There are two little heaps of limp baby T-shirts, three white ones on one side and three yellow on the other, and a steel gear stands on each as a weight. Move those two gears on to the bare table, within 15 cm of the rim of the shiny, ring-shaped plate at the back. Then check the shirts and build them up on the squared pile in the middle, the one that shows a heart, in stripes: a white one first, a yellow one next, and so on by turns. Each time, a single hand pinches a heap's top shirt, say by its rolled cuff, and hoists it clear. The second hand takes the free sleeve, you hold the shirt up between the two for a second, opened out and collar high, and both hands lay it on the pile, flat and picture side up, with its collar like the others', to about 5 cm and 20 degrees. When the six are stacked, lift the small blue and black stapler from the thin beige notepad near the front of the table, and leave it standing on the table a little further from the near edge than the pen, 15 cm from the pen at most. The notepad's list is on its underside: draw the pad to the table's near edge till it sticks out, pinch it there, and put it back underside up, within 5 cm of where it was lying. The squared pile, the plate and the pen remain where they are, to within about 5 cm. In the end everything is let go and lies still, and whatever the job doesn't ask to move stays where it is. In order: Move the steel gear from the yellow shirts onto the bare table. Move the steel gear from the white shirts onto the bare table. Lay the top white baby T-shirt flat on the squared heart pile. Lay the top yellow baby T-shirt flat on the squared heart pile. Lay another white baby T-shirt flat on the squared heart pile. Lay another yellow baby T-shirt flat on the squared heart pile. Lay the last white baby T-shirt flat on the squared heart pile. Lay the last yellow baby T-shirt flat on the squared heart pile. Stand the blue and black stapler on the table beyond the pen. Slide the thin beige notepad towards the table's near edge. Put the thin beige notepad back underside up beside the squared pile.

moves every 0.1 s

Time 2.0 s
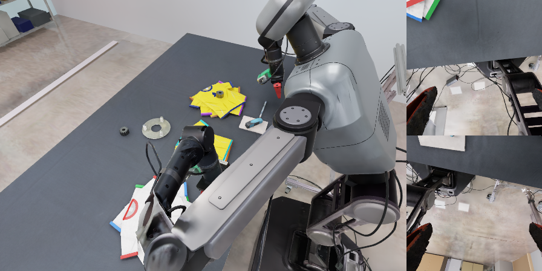C549 R587667466531592477530514594094 L510665338526596492553493585095

R498501501500500501500
R492505504502501503500
R483510507504502507500
R475515511506503510500
R469518513507503513500
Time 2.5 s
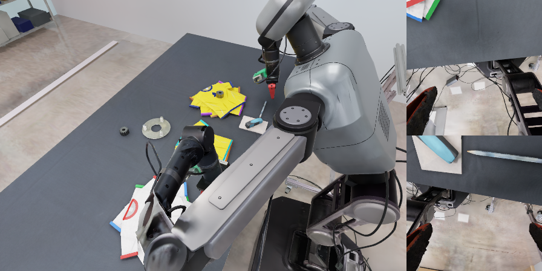C549 R579671469519597482531511594094 L510665338526596492553493585095

R463519516508504515500
R458518518509504517500
R455516521509504518500
R454514522510503519500
R454511523510504519500
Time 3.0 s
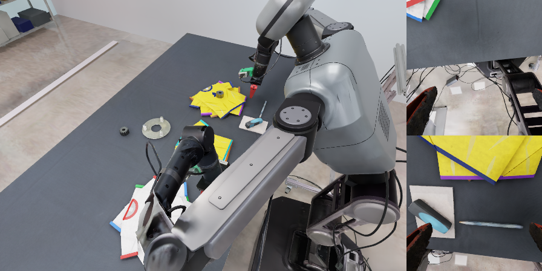C549 R557678480486599499535506593094 L510665338526596492553493585095

R455508522510503519500
R457505522510503518500
R461502520509502517500
R465500518509501515500
R471498515508501513500
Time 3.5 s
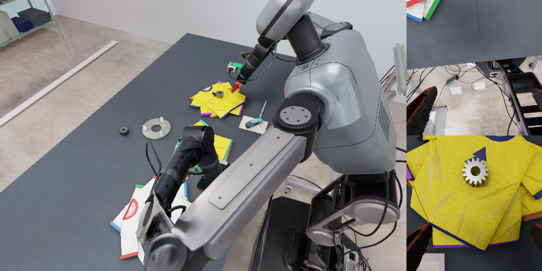C549 R537678492458589516538501593094 L510665338526596492553493585095

R476498511506501511500
R483498508504501509500
R490500504503501505500
R497501501
R499501499
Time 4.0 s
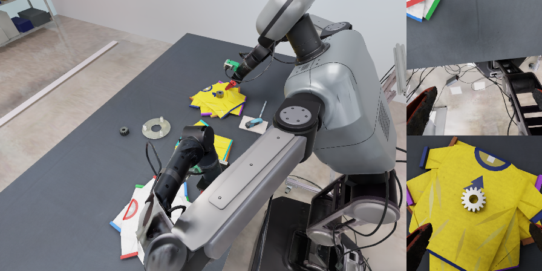C549 R530677495448583521538500592094 L510665338526596492553493585095

hold
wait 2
L499501501
L496504503502498502500
L491508506504496504500
L486512507506494506500
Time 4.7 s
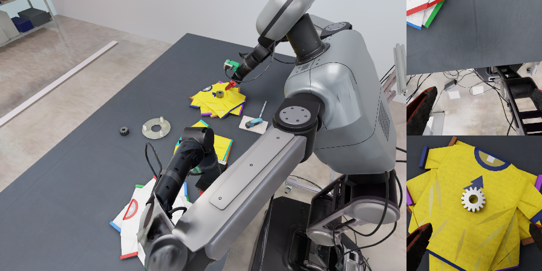C549 R530677495449583522539500592094 L508667340522597497551491586095

L481515507507492508500
L476517506508492509500
L471517505509492511500
L467517502509492513500
L465516497508492514500
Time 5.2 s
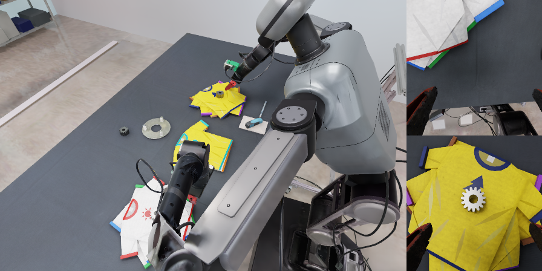C549 R530677495449583522539500592094 L494674345502599515543486589095

L464514493507493515500
L464511489506495516500
L465509486505497517500
L467506482504499517500
L470504480503501516500
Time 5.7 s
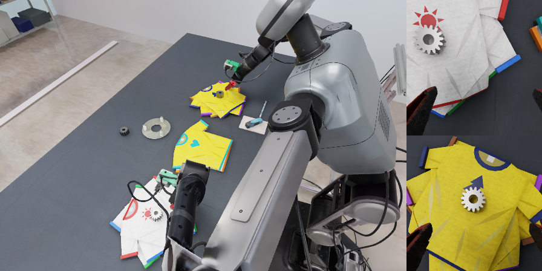C549 R530677495449583522539500592094 L476678341473593526544488589095

L474501479501502515500
L478500479500503513500
L482499481500504512500
L486498482499504510500
L491498485498504508500
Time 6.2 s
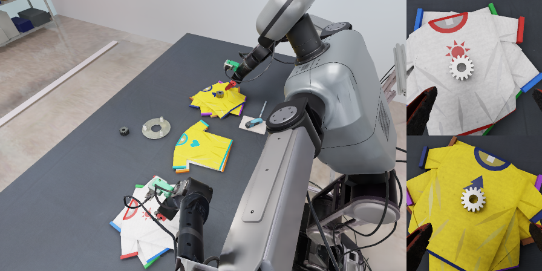C549 R530677495449583522539500592094 L467678334456584530552496585095

L493499489498503506500
L496500492499502504500
L498500495
L499500497
L499500498
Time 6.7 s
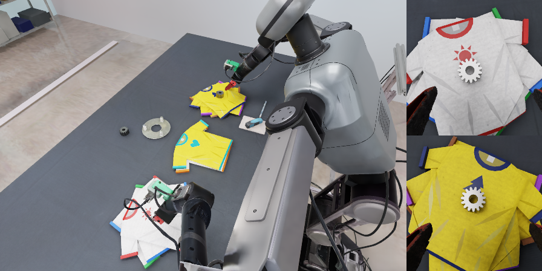C549 R530677495449583522539500592094 L466677332453583531554500584095

hold
hold
hold
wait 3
R497505500500500500471 L498505499500500500470
R494510501500500500471 L495511498500500500470
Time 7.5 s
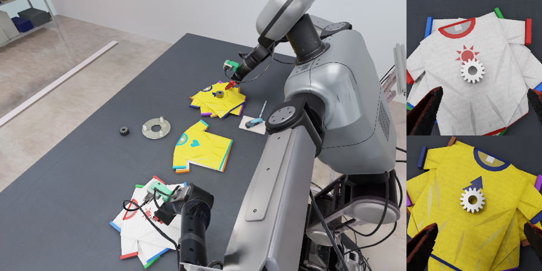C549 R530679495449583522539499592076 L465678331452582530554500584076

R491513500499499500482 L494514499500500499482
R491514499 L495515502
R491513500 L495514503
R491513499 L495515502
R491513499 L495515502
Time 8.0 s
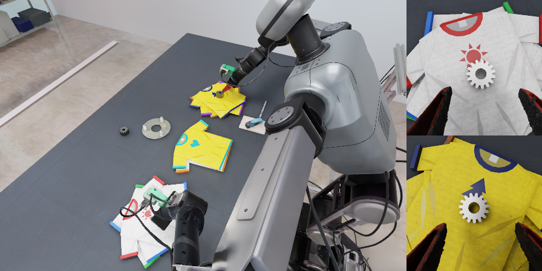C549 R526685496449583522539500592066 L461685330452583530553500585066

R493510499 L496512502
R493510499 L496512503
R491511500 L495513504
R491513500 L494514505
R492511500 L495513506
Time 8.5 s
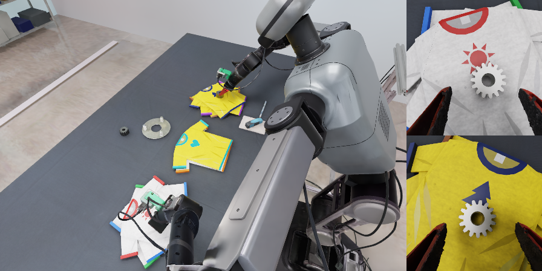C549 R522690497449583522539500592066 L458690330452583530553500585066

R492511501 L495513507
R492511501 L496513507
R493511501 L496512508
R494508500 L497509507
R495506500 L498507507
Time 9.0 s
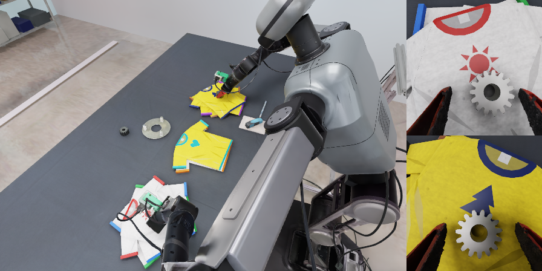C549 R519695498449583522539500592066 L456695331453583530553500584066

R497503499500500500461 L499504505500501500461
R498502499500500500461 L500503504500500500461
R499500499500499500474 L501501503500500500474
R499500500500499500485 L500501502500500500485
R500500500500500500485 L501501502500500500485
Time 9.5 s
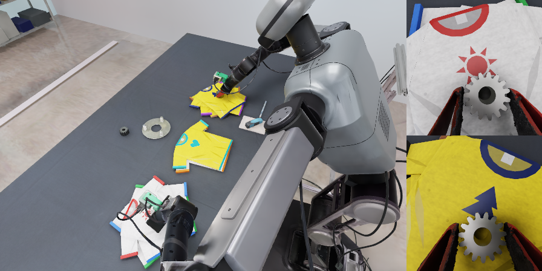C549 R519696498449583521539500592042 L455696332453583530554500584042

R500500500500500500485 L501501502500500500485
hold
hold
R500497500 L501498501
R500494500 L500495501
R500489500 L500489501
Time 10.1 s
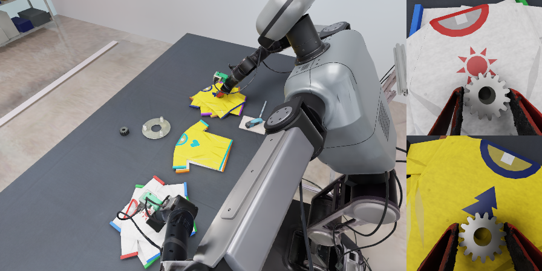C549 R519696497449584521539500592042 L456696332453583530554500584042

R499484502 L499485499
R497479501 L498480500
R496478501 L497479498
R498479502 L497479498
R499481503 L497481498
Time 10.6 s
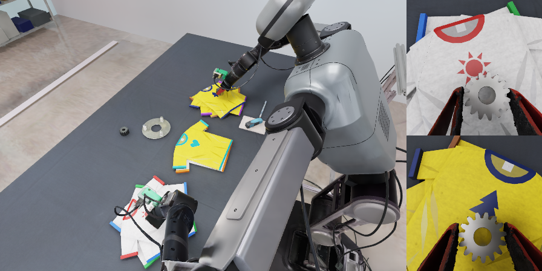C549 R518689496450584520538501592042 L456689333454583530554500584042

R499486504 L497487498
R499491503 L498492498
R499495502 L498495498
R499495502 L499496499
R499495502 L498496499
R499495502 L498496499
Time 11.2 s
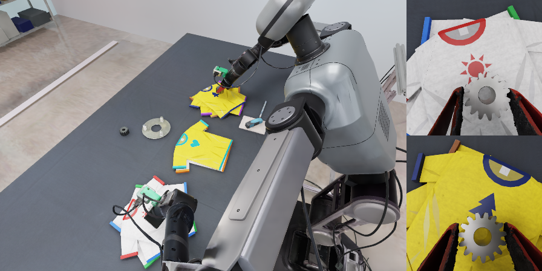C549 R518687496449584520538501592042 L456687332453583529553500585042

R499496502 L498496499
R500498501 L499498500
hold
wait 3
L498501504
L491506514
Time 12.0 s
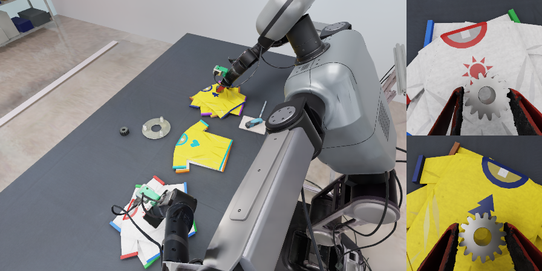C549 R518686497449583521538501592042 L455686333452583529553501585042

L482512529501499499490
L475517548503499499490
L471517566
L472515581
L475509593502502499490
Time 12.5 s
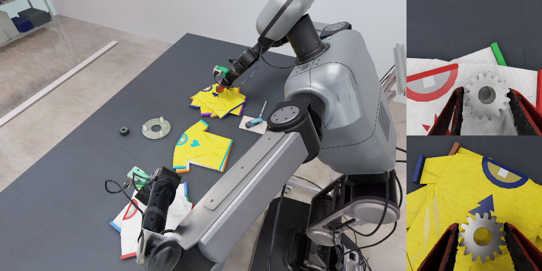C549 R518686497449583521538501592042 L442693356452583528550500586042

L481503599502502499490
L487496600502503500490
L493491594501504500490
L499488582500504500490
L502488564500503501490
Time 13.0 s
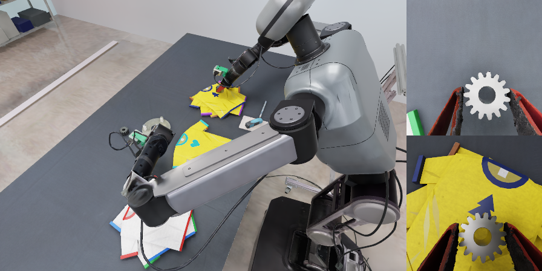C549 R518686497449583521538501592042 L436690395453583530553499585042

L504492542
L503497520
L500500506
hold
hold
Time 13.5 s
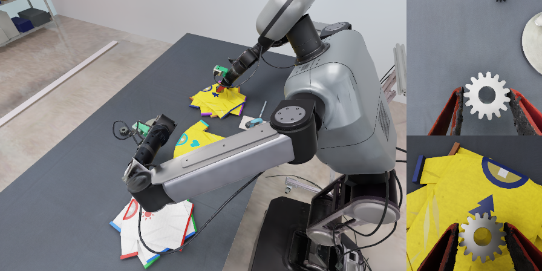C549 R518686497449583521538501592042 L437689402453583531554499584042

hold
hold
hold
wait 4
R495501500
R483505500500501500490
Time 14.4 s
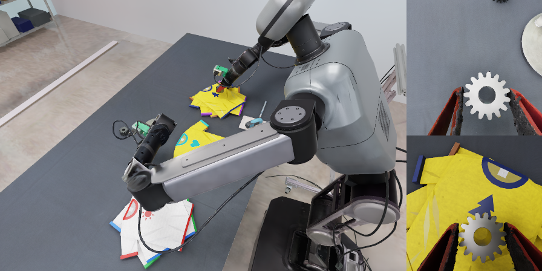C549 R518687498449583521539500592042 L437689403453583531554499584042

R466509499500503500490
R449512493500503500490
R437512485499503500490
R429511478499503501490
R425509471499504501490
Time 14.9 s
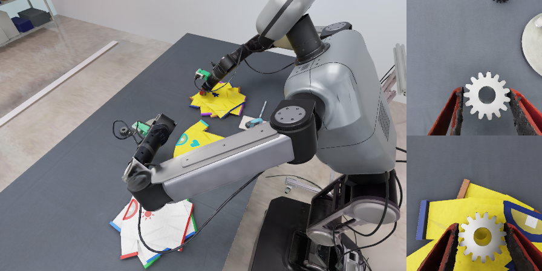C549 R493692497452583527547499588042 L437689403453583531554499584042

R426506465499504501490
R431502460499503501490
R439499458499503500490
R450497460499503500490
R462496466
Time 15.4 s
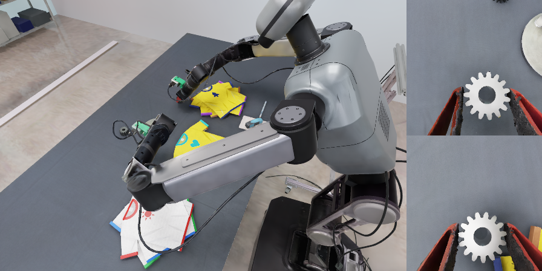C549 R465694484453583530554499584042 L437689403453583531554499584042

R477497476499501501490
R489498487
R496499494
R498499498
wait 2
R499504500 L500506500
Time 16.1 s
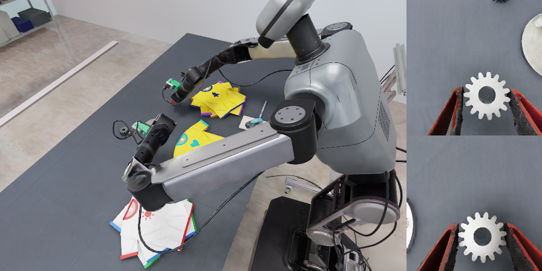C549 R461693479453583530554500584042 L437689403453583531554500584042

R499508499 L500512499
R500512498 L501517499
R500515495 L502518500
R500515495 L502517501
R500514495 L501517501
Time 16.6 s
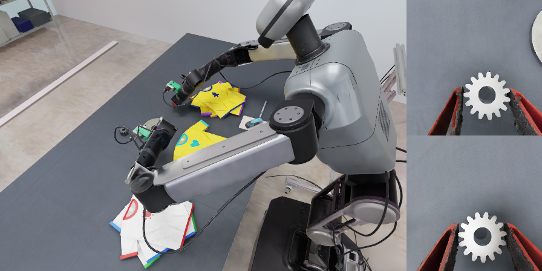C549 R461698480453583531555500583042 L437696402453583530553500585042

R500514495 L502517501
R500513495 L502516501
R500511495 L502514501
R499509495 L501513501
R499508496 L501511501
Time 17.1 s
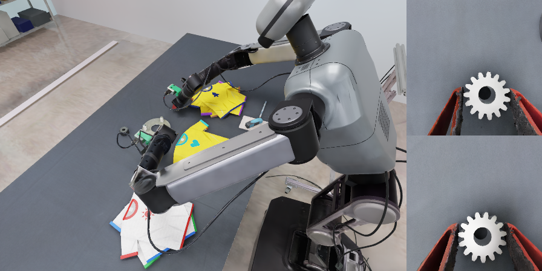C549 R462702480453583531556500583042 L437702402453583530553500585042

R499508496 L502510500
R500506495499498500516 L502506501500501500516
R500503495499499500516 L501503501500501500516
R500502496500499499513 L501502501500500500513
R501504497 L502503499
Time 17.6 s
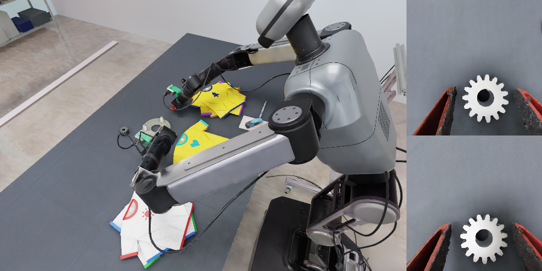C549 R461703480453583531555500584057 L436703403452582531554500584057

R501504495 L503504499
R502504496 L502504498
R502504497 L502503499
R502500498 L502500499
R501497498 L501496499
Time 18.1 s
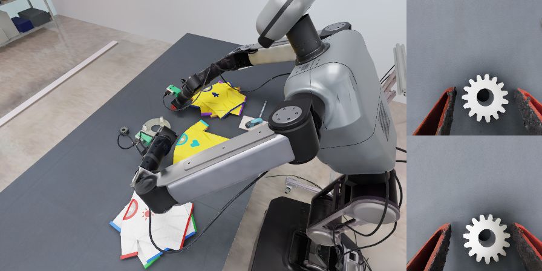C549 R461703480453583531554500584057 L436703403452582530554500584057

R501491499 L501490499
R501486500 L500485499
R500482502 L499483499
R499482502 L499483498
R500484503 L499484498
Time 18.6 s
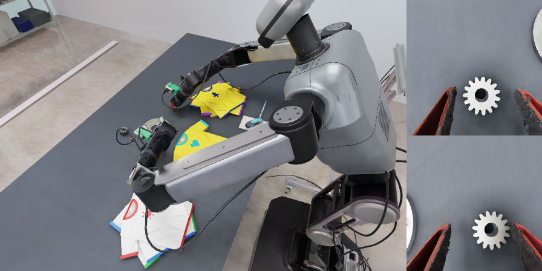C549 R460697477453583529553500585057 L437697403452582530554500584057

R501484505 L499484498
R502484504 L499483497
R501485504 L499484497
R501485504 L499484498
R501484504 L500484498
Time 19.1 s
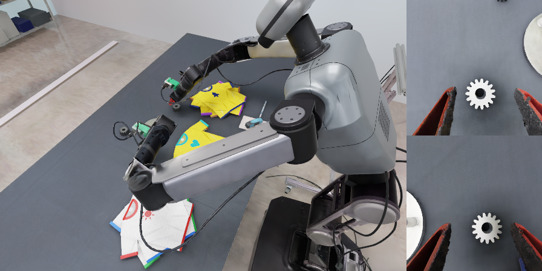C549 R460690477453583529553500585057 L437690403452582530554500584057

R501484504 L500484498
R501490504 L499490497
R501496504 L499496497
R502500503 L500500497
R502500503 L501500498
R502500503 L501500498
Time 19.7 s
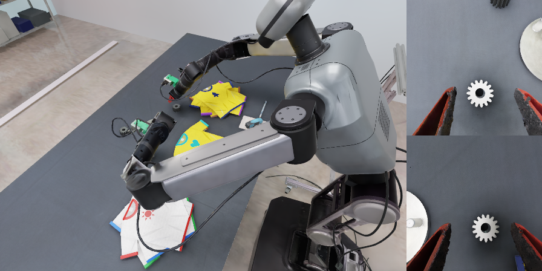C549 R460686477452583530553500585057 L437687403452582531554500584057

R502500503
R502500503
R501499502
hold
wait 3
R502501497498501500500
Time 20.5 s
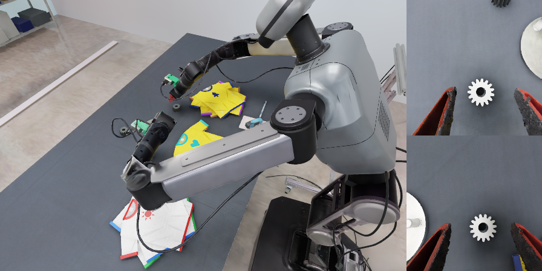C549 R461686478453583530554500584057 L437687403452583530553500585057

R509503489494503500500
R518504478490504499500
R528506468486506498500
R536506461483508496500
R545507458481509494500
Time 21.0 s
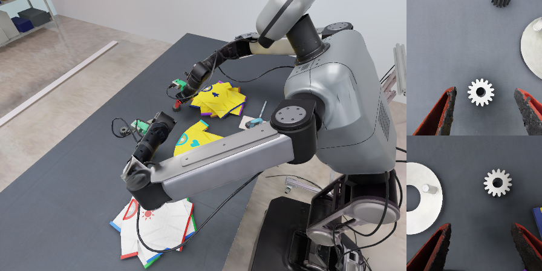C549 R472687464458590515564517575057 L437687403452583530553500584057

R552505457481509493500
R556503460482510491500
R557501463484509490500
R554499469486508490500
R549499475489507491500
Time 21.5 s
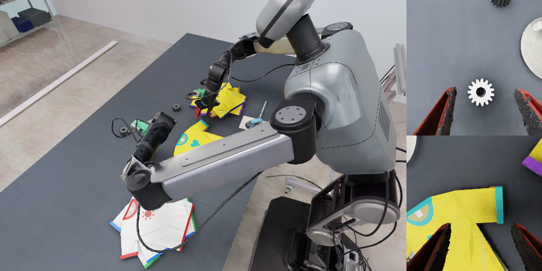C549 R498687445473596494579525556057 L437687403452583530553500584057

R538499483493506493500
R524500490496503495500
R511500496498501498500
R503501499
hold
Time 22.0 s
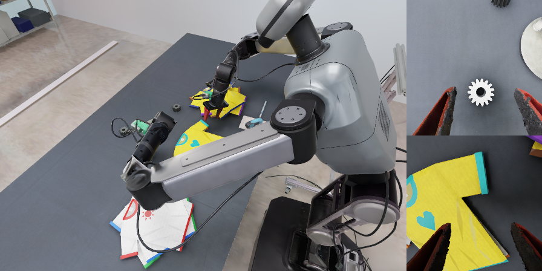C549 R507687441478597490583524551057 L437687403452583530553500584057

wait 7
L498501496499500499500
L493504483496498497500
L485508465493494495500
L478511447490490493500
L475513430487487490500
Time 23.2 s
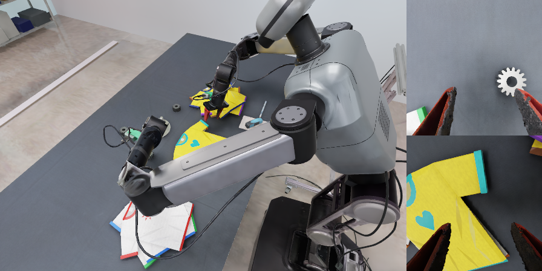C549 R507687441479597490583524551057 L433690389459590518548505587057

L477511418487484488500
L481507409488482485500
L487503403489481483500
L493497402492479482500
L501492406496479481500
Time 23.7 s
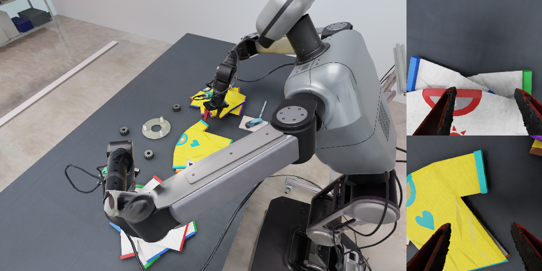C549 R507687441479597490583524551057 L429693347487599493525510596057

L506487412500479481500
L510483420503478483500
L513480429506479485500
L514478439508481487500
L512478449510482489500
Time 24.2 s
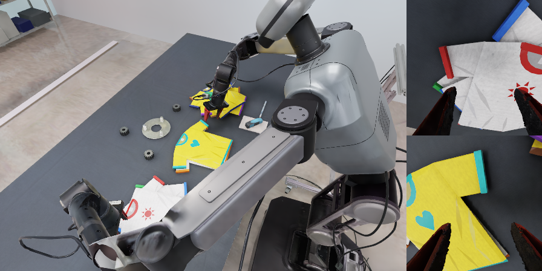C549 R507687441479597490583524551057 L436684314518598504496497600057

L510479459510484492500
L508481467509487494500
L505485476507490497500
L502491485504494499500
L500496493501497500500
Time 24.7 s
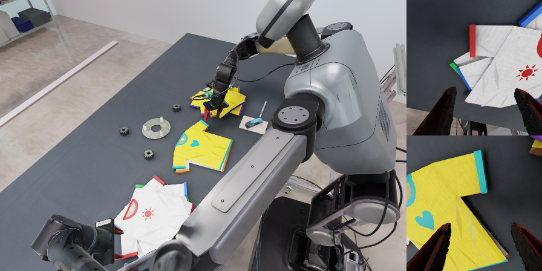C549 R507687441479597490583524551057 L439677303524595519479486597057

L499499498
hold
hold
hold
R500500500500500500476 L499506499501500500476
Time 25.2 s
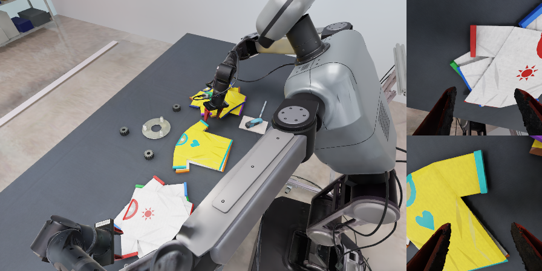C549 R507687441479597490583524551053 L439677302523595520479485597052

R500500500500500500476 L499512499501500500476
R500500500500500500485 L500516499501500500485
L499517501
L499517501
L499517501
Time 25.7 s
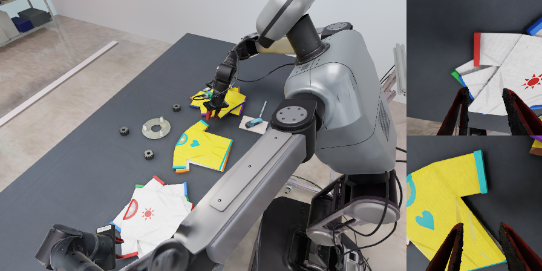C549 R507687441479597490583524551033 L438684301523595521479484596033

L500517502501500499500
L500515501
R501500500500499501500 L500515501
L499516501
L499517502501500500500
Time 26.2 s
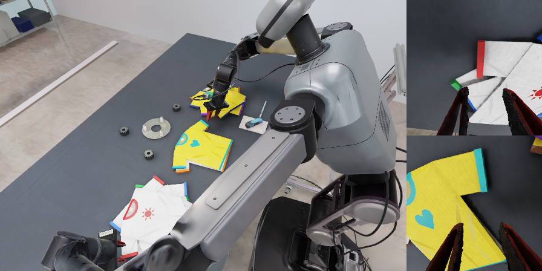C549 R507687441478597490583524551033 L438690301523595522478483596033

R500500501500500502500 L500517502
L500517501501500500500
L500518501
R500499500 L500518501501501500500
R500499500500500502500 L500515502
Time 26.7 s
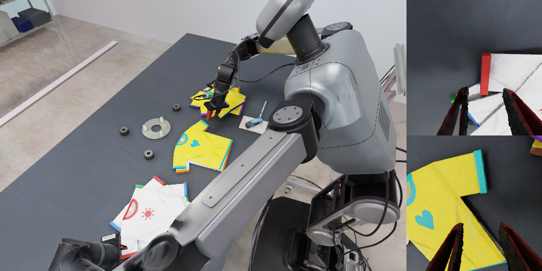C549 R507687441477597490582525552033 L437698301523595523479481596033

R500499499 L500514503
R501500499500499502500 L501515504
R501500499500499502500 L502514504
R501499499500499503500 L502511504
L501508504
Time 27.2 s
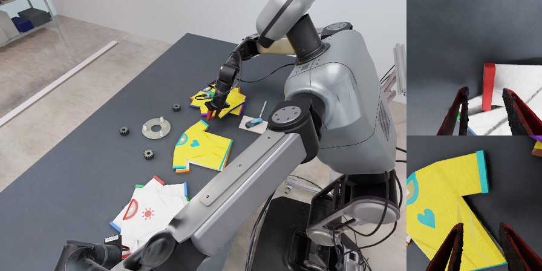C549 R507687441474596490581528552033 L438703302523595523479481596033

R501500499499499502500 L501506503
R501500499499500503500 L501504502501500499468
R501499500500500504500 L501503501501500500468
R502499499500499504500 L501502501500500500481
R502499499500499504500 L501502500500500500492
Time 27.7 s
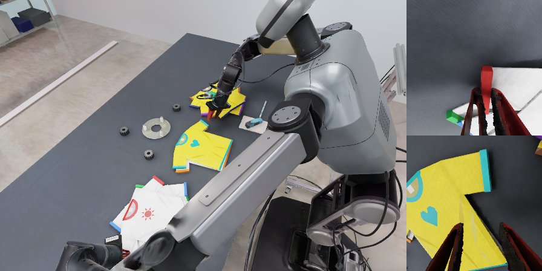C549 R508686441469594489579532553033 L437704302523594524478481596009

R502499499499499504500 L501502500500500500492
R502499499499499505500 L501502500500500500492
R502499499499500506500 L501496501500502501492
R503499498499500506500 L501490501500503502492
R503499498499500506500 L501485502501504503492
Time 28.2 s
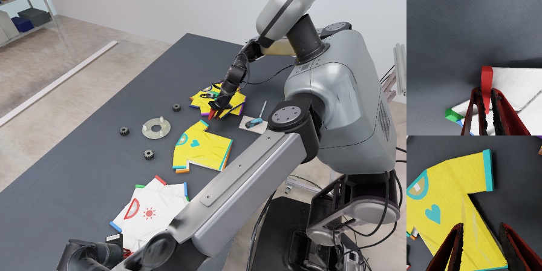C549 R509686440461591488575539553033 L438702303522595524481480596009

R503498498499500506500 L500482501502504503492
R504498498498500506500 L499482499501504503492
R504498498498500507500 L499482499501504503492
R503499499499500506500 L500483500501503503492
R504499498498500507500 L501483500501504503492
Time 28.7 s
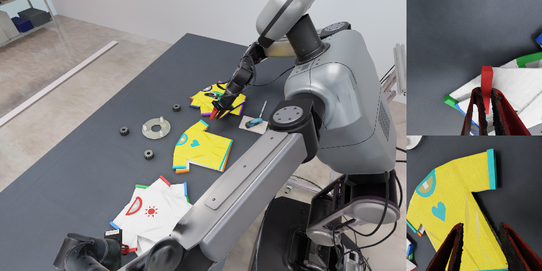C549 R510685439452587486571547552033 L438695304519595525488477597009

R503497497498501508500 L500482500501504504492
R505497498498501508500 L500482501501504504492
R505497497498501509500 L500482501501504504492
R505497498498501508500 L500483501501504503492
R506497497497502508500 L500483502502504503492
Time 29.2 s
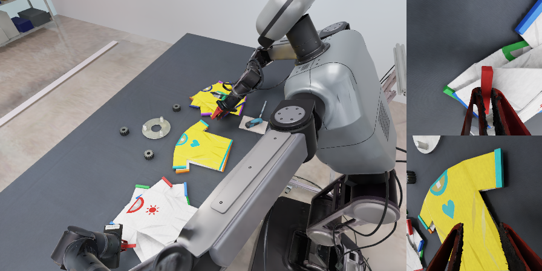C549 R511684438440578485564559550033 L438688305515595526496474597009

R504494498496503510500 L500483502502505504492
R506495497496503510500 L501482503502505505492
R506496498497503509500 L501483502501505504492
R505495497497503510500 L501483503501505504492
R505493497497504511500 L500484504501505505492
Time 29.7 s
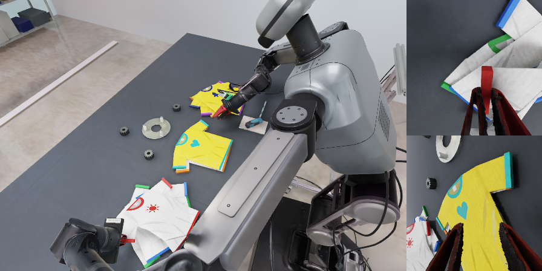C549 R512681438426566485555572543033 L439681307511596527506472596009

R506493497496504511500 L501484505502506505492
R506493497496505511500 L501484505502506505492
R506493497496506511500 L501483505502505505492
R507493496496506511500 L500484505502505505492
R507492496496506512500 L500484504502505504492
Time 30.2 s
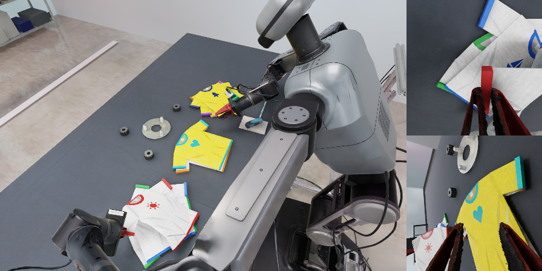C549 R514677437413549490543584534033 L439674311507595529517470594009

R507491496497506513500 L501484504502505504492
R507491496497507513500 L501484505502505505492
R507491495497508513500 L501484505501505505492
R507491494498508514500 L500484504501505505492
R507491494499509515500 L500484505502506505492
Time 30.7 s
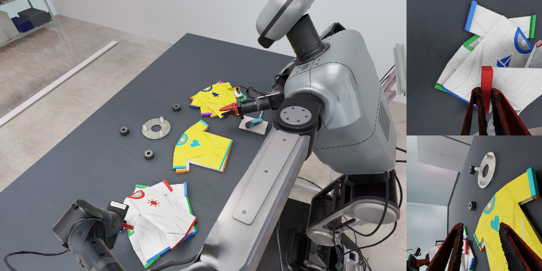C549 R517672437403526502526593527033 L440668314503595532528469591009

R507491493501509515500 L501484505502506505492
R506490492502509515500 L501484505502505505492
R505492493502507513500 L501486503501504504492
R504493493502505510500 L500489502501503503492
R502496496502502505500 L500494501
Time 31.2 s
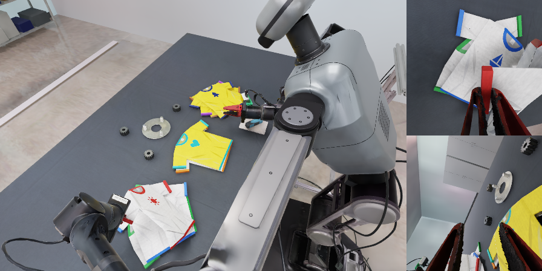C549 R520669435401505515510595529033 L440663316500594534536469588009

R500497496 L500496500
R499497498 L500497499
R499497498 L500498500
R499497499 L500498500
R499497499 L500498500
R500498499
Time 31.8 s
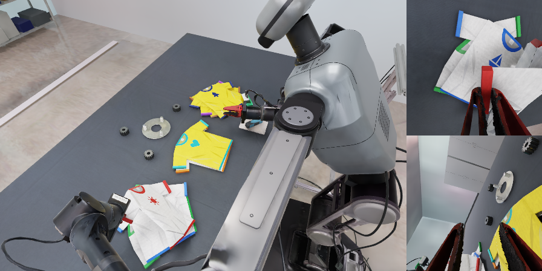C549 R520669435401505515509595529033 L440662316499594534536469588009

hold
hold
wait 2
L500498507500502501492
L499494529500506503492
L499487560501511507492
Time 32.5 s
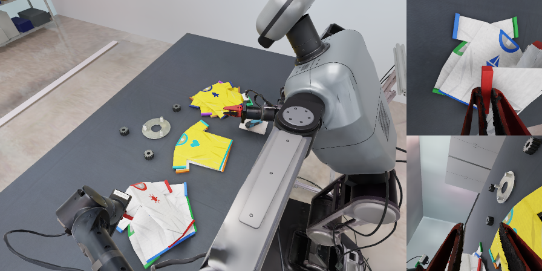C549 R520668435401504515508595529033 L440660321498594533540471587009

L503477592503518511492
L513467613504523515492
L526459620505526519492
L542453620508528521492
L557450611509528521492
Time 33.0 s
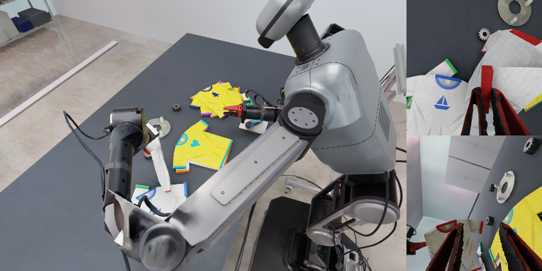C549 R520668435401504515508595529033 L451643371484589543574481565009

L569453595510528520492
L574459577510527518492
L570468556509524515492
L557477537507519511492
L537487521504513507492
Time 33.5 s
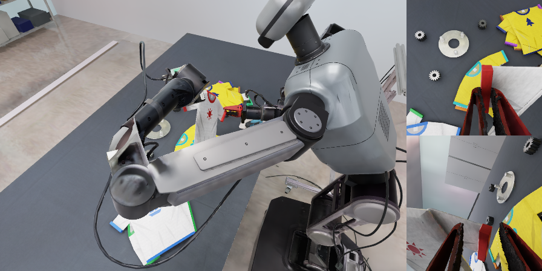C549 R520668435401504515508595529033 L482627400483577561595496532009

L516494509502506503492
L505498504
L501499503
L500499503
L500499503
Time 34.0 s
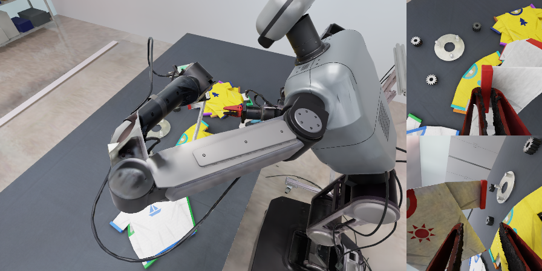C549 R520668435401504515508595529033 L484626401483576562596497529009

L501499502
L501499502
hold
hold
hold
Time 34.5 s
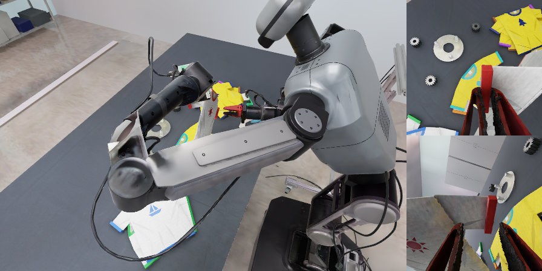C549 R520668435401504515508595529033 L484626401484576563596497529009

hold
hold
hold
hold
hold
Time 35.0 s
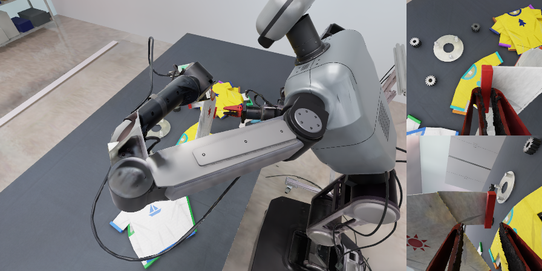C549 R520668435401504515508595529033 L484626401484576563596497529009

hold
hold
hold
hold
hold
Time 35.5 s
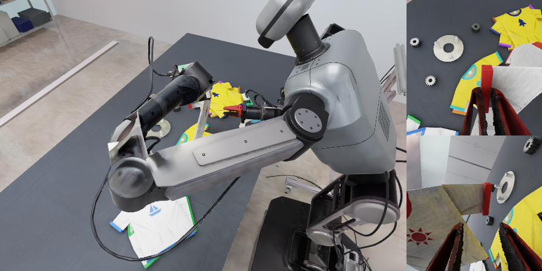C549 R520668435401504515508595529033 L484626401484576563596497529009

hold
hold
hold
hold
hold
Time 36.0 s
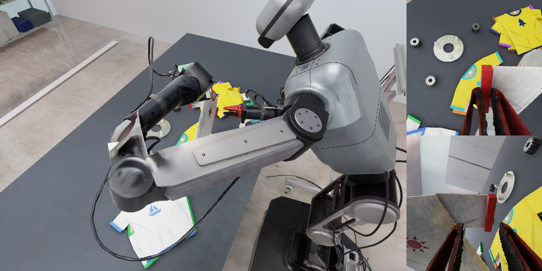C549 R520668435401504515508595529033 L484626401484576563596497529009

hold
hold
hold
hold
hold
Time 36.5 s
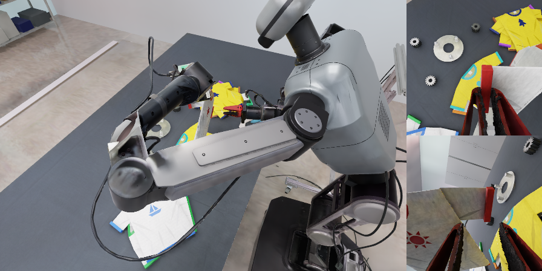C549 R520668435401504515508595529033 L484626401484576563596497529009

hold
hold
hold
hold
hold
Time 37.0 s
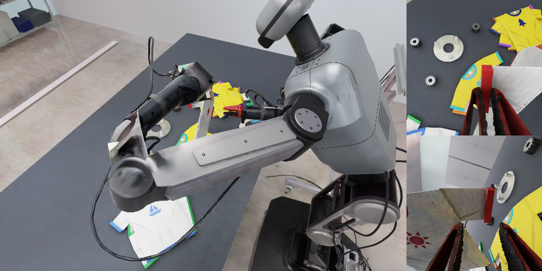C549 R520668435401504515508595529033 L484626401484576563596497529009

hold
hold
hold
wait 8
R494502501500498502500
R489504502501497504500
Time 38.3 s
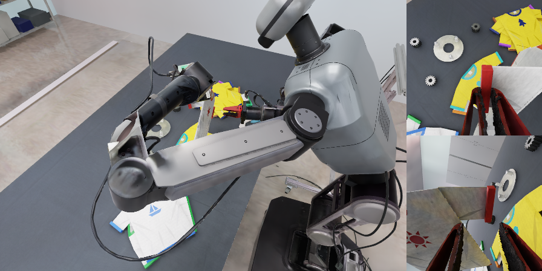C549 R518669434401503513506596528033 L484626401484576563596497529009

R485505505503496505500
R485504505503496505500
R485505506503496505500
R487505506502496504500
R487504507502498503500
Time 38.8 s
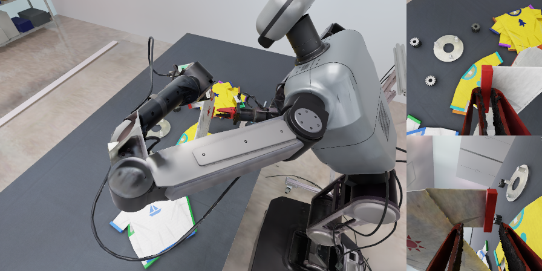C549 R512671435400495506497595530033 L484626401484576563596497529009

R486502507502499503500
R486502506502499502500
R488500504
R490499503
R493500502
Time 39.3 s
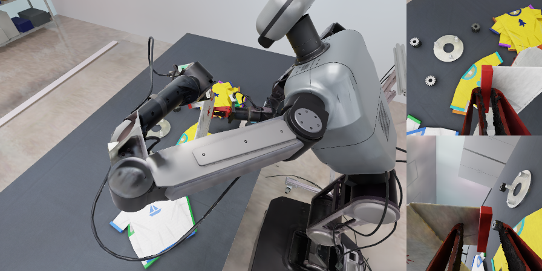C549 R507672438400493505495594532033 L484626401484576563596497529009

R494500502
R496500500500499500468
R498499500500499500468
R499500500500500500481
R499499500500500501492
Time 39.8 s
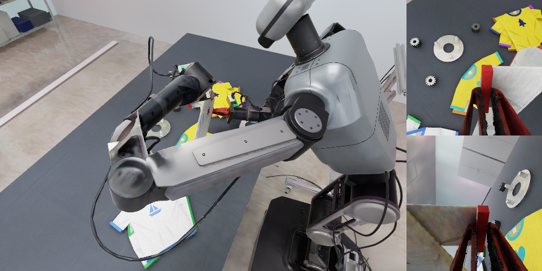C549 R506672438400493505495595532009 L484626401483576563596497529009

R499499500500500501492
R499499500500500500492
hold
hold
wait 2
R504496502504499500492 L503503496503499500492
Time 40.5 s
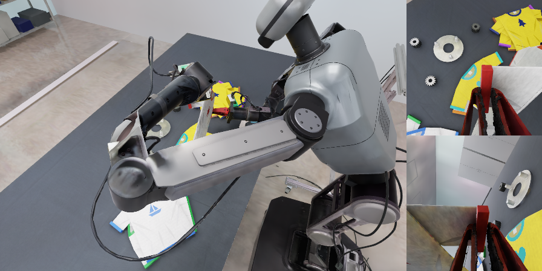C549 R506672438400493505495594533009 L484626401483576563596497529009

R509492503508498500492 L506506491507499499492
R512490503510497499492 L508507489511499498492
R512490502509497499492 L507506488511498497492
R512490502509497499492 L507507488510497498492
R512490501509496499492 L507508488510497498492
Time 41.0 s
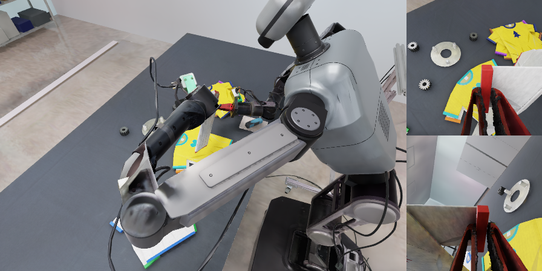C549 R511668441400494501495588548009 L487629397482565574595491531009

R512490501510496499492 L508509488510498497492
R511489500509496499492 L508508489510498497492
R511489499509496498492 L508508489510497497492
R511489499509496498492 L509509489510497497492
R512489498508496498492 L510509489510496498492
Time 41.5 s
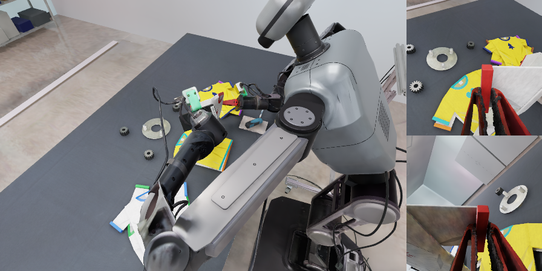C549 R516664442400497496496578562009 L489633392479552583593483534009

R511490498508496498492 L510509489509496498492
R511490497508497498492 L511509489508496498492
R510489497508497498492 L511510489508495498492
R510490497507498497492 L512510490509495498492
R510490498507498497492 L514510491509495497492
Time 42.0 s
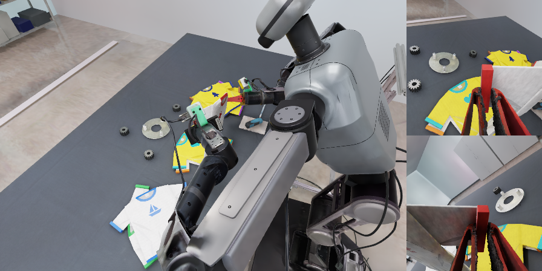C549 R520659441400503493497568573009 L492637387470538587589477540009

R510491497506498497492 L514510491508494498492
R510491497506498497492 L514510491507494498492
R510491497506499497492 L514511492507494497492
R509491497506499497492 L513510494506494497492
R508493497505499497492 L512510495506494497492
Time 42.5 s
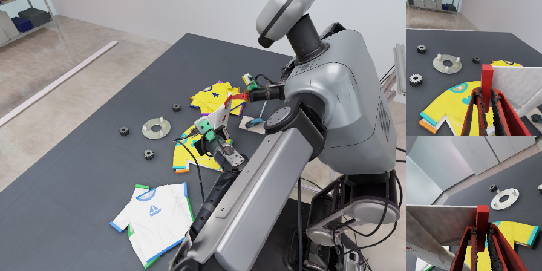C549 R524655440401509492499559581009 L495641383459528587583471548009

R506493498504499498492 L510508496505495497492
R505494498503499498492 L509508497505496497492
R505494497503499498492 L507506498505496498492
R505495496503500498492 L507506498504496498492
R504494496502500499492 L507505498504497498492
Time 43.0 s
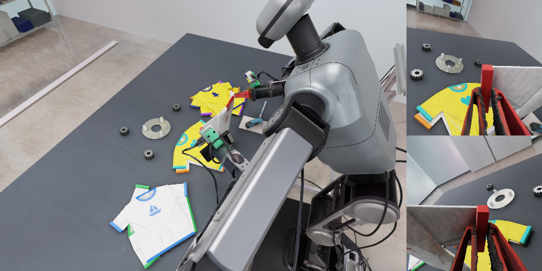C549 R526653440401513494501553585009 L498644381453522585578465552009

R504496496501499499492 L506505499503497498492
R504496495501498499492 L505505499503497498492
R504496496501499499492 L505503500503498499492
R503497496501499499492 L505503500503498499492
R503497496 L504503500502498499492
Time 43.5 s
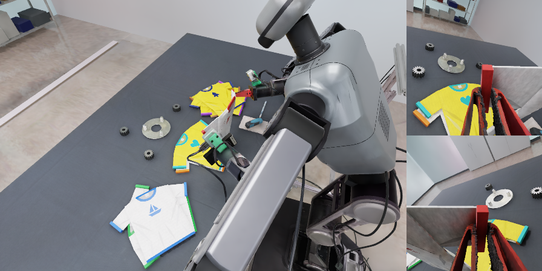C549 R527652440401515494502550587009 L499646379448520583574462555009

R503497496501499499492 L504503500502499498492
R503497495 L504502500502499498492
R502498495500499499492 L504501500502499499492
R502498496 L504501500502499499492
R503497495500499499492 L503501500502499499492
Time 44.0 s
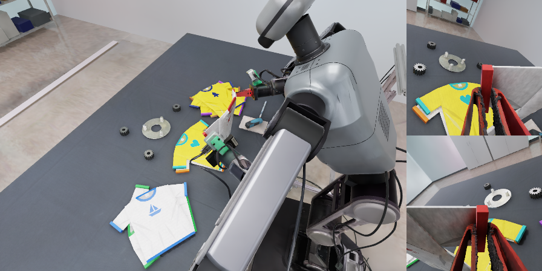C549 R528651439401516494503547588009 L500647379447519582572459556009

R503497495 L503501501502499499492
R502497495500498499492 L503501501502498500492
R502498496 L504501501
R502498496500499499492 L504501501503499499492
R502497496 L504501501503500499492
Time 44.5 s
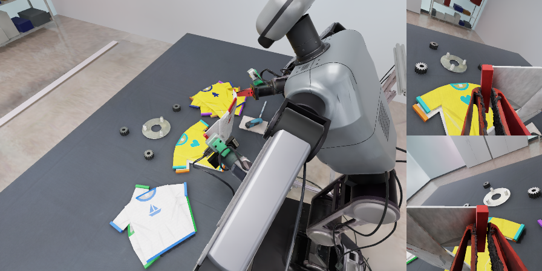C549 R529651439402518495503546589009 L501648378444518581570458558009

R502497496500499500492 L503501501502499499492
R502497496501499500492 L504501501
R502497496 L504500501502499499492
R502497496 L503500501
R502499497 L503500502
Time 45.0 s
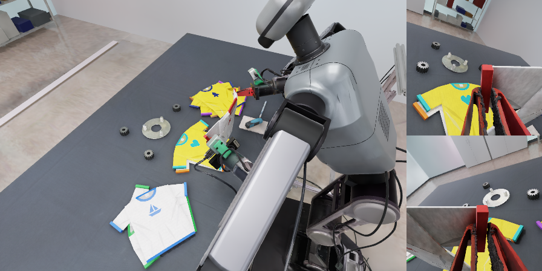C549 R529650439402518495503544590009 L501649378442517580568457559009

R501499497 L503499502
R501499497 L503499502
R501498497 L503499502
R501498497 L502499502
R501499497 L502499502
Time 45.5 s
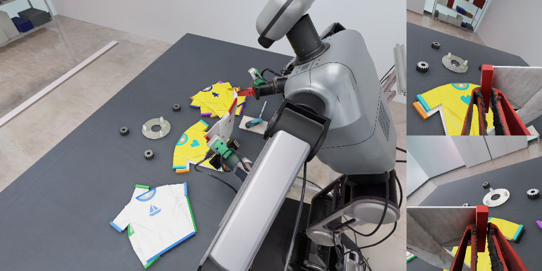C549 R529650439402518495503544590009 L501649378442517580568456559009

R500499497 L502499502
R500499497 L502499502
R500499498 L502499502
R500499498 L502499501
R500499498 L502500501
R500499498 L502499501
R500500498 L501499501
R500500498
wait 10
R500500498
hold
hold
hold
hold
R498506499499498497492 L499505502499501497492
R496511499497497494492 L498511502498502494492
R494514500497497493492 L497513503498502494492
R494514502497497494492 L497512503498503494492
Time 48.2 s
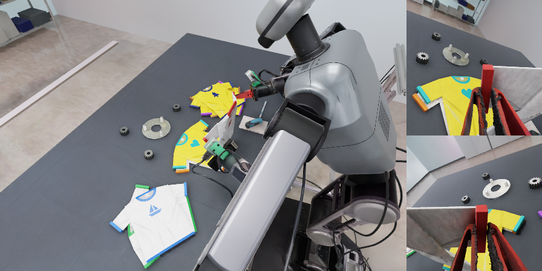C549 R528654439404526491505547588009 L501654378445523580565453559009

R494513502497497495492 L497511503498502494492
R494512501498497495492 L496510502497502495492
R494512501497497494492 L496511503497502494492
R493512502497497494492 L494511502498501494492
R493510502497498495492 L495510503498501494492
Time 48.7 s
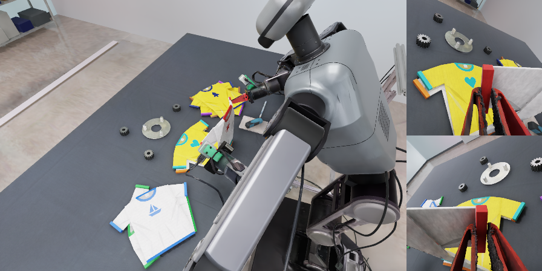C549 R526662439408536486507552585009 L499661379450534580561448560009

R492510503497499494492 L494510503497501493492
R491510504496500493492 L491509504497500492492
R490510504496500492492 L490509504496500492492
R491508504497500493492 L490509504496499493492
R489507504497500493492 L489507504496498493492
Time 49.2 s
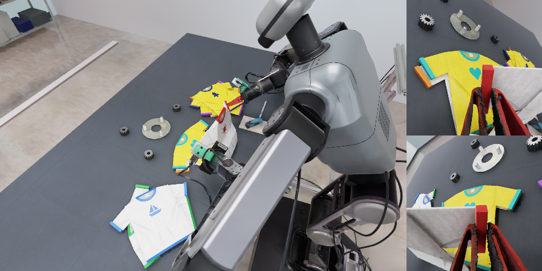C549 R523668441414548483516556581009 L496666381456546577553444564009

R488507505497501492492 L488508504495498492492
R487506506497501492492 L487507504496498492492
R488506506497501492492 L486507504496498492492
R488507506497501491492 L487509504495498492492
R488507506498502492492 L486508505495498493492
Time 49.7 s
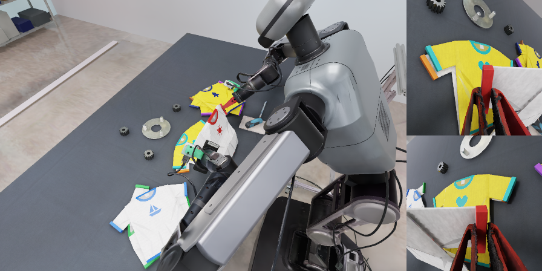C549 R519673443424562480527558576009 L491672382463559572541441570009

R487507507498502492492 L487508505495498492492
R487508507497502491492 L487508505494498492492
R487507507498501492492 L487507505495498492492
R487507507498502492492 L487508505495499493492
R488508506498502491492 L487509504494498492492
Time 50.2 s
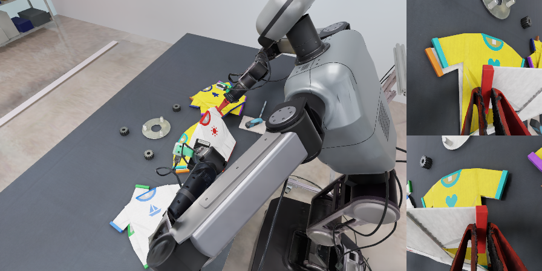C549 R514678445435573478540557572009 L487677384473571565530442576009

R488508506498502491492 L487509504493498492492
R488508507498502490492 L488509504493498493492
R488509507499502490492 L488510504493498493492
R488509507500502491492 L488511504493498493492
R489509506500503490492 L488512503491497493492
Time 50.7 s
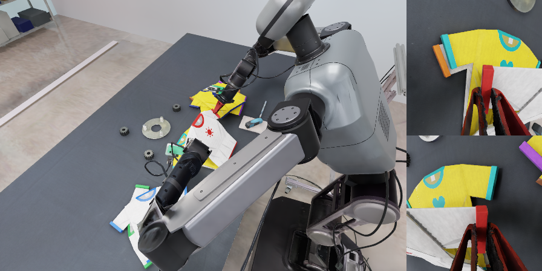C549 R511683447450583476553551568009 L483682386483582555519448583009

R489510507500503489492 L489512503490497493492
R489509507501502490492 L489511503491498494492
R490510507503503490492 L490511503490498494492
R490511507504503489492 L491513502488497494492
R490511507504503488492 L491512503488497494492
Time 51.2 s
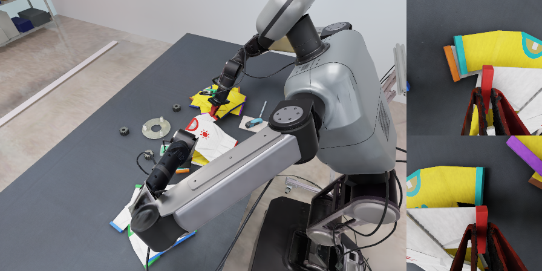C549 R508689449467592479565539565009 L479688387492591540508461592009

R490510507504503488492 L491512503488498494492
R490510507504502488492 L490512503487498495492
R490510506504502488492 L491512502487498495492
R491511507505502488492 L492512503487498495492
R491511507505501488492 L492513502487499494492
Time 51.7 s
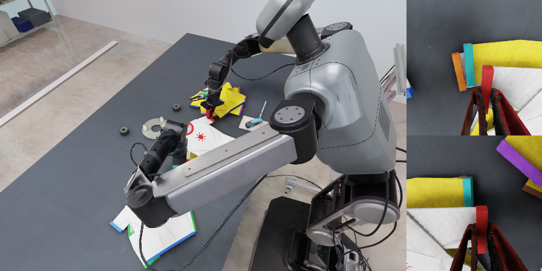C549 R505695451488598484574520564009 L475694388501598520502480598009

R491510506505501488492 L492512503487499494492
R491509506505501488492 L492511502488499495492
R492509506505501488492 L492510502488500495492
R493507505504500491492 L494508501490500496492
R494505504503500493492 L495506501491500497492
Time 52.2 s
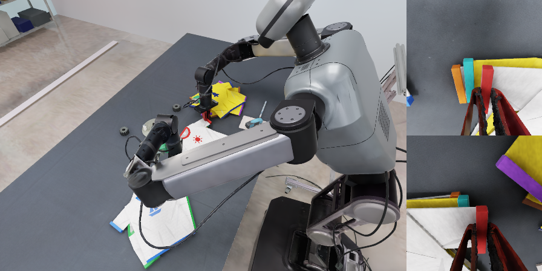C549 R502699452506599489577502564009 L472699390509600503499497600009

R497503503502500496518 L498502500495500498518
R498501503501500498518 L498500499498500500518
R500500503501500499514 L500500497498500500514
R501500510 L497501491497500500500
R501500511503501499500 L497501490497500500500
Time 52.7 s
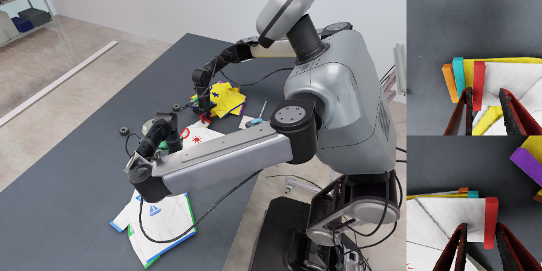C549 R501699450508599488576502564026 L473699392511599503500497600026

R501501512 L496501490497500500500
R501501511 L496501491497499501500
R501495509502501500507 L497496493497499501507
R501489507501500500507 L498491495498500500507
R502486508 L498487497
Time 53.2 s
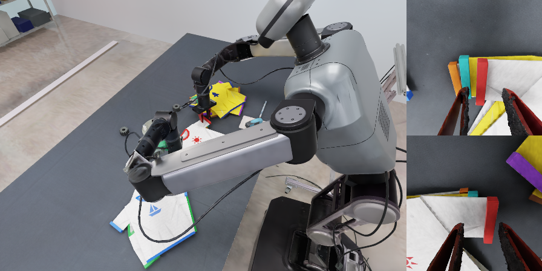C549 R500697450508599489576502565033 L473697391511599501500499600032

R505486510 L497486497
R506489512 L497488497
R506489513 L498488497
R507489513 L498487497
R508488513 L498486497
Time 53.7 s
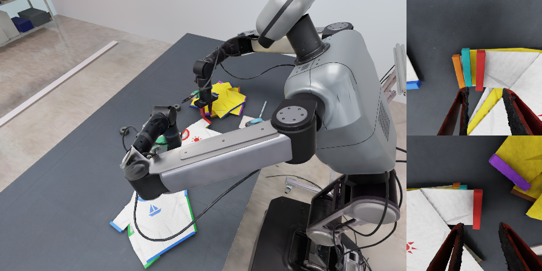C549 R502691454508599489576502565033 L473691391511599501500499600033

R508488514 L498487497
R506490513 L498489497
R504495510 L498493497
R503499506 L498497497
R503500503 L499499497
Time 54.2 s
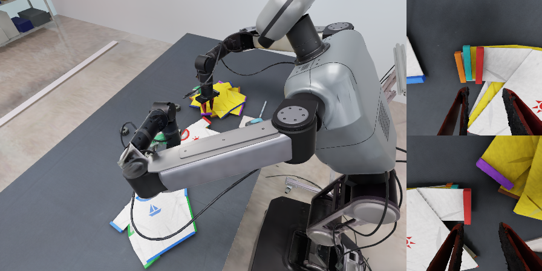C549 R504688456507599489576502565033 L472688391511599501500499600033

R502501503 L499500497
R502501504 L499500497
R502501503 L499500498
R501500502
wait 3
R502501508500502500500
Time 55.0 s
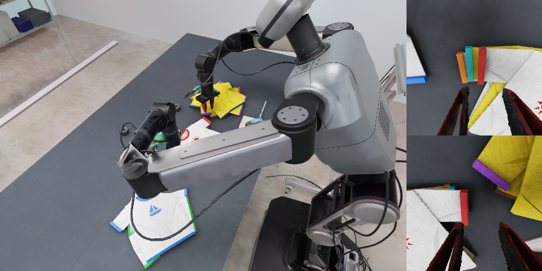C549 R504688458508599489576501565033 L472688390511599500500500600033

R506504529500506499500
R514506559500511499500
R524507586500516500500
R536507605501520500500
R548505612502522500500
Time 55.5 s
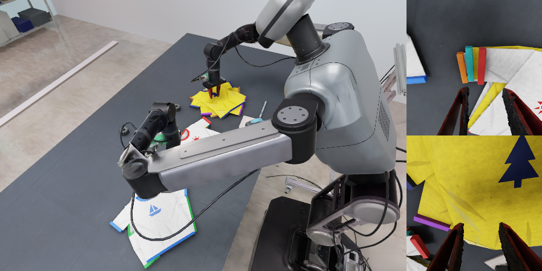C549 R514690490506599488587500549033 L472688390511599500500500600033

R556502606502521500500
R558500593502519501500
R552499572502516501500
R536499545501511500500
R517500520501505500500
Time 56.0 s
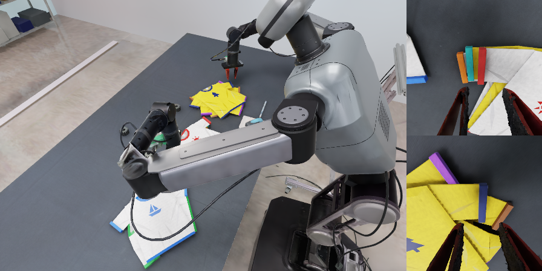C549 R537689525503599490597499525033 L472688390511599500500500600033

R503501504
R498501499
R498501499
R498501499
hold
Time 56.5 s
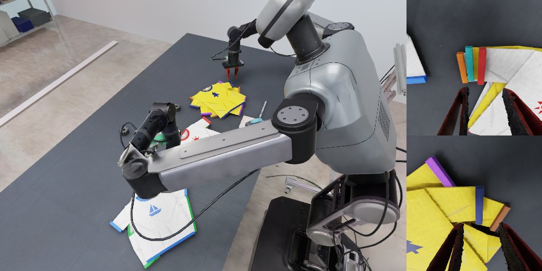C549 R537689525503599490597500524033 L472688390511599500500500600033

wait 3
R500506500499500501500 L502499501502501502500
R500512500498500501500 L503499502503503504500
R501516501497500500500 L503500502503504505500
R501516502498499500500 L504500502503503505500
R500513501498499501500 L505501502503503504500
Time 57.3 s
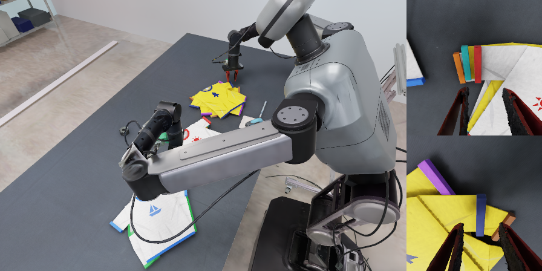C549 R537695526501599487597502526033 L473687391504600504505496600033

R500513499 L505501502504504505500
R500514500 L505501503505504506500
R499512499 L507500503506504506500
R499509499 L508500503506504506500
R499506500 L507500502504503504500
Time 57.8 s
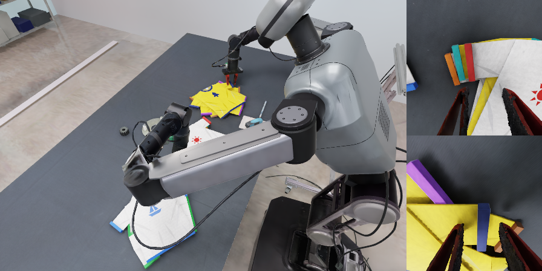C549 R537700525501599486597503526033 L476687393494599512512488599033

R500505501 L505501502503502503500
R500504501500500500468 L505500503505503504500
R500503500500500500468 L507500503507503505500
R504503501500500498481 L509500503507503505500
R502503499500500499492 L509501504507503506500
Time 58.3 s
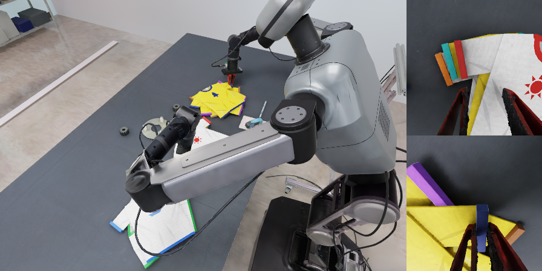C549 R536700526500599486597503526009 L479686394487597522518480596033

R502504499500500499492 L510500505508502505500
R501503499500500499492 L511500504508502504500
R501497499501498500492 L510500503508501504500
R500491498501497501492 L510500504508501504500
R499486500502496503492 L511500504508501504500
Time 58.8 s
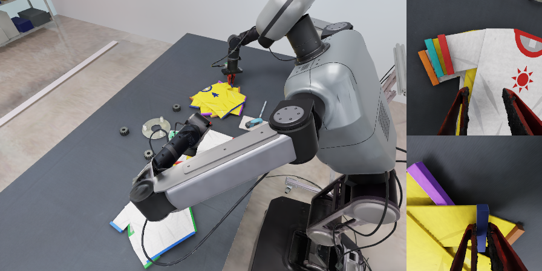C549 R536700525500599487596504528009 L483685397479591536522469592033

R499482500501496503492 L511500504508500504500
R498479501501496503492 L511500504509500503500
R499478504502497503492 L511499504509500503500
R498478504502496503492 L511499504509499503500
R498479503502496503492 L512499504509499502500
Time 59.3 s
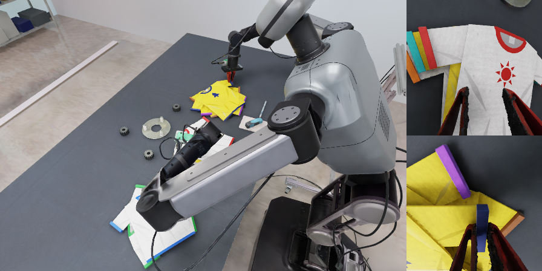C549 R535693523497599488593507536009 L487684400473582550524456587033

R498478503502496503492 L512498504509499502500
R498478502502496503492 L511497504510498502500
R498478502502496503492 L512496505510498502500
R498479502502496503492 L512497504509498501500
R498479502503496504492 L512496504510498501500
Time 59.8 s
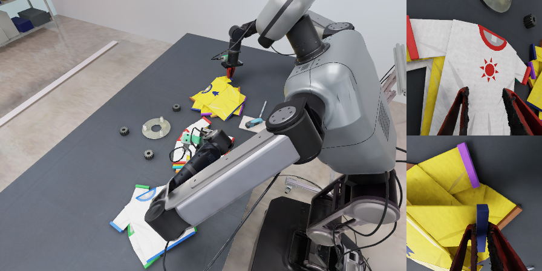C549 R534686522494599490590510543009 L492682402467572562523443579033

R497479502503495504492 L512495504511497501500
R497479502503495504492 L512495504510497501500
R496479502503495504492 L512494504510497501500
R496479501503495504492 L512492505511497501500
R495479501502495504492 L513492505511497501500
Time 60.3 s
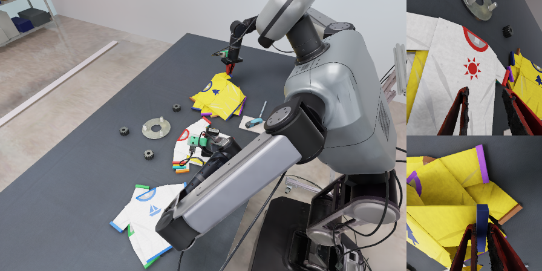C549 R532679520489599492584513552009 L496678404461558571520430568033

R495480501502495504492 L512492506512497501500
R495479500503495504492 L512491506512496500500
R495480499503494504492 L512491505511496500500
R495479499503494505492 L512489506512496501500
R496480500503495505492 L511489505513496501500
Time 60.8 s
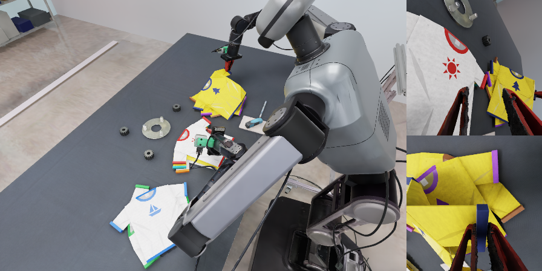C549 R530673518484599494578516561009 L500672406453541578517417553033

R496479501503495505492 L511490505512496501500
R495480501503494504492 L510490505512495502500
R494479500503494505492 L510490505512494502500
R494479499502495505492 L511491505512495502500
R494479499502495505492 L510491506512495502500
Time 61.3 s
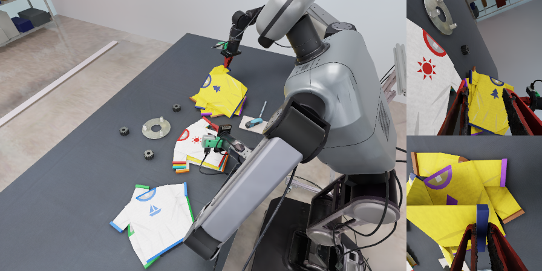C549 R527666517479598496570518570009 L503666407445521580517408536033

R494480500502495505492 L510491506512495503500
R494479499503495505492 L511489506512494504500
R495479499503495504492 L511489506512494505500
R497484500502497503492 L509494505508497503500
R499490502 L505500503
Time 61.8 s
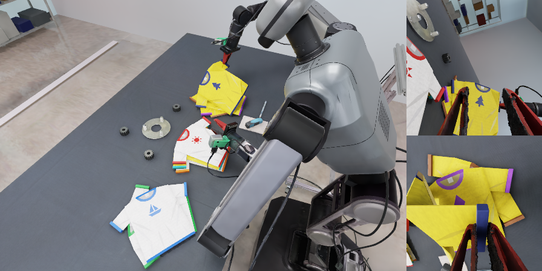C549 R525661516474597497563519575009 L507661409437504578520404521033

R500494502 L502501501
R501494502
R501494502
R500495502
R500497502
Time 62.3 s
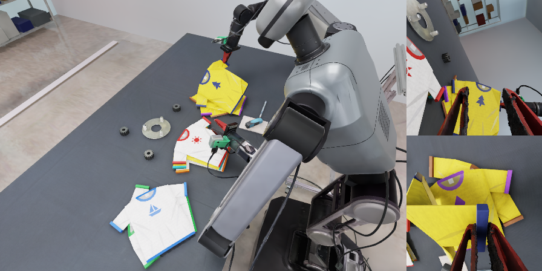C549 R525659516473596498563519575009 L507661409437504578521405521033

hold
hold
hold
hold
hold
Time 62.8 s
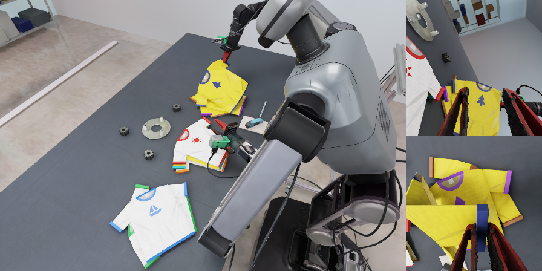C549 R525659516473596498563519575009 L507661409437504578521405521033

R494493492501497502492
R480475471503488508492
R465452443507476516492
R460434416510466522492
R470427398513460524492
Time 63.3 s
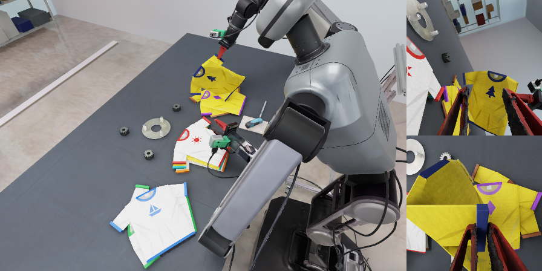C549 R515640494455589495532521592009 L507661409437504578521404521033

R488432393514459523492
R505445401514461520492
R515463421512468516492
R514480451509479510492
R506492479504491504492
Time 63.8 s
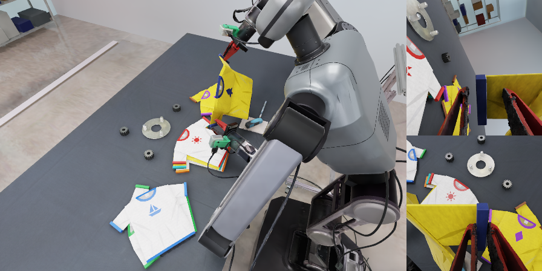C549 R518620458438577483478504597009 L507661409437503578521404521033

R499497494501497501492
R498499498
R498499498
R498499498
R499499498
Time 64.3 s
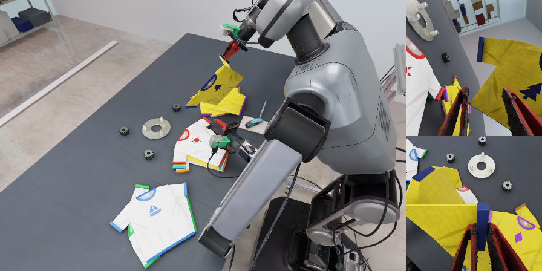C549 R518620457438577483477504597009 L507661409437503578521404521033

R499500498
hold
hold
hold
hold
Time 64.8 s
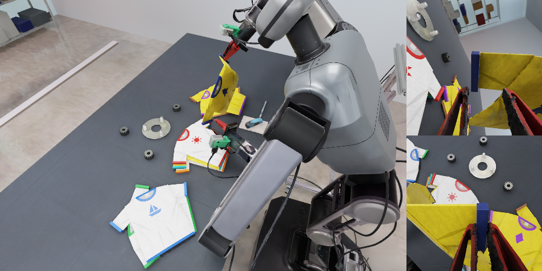C549 R518620457438576482477504597009 L507661409437503578521404521033

hold
hold
hold
hold
hold
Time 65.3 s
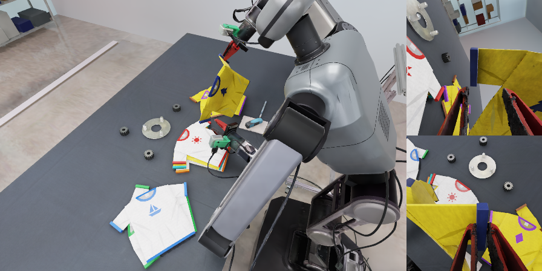C549 R518620457438576482477504597009 L507661409437503578521404521033

hold
hold
hold
hold
hold
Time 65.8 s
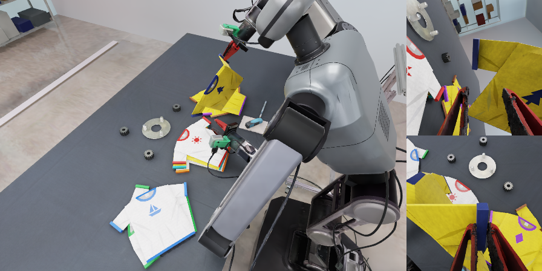C549 R518620457438576482477504597009 L507661409437503578521404521033

hold
hold
hold
hold
hold
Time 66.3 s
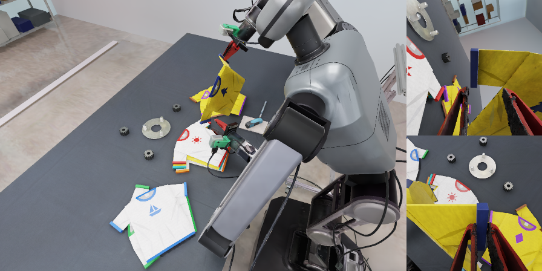C549 R518620457438576482477504597009 L507661409437503578521404521033

hold
hold
hold
hold
hold
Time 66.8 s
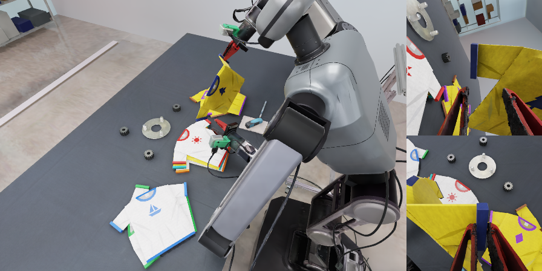C549 R518620457438576482477504597009 L507661409437503578521404521033

hold
hold
hold
hold
hold
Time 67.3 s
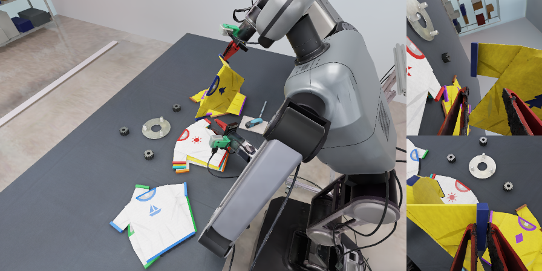C549 R518620457438576482477504597009 L507661409437503578521404521033

hold
hold
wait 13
L495501504501502502500
L491503507502504503500
L487504508501505506500
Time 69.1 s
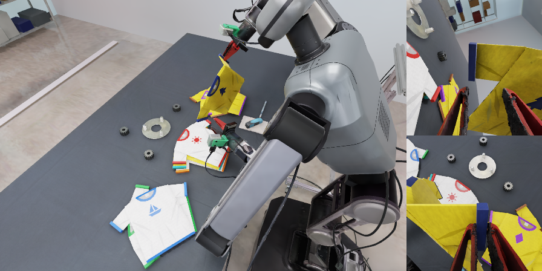C549 R518620457438576482477504597009 L506662412440500580523404517033

L486505507501505506500
L487505506501504505500
L486504506501504505500
L486503507501504505500
L485503507501503505500
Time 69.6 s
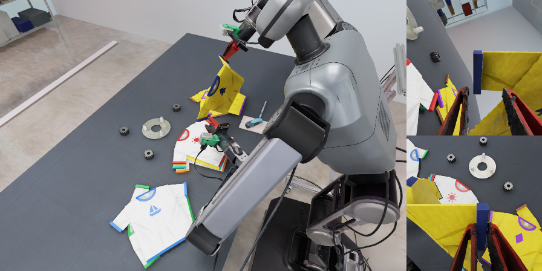C549 R518620457438576482477504597009 L500664416447494585531406512033

L487503507501503505500
L489502506500502503500
L489501506
L491501505
L493501505
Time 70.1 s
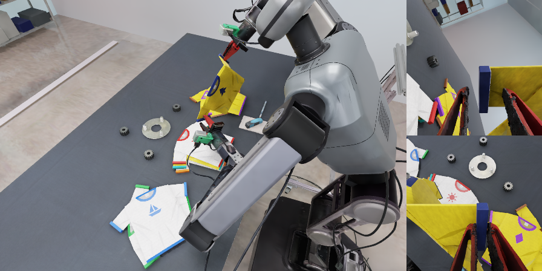C549 R518620457438576482477504597009 L496664419449491586534407511033

L496501503500500500468
L499500502500500500468
L500500501500500500481
L500500501500500500492
L500500501500500500492
L500500501500500500492
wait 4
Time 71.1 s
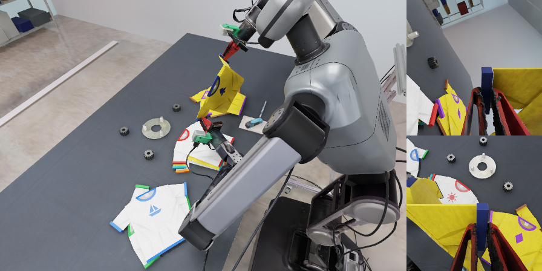C549 R518620457438576482477504597009 L495664419449491585534407511009

R502502497499500502492 L501498494498500502492
R503504495497500504492 L500496489497500505492
R504504493495500506492 L499496484496500506492
R504505493495500506492 L501495483496501505492
R504504494495500505492 L502495483496501505492
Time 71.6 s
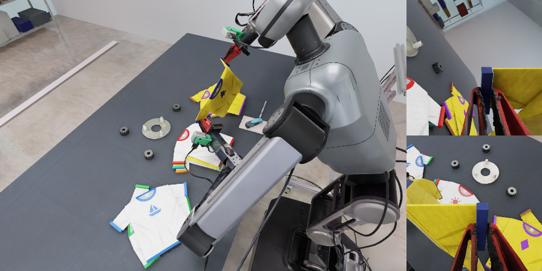C549 R519622454433571479476506597009 L494663414449492586541410517009

R504504494495500504492 L501496485496501504492
R503505494495500505492 L501495485496501505492
R503505494495500505492 L501495485496501505492
R504506493494500505492 L502495484495501505492
R504506493494500505492 L503494484495501505492
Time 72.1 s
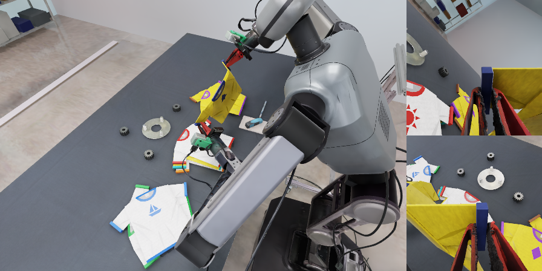C549 R520624452427563474475511596009 L494660407449494586549416523009

R504506493494499505492 L503495484495501504492
R504506493495499504492 L503495486496501504492
R504506494495501504492 L503495486496501504492
R504507493495501504492 L503494485495501504492
R504507493495501505492 L504494484495501504492
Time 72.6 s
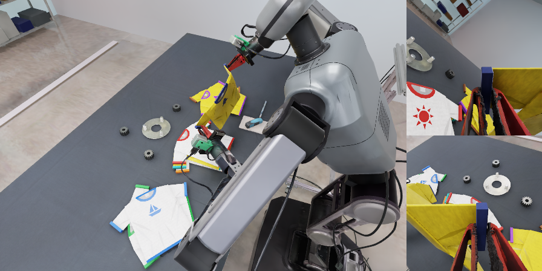C549 R521627449422555470475516595009 L494658401450497586555422529009

R505508493494501505492 L504494484495501504492
R505509492494501504492 L504494485495501504492
R505508493495501503492 L503494486495501504492
R505507493495502504492 L504494486495501503492
R505508494495504505492 L504494485494500503492
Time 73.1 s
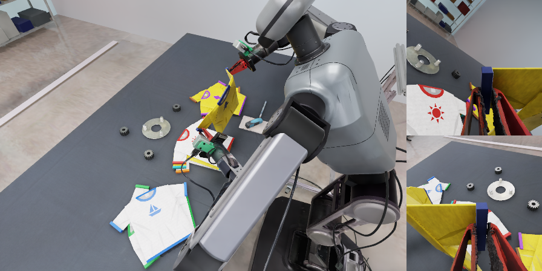C549 R523631446416546470477521595009 L495655395450500587561429535009

R506510492495504504492 L504494485494500503492
R506511491495504504492 L503495484494500503492
R505510490495503504492 L502494484495499503492
R506511490494504503492 L503494485494499503492
R506511490494505503492 L503494484494499503492
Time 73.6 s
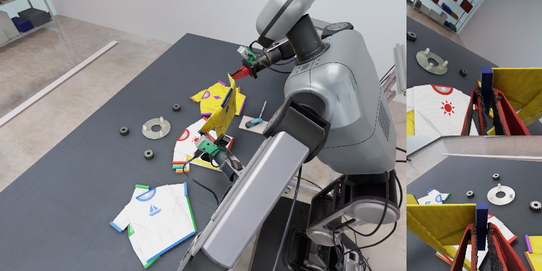C549 R524635444410536474483526595009 L497652388450506586564436542009

R507511489494505504492 L503494484494499503492
R506511488495505504492 L502494484494498503492
R505507491496502501492 L501496490496499501492
R504507491496502501492 L501496491496499501492
R503506494496504503492 L502495490496499502492
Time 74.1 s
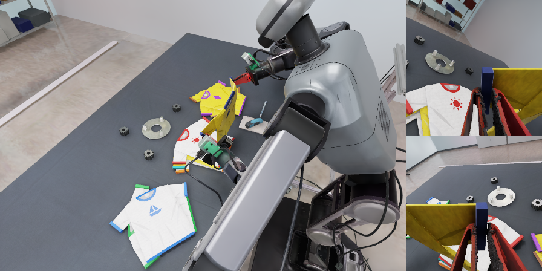C549 R526639441407529480489531594009 L498650383448510585566442548009

R505509491495504502492 L502495488495498502492
R504508492495503501492 L502496489495499501492
R503507493496503501492 L502496491496499501492
R502506494497504501492 L502497491497499501492
R502505494497503501492 L502498493497499500492
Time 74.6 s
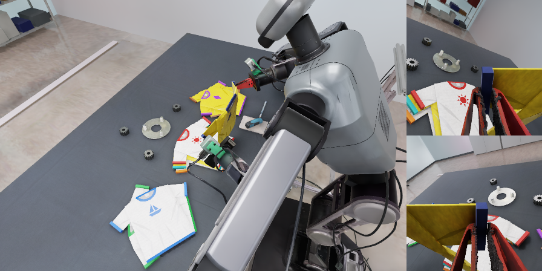C549 R528642438405525484494536593009 L499649380447515583567447552009

R501504494497502501492 L501497493497499501492
R501504495497502501492 L501497494
R501504495497502501492 L501498494497499500492
R501504495497502501492 L501497494
R501503496 L502497495498500500492
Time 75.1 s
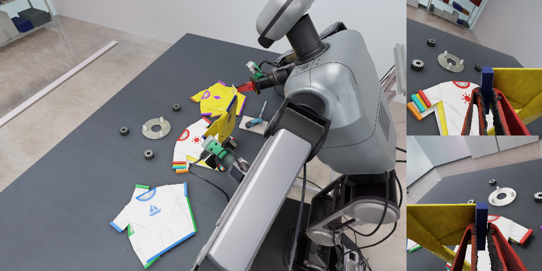C549 R528644437404523487497540592009 L499648377445517582567450555009

R501503495498501501492 L502498495498500501492
R501502496 L502498496
R501502496498501501492 L501498496498499501492
R501501496 L500497496
R501501496498501501492 L501498497
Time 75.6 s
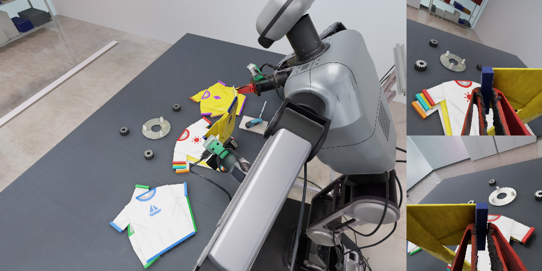C549 R529645436403522489499541591009 L500647376445518581568453556009

R500501497 L501499496499500500492
R500501496498501500492 L501498496498500500492
R500501497 L501497496
R501502497498501501492 L500498497
R501502497 L501498497499499500492
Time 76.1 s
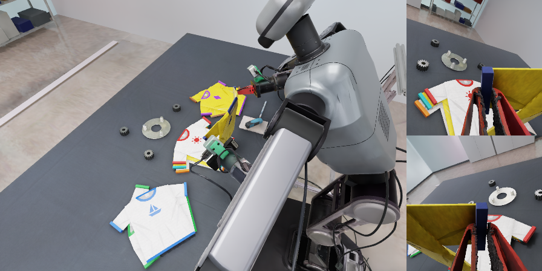C549 R529646435403521490500543590009 L500647375445519581568454557009

R501502497499501501492 L501498497
R500501497 L501498497498499500492
R500501496498501500492 L500498496
R500501497 L501499497
L501500498
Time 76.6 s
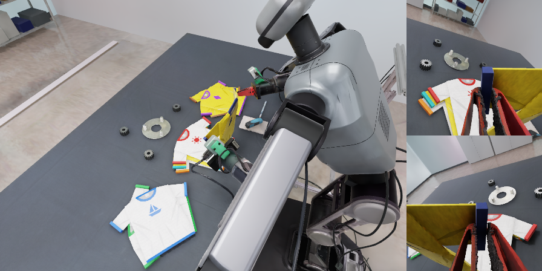C549 R529647434403521492501544590009 L501647374444521580568456559009

hold
hold
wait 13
R498505501499499498492 L498505501499501497492
R496511502497498495492 L496511502498502495492
R495514503497498494492 L495514504497503494492
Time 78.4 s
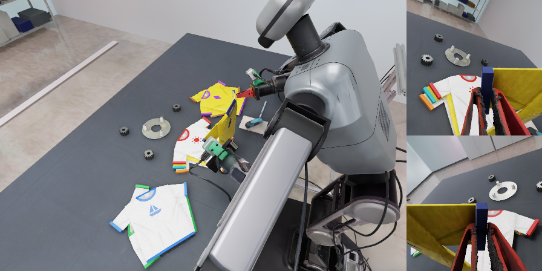C549 R528650434404524490502547588009 L500649374446525580566453559009

R495513504498498494492 L495514504497503494492
R495513504498498494492 L495513504498502495492
R494512505498498494492 L495513504498502494492
R494513505498499493492 L495514504497502493492
R494512505497499493492 L494513504497502493492
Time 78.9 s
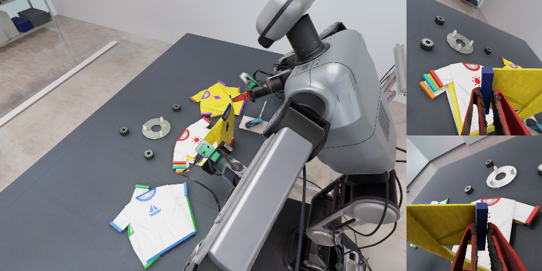C549 R526657435407535485506552585009 L497656375452536580562449560009

R493513505497499493492 L493513504497502493492
R493511506498499494492 L494512504498502494492
R492510506498500493492 L492511504497501493492
R491510507497501492492 L491511505496500491492
R490510508497501491492 L489510506496499492492
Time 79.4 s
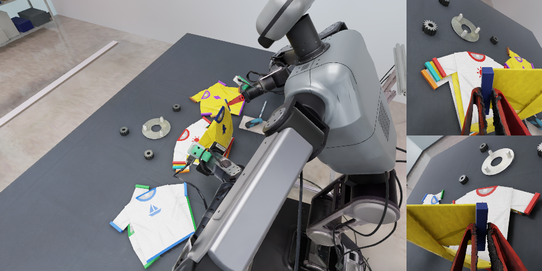C549 R523662436413546481512556582009 L494662377458547578554444563009

R491510507497501491492 L491510506497500492492
R490509508498501491492 L491510507497500492492
R489509508497502491492 L490510507496499491492
R488508508498502491492 L489509507495499491492
R488508508498502491492 L489509507495499491492
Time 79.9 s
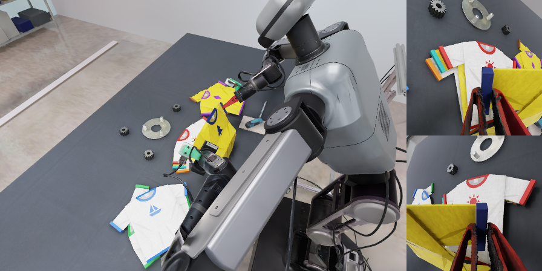C549 R519668439422559479523559578009 L490668379466560573544442568009

R488508508497502490492 L489509507495499491492
R489508508497502490492 L489509507496499492492
R488508509498502491492 L489509507496499491492
R488509508498502491492 L490510506495499491492
R489509508497502490492 L489509507495499491492
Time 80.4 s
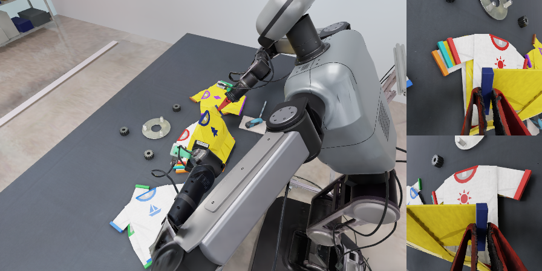C549 R514673440433570476535558573009 L486673380475571566533442575009

R489509509498502490492 L490510507495499491492
R489509509498502490492 L490510507494499491492
R489509509498503490492 L490510506494499491492
R489510509499503489492 L490510506493498491492
R489510509500503489492 L490511506493498491492
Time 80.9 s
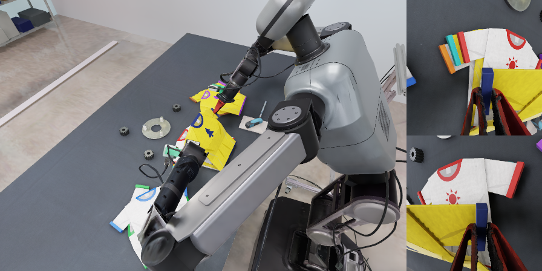C549 R511679443447581474549554569009 L482678382486581557521446582009

R489509509500503489492 L491511506493498492492
R490510508501503489492 L491512505492497493492
R490511508502504489492 L492512505490498493492
R491511508502504488492 L492511505490498492492
R491511509503503488492 L493511506490498493492
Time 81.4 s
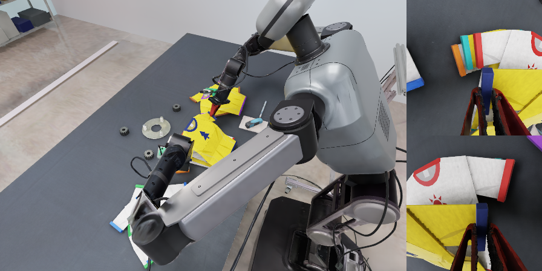C549 R507684444464590475562543566009 L478684383495590543511458590009

R491511509504503487492 L493511506489498493492
R492511508504503487492 L493511506489498493492
R491510509504503488492 L493511506489498494492
R491511509505503487492 L493511506488498494492
R492511508505503487492 L494511506488499494492
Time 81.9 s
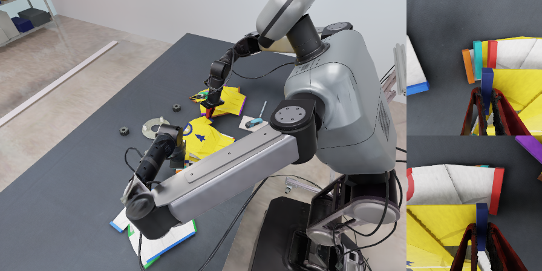C549 R504691446484597480572525564009 L475690384504597524503476597009

R492510508505502487492 L493511506488499494492
R492510508505502486492 L494511506487499493492
R491510508505502487492 L494510506488500493492
R493508507505501489492 L495508506490500495492
R494507506504501491492 L496507505491500496492
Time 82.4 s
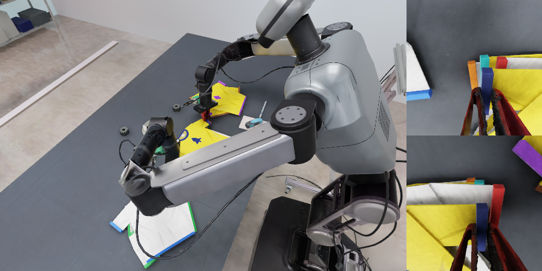C549 R501696448504599486576506564009 L471695385513599505499495600009

R496505506503501493492 L498505505494501496492
R498503505502501495492 L499503505496501497492
R500501504501500497518 L501500503498500498518
R501500504501500498518 L502499502499500499518
R501500505501500499514 L501499501499500499514
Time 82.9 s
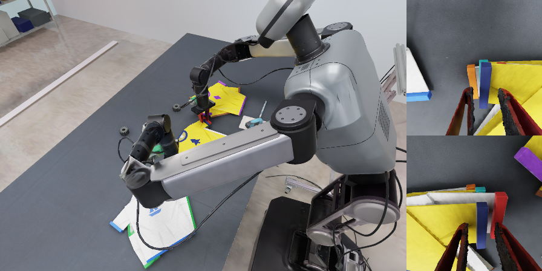C549 R499697449509599488577501564025 L471697386516599500500500600025

R501500505
R502500504
R501500504
R501500504
R501495503501501500507 L499494500500500500507
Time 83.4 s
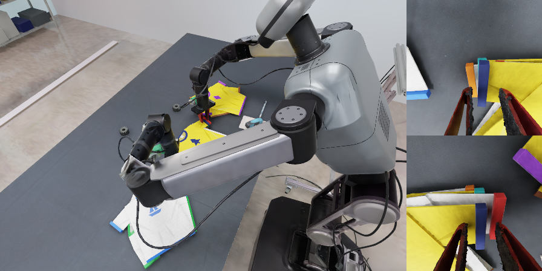C549 R499697449509599488577501564027 L471696386517599500500500600027

R500490501500500500507 L500488500500500500507
R500487500 L497486497
R500486500 L496486493
R501488500 L495488490
R500488501 L494488490
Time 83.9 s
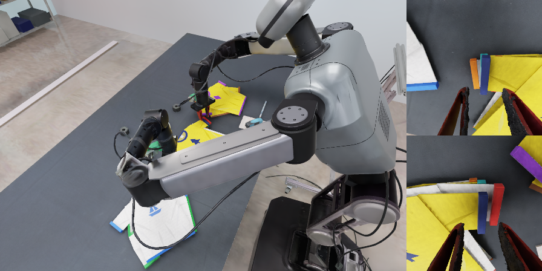C549 R499691448509599488576501565032 L469690385517599500500500600032

R501487501 L494489490
R501486501 L494488489
R500487502 L494488488
R500489502 L495490490
R501493502 L497494493
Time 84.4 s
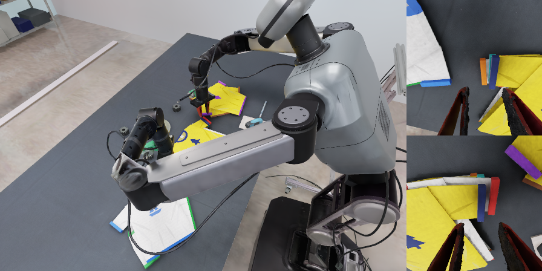C549 R499686448509599488576501565032 L467685381516599500499500600032

R501497501 L499498496
R502500501 L500500498
hold
hold
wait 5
L499500499
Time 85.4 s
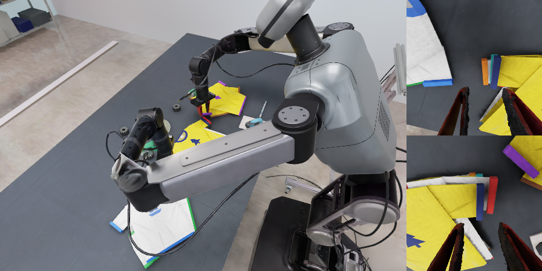C549 R499685449509599488576501565032 L467685380516599500500500600032

L495501497500502500500
L489503493501503501500
L483504489501504501500
L477506485501504501500
L473507482501505501500
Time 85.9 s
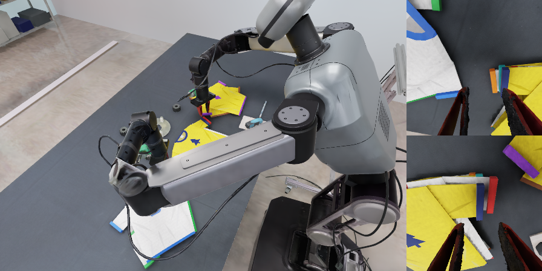C549 R499685449509599488576501565032 L460686376515599500510498600032

L470508477500506501500
L468508473500507501500
L467509469501507501500
L466508466501507501500
L466508461500508501500
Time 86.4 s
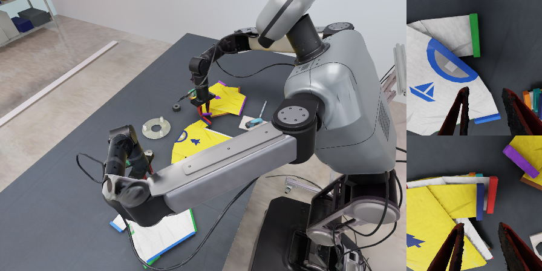C549 R499685449509599488576501565032 L445689362514599499527497596032

L467507459500508502500
L469507457500508502500
L470506455500508501500
L472505455499507501500
L475503456499506502500
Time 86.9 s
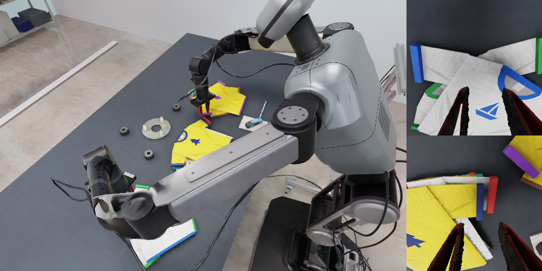C549 R499685449509599488576501565032 L431692342511599497544498590032

L479503459500507502500
L482502460500506501500
L486502465499504501500
L489501471499503501500
L492501479499503501500
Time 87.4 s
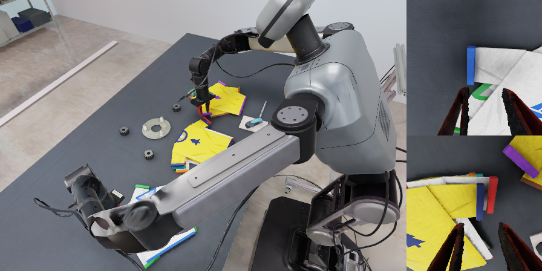C549 R499685449509599488576501565032 L424692326509599495554499584032

L494501486
L497501494
L498501498
hold
hold
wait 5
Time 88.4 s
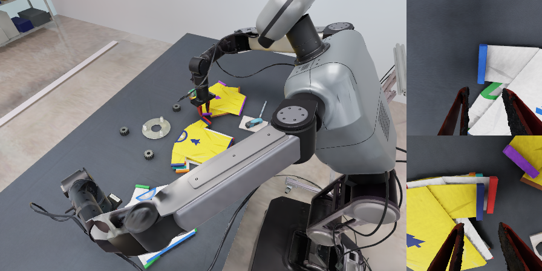C549 R499685449509599488576501565032 L423693324509599494554500584032

L498506500501501499500
R500500500501500501500 L497511500501501498500
R501500500501499502500 L497515502501500497500
L497516506502501496500
R500500501501499502500 L497515506502501497500
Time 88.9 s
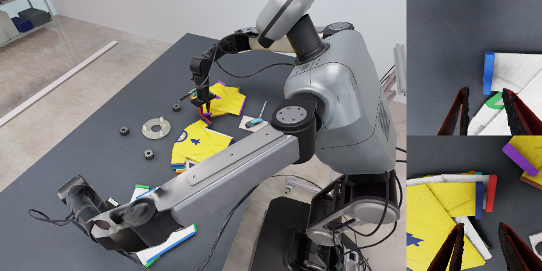C549 R500685448508599489576501565032 L421698323512599496555497583032

R500500500501498503500 L499514505
R501499499501498504500 L500514504500500498500
R501500499502498504500 L501512503
R502500499502497504500 L501510504
R502500498501497504500 L501507504
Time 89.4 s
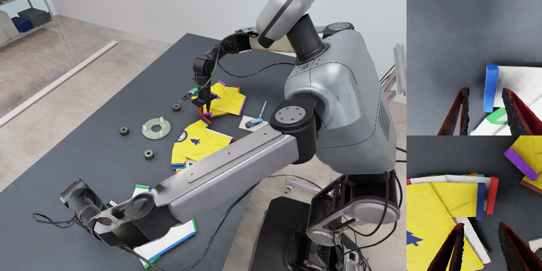C549 R500685448503600491573504568032 L421704323514599496555496583032

R502501499500498503500 L501505503
R502501500501498504500 L501502503501501500468
R503501499501498506500 L501501503501501500468
R504500497501497507500 L501500502500500500481
R504500498501497507500 L500500501500500500492
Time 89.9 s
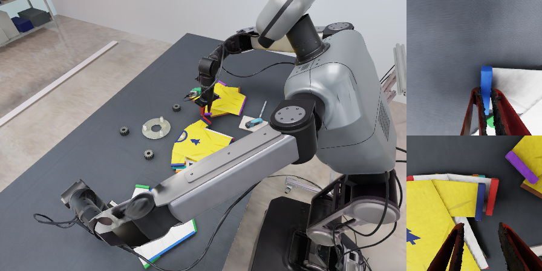C549 R501685448495600494570508571032 L421704324514599497555495583010

R504500497501497507500 L500500501500500500492
R504501497501497507500 L500500500500500500492
R505500497500497509500 L501494501501501501492
R506500497500497510500 L501488501
R506500497500497509500 L501484500502502501492
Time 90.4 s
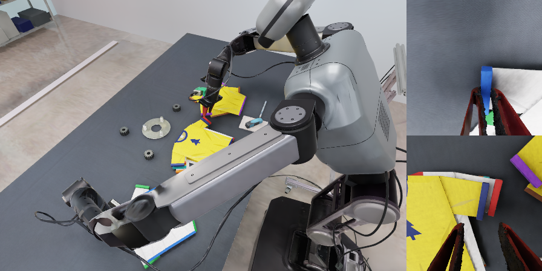C549 R502684447481598495564516575032 L421703325513599498556495582010

R506500496500497509500 L500483499502502502492
R506499496499498510500 L500483498502501502492
R508500496498499511500 L501482498502501502492
R508500497498499511500 L500482498502501502492
R509500496497500511500 L501482498502501502492
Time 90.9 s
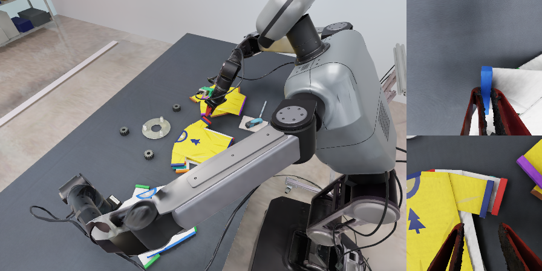C549 R504684446463593493558529576032 L422695325510599501559493580010

R508499495497501511500 L501483499502501502492
R509500495497501511500 L501483499502502502492
R510499495496501512500 L501483499502502502492
R511498495495502512500 L502482499502502502492
R511498496495503511500 L502483500502502502492
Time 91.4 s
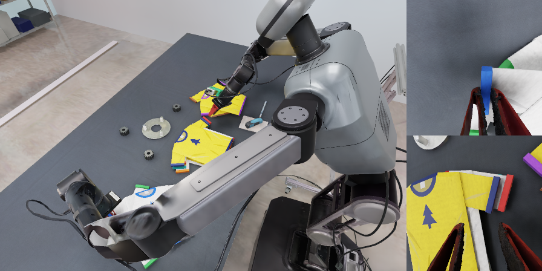C549 R507683444445583490553544572032 L423688326507600504562492578010

R510497495494504511500 L503483500503501502492
R510497494494504512500 L503484501503501502492
R511496494494505512500 L504483501503502502492
R512496494493506512500 L504484501503502503492
R511495494493506512500 L504484502503502503492
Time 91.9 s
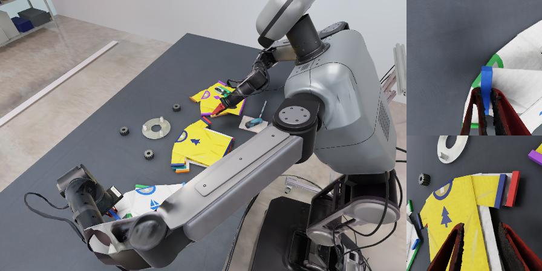C549 R511680442427568489548562562032 L425681327504600508566491575010

R512495495492506511500 L504484501503502503492
R511493494492506512500 L504484502503502503492
R510492495493507512500 L504484502503502503492
R511491494492508512500 L504484502503502502492
R510490494492508513500 L504484502504502502492
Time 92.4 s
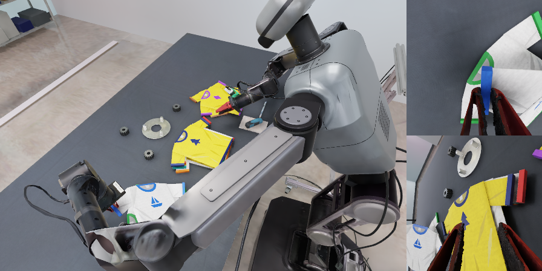C549 R514676440413549492540578548032 L428675329501599513569490572010

R510490494492508513500 L505484502504502503492
R509490494493508513500 L505484502503502503492
R509489494493508514500 L504484502503502503492
R509489493493509514500 L504484503503502503492
R509490493494509514500 L505484502503502502492
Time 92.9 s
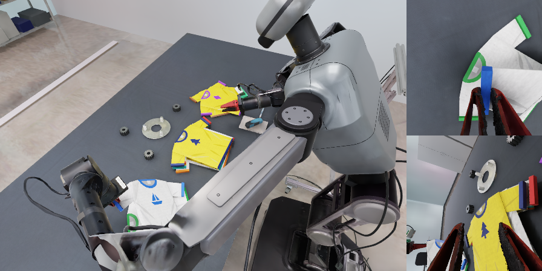C549 R518670440403526504525590534032 L430668330498598517573490568010

R508488492495509515500 L505484503504502502492
R508488491497509516500 L505484502504502503492
R509487491498509517500 L505484502503502503492
R506493492498505510500 L503489501502501502492
R502498494499501503500 L501494500
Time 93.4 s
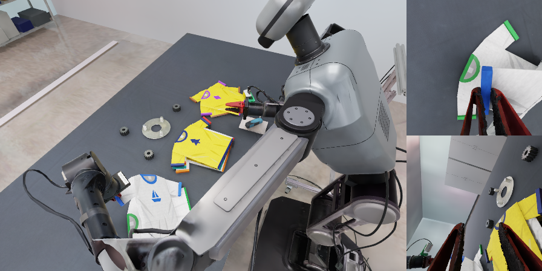C549 R522666438401504516509595529032 L432663332495597522575489565010

R499498497 L500498500
R499497498
R499497498
R500497498
R500497498
R500498499
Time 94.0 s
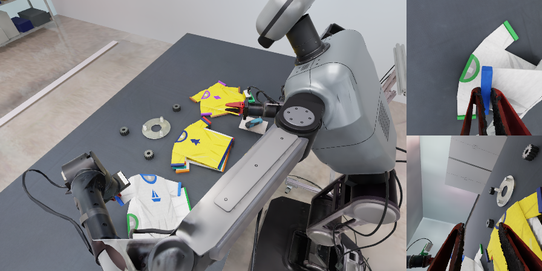C549 R522666438401504516508595529032 L432662332495597522575489565010

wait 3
L501498505
L502493519501502502492
L504486539503504505492
L507478561505506507492
L514470576507508509492
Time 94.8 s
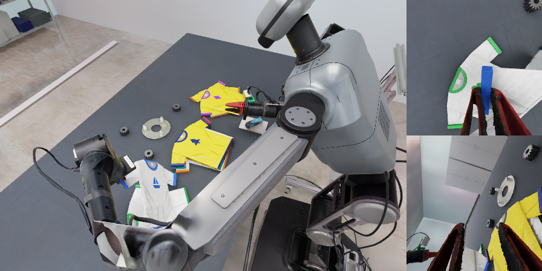C549 R522666438401504516508595529032 L435656347490596527577491563010

L523464585508510510492
L533459588510511511492
L543457586511512511492
L554457580511513511492
L562459571511513510492
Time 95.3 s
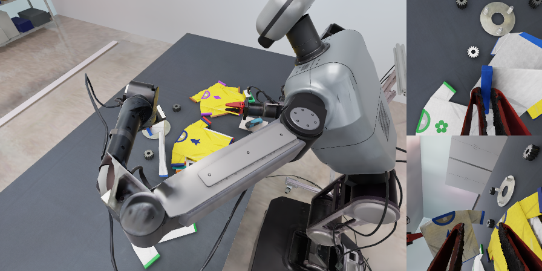C549 R522666438401504516508595529032 L454637385479587545586494551009

L566463560511514509492
L565469547510514508492
L560476535508513506492
L552482525507511505492
L540487516505509503492
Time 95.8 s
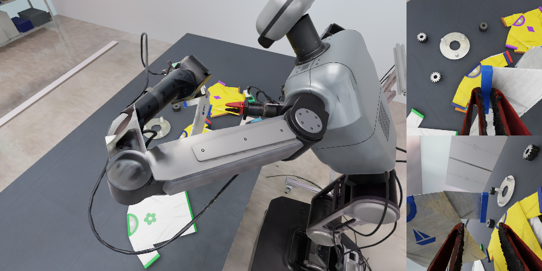C549 R522666438401504516508595529032 L482624402481578560594496534009

L525493509503506502492
L511496505502503501492
L503498504
L500499503
L500499503
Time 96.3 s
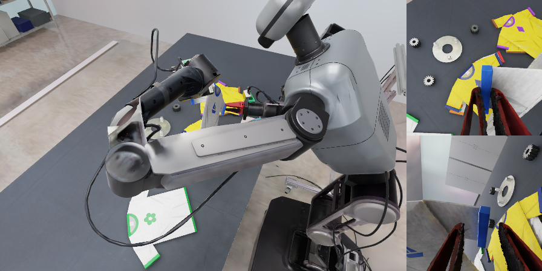C549 R522666438401504516508595529032 L486623403483577562595497531009

L500499503
L500499503
hold
hold
hold
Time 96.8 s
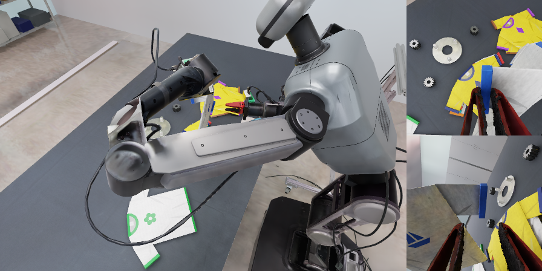C549 R522666438401504516508595529032 L487623404483576563595497530009

hold
hold
hold
hold
hold
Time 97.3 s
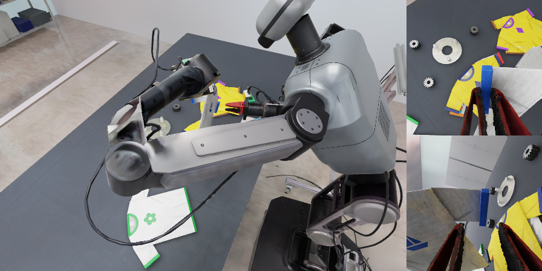C549 R522666438401504516508595529032 L487623404483576563595497530009

hold
hold
hold
hold
hold
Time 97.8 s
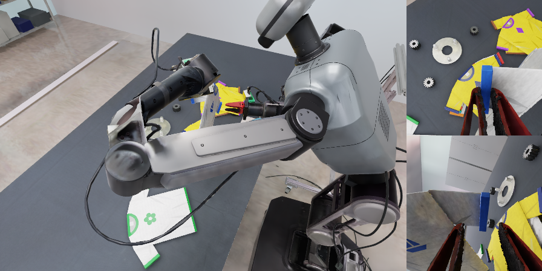C549 R522666438401504516508595529032 L487623404483576563595497530009

hold
hold
hold
hold
hold
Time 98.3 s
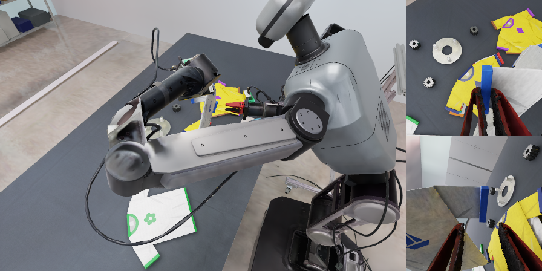C549 R522666438401504516508595529032 L487623404483576563595497530009

hold
hold
hold
hold
hold
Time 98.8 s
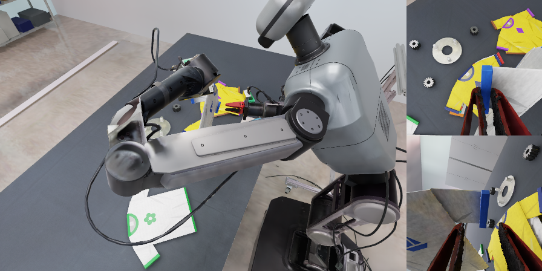C549 R522666438401504516508595529032 L487623404483576563595497530009

hold
hold
hold
hold
hold
R494501501
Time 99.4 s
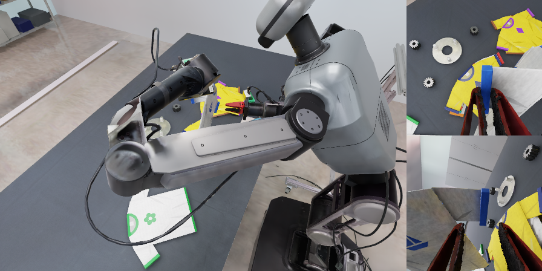C549 R521666438401503516508595529032 L487623404483576563595497530009

R488502503
R484502504501500501500
R484502504
R485503504501499501500
R484502504
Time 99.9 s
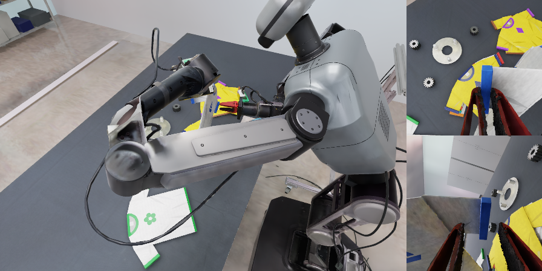C549 R515667439401502515506595530032 L487623404483576563595497530009

R488502503
R490501503
R490501502
R490501502
R491500502
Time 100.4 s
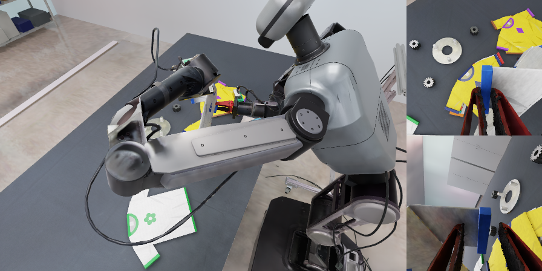C549 R510667441401502515506595530032 L487623404483576563595497530009

R495500501501500500469
R497500500501500500468
R499501500500500500481
R499499499500499501492
R499499499500499501492
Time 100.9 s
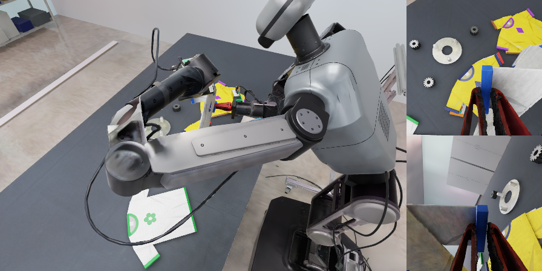C549 R509668441401502515506595530009 L486623404483576563595497530009

R499500499500500500492
R500499500
hold
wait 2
R503496501505499500492 L503502495504499500492
R507492502509497500492 L504504490508498499492
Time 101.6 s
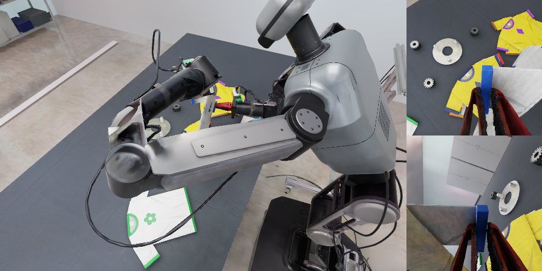C549 R510667442401502515507594534009 L487623403482574565595497530009

R510491501510496501492 L505505487510498498492
R510490501509496501492 L503504487510498498492
R510491500509496500492 L504506486510498498492
R510490499510495500492 L504507486510497498492
R511490499510495499492 L504507486510497498492
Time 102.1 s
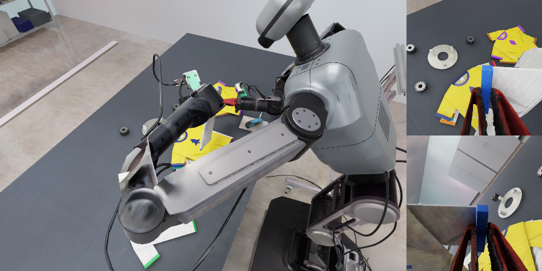C549 R514662443400499509504586550009 L489626398482563576594489531009

R510490499509495499492 L504507487509497498492
R510490498508495499492 L504507486509497497492
R509490498508496499492 L505508486509496497492
R509489497508496499492 L505508486509495498492
R508490497508495499492 L506508487508496498492
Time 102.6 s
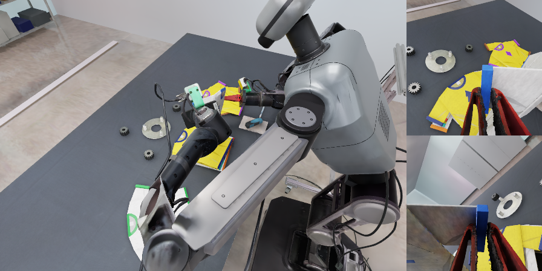C549 R518658442400500503502578563009 L491629392479550584592482534009

R508490497508495498492 L506509487508495498492
R509490497508496498492 L506509487508494498492
R509491497507497498492 L509510486508494498492
R508491497507497498492 L509509487508495499492
R508492496507497497492 L509510487507494499492
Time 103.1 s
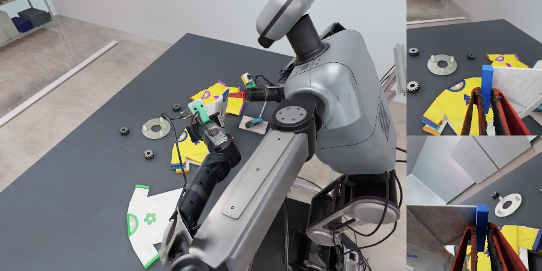C549 R522653441400503498501568574009 L493633387470537588588476540009

R508491497507498497492 L509510488507492498492
R508492497506498497492 L510510488506492498492
R507493497505498497492 L510510489506493498492
R506493497505498498492 L509510490505493497492
R505493498505499498492 L508510492504494497492
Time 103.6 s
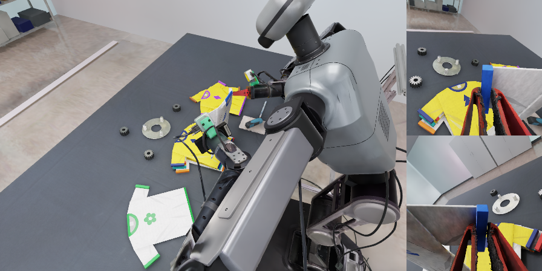C549 R525650439400508495501559581009 L496637382459528587582469548009

R505493499504499498492 L507508494504495498492
R504493498503499498492 L506507494504495498492
R504494497503499499492 L505507494504495498492
R503495497503499499492 L504507495503495498492
R504496497502499498492 L503506496503495498492
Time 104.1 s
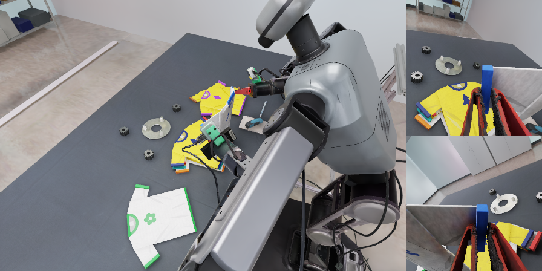C549 R526647439401511495501553585009 L499639379453523585577464552009

R503496497502499498492 L503505497503496498492
R503496497502499499492 L503505497503496498492
R502497498 L502504497502497499492
R502497498501500499492 L502503497502497499492
R502497497 L501503497502497499492
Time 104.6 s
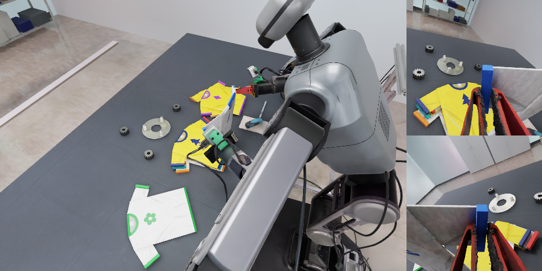C549 R527646438401513495502550587009 L500641378449520583574461555009

R502497497501499499492 L501503498502497499492
R502498498 L501503498
R502497498501499499492 L502502498501498499492
R502497498 L501502498
R501497498501499500492 L501502499501498499492
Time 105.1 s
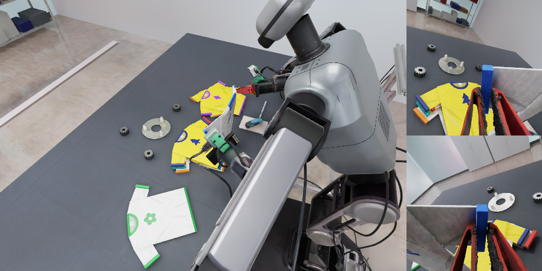C549 R528645438401514494502548588009 L501642377446519582572459556009

R501498498 L500502498501498499492
R502498498501500499492 L501502498502498499492
R502498498 L501502498
R502498497 L500502498501498500492
R502498497501499499492 L500502498501497500492
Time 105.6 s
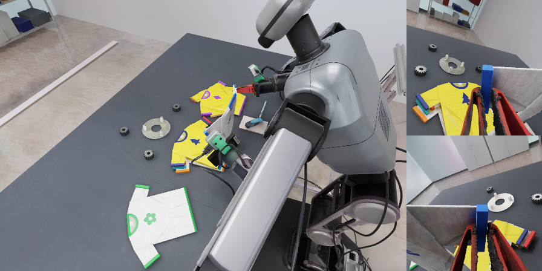C549 R528645437401515495502546589009 L501643376445518581570457557009

R502498498 L500502498
R501498498 L501502499501498499492
R501498498501499500492 L501502498
R501498498 L500502499501498499492
R501499499
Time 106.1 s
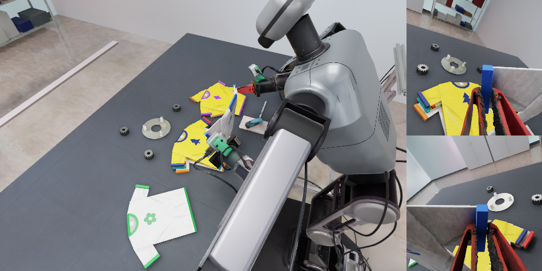C549 R529644437401516494502544590009 L501644376443517580568455558009

hold
hold
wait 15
R498506500498499497492 L499505501499501498492
R496511501497498494492 L497511502498502495492
R494514503497498494492 L496514503497503493492
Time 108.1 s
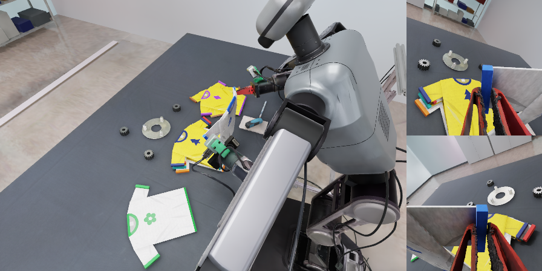C549 R528647437403521491502547588009 L500647376444521580566453559009

R494513503497499495492 L495513503497503494492
R494512502498498495492 L495512502497502495492
R493512502497498494492 L495512502497502494492
R492512504497499494492 L495513503497502493492
R492512504497499494492 L494513502497502493492
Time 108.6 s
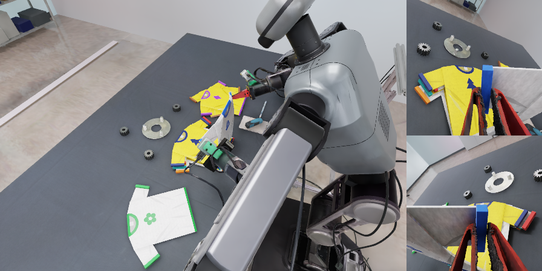C549 R526655438406532487506551586009 L498654377450532580562448559009

R493512504497499494492 L494513502497501493492
R493510504497499495492 L494511502497501494492
R491510505497500493492 L492510503496500493492
R490510506497501492492 L491510504496500492492
R489510506497502492492 L491510504496500491492
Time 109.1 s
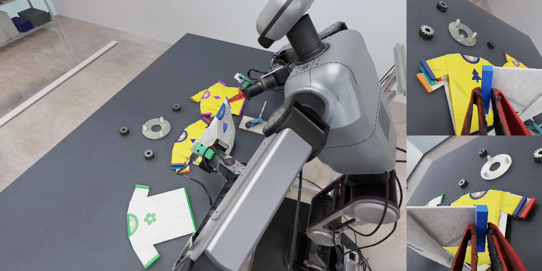C549 R523660439411543483512556582009 L495660379456543578555444562009

R489509506497502492492 L490509504496500492492
R488508505497502491492 L489509504495499492492
R487508506497502491492 L488508504495498491492
R487508506497502492492 L488508505495498492492
R487508506497502491492 L488508505495499492492
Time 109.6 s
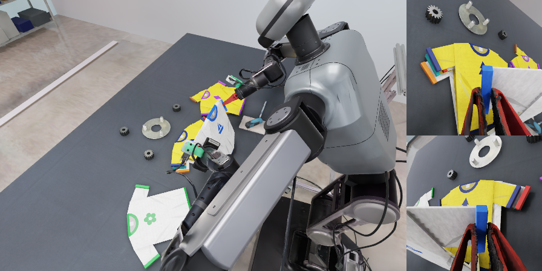C549 R519666441420557482524559577009 L491665380462557573544441568009

R487509506497502491492 L489509505495499491492
R486508507498502491492 L489508504495499491492
R488509507497502491492 L489509505495499491492
R487508507497502491492 L489509505494498491492
R488509507497502490492 L489509505494498491492
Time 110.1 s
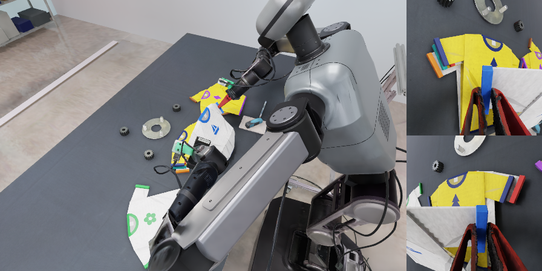C549 R515671443431569478536558573009 L487670382472569566532442575009

R487509507498502490492 L490509505494499491492
R487510507498503490492 L489511504494499491492
R488510507499503490492 L490510504494498491492
R488510507499503490492 L490511503492498491492
R488511507500503489492 L491511503491498491492
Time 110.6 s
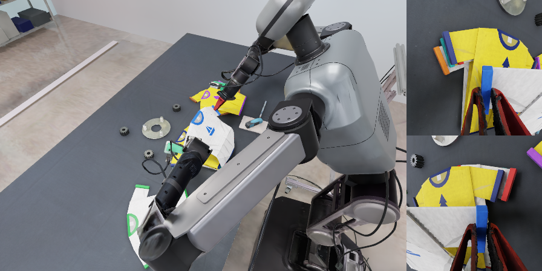C549 R511677445446581477550553568009 L483676384483580557521447582009

R488511507500503489492 L491511504492497492492
R489511507501503489492 L491512503491497492492
R489511507502503488492 L492512503490497492492
R489511507503503488492 L492511503489498493492
R489511507504504488492 L492511504489498493492
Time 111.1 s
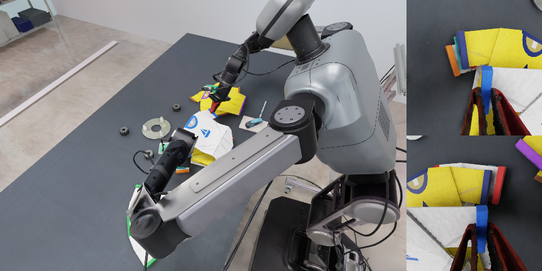C549 R508682447463590478563541565009 L479682385492590542510459591009

R490512507504504488492 L493512503488497493492
R490512507505503488492 L493512503488497494492
R490512507505503487492 L494512504488498494492
R490512506505502486492 L494512504487499493492
R490512506505502487492 L493512504487499493492
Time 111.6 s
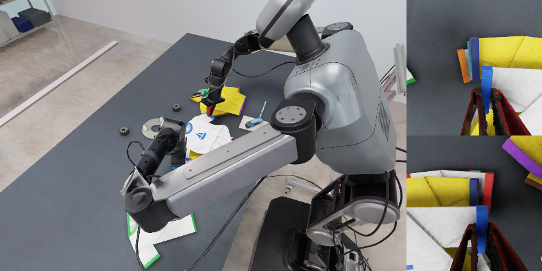C549 R504689449485598484573522564009 L475688386501598522502478598009

R490512506505502487492 L493511504487499493492
R490512506505502486492 L494511504486499493492
R490510506505501487492 L494510504487499494492
R492507505505501490492 L496508503491500495492
R494506504504501493492 L497505502493500496492
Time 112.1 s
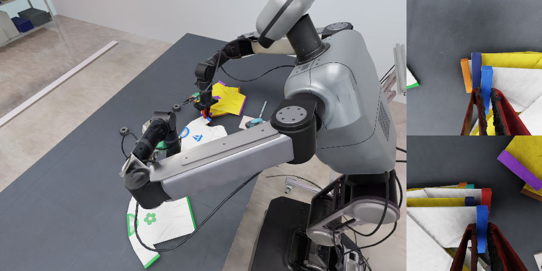C549 R501694451504599490577503564009 L472693388510599503500497600009

R496503502502500496518 L499502500496500497518
R498501502502500498518 L501500500498500499518
R500500502502500499514 L501499499499500500514
R501500503
R500500504 L500499498
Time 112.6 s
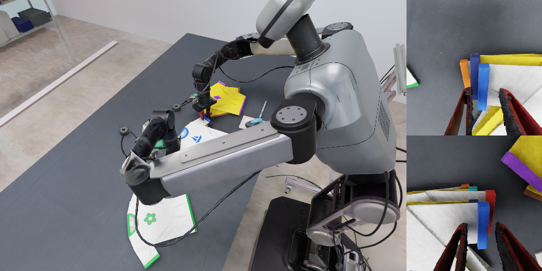C549 R500694451506599490577501564026 L472694388511599501500499600026

R501501504 L500499497
R500500503 L499499498
R500495502500500500507 L499495498500499500507
R500489501500500500507 L499491499500500500507
R502486504 L500488499
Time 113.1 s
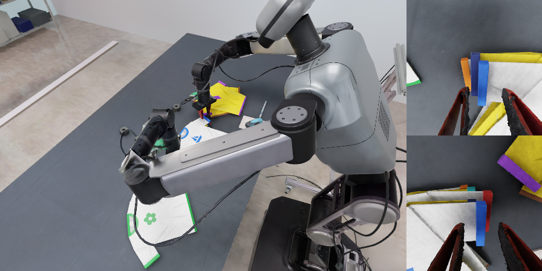C549 R500692451507599491577501564032 L471692388511599501500499600032

R504486507 L500487499
R505488508 L500488498
R506489511 L499488498
R506489512 L499487498
R507488512 L499487498
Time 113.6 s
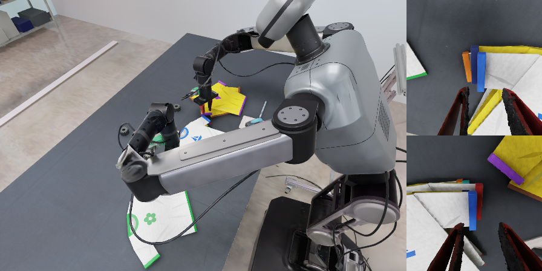C549 R502686453507599491576501565032 L471686388511599501501499600032

R507488513 L500487498
R506490511 L500489498
R504495508 L499494498
R502498504 L499498498
R502500502 L500500498
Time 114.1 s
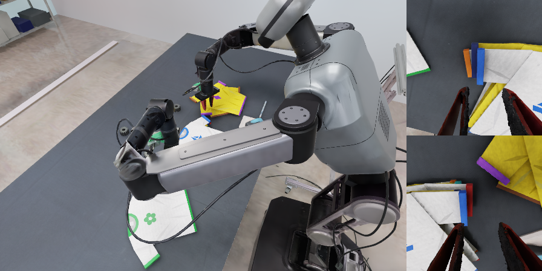C549 R503683456506599491576501565032 L471682388511599501500499600032

R502500502
R501500502
R501500502
R501500502
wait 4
R500500503
R499502513
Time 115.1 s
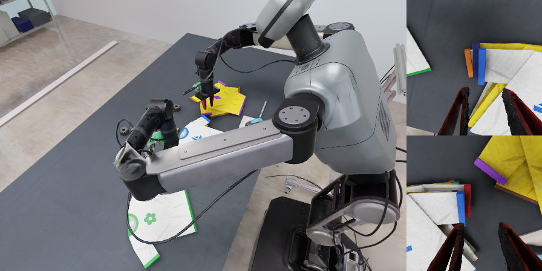C549 R504683457507599491576501565032 L471682388511599500500499600032

R499505527500499500500
R499509542
R502511555499500499500
R505512564499500499500
R510514571500500500500
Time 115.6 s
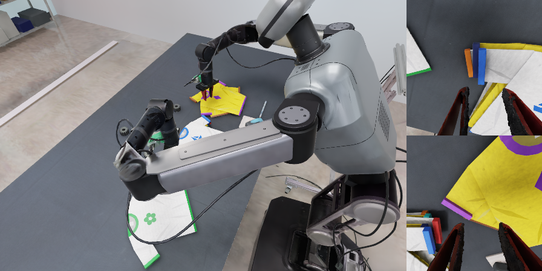C549 R504686480507599491572501569032 L471682388511599500500499600032

R516514575
R521513576500501500500
R526512575500501500500
R528511570500501500500
R529509563500501500500
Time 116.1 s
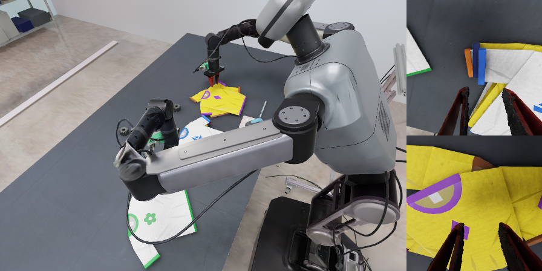C549 R514691514507599492570501572032 L471682388511599500500499600032

R527507552501501500500
R523505539
R515504524500500500500
R507504510
R501503502
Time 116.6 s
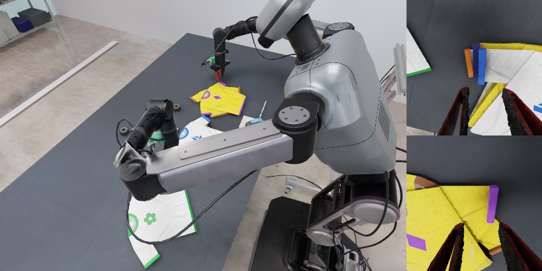C549 R522692528507600493570500571032 L471682388511599500500499600032

R500503499
R500503500
R500503499
R500503499
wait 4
R501505503 L501500501501501501500
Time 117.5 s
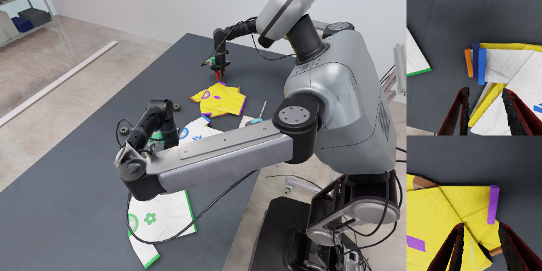C549 R522692528507599492570501572032 L471682388511599501500499600032

R503510505499501500500 L502499501502502503500
R506513506 L503499502502503504500
R506514506 L503500502502503504500
R505511505499500500500 L502500502502503504500
R503512504 L503500502503503505500
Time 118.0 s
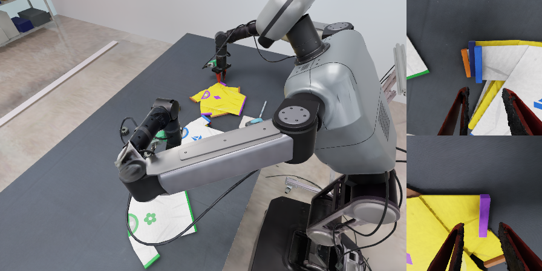C549 R524698531506599491570502571032 L473682389505600503505496600032

R502514502 L504500503504504506500
R502514501 L505500502504504506500
R501511500 L506500503505504506500
R499508499 L506500503506504506500
R498506499 L506500502505503505500
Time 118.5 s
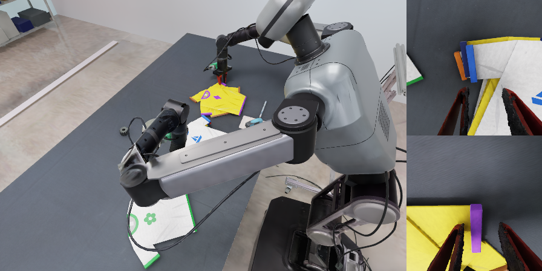C549 R525703532507599490571502570032 L475682390495599511512490599032

R498504499 L504500502503503504500
R499503498499500500468 L505500503504503504500
R499503498499500500468 L507500504506503506500
R500502499500500500481 L508500504507503506500
R500502499500500500492 L509500504507503506500
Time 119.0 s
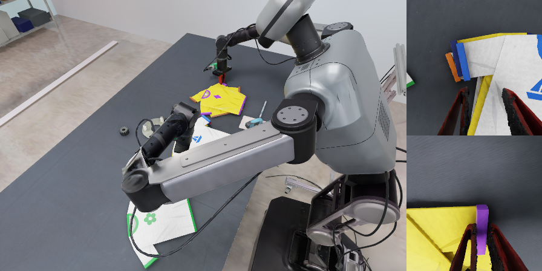C549 R525704532506599490571503570010 L477681392487597520518482597032

R500502498500500500492 L508499504508503505500
R500502499500500500492 L509499504508503505500
R500496498500498501492 L508499503508501505500
R500490498501498501492 L510500504509501505500
R500484498501497502492 L510500504509501505500
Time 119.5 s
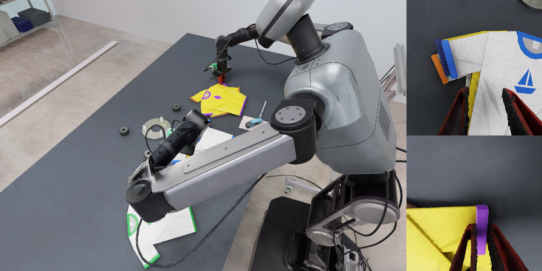C549 R524703530505599490569503572010 L481681394478591534523471593032

R499481500501497503492 L511500504508501504500
R499479503501498503492 L511499504508501503500
R500479504501498503492 L511498505509500503500
R499479503501498503492 L511499505510499503500
R500479503501498502492 L511499504509499503500
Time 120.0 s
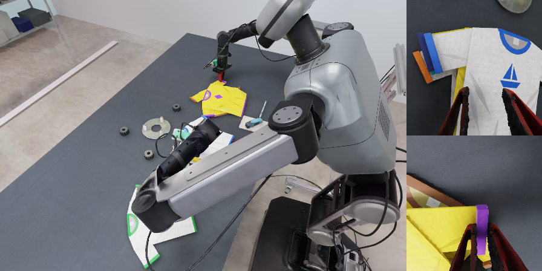C549 R524696529502600491565506576010 L486680396472583548525459587032

R500479502501498503492 L511499504509499502500
R499479501501498503492 L511497505510499502500
R499479501501498503492 L512497505511498502500
R498479502502498503492 L512497504510498501500
R499479501502498504492 L513497504510498501500
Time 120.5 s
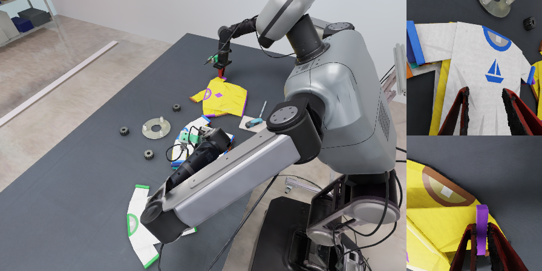C549 R523689527498600492561508579010 L490678399467573560524445580032

R499479501502497504492 L511495505511498501500
R499480501501497504492 L512495505510498501500
R498480500502497504492 L511494504511497501500
R497480499502497504492 L512493505512496501500
R497480499502497504492 L512493505511497500500
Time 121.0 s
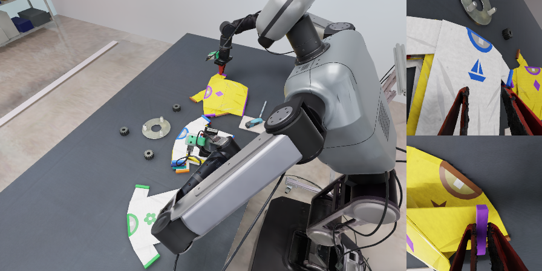C549 R523682525493600493555509583010 L494675401461559570522432570032

R497480499502497504492 L513492506512497500500
R497479499502497505492 L512490506513496501500
R497480499502497505492 L513491506512496500500
R497480500502497505492 L512490506512496500500
R497480499502497505492 L511488506513496501500
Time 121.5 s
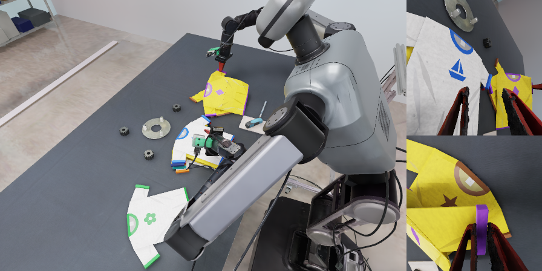C549 R522676522488599494549511586010 L498670403453542578519419555032

R496480499502497505492 L511489505513495501500
R497480499502496504492 L511489505513495501500
R497480499502496504492 L511489506513495501500
R497480498501497505492 L510489506513495502500
R497480498501497505492 L510489506514494503500
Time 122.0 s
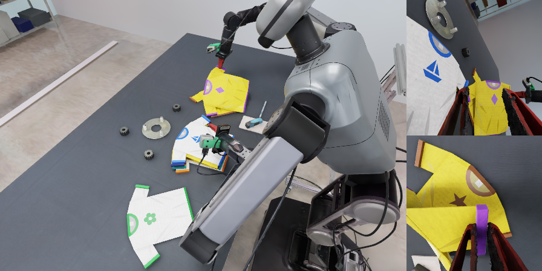C549 R520669520482598495543513589010 L502663404444522580518409537032

R497480498502496505492 L510489506514494503500
R497480497502496505492 L511489506514494503500
R498483498501497504492 L509491506511495504500
R498486500501498503492 L509494505508497503500
R499490502 L506496504504499501500
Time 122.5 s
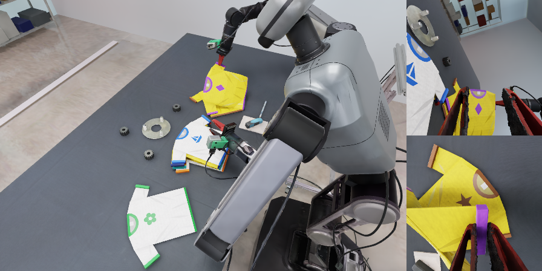C549 R519664518477597495537513592010 L505659406437504577520405522032

R499492502 L503499502
R500494502 L501499502
R500494502
R500494502
R500496502
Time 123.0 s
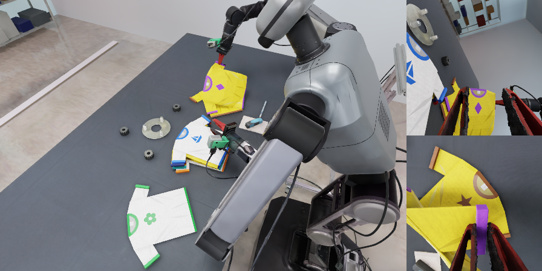C549 R519662519476597496537513592010 L505658406437504577520404521032

R500498501
hold
hold
hold
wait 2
R495493493501499502492
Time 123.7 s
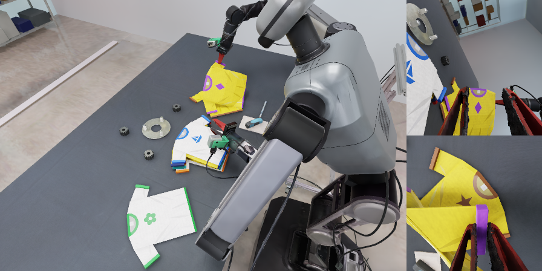C549 R519662518476597496537513592010 L505658407437504578520404521032

R482475474502495507492
R468451448504488514492
R463430423505482520492
R470421402506477523492
R488424394507474523492
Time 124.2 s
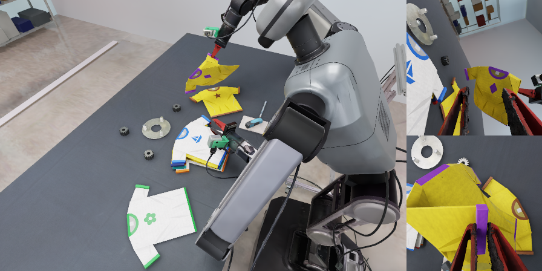C549 R508634488452587493512514598010 L505658407437504577520404521032

R507436397508474521492
R521452410507476517492
R525469431506480512492
R518483459505487507492
R507493482503494503492
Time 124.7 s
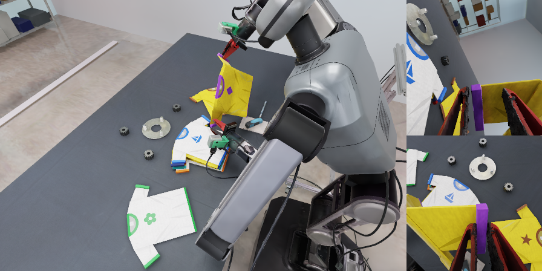C549 R517617454438577483479504598010 L505658407437504577520404521032

R500498495
R498499498
R498499499
R498500499
R498500498
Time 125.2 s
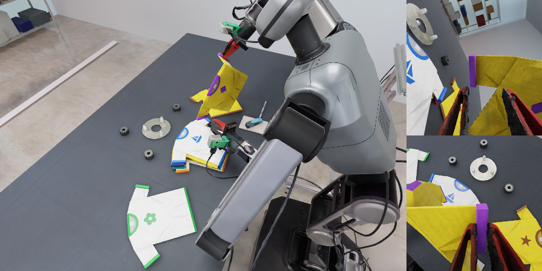C549 R517617454438576483478503598010 L505658407437504577520404521032

R498500498
hold
hold
hold
hold
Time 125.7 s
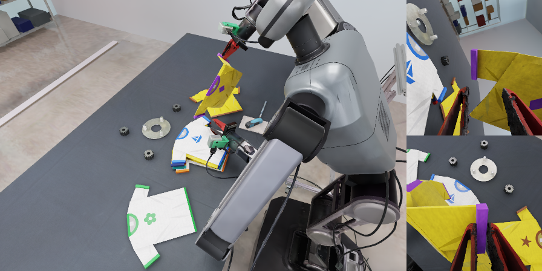C549 R517617453438576483478503597010 L505658407437504577520404521032

hold
hold
hold
hold
hold
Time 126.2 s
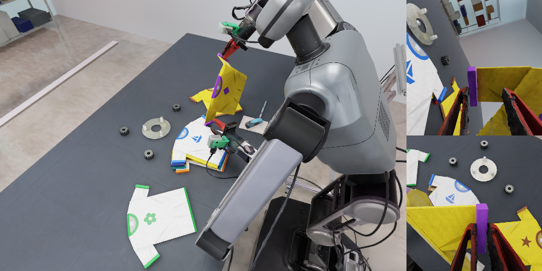C549 R517617453438576483478503597010 L505658407437504577520404521032

hold
hold
hold
hold
hold
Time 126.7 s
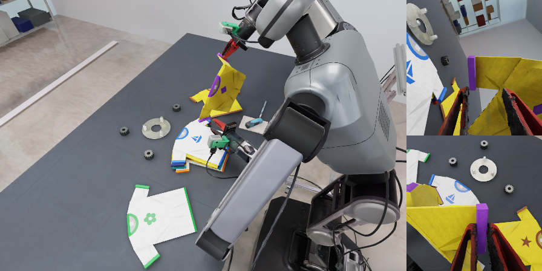C549 R517616453438576483478503597010 L505658407437504577520404521032

hold
hold
hold
hold
hold
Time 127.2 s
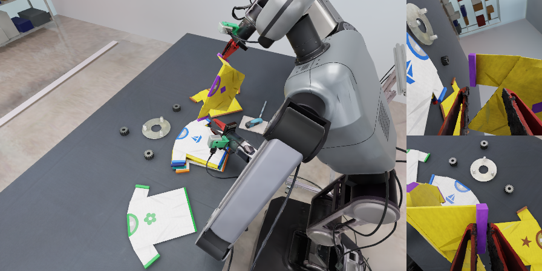C549 R517616453438576483478503597010 L505658407437504577520404521032

hold
hold
hold
hold
hold
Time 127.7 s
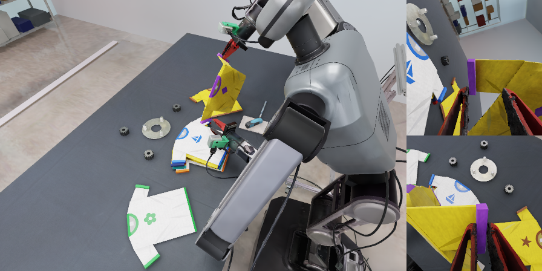C549 R517616453438576483478503597010 L505658407437504577520404521032

hold
hold
hold
hold
hold
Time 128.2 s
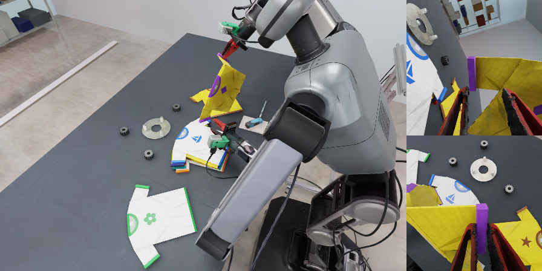C549 R517616453438576483478503597010 L505658407437504577520404521032

hold
hold
hold
L497503504502502501500
L494505509503504502500
L491506510503504504500
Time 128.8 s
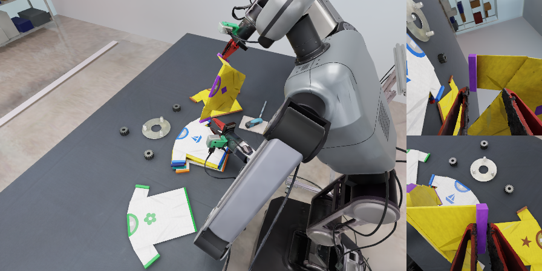C549 R517616453438576483478503597010 L505660409440501580521404517032

L490506510503504504500
L490506510503505504500
L490506510503505504500
L491505507502503504500
L491503506500501503500
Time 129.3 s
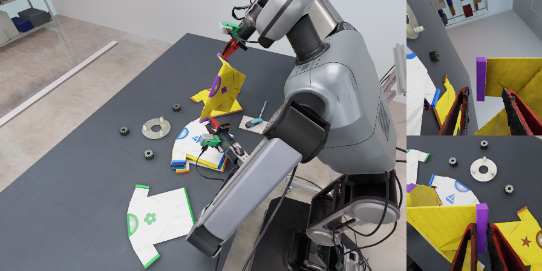C549 R517616453438576483478503597010 L501662414446494584527404511032

L490501507500501501500
L491500507
L492501506
L495501504
L497500504
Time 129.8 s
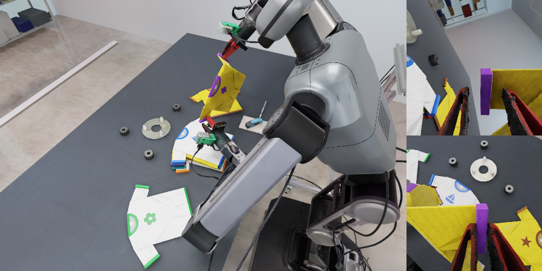C549 R517616453438576483478503597010 L497663416446493584528405511032

L499499502500500500468
L499499501500500500468
L500500500500500500481
L500499501501500500492
L500499501501501500492
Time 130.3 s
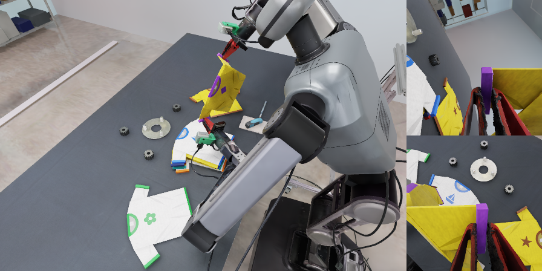C549 R517616453437576483478503597010 L497663417446494584528405511009

L500500500500501500492
hold
hold
hold
hold
R502502498498500502492 L500498495499500502492
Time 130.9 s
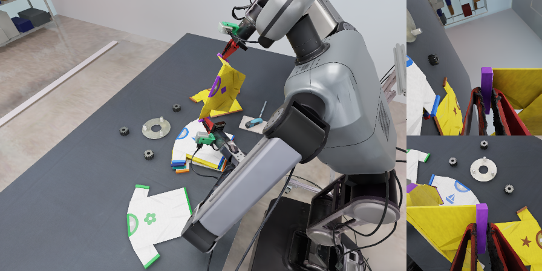C549 R516617453437576483478503598009 L497663417446493584528405511009

R503503496497500504492 L499495489497500505492
R504504494495499506492 L499494485496500506492
R505504495495499506492 L500494485496500505492
R505505496495499505492 L500494485496500505492
R505504496496500505492 L500494486497500505492
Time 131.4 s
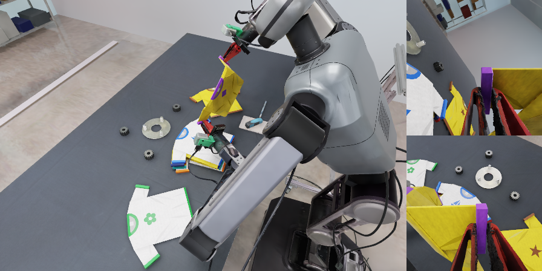C549 R518618451431569478476507597009 L496660411446494584537409517009

R505505495495500505492 L500494486496500505492
R505506494495499505492 L501494486496500505492
R505506495495500505492 L501493485496501505492
R505506495495500505492 L501493485495501505492
R505506495495500505492 L501492486495501505492
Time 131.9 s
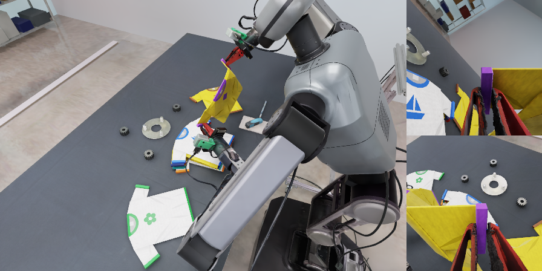C549 R519621448425560473476512596009 L495657404447495585546415524009

R504506495495500504492 L501494487496500504492
R505507494495500504492 L501494487496500504492
R505507494495500505492 L502493486496501504492
R505508494495501505492 L502492486495501505492
R505508495495501505492 L502492486495501505492
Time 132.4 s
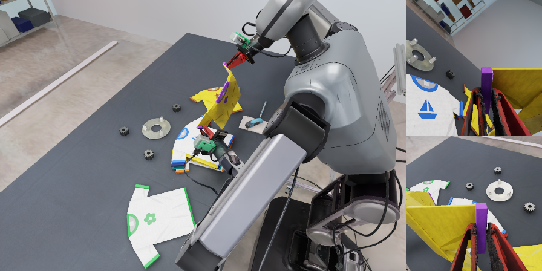C549 R521623446420551469475518595009 L495655397448498585553421531009

R505507494495500504492 L502493487496500504492
R506508495495502504492 L503492487495500504492
R506508495495504505492 L503492486495500504492
R507509493495503505492 L503492486494500504492
R507510492495503505492 L502493486494500504492
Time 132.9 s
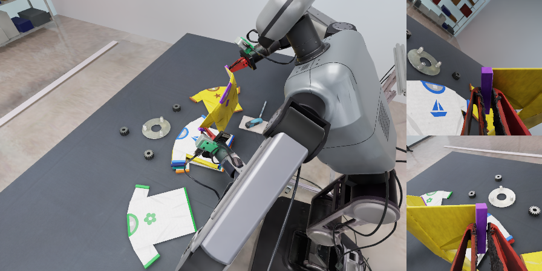C549 R522627445413540471479523595009 L497651391448501585559429537009

R506509493495503504492 L501493486495499503492
R507511491495504504492 L501494485494499503492
R507510492495505505492 L502493485494498503492
R508512489494505504492 L501493485493498503492
R507511490495505504492 L501493486494498503492
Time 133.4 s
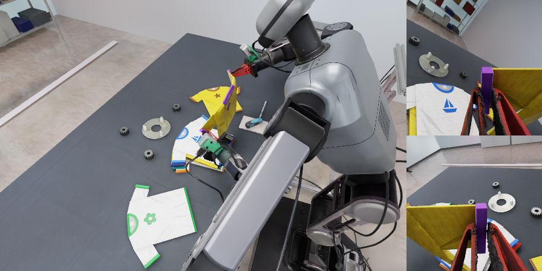C549 R524631443407530477486528595009 L498647385447506585564437544009

R506507491496502502492 L500496490496499502492
R506507492496502501492 L501497491496499501492
R504505495496504503492 L501494491496498502492
R505508492495504503492 L501495490495498502492
R505508492496503502492 L501496490496499502492
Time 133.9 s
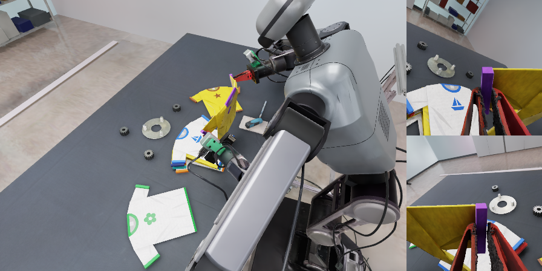C549 R526634440405523482490533594009 L499645381446510583565443550009

R505507493496503502492 L501496491496499501492
R504506494496504502492 L501496492496499502492
R503505495497503501492 L501497494497499501492
R502505494497502501492 L500498494497498501492
R501504496497502501492 L500497494497498501492
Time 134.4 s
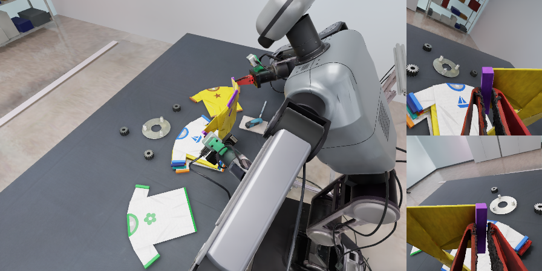C549 R527637438403520486494537593009 L499644379445513582567448553009

R502504495497502501492 L501498494
R502503495498502501492 L501498495498499500492
R502503495497502501492 L500498495
R502503496497501501492 L500497496498499500492
R501502497498501501492 L500498496
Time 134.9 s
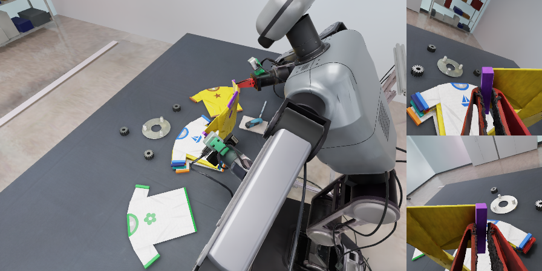C549 R528638437402517489497541591009 L500643377444515581567451556009

R501502497 L501498496498499501492
R501502497499501501492 L501499496
R501501497498501501492 L500498497
R501501497498501501492 L499498497499499500492
R501501497 L500498497
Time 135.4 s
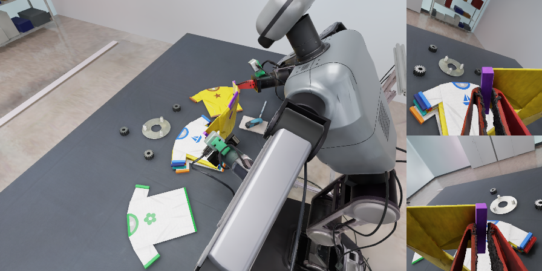C549 R528639436402516491498542591009 L500642376443516581568453557009

R502501496498501501492 L500498496498499500492
R501501497 L500498496
R501502496498501501492 L500498496498499500492
R501502497 L500499497
R502502497498501500492 L499499497499499501492
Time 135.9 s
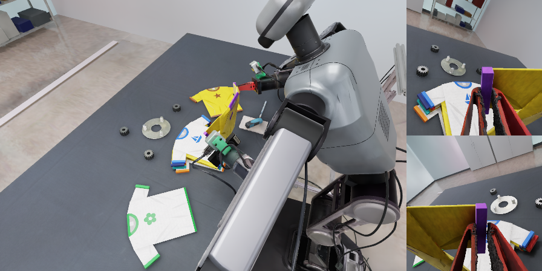C549 R529640435401515492500544590009 L501642375443517580568455558009

R501501497 L500498497
R500500498 L500499497
L499499498
hold
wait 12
R498506501499500498492 L498506501498501497492
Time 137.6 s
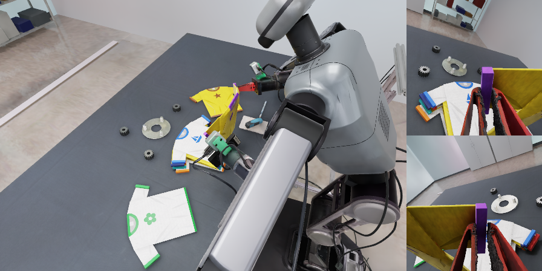C549 R529641435401515493500545589009 L500642374443518580567455559009

R496511501497499495492 L497512502497502494492
R495514502497498494492 L495513503497502494492
R495513503498498494492 L496513505497503495492
R495512502498498494492 L497512505498503495492
R494512502497498494492 L496512504498503494492
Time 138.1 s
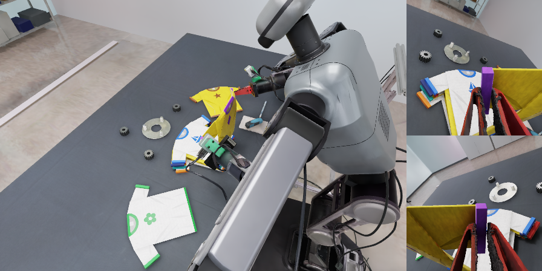C549 R527647436404525490504550587009 L498648375447529580563450560009

R494513503497498494492 L494513504498503494492
R494513503497498494492 L494513504497503494492
R494513503497498493492 L494513505497502494492
R494511503498498494492 L495511505498502494492
R492510504498499493492 L493510505498501493492
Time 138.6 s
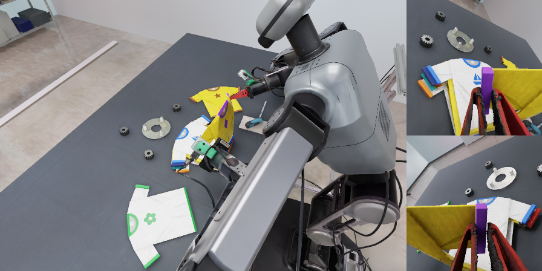C549 R524654436408535485508555583009 L496655377453539579558446561009

R491511504496500491492 L492510506496501492492
R490511506497501491492 L491511506496501492492
R491510506498501492492 L492510506497501493492
R491509506497501491492 L491509506496500492492
R489510507497501490492 L489510506495499491492
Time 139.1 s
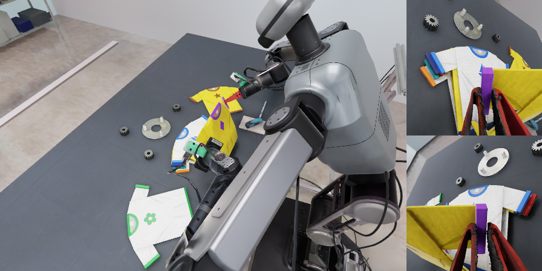C549 R520660439415549484518558579009 L492660378461553576548442565009

R488508508498501491492 L488508506496499492492
R489508507497502491492 L488509506496499493492
R490509506497502490492 L488510506495499492492
R489509507497501491492 L488510506495499492492
R488509507497501491492 L488509506495499492492
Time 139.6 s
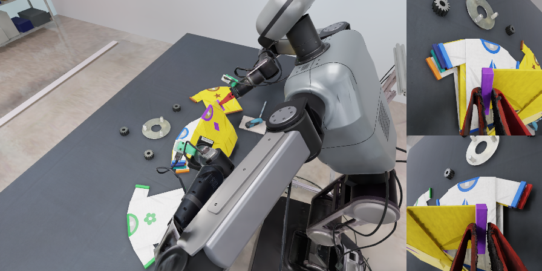C549 R515665441424562481530559575009 L488665380469565569537441572009

R489510508497502490492 L489510506495499491492
R490509508498502490492 L489510507495499492492
R490509507498502490492 L489510506494499492492
R490510507498502489492 L489511506494499491492
R489510507497502490492 L489511505494499492492
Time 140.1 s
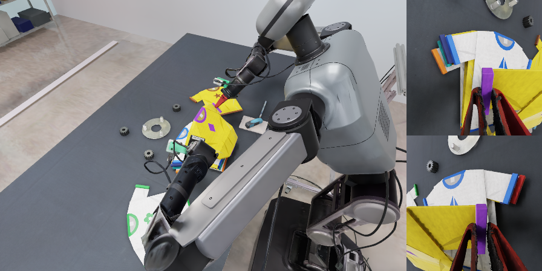C549 R512670443436574479543556571009 L484670382479576562526443578009

R489510507498503490492 L489511505493498492492
R490511507499503488492 L490512505492498492492
R490510506499503489492 L490511506492499493492
R490510506500503489492 L490512505492498493492
R491511507501503488492 L491512505491498492492
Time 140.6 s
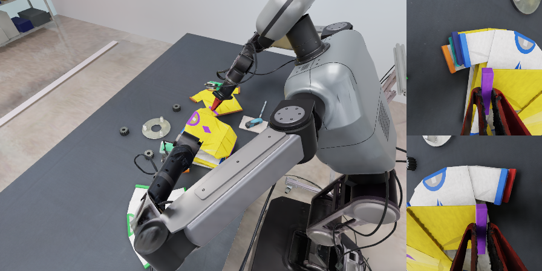C549 R508677445452585479557548567009 L480676383489586550515452586009

R491510507501503489492 L492512504491498493492
R491510507502503488492 L491512505490498494492
R492512507503503487492 L492513505489498493492
R491511507504503488492 L492512505488498494492
R491511507504503487492 L492511505488499494492
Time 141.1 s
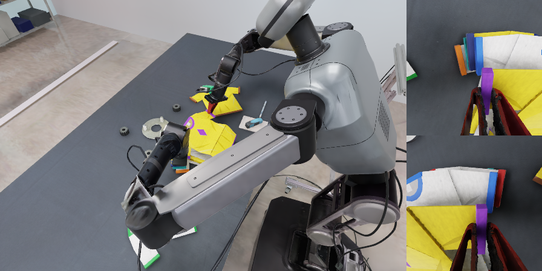C549 R505683447471594483568533565009 L477682384498594533505467594009

R491511507504503487492 L492512505488499494492
R491510507504503487492 L492512505488499495492
R492511506504502487492 L493512505487499494492
R491511506504502487492 L493512506487500494492
R491510506504501487492 L493511507488500494492
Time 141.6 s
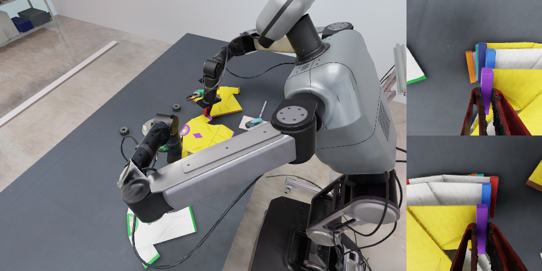C549 R502689448493599489575513565009 L473688385507599512500488599009

R493508505504501489492 L495509506490500495492
R494506504503501491492 L496508506492501496492
R496504502502501493492 L497505505494501497492
R497503502502501495492 L499504504496500497492
R498502502501501498518 L500502503498500498518
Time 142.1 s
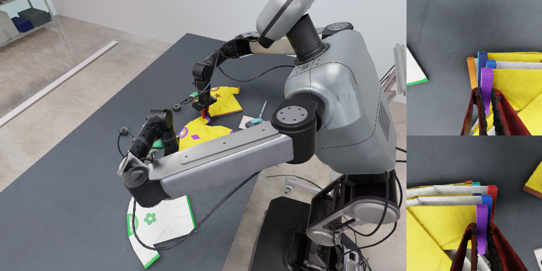C549 R500691450505600493576501565010 L471691386513599501499499600011

R499501503501501499518 L500501502499501499518
R501500502500501499514 L501500502500501500514
hold
hold
hold
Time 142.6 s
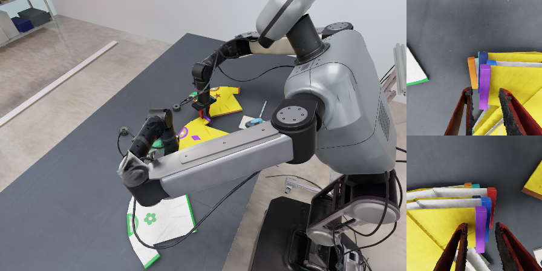C549 R499691450505600493576501564026 L471691386513599500500500600026

hold
R500495502500500500507 L500494501500500500507
R500491501500500500507 L500489500500500500507
R499487501 L497485497
R500486500 L496486494
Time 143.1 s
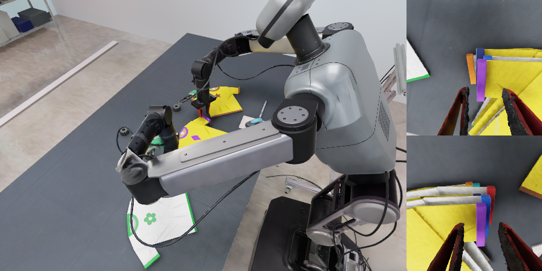C549 R499688450505600493577501564032 L471687386513599500500500600032

R501487500 L494488491
R501487500 L494488490
R501487500 L494488490
R500486500 L493487489
R500486501 L493487489
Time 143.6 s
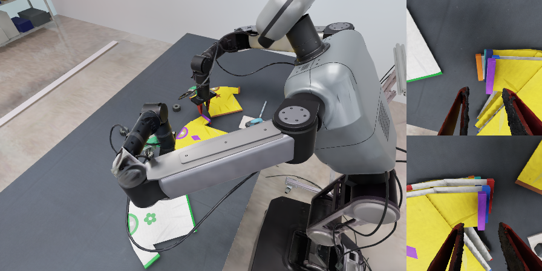C549 R499682449505600493576501565032 L468682383513599500500500600032

R501488501 L494489490
R501493501 L496494494
R501498501 L498497497
R502500501 L500499498
R502500501 L500499498
R502500501 L500499498
R502500501 L499499498
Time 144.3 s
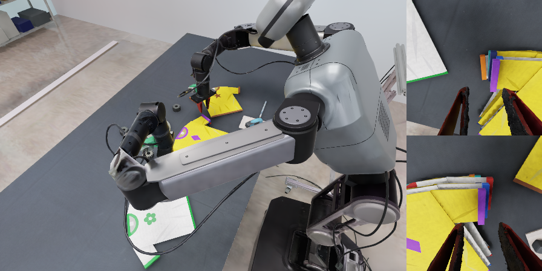C549 R499680449505600493576501565032 L467680381513599500500500600032

hold
hold
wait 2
L498503495500498499500
L494510482501494497500
L488519462502487495500
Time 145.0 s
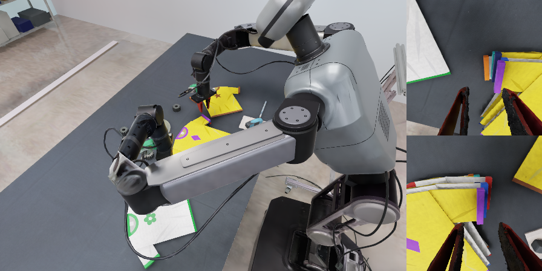C549 R499680449505600493576501565032 L466681377515599502496498600032

L482528438501480494500
L478532417500475495500
L479532400499472497500
L482527386498470500500
L486519378496471502500
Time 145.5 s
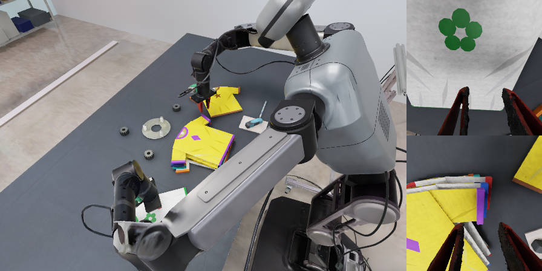C549 R499680449505600493576501565032 L457695337517598511458497591032

L491510379494474504500
L496502391494478505500
L500497412494483505500
L501496442495489504500
L501498474498495502500
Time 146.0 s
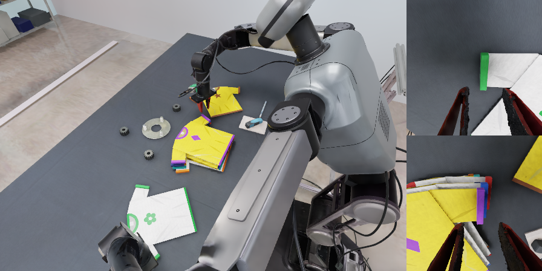C549 R499680449505600493576501565032 L456695297508599508435500576032

L500500493
hold
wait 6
L500506502499500500500
R500500500501499501500 L501512504
R500500500501499502500 L501516506498500500500
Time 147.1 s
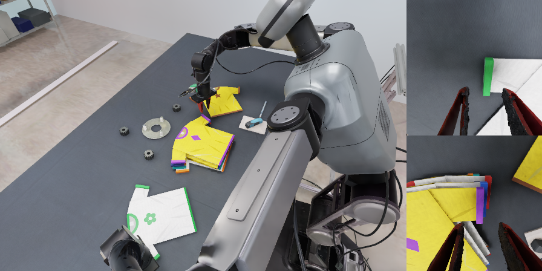C549 R500680449505600493576501565032 L456698297507599507433500574032

L501516506
R500500500500499502500 L500512505
R500500500501498503500 L500512503
R501500499501498503500 L499513502
R501500499501498504500 L500512501
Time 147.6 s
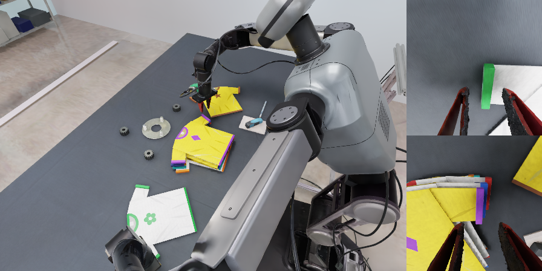C549 R500679449502600495574502567032 L456704298508600506433501574032

R502500499501497504500 L500509502
R502500499501498504500 L500506501
R502501498500498503500 L499505501
R502501498500498504500 L499503500499500500468
R502501498501497505500 L499502500499500500468
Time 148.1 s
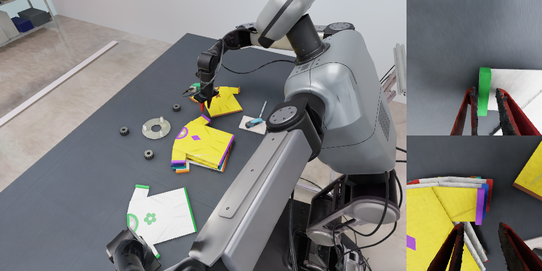C549 R500679449496600497572505569032 L456706299507600506433500574014

R503500498501497506500 L502502499499500499481
R504500497501497507500 L501502500499500500492
R504500498500497507500 L501502500499500500492
R504500497500496507500 L501502500500501500492
R504500498500497508500 L501496501500503501492
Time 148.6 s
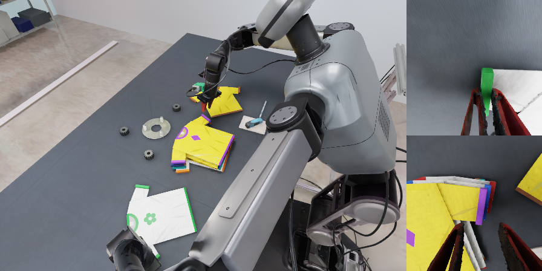C549 R501679449484599498567512573032 L456706298507600506433501574009

R505500496500497509500 L501490501500505501492
R506500496500497509500 L499484500501506503492
R506500496499497509500 L499481501501505503492
R506500497499497509500 L497480500501504504492
R507500497498498510500 L497480501501505504492
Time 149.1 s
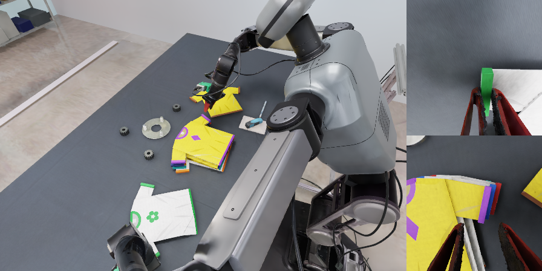C549 R503678447469595497561522576032 L456700299504600505440498580009

R507500496498499510500 L498480501502505503492
R509500496497499511500 L497480501502505503492
R509500495497499512500 L497480501501505504492
R510500496497500511500 L498481502501505504492
R510500495496501511500 L498481503502506504492
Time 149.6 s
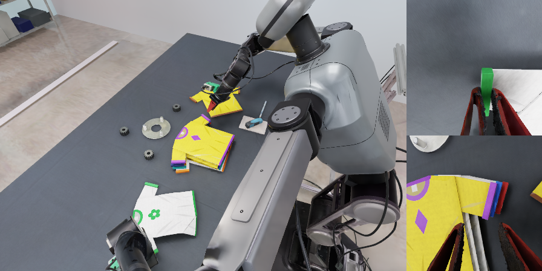C549 R506678446450587494555537575032 L455693300500600507449494586009

R509498495495502512500 L498481502502506504492
R510499495494502511500 L498481502502505504492
R511498495494503511500 L498481503501506504492
R511497495494503511500 L498481504501507504492
R512497494493504512500 L497481505502507504492
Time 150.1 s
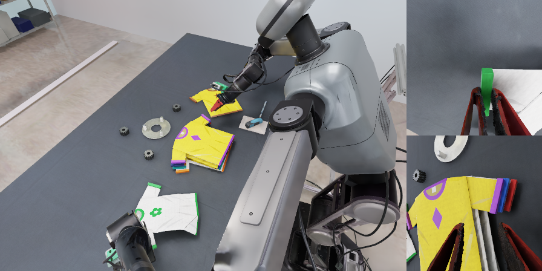C549 R509676444433573490549554568032 L455686302496600509460490591009

R511496495493505512500 L497482505502507505492
R512496494493505511500 L497482505502507505492
R511494494492505512500 L498482505502507504492
R511494494492506512500 L497482505502507504492
R512494495492507511500 L498482506502507505492
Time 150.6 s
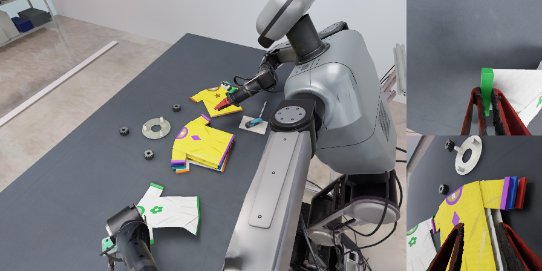C549 R513673442418556490542572556032 L453680305491599511473486595009

R511492494492507512500 L498482506503507505492
R510491494492507513500 L499482506502507504492
R510491494492507512500 L498482505502506504492
R509490494492508512500 L498482507503507504492
R509489494492508514500 L499482506503507505492
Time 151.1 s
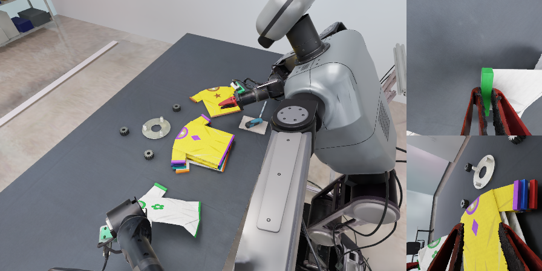C549 R517668441406534498530586541032 L452673308486598516488483598009

R509489492492508514500 L499482506502507505492
R510490493494509514500 L499483506502507504492
R508489492494509514500 L498483506502507504492
R508489491495509515500 L499482507502507504492
R508487492497509516500 L499482506503507504492
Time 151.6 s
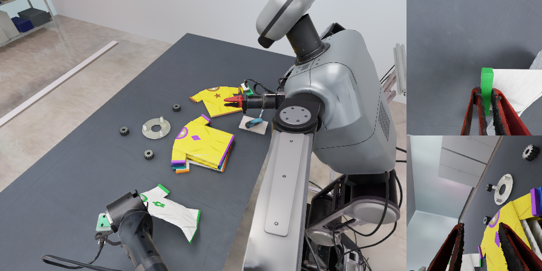C549 R521662440401509512512594531032 L451666311482596519502481598009

R505493492498505510500 L499488504502504503492
R502498493498501503500 L500493501
R500498497 L501496501
R500497498 L501497500
R500497498 L501497500
R500497498 L501497500
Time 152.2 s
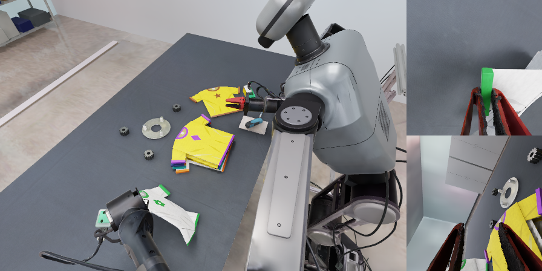C549 R522661439401504515508595529032 L451664312481596521505480598009

R500497499 L500497500
R499498499 L500498500
hold
hold
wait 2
L498498509501502501492
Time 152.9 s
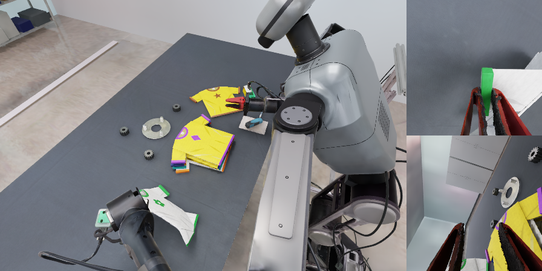C549 R522661439401504515508595529032 L451664312481596521505479598009

L494491535504508503492
L492481571507516506492
L494468606509525510492
L503455627510533514492
L518444634509537516492
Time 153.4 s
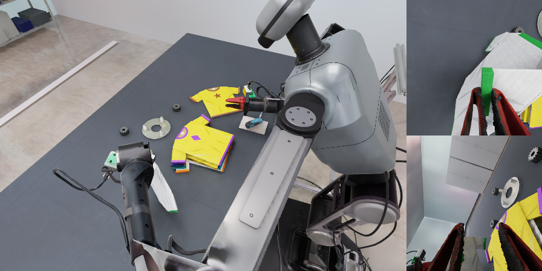C549 R522661439401504515508595529032 L451650351477589539539472587009

L536437630508539518492
L553436618506540520492
L564442598505538521492
L567452577502535520492
L563464556501530518492
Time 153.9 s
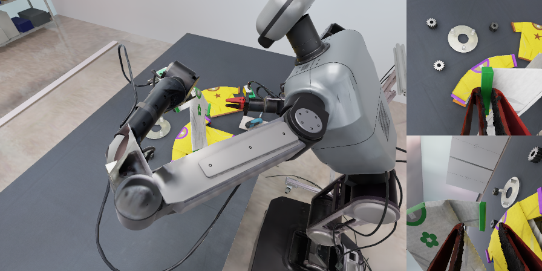C549 R522661439401504515508595529032 L476623397480578559587487547009

L550475538500523515492
L532486521500514510492
L514494510500506505492
L504499504
hold
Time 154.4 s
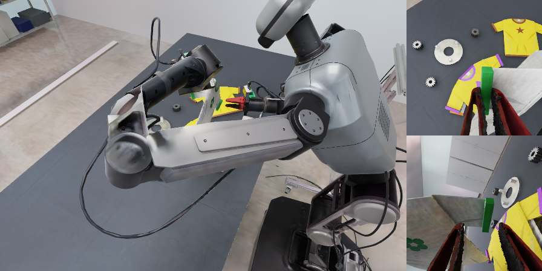C549 R522661439401504515508595529032 L487618404481576562595497532009

L500499502
hold
L500499502
hold
hold
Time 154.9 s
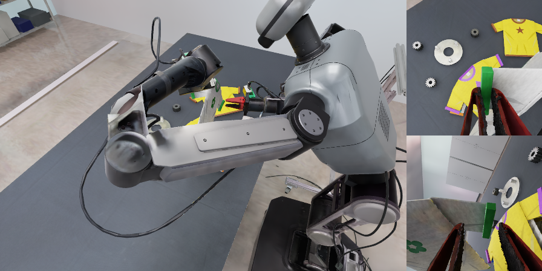C549 R522661439401504515508595529032 L487618405481576562595497532009

hold
hold
hold
hold
hold
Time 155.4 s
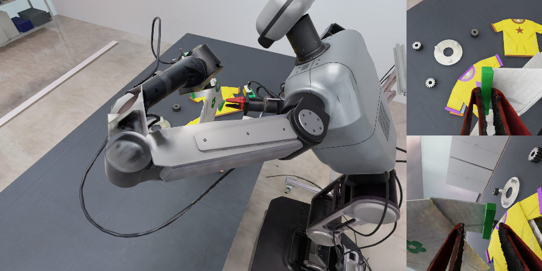C549 R522661439401504515508595529032 L487618405482576562595497531009

hold
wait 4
R496503499
R491507498499500499500
R487508497498500499500
R487508497
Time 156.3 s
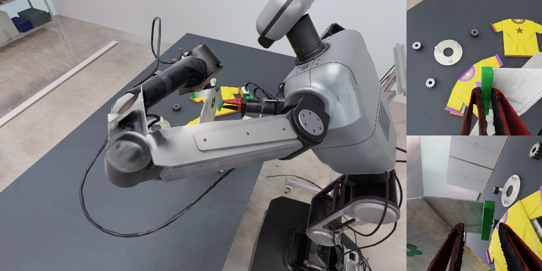C549 R518662438401504514508596527032 L487618405482576562595497531009

R487506499499500500500
R486505502
R488503503
R491501503
R494501502
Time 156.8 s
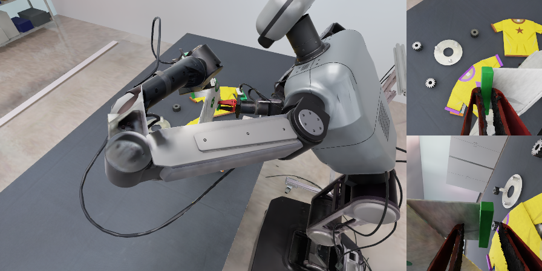C549 R513664438401504514508596526032 L487618405482576562595497531009

R495501502
R498502501500501499468
R499502501500501499468
R500502501499501499481
R500500500499500500492
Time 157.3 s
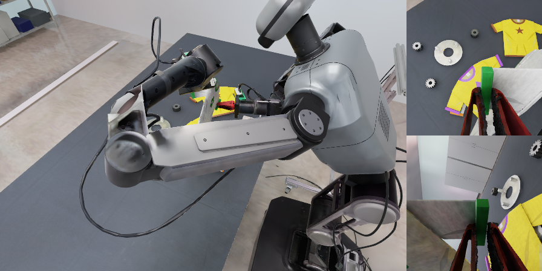C549 R512664439401505515509596526009 L487618405481576562595497531009

R500500499500500500492
R500500500500500500492
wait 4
R504496501505499500492 L502502495504500499492
R507492503509498500492 L504505490508500498492
R510490504511497501492 L504506487511499496492
R510488502511496501492 L503506486511498496492
R510488502510496500492 L503506485511498497492
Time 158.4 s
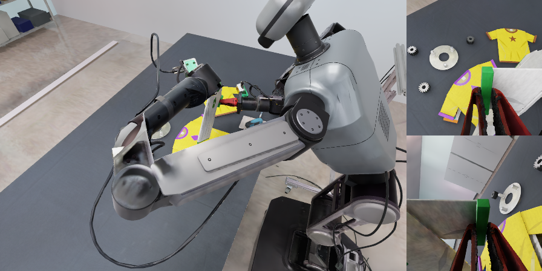C549 R515661441401503513508591541009 L489620401483567572595491530009

R510488501510496500492 L503506486511498497492
R510488500510495500492 L503508486511498496492
R510488499510495500492 L504508486511498496492
R509488499509495500492 L504508485510498496492
R508488499509495499492 L504508486510496497492
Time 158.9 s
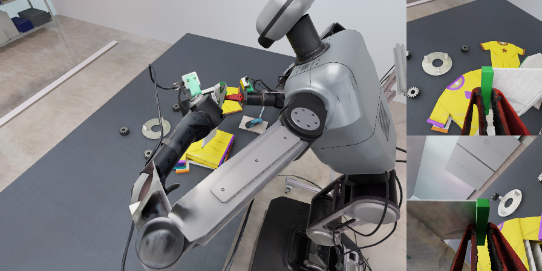C549 R519656441400502507506582557009 L490623395484553583594482530009

R508487499509496499492 L504509486510495498492
R508487499509496499492 L506509486509495498492
R507487498508496499492 L507509486509496497492
R506487498507496499492 L507509486509495498492
R506488498507496499492 L507510486508493498492
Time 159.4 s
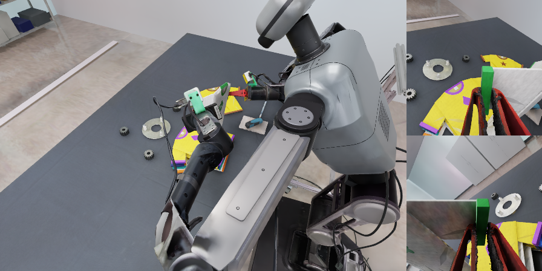C549 R522651441400504502504571570009 L491626389476539589591476535009

R507488498507496499492 L508510486508493498492
R506488499507497498492 L509510487507492498492
R506488498507497498492 L509511487507492498492
R505488499507497499492 L508511488506492498492
R503493498503498499492 L506509491503495498492
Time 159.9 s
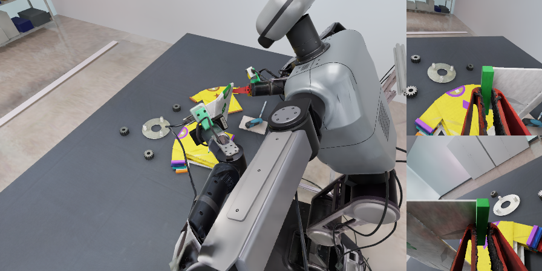C549 R525647439400509497503561579009 L494630384465527590585470542009

R503493499503499499492 L507508493503496498492
R504491498504498500492 L505507492504494499492
R503490497504498500492 L506509492504493498492
R503491499504498499492 L506509493504494497492
R502492499503499500492 L505508495503496497492
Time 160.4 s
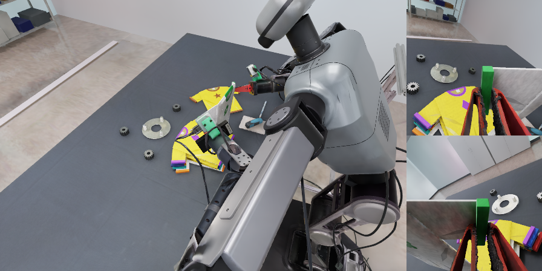C549 R526644439401511495502555583009 L496632381457520588581465547009

R502492499502499500492 L504507495502496498492
R502493498502499500492 L503506495502496498492
R502492499502499500492 L503506496502496498492
R502493499502499500492 L502506496502496498492
R502492499502499500492 L502506496502496498492
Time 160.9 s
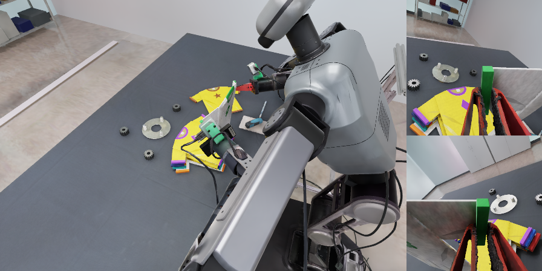C549 R527643438401514494502551586009 L498634379452517586578462550009

R501493498502499500492 L502506496502496499492
R501494498 L502505497502497499492
R501495499501499501492 L502505497502498498492
R502495498 L501504498501498498492
R502495498501499500492 L501503498501498499492
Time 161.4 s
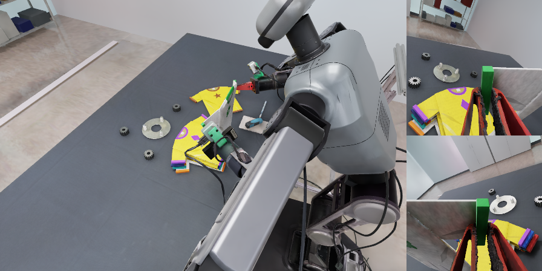C549 R527642438401514494501548588009 L499635378449515585575459552009

R501494498 L502503498501498499492
R501495498500499500492 L501503498501498499492
R501495498501499501492 L501504498501498499492
R501495498 L501503498501498499492
R501495498500499500492 L501504498501498499492
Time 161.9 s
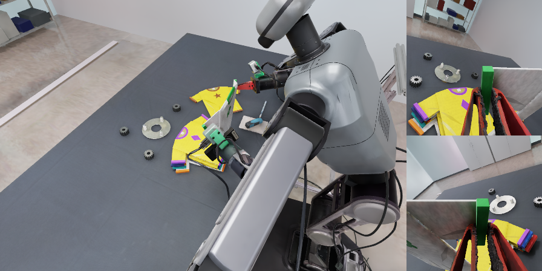C549 R528641437401515493501546589009 L499636377447513584573458553009

R501495499500499500492 L501503498
R501495498 L501503498501498499492
R501495498501499501492 L501504498501498499492
R501495498 L501504498501498499492
R501495498500499500492 L501504498501498499492
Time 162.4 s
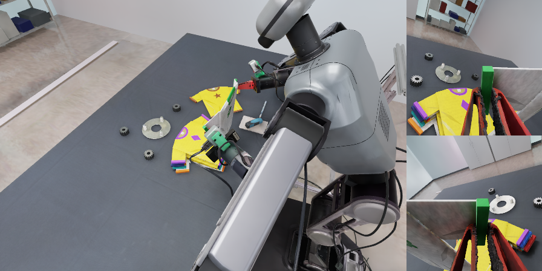C549 R528640437402516493501544590009 L500637377445512583572456554009

R501495498 L501503499
R501496499 L500503499
R501496499 L500502499
R501496499 L500502499
R501496499 L500502499
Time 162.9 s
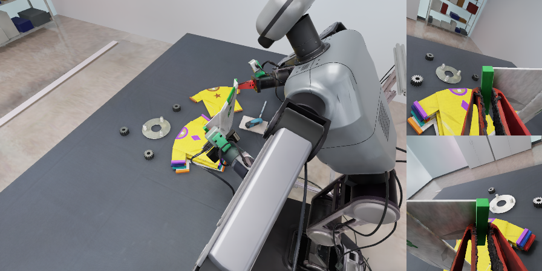C549 R528640437402517493501544590009 L500637376444511582571456554009

R500497499 L500502499
R500497499
R500498499
R500498499
hold
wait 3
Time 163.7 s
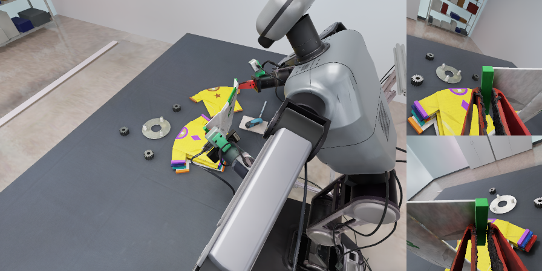C549 R528639437402516492500544590009 L500637376444511582571455555009

hold
hold
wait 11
R498506501499499497492 L498506501499500497492
R497512502498498495492 L497512502498500494492
R495515504498498494492 L496513503498501494492
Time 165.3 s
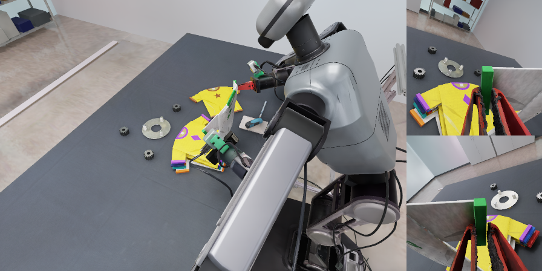C549 R528642436403520490501547588009 L499641376444517581568453556009

R495516504498499493492 L496512503498501494492
R495515504499499493492 L497510502497501495492
R495515504498499493492 L497510502497501495492
R494515505498499493492 L496510503498501494492
R494515505498499493492 L496511503498501493492
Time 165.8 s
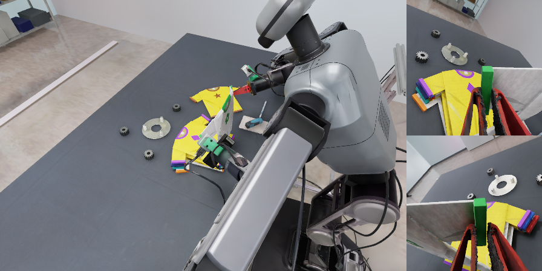C549 R526649437406531486505552585009 L498648377448528581562448558009

R494514505498499494492 L496510503498501494492
R493514506498500492492 L494509504497501493492
R491514507497501491492 L493509505496500492492
R489512508498501491492 L491507505497500493492
R490512508498501492492 L492507505497499493492
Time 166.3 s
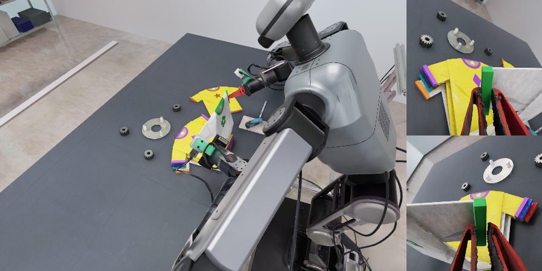C549 R522655438411543483512557582009 L494654378452541578554444563009

R490513508498501491492 L491508505496499492492
R489512510497502490492 L490507506496499491492
R489511511498503490492 L490505507496499492492
R488511512498503490492 L490505507496500492492
R488512511498503490492 L490506507496500491492
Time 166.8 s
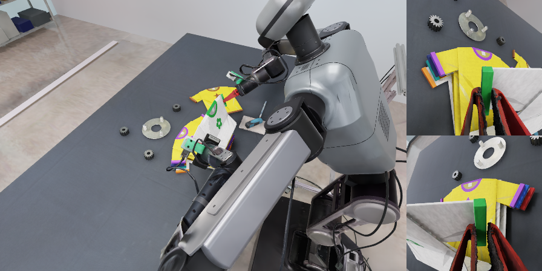C549 R519660440420557480523560577009 L490660380459556572543442569009

R487511511498503490492 L489506506496499492492
R488511511498503490492 L489506507496499492492
R488512512499503489492 L490507507496499491492
R488512512499503489492 L491506507496499492492
R488512512499503489492 L491506507496499492492
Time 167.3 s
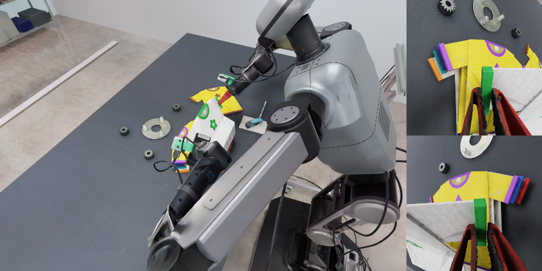C549 R514665442431569478536559573009 L486665382468569565531443576009

R489513512498503489492 L490507507495499492492
R490513512498503489492 L490507507495500492492
R490514513499504488492 L491507507495499492492
R490515513500504487492 L491508507494498492492
R490514512501504488492 L491508507493499493492
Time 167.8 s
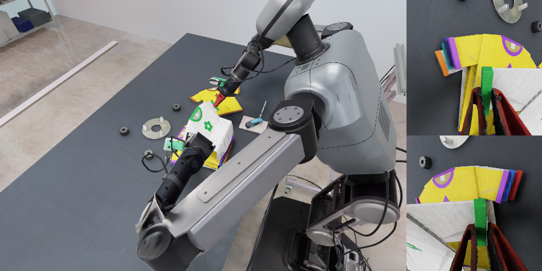C549 R510671444445580476549554568009 L482671383478580556519448583009

R491514511501504488492 L491508506493499493492
R492514511501504487492 L491509505492498493492
R492514511502504487492 L491509505491498494492
R492514512503504486492 L491510506490498494492
R493515512504504485492 L492510506490498494492
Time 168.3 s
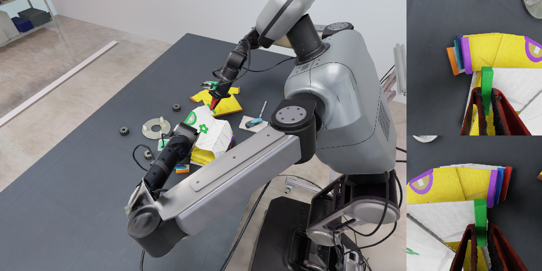C549 R507677446462590478563542566009 L478677384488591541509460591010

R493514512504504486492 L492510506490498495492
R493514511505504486492 L492510505489498495492
R494514512505504485492 L492510506488499495492
R493514512505503485492 L491510506488499495492
R494513512505502485492 L491509506488499496492
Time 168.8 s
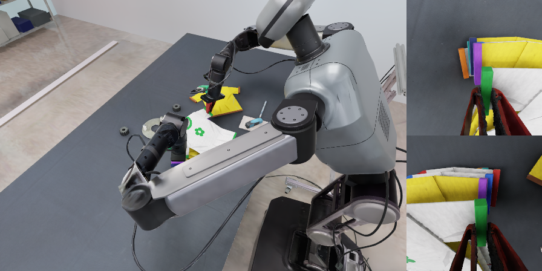C549 R504683448483597484573523565009 L475683386498598521501479598010

R494514511505502485492 L491509506488500496492
R494514511506502485492 L491510506488500495492
R495512511505502486492 L491509505489500496492
R497510509504502488492 L493506505491500497492
R498508508503501490492 L494504505493501498492
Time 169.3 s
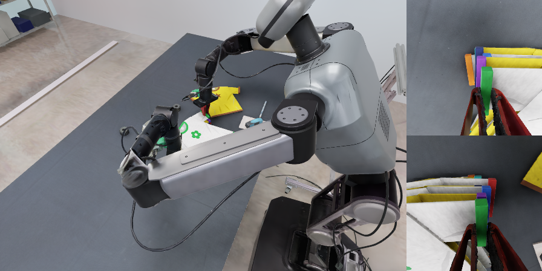C549 R500687449503599490576505565009 L472688387507600502499498600009

R500506507502501494518 L496501504497501500517
R502504507502501497518 L497500503500501501517
R503503507501501498514 L498499502501501501514
R504502507 L498499501
R504502506 L498499501
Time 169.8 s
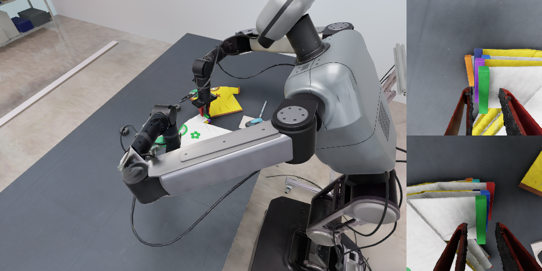C549 R500688450505599491576502564026 L471689387508600500500500600026

R504502507 L498499501
R503502505 L498499501
R502496503500500499507 L499495500500500501507
R502490502500500499507 L499490500500500501507
R503487504 L499486501
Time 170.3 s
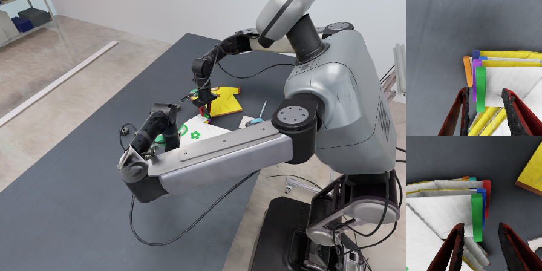C549 R501686450507599491576501565032 L471687388506600501500499600032

R503485508 L500486500
R504486509 L500487498
R504487510 L500487498
R505487511 L500487498
R506487512 L500487498
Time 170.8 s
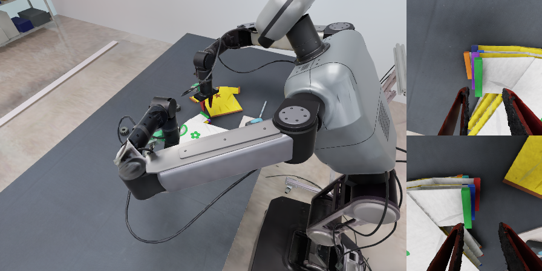C549 R503681453507599491576501565032 L471681388506600501500499600032

R506487512 L500486498
R505488510 L499487498
R503493507 L500493498
R501497504 L500497498
R501499502 L500499498
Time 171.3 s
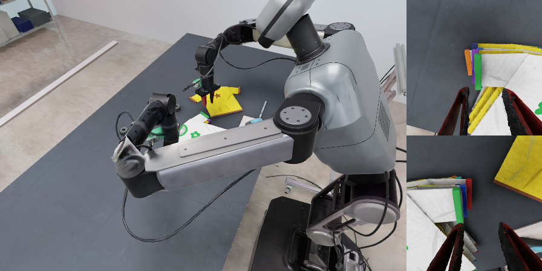C549 R504677456506599491576501565032 L471677388506600501500499600032

R501499501 L500499498
R501499501 L500499498
R501499502 L500499498
hold
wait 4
R501501505500502500500
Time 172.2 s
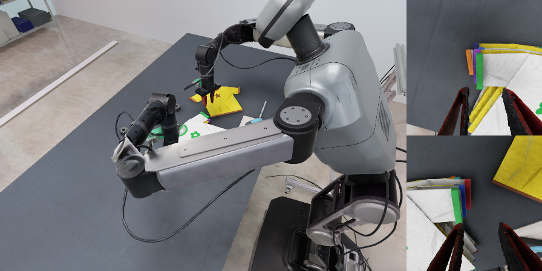C549 R504677457507599491576501564032 L471677388506600500500500600032

R506507519499507500500
R513514538498514500500
R523522557498522500500
R534528571498527499500
R545529579498529499500
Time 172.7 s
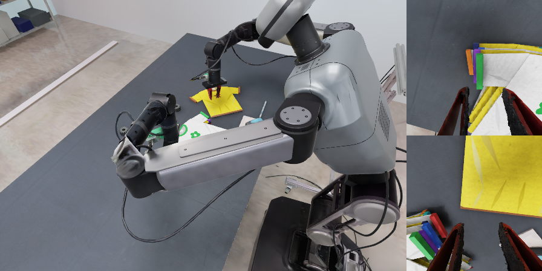C549 R513684478503599487592502539032 L471677388506600500500500600032

R554528582500530499500
R561525580501530499500
R563521571502527499500
R560516560503524499500
R550511545502518499500
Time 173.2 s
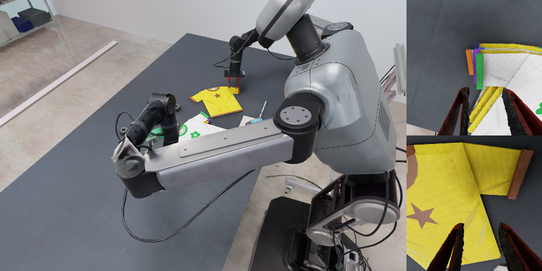C549 R539694511499599488600501496032 L471677388506600500500500600032

R533506528501511499500
R515503513501505500500
R504502503
R499502498
R499502498
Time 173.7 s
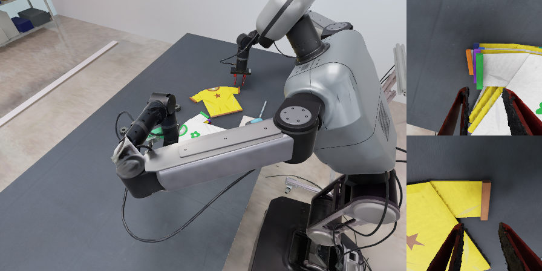C549 R546695517499599490599500488032 L471677388506600500500500600032

R499502498
R499502499
hold
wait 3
R501506501 L501500501501501501500
R503511503 L502500501501502502500
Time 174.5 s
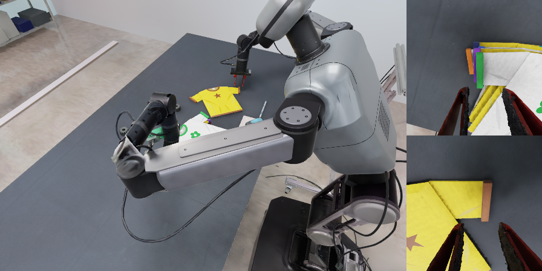C549 R546696517498599490599501488032 L471677388506600501501499600032

R505514504499501500500 L502500501502502503500
R505514505 L502500501502502504500
R505513505 L502501501502502503500
R504514504500501501500 L503501502503503504500
R502514503 L503501502504504505500
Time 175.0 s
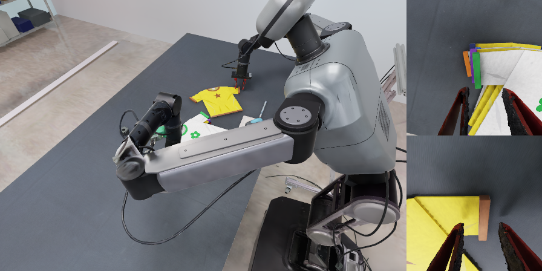C549 R548703518497599489599502487032 L472676388499600504505496600032

R502513501 L505501502504504505500
R501510501 L505501502504504505500
R500506499 L505501502504503505500
R500504500 L505501502504502504500
R500504500500500500468 L505500502504503504500
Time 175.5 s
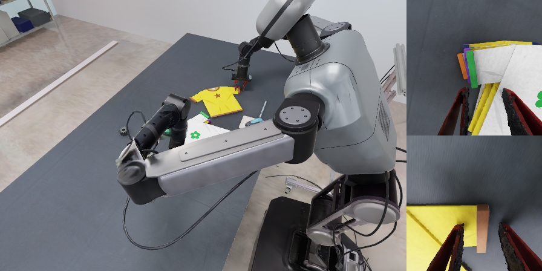C549 R547706519496599489599503487026 L474676389491599511511490599032

R500503500500500500468 L506500503506504505500
R504503499500500498481 L507500503507504506500
R502504500500500499492 L508501502507503506500
R502504499500499499492 L508500503507503506500
R502504499500500499492 L509500504508503506500
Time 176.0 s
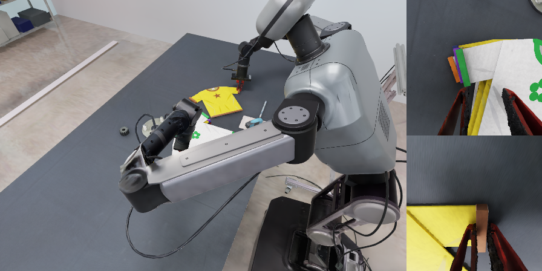C549 R547705519496599489599503487009 L476676391481596523519481596032

R501498499500498500492 L510500504508503505500
R500492499501496501492 L510501503508502504500
R499486499502494502492 L510500503509501504500
R498482500502494502492 L510500503509501504500
R497480502502495502492 L510500503509501504500
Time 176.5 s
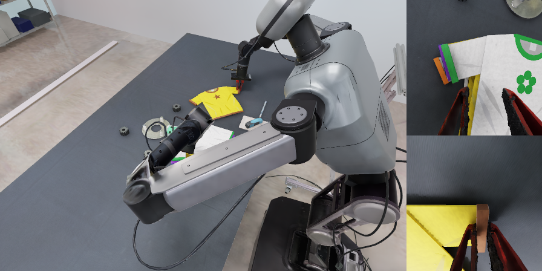C549 R547703517495599490600504495009 L480675393474589537523468592032

R498479504502496503492 L511500504509501504500
R498479503502495503492 L512500504509500503500
R499480503503495502492 L511500503509500503500
R498480503503495502492 L511500503509499502500
R497479502503495503492 L512499503510499502500
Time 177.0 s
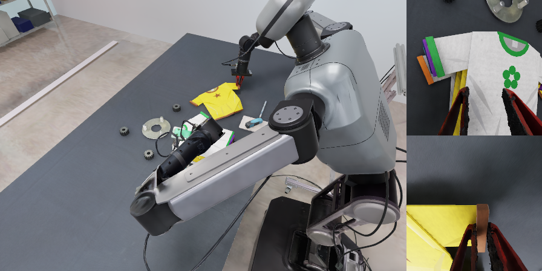C549 R546696517492599493600508504009 L485674395468580551525456586032

R497479502503495503492 L513499504511499502500
R497480503502494503492 L512499503510499501500
R497480503502494503492 L512499503510498501500
R496480503503494503492 L512497504511497501500
R496480502503494503492 L513497504510498501500
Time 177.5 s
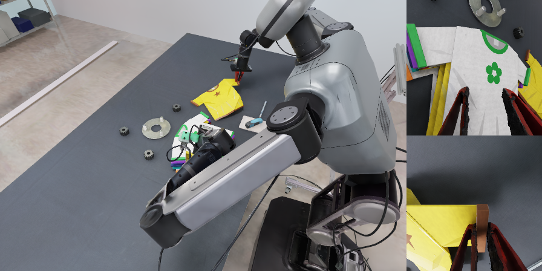C549 R544688516489599495598512516009 L490673397463568563524441577032

R495481502503494504492 L512496504511498501500
R495481501503494504492 L512494504512497500500
R495481501503493503492 L513495503511497500500
R494480502504493503492 L512493503511497501500
R494480502504493504492 L512493504512496500500
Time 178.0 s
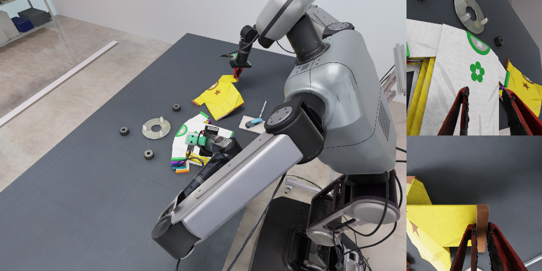C549 R541682515484599498595516528009 L493669399457553573521428566032

R494481501503493504492 L513492505513496500500
R494481501503493504492 L513491505513496500500
R494481501503493504492 L513490505513496500500
R494481501503493504492 L512489505513496500500
R495481501503494504492 L512489505514496501500
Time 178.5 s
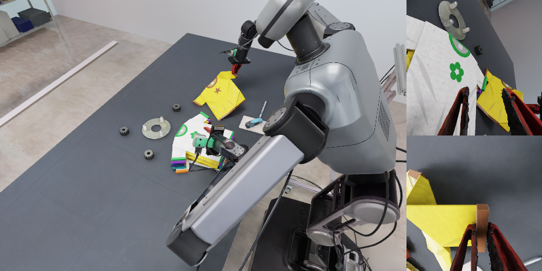C549 R538675515479598500589520541009 L498663400449535579518415549032

R494481500503494504492 L511489505514495501500
R494481500503493503492 L511490505513495501500
R494481501504493503492 L511490505514494502500
R494480500504493504492 L511490505514494503500
R494481499503493504492 L512491505514494504500
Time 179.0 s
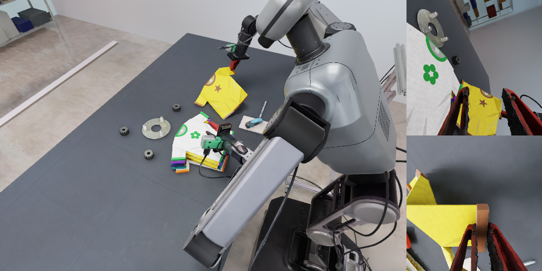C549 R535668514474596502582522553009 L501657402440512579519406529032

R494481500503493504492 L511489506514494505500
R497486502502496503492 L508495505508496502500
R499491502 L505499504503499500500
R500494502 L502499501
R500495501
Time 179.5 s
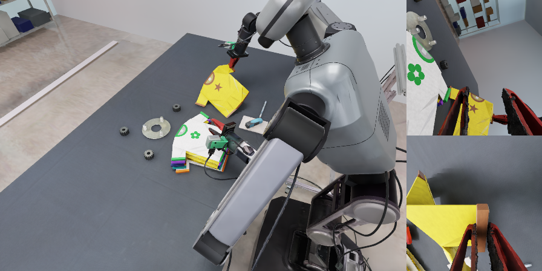C549 R534665514471596502579522557009 L504655403436503577521405521032

R500495501
R501496501
R500498501
hold
hold
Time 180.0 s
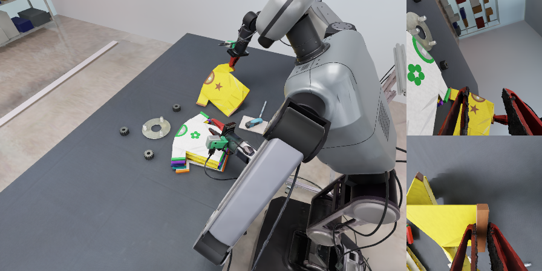C549 R534664514470596503579523557009 L504655403436503577521405521032

hold
R491491492501496502492
R469468469503485509492
R446437438506470516492
R437412405511457522492
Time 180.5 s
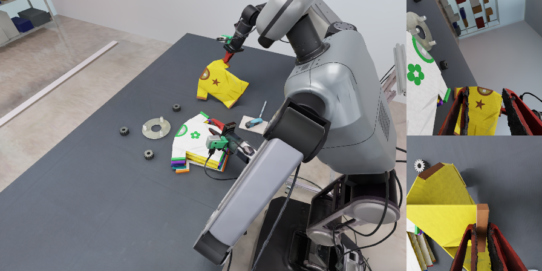C549 R522649500457590499558529576009 L504655403436503577521405521032

R449403387516451524492
R472410382519449522492
R495429393521453518492
R509452416520463513492
R512475447514477507492
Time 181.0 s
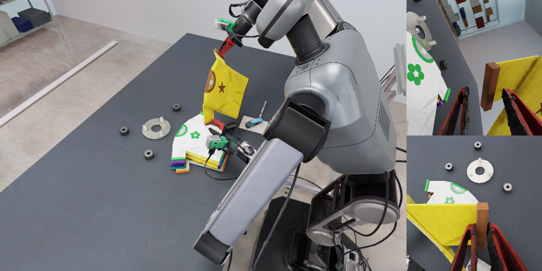C549 R514614453438577484484508598009 L504655403436503577521405521032

R506491477507490503492
R501498494502497501492
hold
hold
hold
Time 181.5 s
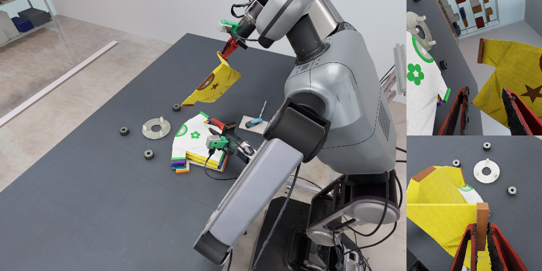C549 R516613449438577483478504598009 L504655403436503577521405521032

hold
hold
hold
hold
hold
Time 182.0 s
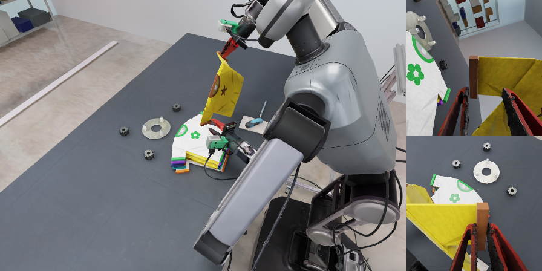C549 R515613449438577483478504598009 L504655403436503577521405521032

hold
hold
hold
hold
hold
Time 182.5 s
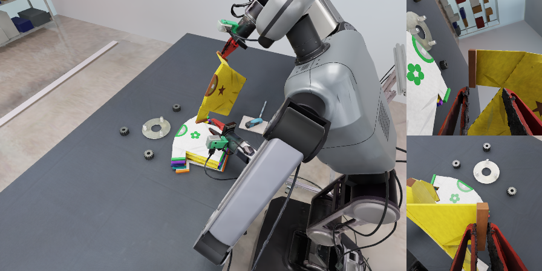C549 R515613449438577483478504598009 L504655403436503577521405521032

hold
hold
hold
hold
hold
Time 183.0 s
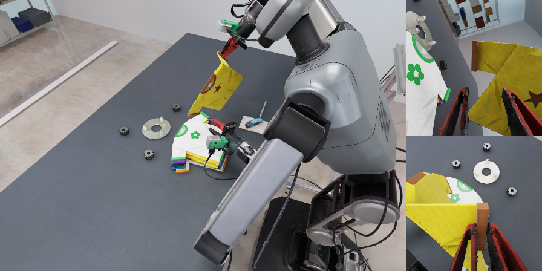C549 R515613449438577483478504598009 L504655403436503577521405521032

hold
hold
hold
hold
hold
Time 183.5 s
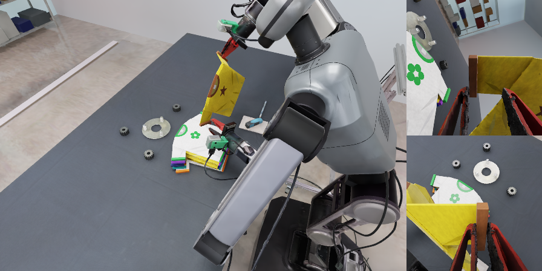C549 R515613449438577483478504598009 L504655403436503577521405521032

hold
hold
hold
hold
hold
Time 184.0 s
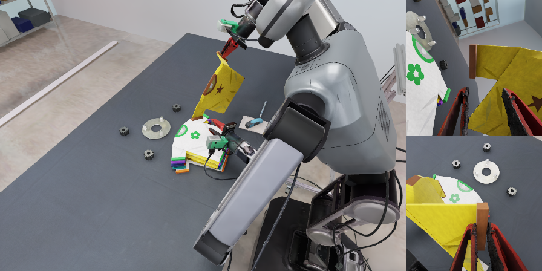C549 R515613449438577483478504598009 L504655403436503577521405521032

hold
hold
hold
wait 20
L496502504502502501500
L492504508503504503500
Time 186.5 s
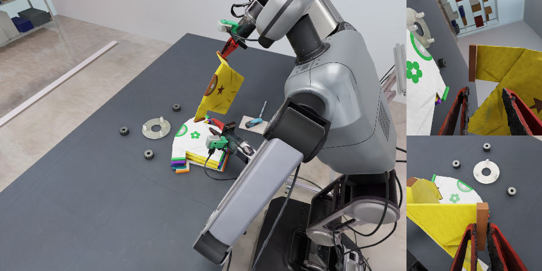C549 R515613449438577483478504598009 L504655404438501578521404518032

L487505509502505505500
L486505508502505505500
L487505508502505505500
L489504506501504505500
L489502506501503504500
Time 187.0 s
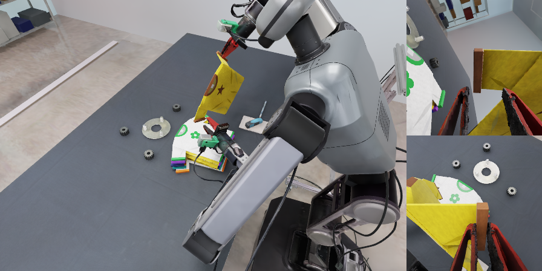C549 R515613449438577483478504598009 L499657409445494583528405512032

L488502507502503503500
L488503509502503504500
L489503507501503504500
L490501506
L491500506
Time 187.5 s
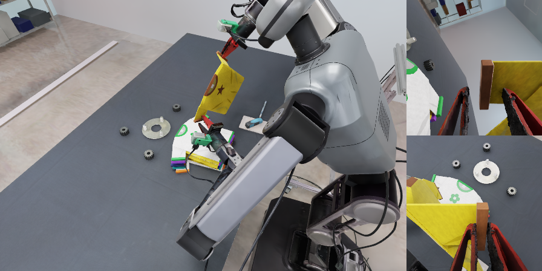C549 R515613449438577483478504598009 L494658413449490585532406508032

L492499506
L494500505
L497499504500500500468
L499500502500500500468
L500500501500500500481
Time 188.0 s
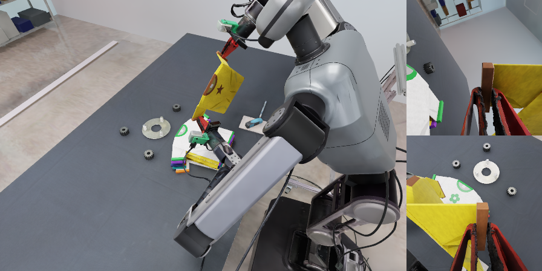C549 R515613449438577483478504598009 L492658414448490585533406509009

L500500500500500500492
L500500501500500500492
L500500500500500500492
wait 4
R501502498498500502492 L500498495499500502492
R503503497497500505492 L500495490497500504492
R504504495495499506492 L500494485495500506492
R505504495495499506492 L501494484495500506492
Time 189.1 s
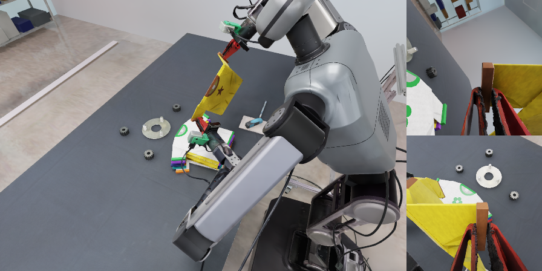C549 R516614448434572480477505597009 L491656411448490585538409513009

R505505496495500505492 L501494484496500506492
R505504496496499505492 L501495487496500505492
R504505497495499505492 L501494487496500505492
R504505497494500505492 L502494486496500505492
R504506496494500505492 L503494485495500505492
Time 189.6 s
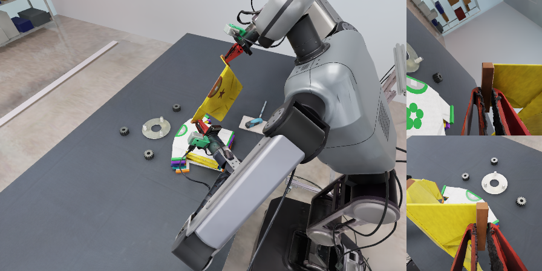C549 R518616446428564474475510596009 L491654404448491585546414519009

R505506496495499505492 L503493485495501505492
R505506495495499505492 L503493485495501505492
R504506496495499504492 L502494486495500504492
R504506496495500504492 L503494487495500504492
R504506496494501505492 L503493487495500505492
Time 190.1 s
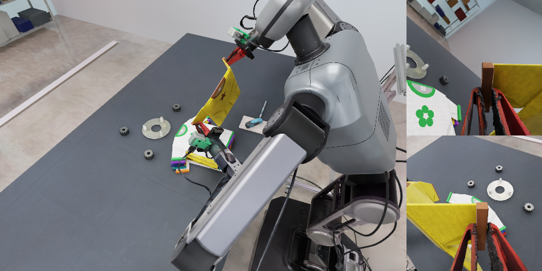C549 R520618444423556469473515595009 L492650398449493585554420526009

R505507496494501505492 L503493486494501505492
R504508496494501505492 L504493486494501504492
R504508496494501505492 L504493486494501504492
R505508496495501504492 L504494487495500504492
R505508496495502505492 L504494487495500504492
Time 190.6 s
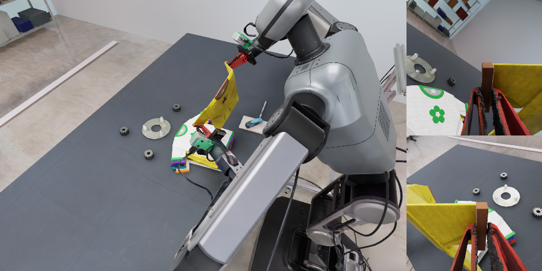C549 R521621442417545467473521594009 L493647392449497586560427533009

R505508496495504505492 L504493487494500504492
R506510494494504505492 L503492486493500504492
R506510493494504505492 L503492486493500504492
R506510493494503504492 L502494486494500504492
R506510493495504504492 L502494486494500503492
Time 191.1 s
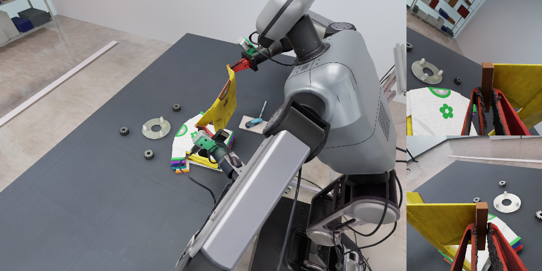C549 R523625441411534470479526594009 L495643387450501586565435539009

R506510494495505504492 L502493487493499503492
R506511492494504503492 L501493487493499503492
R505510492495504503492 L501494488494499503492
R505509494496504502492 L501495489495499503492
R505508493495503501492 L501495490495499502492
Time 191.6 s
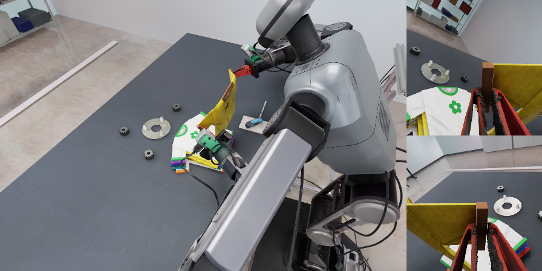C549 R524629439407526476484532593009 L496640382449506586569443545009

R504508494495503501492 L501495491496499502492
R504508495496503502492 L501495492496499502492
R504507495496503501492 L501496493496499501492
R503507496496503501492 L501495493496499501492
R503505496497503501492 L501495493497499501492
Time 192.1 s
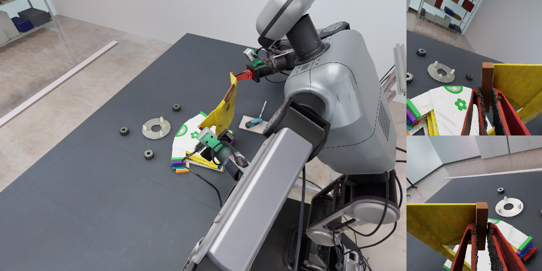C549 R525631438404521479488537592009 L497638379449510585570448549009

R503506496497503500492 L501496494497499501492
R502505497497502500492 L500497495
R502505497497502501492 L500496495498500501492
R502504498 L501497496
R502504498 L500498496498499501492
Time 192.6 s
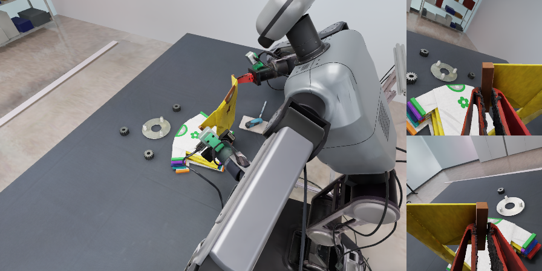C549 R526633436404519481490540591009 L497637378449512585571451550009

R501503499499501500492 L500498497
R501502499498502501492 L500497497498499500492
R501504499 L500497496
R501504498498502500492 L500497496498499501492
R501503499 L500498496
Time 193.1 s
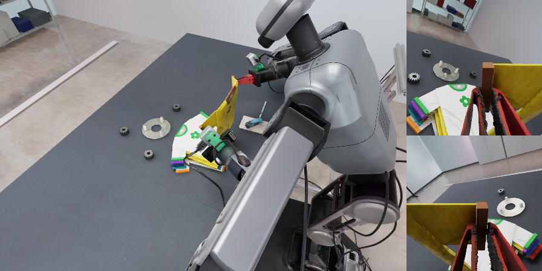C549 R526634436403517483491541591009 L498637377448514584571453552009

R501503498498502500492 L500498497498500501492
R501502499 L500497497
R501503498498502500492 L500497497
R501503499 L500497497498499500492
R501503498498501500492 L500498497
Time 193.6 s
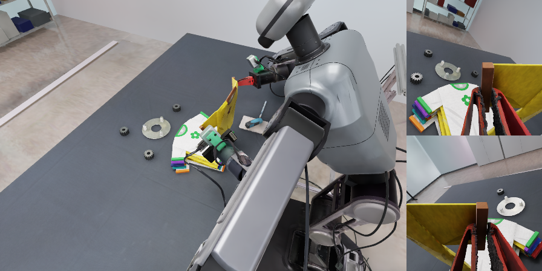C549 R527635435402516485493543590009 L498636376448515584572455553009

R501503499498502500492 L500497497498499501492
R501503499 L500498497
R501502499 L500499497
L500499498
L499498499
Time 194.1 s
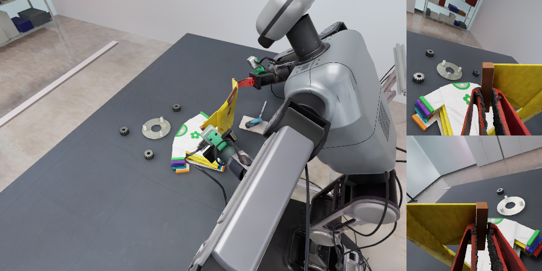C549 R527635434402515485494544589009 L498636375447516583572456554009

L499498499
hold
hold
hold
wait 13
R499506500498499498492 L499507500499500497492
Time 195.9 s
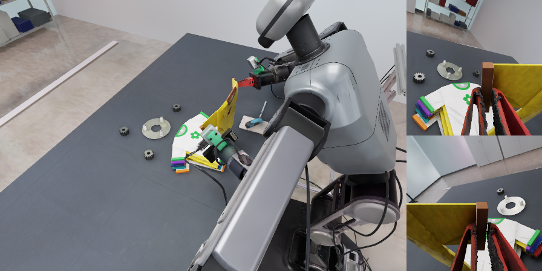C549 R527636434402516485494545589009 L498636375447517583571456554009

R497512501497499495492 L498513501498500494492
R497514501497499493492 L498515502497501493492
R496514502498499493492 L499514504497502493492
R496512502498499494492 L499513504497502493492
R496513503498499494492 L498513504498501493492
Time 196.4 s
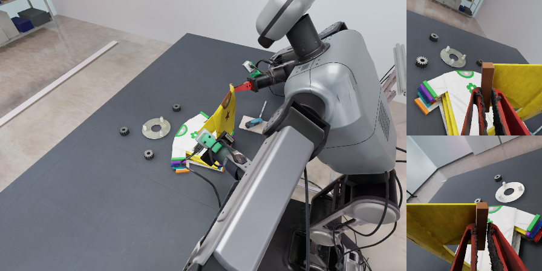C549 R525642435405526483499551586009 L497642375450528582565450557009

R496513502497499493492 L497514503498501493492
R495514503498500493492 L498515504497501493492
R495513503498499493492 L498513504497501493492
R494512503497500492492 L496512505497501493492
R492511506497501492492 L493511506497500492492
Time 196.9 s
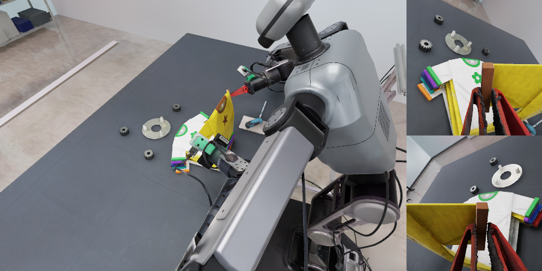C549 R524649435409538481506557582009 L495649376454540580558446561009

R490510506497501491492 L492511507496500491492
R490510505498500492492 L492511507497500492492
R489508506498501492492 L492509507497500492492
R490511506497501490492 L492512507495500490492
R489509506498501490492 L491509508496500491492
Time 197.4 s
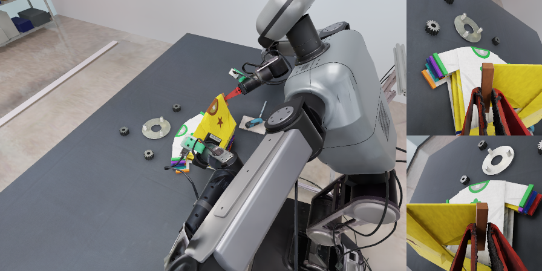C549 R519655438417552480518560578009 L491655378461554575547442567009

R489508506497501490492 L489509508496499492492
R489509505497501490492 L489510507496499491492
R489508505497501491492 L489509507496500491492
R490509505497501490492 L490509507495500491492
R490509505497501489492 L489510507495499491492
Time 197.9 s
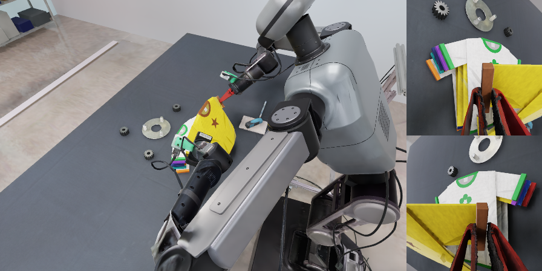C549 R515660440427565478531560574009 L487660380470566568536441573009

R489509506497501490492 L489510507495499491492
R489509505497501490492 L489510507495499491492
R490510505497502489492 L490510507495499491492
R490509505498502489492 L490511507494499492492
R491510504498502489492 L490511506493499492492
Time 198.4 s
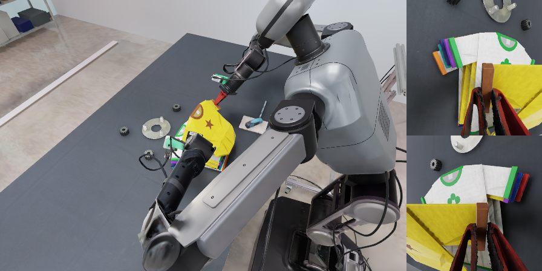C549 R511666442440577477545556570009 L483666381480577560525445580009

R491510504498502488492 L490512506493498491492
R491510504498502489492 L490512506493498491492
R491509504499502489492 L490512506492498492492
R491511504500502488492 L490512506491498493492
R491510504501502488492 L491512505491498493492
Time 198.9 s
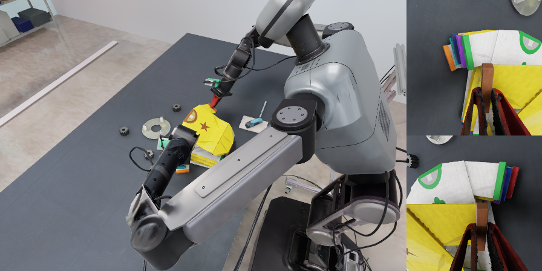C549 R507672444456587477558547566009 L479672383490588547513454588009

R492510505502502488492 L491512505490498493492
R492511505503503487492 L491512505489498494492
R492511505503503487492 L491512506489498495492
R492511505503502487492 L492512505488498494492
R493511504504502486492 L492512505488498494492
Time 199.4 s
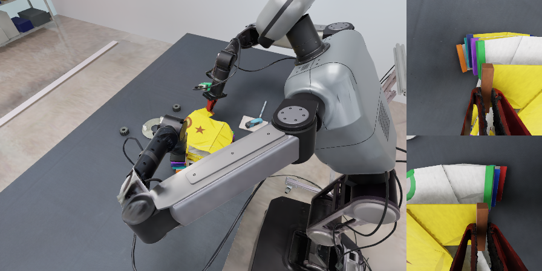C549 R504678446476596482570529565009 L476678384499596529505471596009

R492510504504502487492 L491512506488498494492
R491510504504502487492 L491512506488499494492
R492511505503502486492 L491512506487499494492
R492510504503501486492 L492512506488499495492
R494509504503501489492 L493510505490499495492
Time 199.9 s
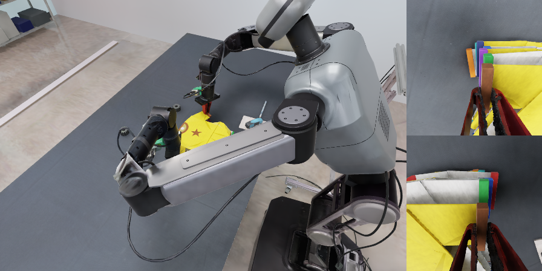C549 R501684448498599488575509565009 L472683385509599509501491600009

R495508503503501490492 L494509504491499496492
R496505502502501493492 L496507503493500497492
R498504502501501495492 L498505503496500498492
R500502502500500497517 L499503502498500499518
R501501501500500499517 L500502502499500499518
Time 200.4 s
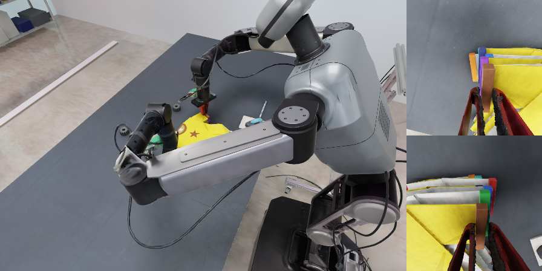C549 R499686449506599491576501565018 L470685385512599500500500600018

R501500500500501499514 L501502502500500499514
L502501504
L502501504
L502501503
L502501502
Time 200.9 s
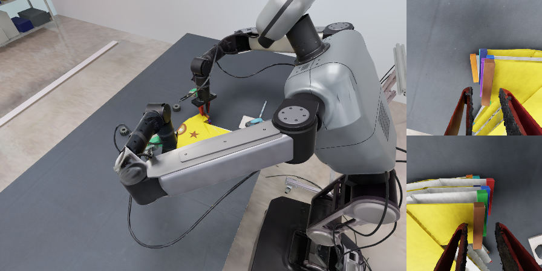C549 R500686449507599492576500565025 L470685385512599500500500600026

R500494499500500500507 L501495501500500500507
R500489500500500500507 L500489500500500500507
R501485503500500501505 L498486498
R502484506 L495485494
R503486509 L494486491
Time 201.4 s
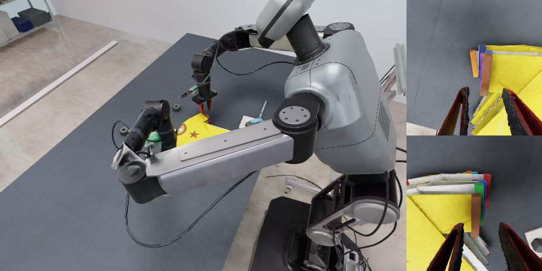C549 R501681450507599491576500565033 L470681385513599500500500600032

R504487511 L493487490
R504486511 L493487490
R505486511 L493487489
R505486511 L493487489
R505487511 L493487489
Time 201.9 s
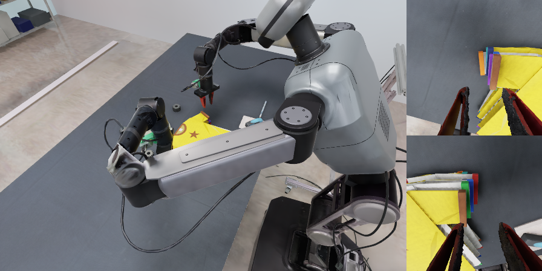C549 R503676454507599490576501565033 L467675381513599500500500600032

R505487512 L493487489
R505487512 L493487489
R505487511 L494488490
R504489509 L495490492
R503491507 L496492493
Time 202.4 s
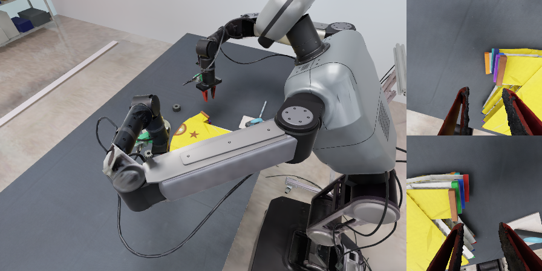C549 R505671457507599491577501564033 L464670378513599500500500600032

R502495505 L498495495
R501497503 L498497496
R500498502 L499498498
R500499501 L499499498
L499499498
L499499498
hold
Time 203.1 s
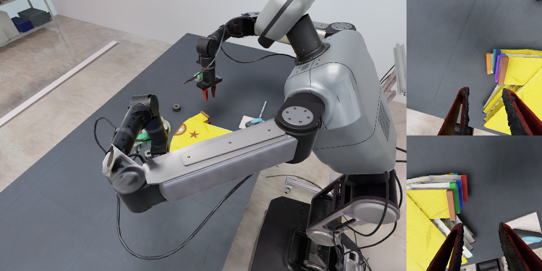C549 R505670458507599491577501564033 L464669377513599500499500600032

hold
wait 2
R503502501500498500500
R510510504501493501500
R520522507501486503500
R531533508501479504500
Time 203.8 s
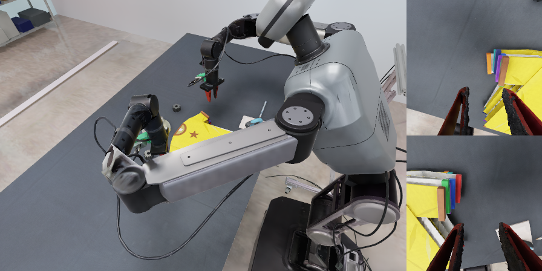C549 R510674460504600494566502575033 L464669376513599500500500600032

R542540508500475504500
R550541507500471505500
R556539505500468506500
R561534500500467507500
R563528496500467508500
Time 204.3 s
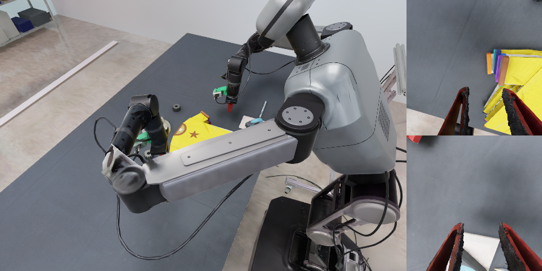C549 R533691462494600495513506599033 L464669376513599500500500600032

R564520493500468509500
R562511490500470509500
R557503489500473509500
R549497488500477508500
R541494489500482506500
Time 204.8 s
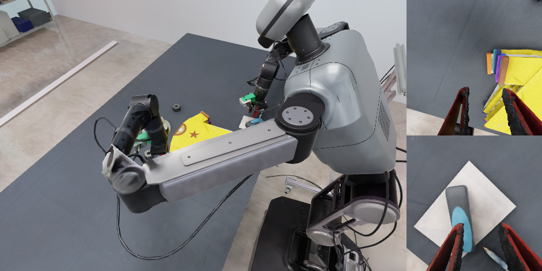C549 R558694456480597490462502592033 L464669376513599500500500600032

R530493491500486505500
R518495495500492503500
R509498498
R503500499
hold
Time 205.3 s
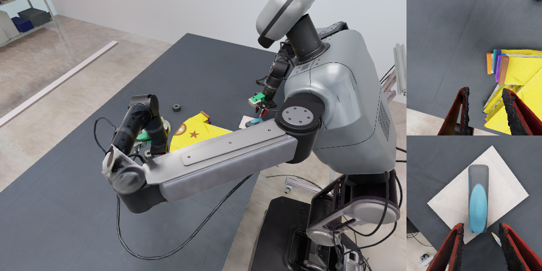C549 R565692455477597488453500588033 L464669376513599500500500600032

hold
hold
hold
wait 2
R497506498498500504517
R494511497495500508517
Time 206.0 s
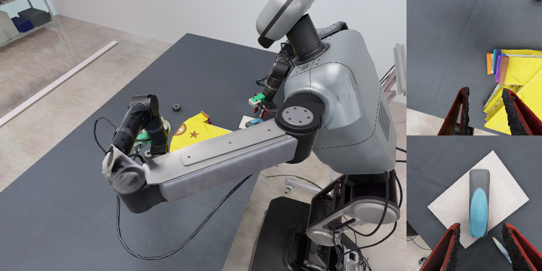C549 R564693453473595485452500588044 L464669376513599500500500600032

R496514497494501509510
R497514500496502507500
R498514499498502503500
R496514498499501502500
R494514497
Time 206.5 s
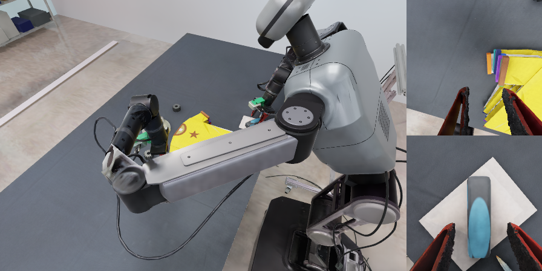C549 R562699453464592482454499589049 L464669376513599500500500600032

R495514496498500501500
R494512496
R495509496
R496507496
R497504496499499501464
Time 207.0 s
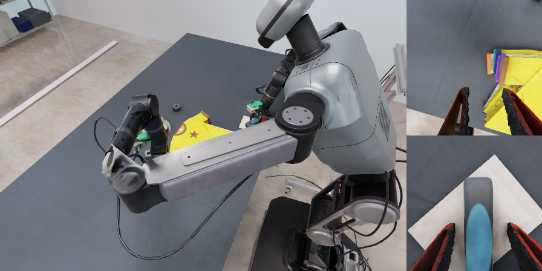C549 R560703453464591481454500589043 L464669376513599500500500600032

R498502497499499501464
R498501498500500501476
R499501499500500500488
R499501498500500500488
R499501498499500500488
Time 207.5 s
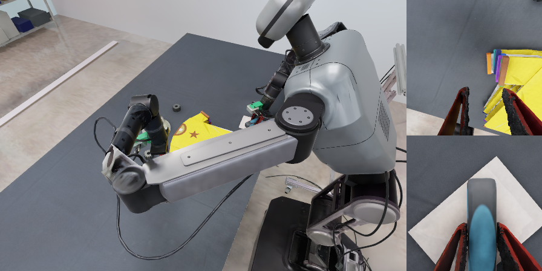C549 R560704452463591481453500589026 L464669376513599500500500600032

hold
hold
R499498501
R499495501
R499489500
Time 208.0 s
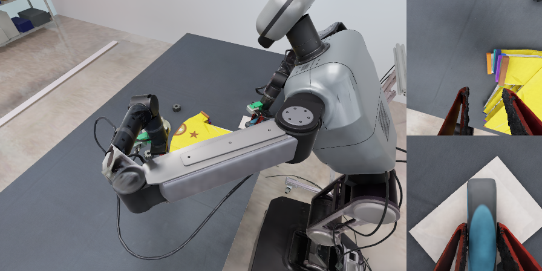C549 R560703452463591480454500589026 L464669376513599500500500600032

R499484500
R499481500
R499481501
R499482501
R499488501
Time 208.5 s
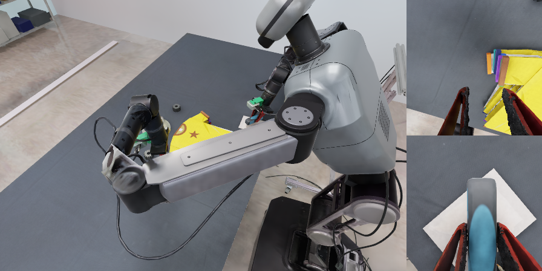C549 R559696451463591479453501588026 L464669376513599500500500600032

R500494500
R500497501
R501497501
R500497501
R501497501
R500498501
hold
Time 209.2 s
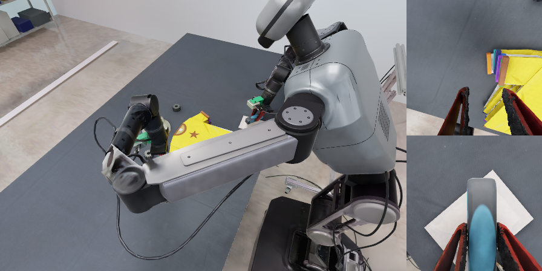C549 R559695451463590480453500588026 L464669376513599500500500600032

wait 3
R501502504501499499490
R502506516501498498490
R503511534502497496490
R503512553503498496490
R502508564502500497490
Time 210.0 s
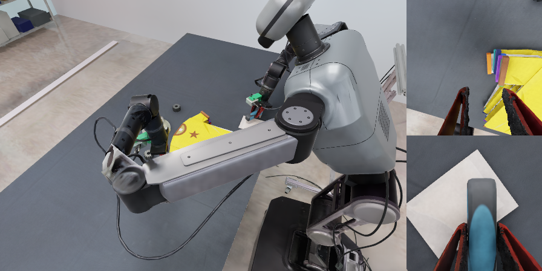C549 R560698463468592477447503585026 L464669376513599500500500600032

R501501570501503500490
R499495570501506503490
R499491561501507504490
R499493541501506503490
R499496520501504502490
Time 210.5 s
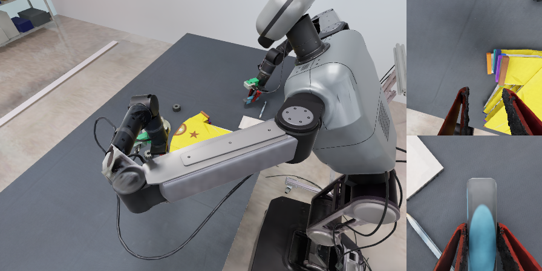C549 R560696488463591480453500588026 L464669376513599500500500600032

R500499506
hold
hold
hold
R499507500
R500513500
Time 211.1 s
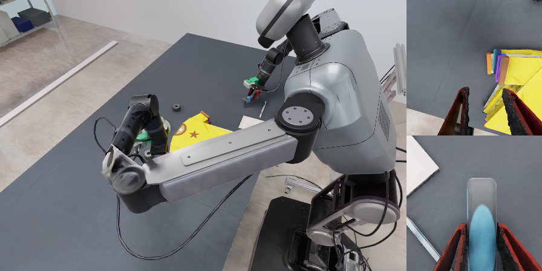C549 R560697489462590481454500589026 L464669376513599500500500600032

R501517499
R500517499
R499514497
R499511497
R499509497
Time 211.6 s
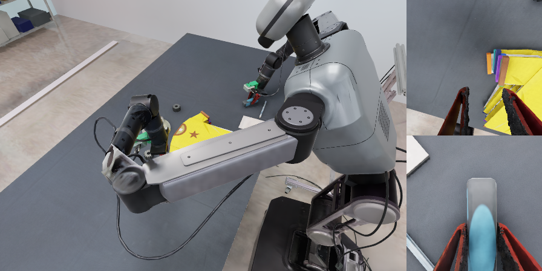C549 R560703490462591481454499589026 L464669376513599500500500600032

R499507498
R499506498
R499504498500499500518
R499503498500499500518
R499502498499499500514
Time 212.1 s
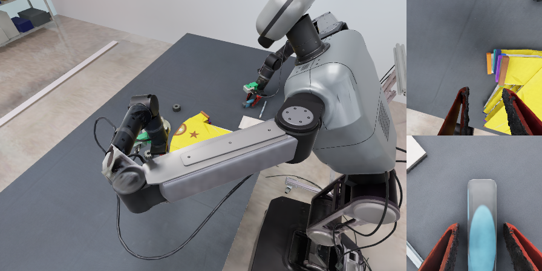C549 R560704490462591481454500589042 L464669376513599500500500600032

R500502498
R500502499
R500502499
R500502499
R500498498
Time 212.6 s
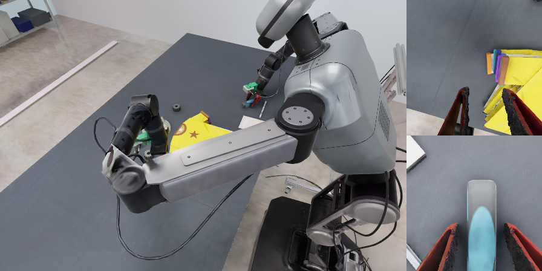C549 R560704490462590480454500589043 L464669376513599500500500600032

R500495499
R500489500
R500485501
R500483502
R501483504
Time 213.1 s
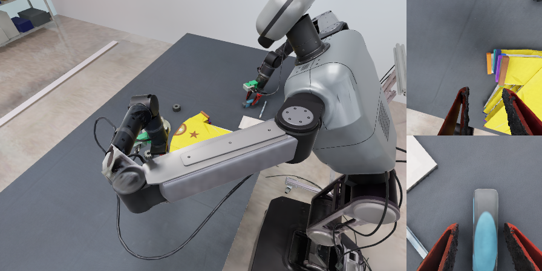C549 R559700488462590479453501588043 L464669376513599500500500600032

R501482503
R500482503
R500485503
R501492503
R501497503
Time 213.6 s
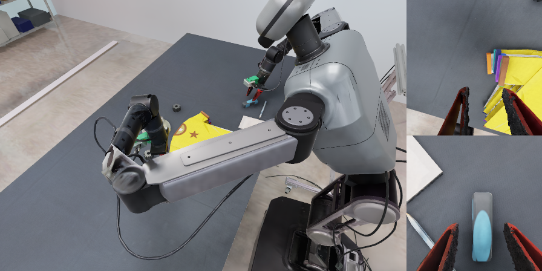C549 R559694488462590479453501588043 L464669376513599500500500600032

R501498502
R501498502
R501498502
R501499502
R501499502
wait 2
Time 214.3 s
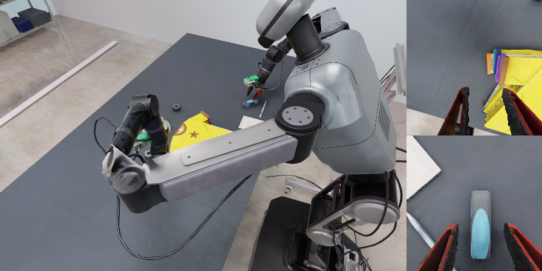C549 R560694489462590479453501588043 L464669376513599500500500600032

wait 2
R497502496501498499500
R489505486502492497500
R477509472502484496500
R466510456502476496500
R462508449503471495500
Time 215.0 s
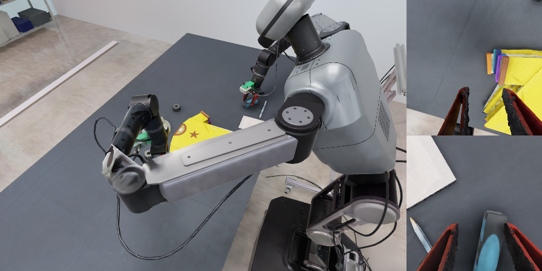C549 R554697480475594478434500575043 L464669376513599500500500600032

R462504446504469495500
R465500448505471496500
R472497456504475498500
R482497469502484499500
R490498485501493500500
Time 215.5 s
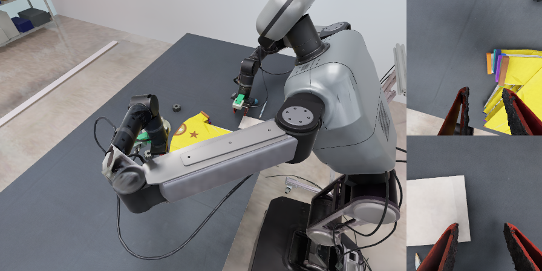C549 R542697461489597477411500545043 L464669376513599500500500600032

R496500495
R498500499
hold
hold
R498507500500500500460
R498513500500500500460
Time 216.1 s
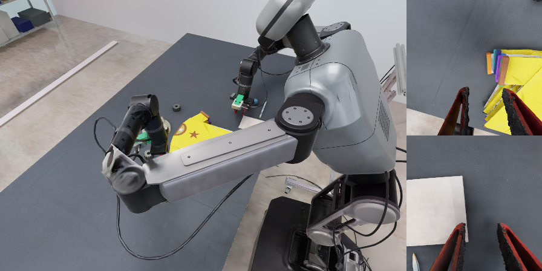C549 R542698462489597479410500544020 L464669376513599500500500600032

R500516499500500500471
R500517497499500500492
R499517497
R499513497
R500509496
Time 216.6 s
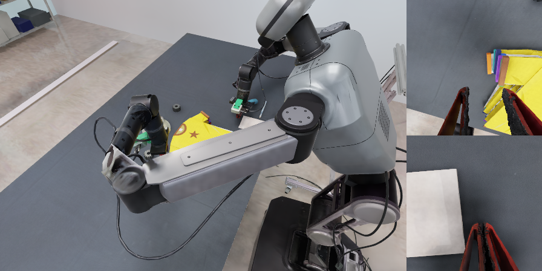C549 R542704463490597479411500545000 L464669376513599500500500600032

R499507496
R502507495
R505506494
R510504492
R513502491
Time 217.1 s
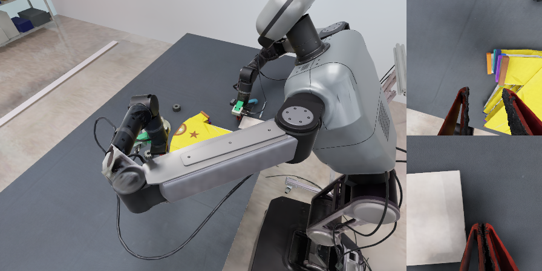C549 R543706461489597479410499544000 L464669376513599500500500600032

R517502490
R517502491
R517502493
R517502493
R518502493
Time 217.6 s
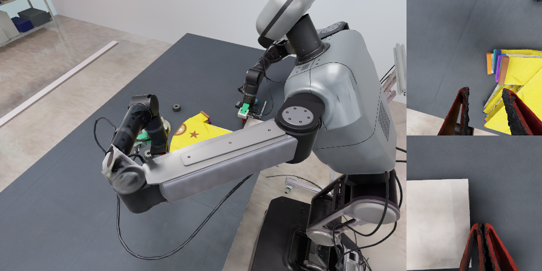C549 R549706457489597478410499543000 L464669376513599500500500600032

R515502494
R515502494
R515502494
R518502492
R518502493
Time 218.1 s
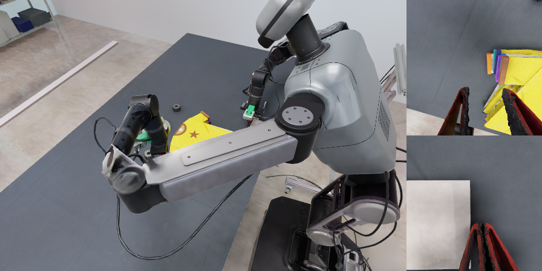C549 R555706454488597478410499543000 L464669376513599500500500600032

R518502492
R516502494
R513502495
R511502497
R508499497
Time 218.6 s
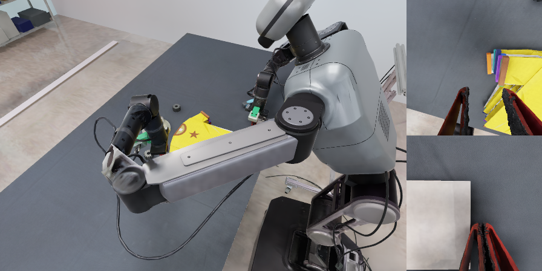C549 R560706452489597478410499543000 L464669376513599500500500600032

R507497498
R503491499
R500487501
R498487502
R499487501500500500534
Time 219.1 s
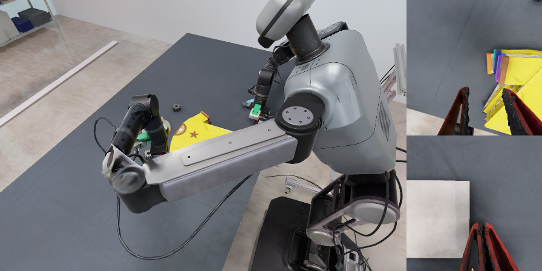C549 R560702451489597478410500543005 L464669376513599500500500600032

R501486500500501500534
R502484499500500500525
R502484499500500500506
R501484500
R501484500
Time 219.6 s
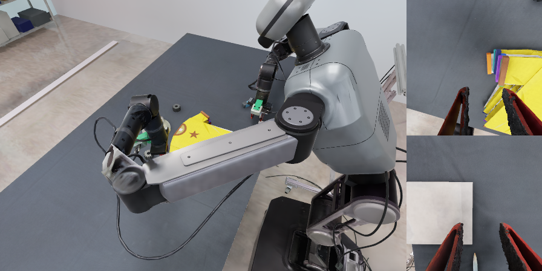C549 R561695451490597478410500544034 L464669376513599500500500600032

R502486500
R501492500
R501497500
hold
hold
R501500499
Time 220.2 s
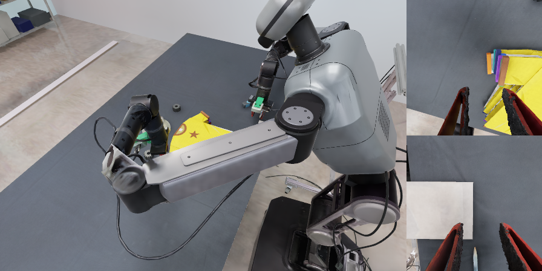C549 R561692451489597478410500544034 L464669376513599500500500600032

R502501495498499500500
R504503489495496500500
R507504482492494500500
R510505477490493499500
R511505473488492499500
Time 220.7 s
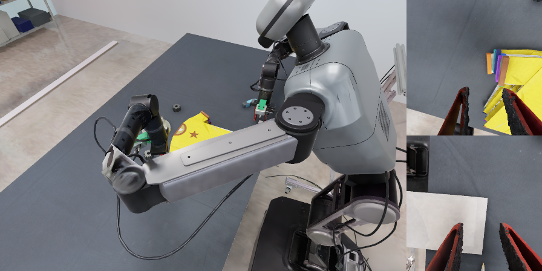C549 R564693444491594466406504535034 L464669376513599500500500600032

R511505469486492500500
R513504464484491501500
R514503461482491502500
R515500459480491503500
R514497458479492505500
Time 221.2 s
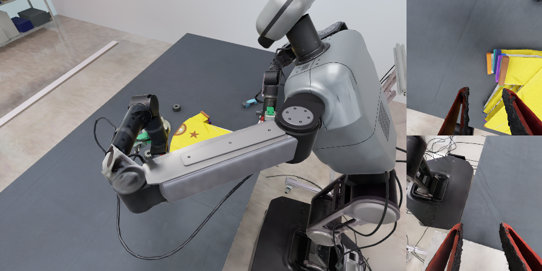C549 R569693425494579439401505516034 L464669376513599500500500600032

R513494458478493506500
R513491458477495508500
R510488460477497509500
R509485462477499510500
R505483465477502512500
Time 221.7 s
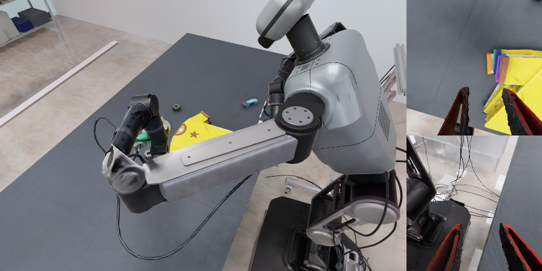C549 R573686405488547413401490508034 L464669376513599500500500600032

R503481469478505513500
R500481475480509513500
R498482481482512514500
R496484488484514514500
R495487494487517513500
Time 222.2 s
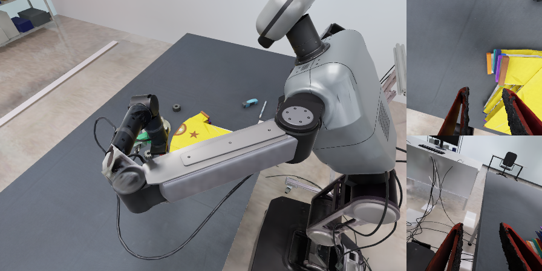C549 R571675396463511408411468532034 L464669376513599500500500600032

R493490500490520512500
R494494505493522511500
R494499511497524510500
R497504516500525508500
R500508520502526505500
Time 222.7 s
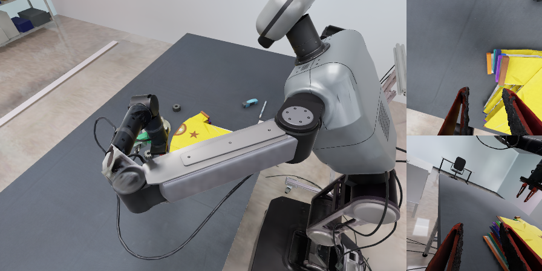C549 R566672401429493430440455566034 L464669376513599500500500600032

R504512523507526504500
R508516525509526501500
R512519527511525499500
R517520528513523497500
R521521528514522495500
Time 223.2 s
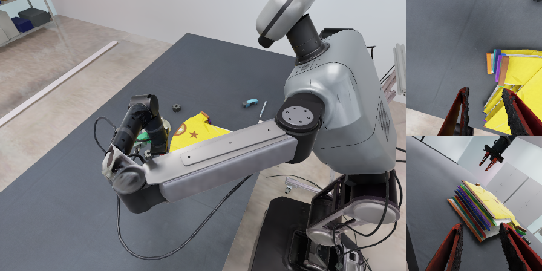C549 R570679415406501467473438574034 L464669376513599500500500600032

R525522528515521493500
R528522526516519491500
R530520525516516491500
R531518523515515490500
R532517522515513489500
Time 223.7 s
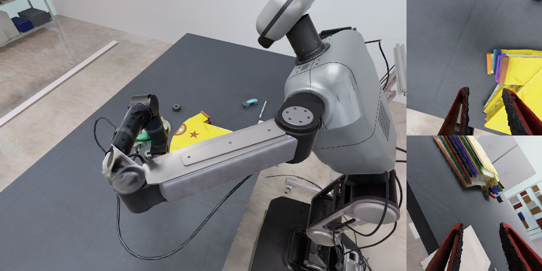C549 R583689429402519500485421559034 L464669376513599500500500600032

R532514518514511489500
R531512516513509490500
R528510514512508491500
R525508512510506492500
R520506509507505493500
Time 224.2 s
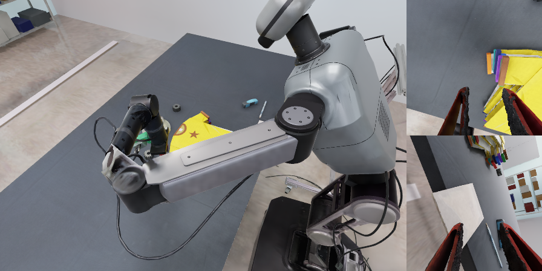C549 R595693436407531519480413544034 L464669376513599500500500600032

R516504506505503495500
R510503503503502497500
R506502502
R503501501
R502500500
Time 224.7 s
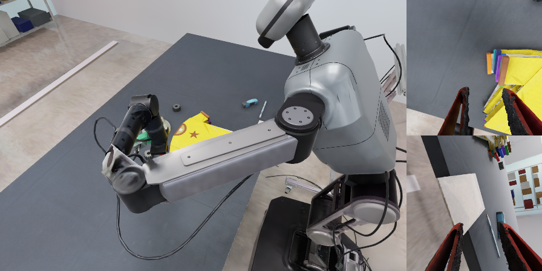C549 R598694438408534522478412542034 L464669376513599500500500600032

R502500500
R502501500
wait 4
R500505500506499503500
R499510500511498507500
R497513499514498509500
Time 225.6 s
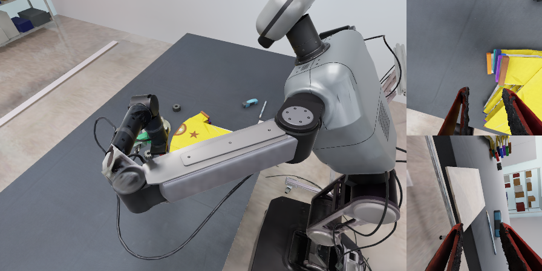C549 R600697439407528524480407531034 L464669376513599500500500600032

R494513498514498510500
R494513497513498510500
R495513498513498509500
R493513498513498509500
R491512499513498509500
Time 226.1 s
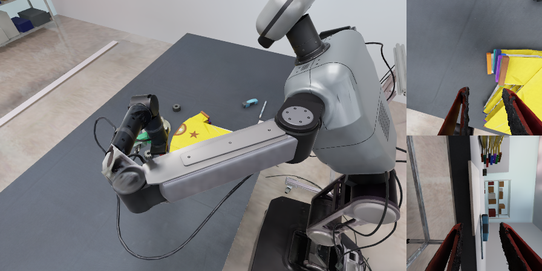C549 R599704439403509524493401508034 L464669376513599500500500600032

R486509500509499507500
R484506501506499506500
R482501502503500504500
R482500502
R483499502
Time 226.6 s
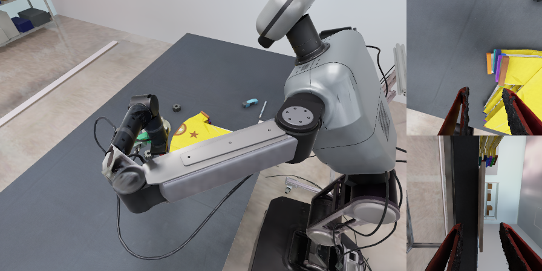C549 R593706440403501524499400500034 L464669376513599500500500600032

R485499501
R488498501
R491499500
R492499500
R494499500500499501467
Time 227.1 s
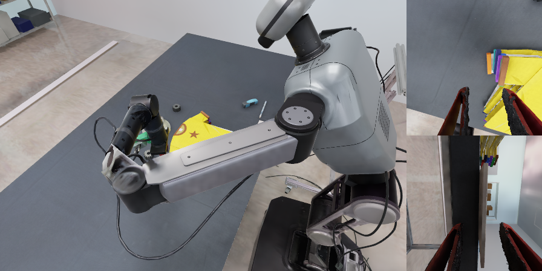C549 R589706441403501524499400500028 L464669376513599500500500600032

R495499499500499501467
R497499499500499501480
R497499499
R497499499
R497499499
R498499499
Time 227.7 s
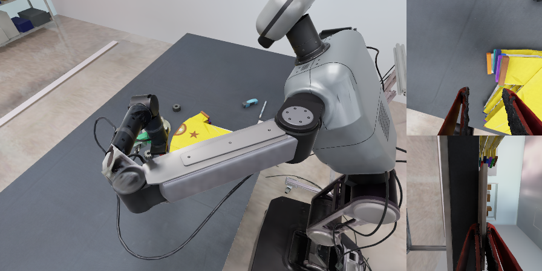C549 R589706441403500523500400499004 L464669376513599500500500600032

hold
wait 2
R497495501497501500498
R494489503493500501498
R494486504492500502498
R495487506493500502498
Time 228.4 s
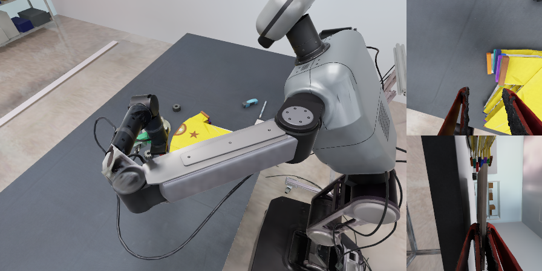C549 R586702440403500524502400509004 L464669376513599500500500600032

R496489506489500502498
R495488505485500503498
R496488505483500503498
R496489505482500504498
R497490505482501504498
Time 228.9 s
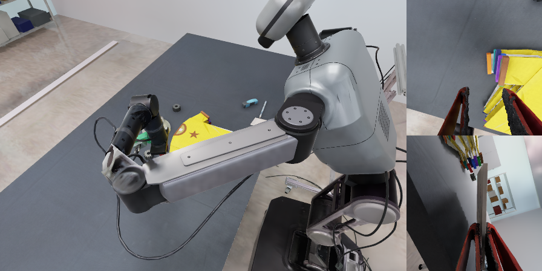C549 R583696441403501524509408538004 L464669376513599500500500600032

R496490505482501503498
R496489504482500503498
R496489504482500504498
R497490505482500504498
R496490504482500503498
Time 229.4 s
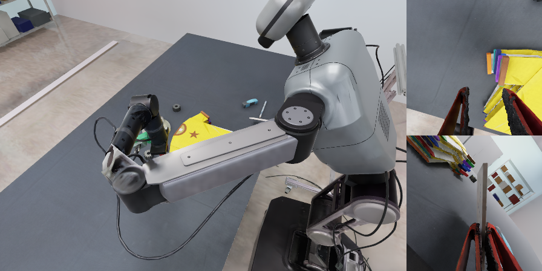C549 R581691443403502524515427566004 L464669376513599500500500600032

R496489505482500503498
R496489505482500504498
R497492504486500503498
R498494503490500502498
R500497502495500500498
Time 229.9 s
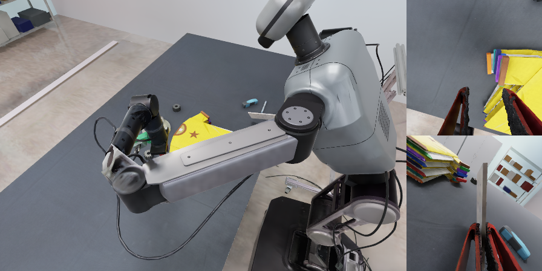C549 R579687444403503524519447583004 L464669376513599500500500600032

R501499502
hold
hold
hold
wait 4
R498499500492500501498
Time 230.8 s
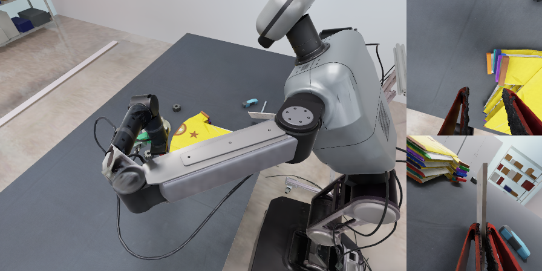C549 R579687444403504524518449584004 L464669376513599500500500600032

R496498501484501502498
R496496502481501502498
R495496502481501502498
R495496502482501503498
R495496502482501503498
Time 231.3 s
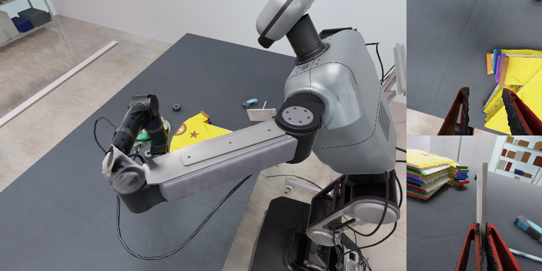C549 R577686444403508523521480596004 L464669376513599500500500600032

R495496502482501502498
R495496502481501502498
R495497502481502502498
R495497502482502502498
R494497502481502502498
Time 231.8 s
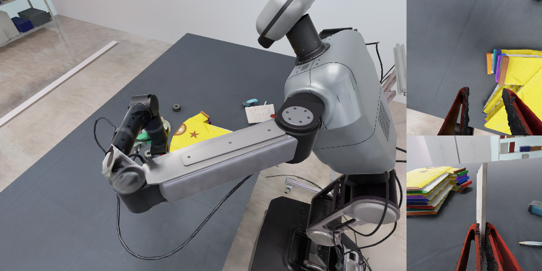C549 R575685445403513523524515596004 L464669376513599500500500600032

R494498502481502502498
R495498502482502501498
R495498502482503501498
R495499502481503501498
R494500502481503502498
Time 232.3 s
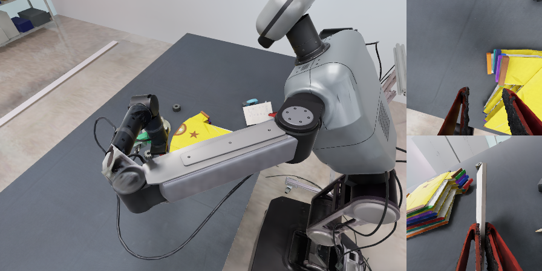C549 R573684445404519522528547584004 L464669376513599500500500600032

R494500502482503501498
R494501502482504501498
R494501502482504501498
R494502502482504500498
R494503501481504500498
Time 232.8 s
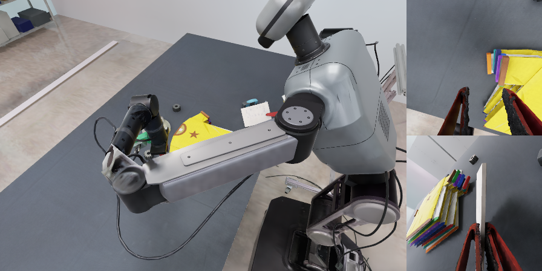C549 R570686446406526521533572561004 L464669376513599500500500600032

R494504501481504500498
R494504502482505500498
R494504502482505500498
R494505502482506500498
R494505502483506500498
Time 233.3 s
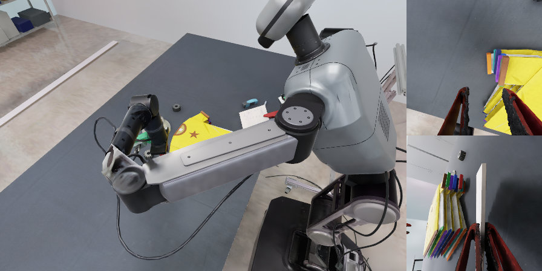C549 R568689446408533519538587530004 L464669376513599500500500600032

R494505502482506500498
R494506502482506499498
R494509502486506499498
R495511501489505499498
R497511501493503499498
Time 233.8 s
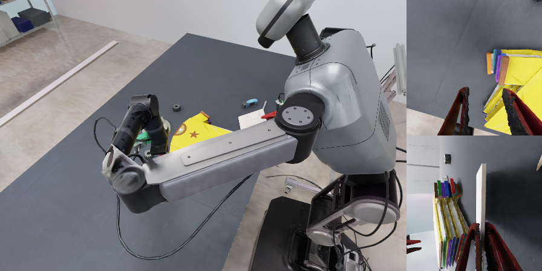C549 R567693447410540518542591504004 L464669376513599500500500600032

R497509501496502499498
R497505500499501500524
R498501499500500501524
R499500499500500501518
hold
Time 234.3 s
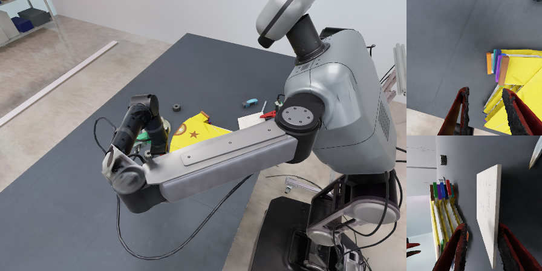C549 R566694448411541518542591501027 L464669376513599500500500600032

hold
hold
hold
R501505499497501493500
R503510499494502485500
R503509499492503482500
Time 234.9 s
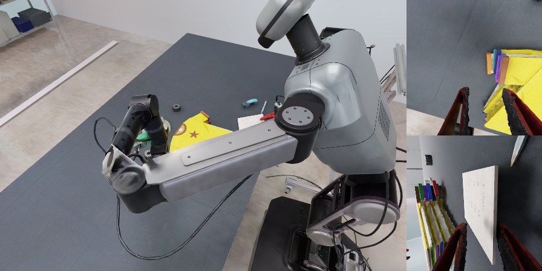C549 R568698447418554518554584496027 L464669376513599500500500600032

R503508499492503483500
R505507498493503485500
R506506498494503487500
R510503497496501492500
R512499497498500497500
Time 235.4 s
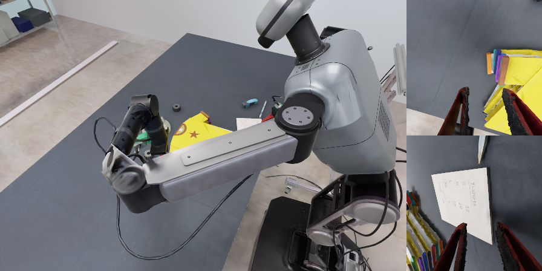C549 R571701446432571515570570485027 L464669376513599500500500600032

R515499498500500497500
R513496497500499497500
R510491499
R507487501500498499500
R506486501500497499500
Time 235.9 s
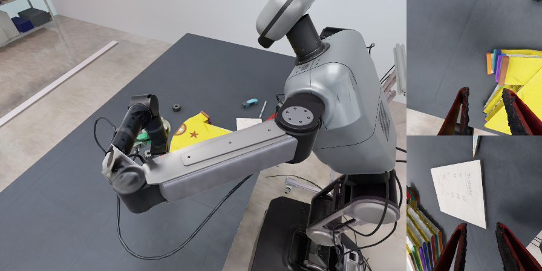C549 R575697444433573512572568486027 L464669376513599500500500600032

R504485502
R504485501500497499500
R503485501
R503485501501497499500
R504485501
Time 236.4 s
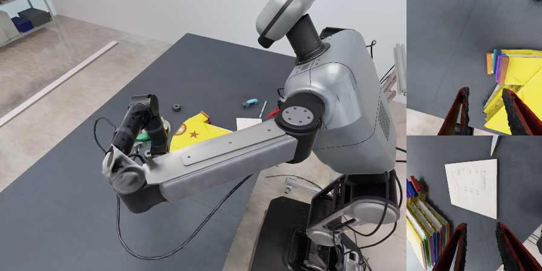C549 R575690444432573510572569490027 L464669376513599500500500600032

R504488501500498499500
R504491501
R503493501
R502496501
R502499501
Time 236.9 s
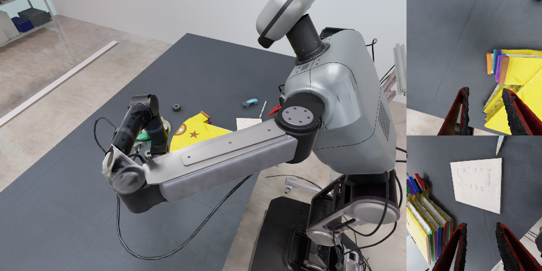C549 R576686444432573508572568491027 L464669376513599500500500600032

R502500501
R502500501
R502500501
R502500501
hold
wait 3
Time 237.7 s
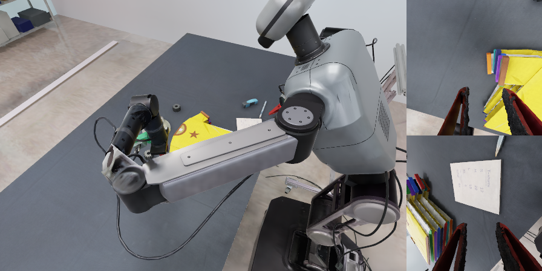C549 R576686445432573509573568491027 L464669376513599500500500600032

hold
hold
hold
hold
hold
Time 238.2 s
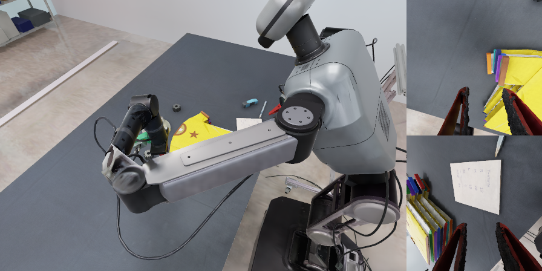C549 R576686445432573509573568491027 L464669376513599500500500600032

hold
hold
hold
hold
hold
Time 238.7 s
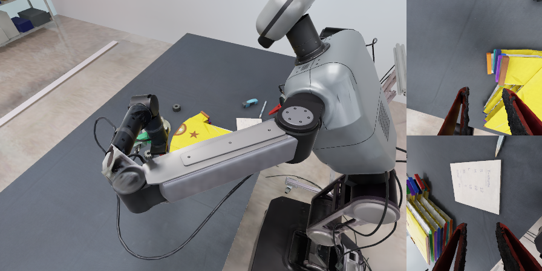C549 R576686445432573509573568491027 L464669376513599500500500600032

done
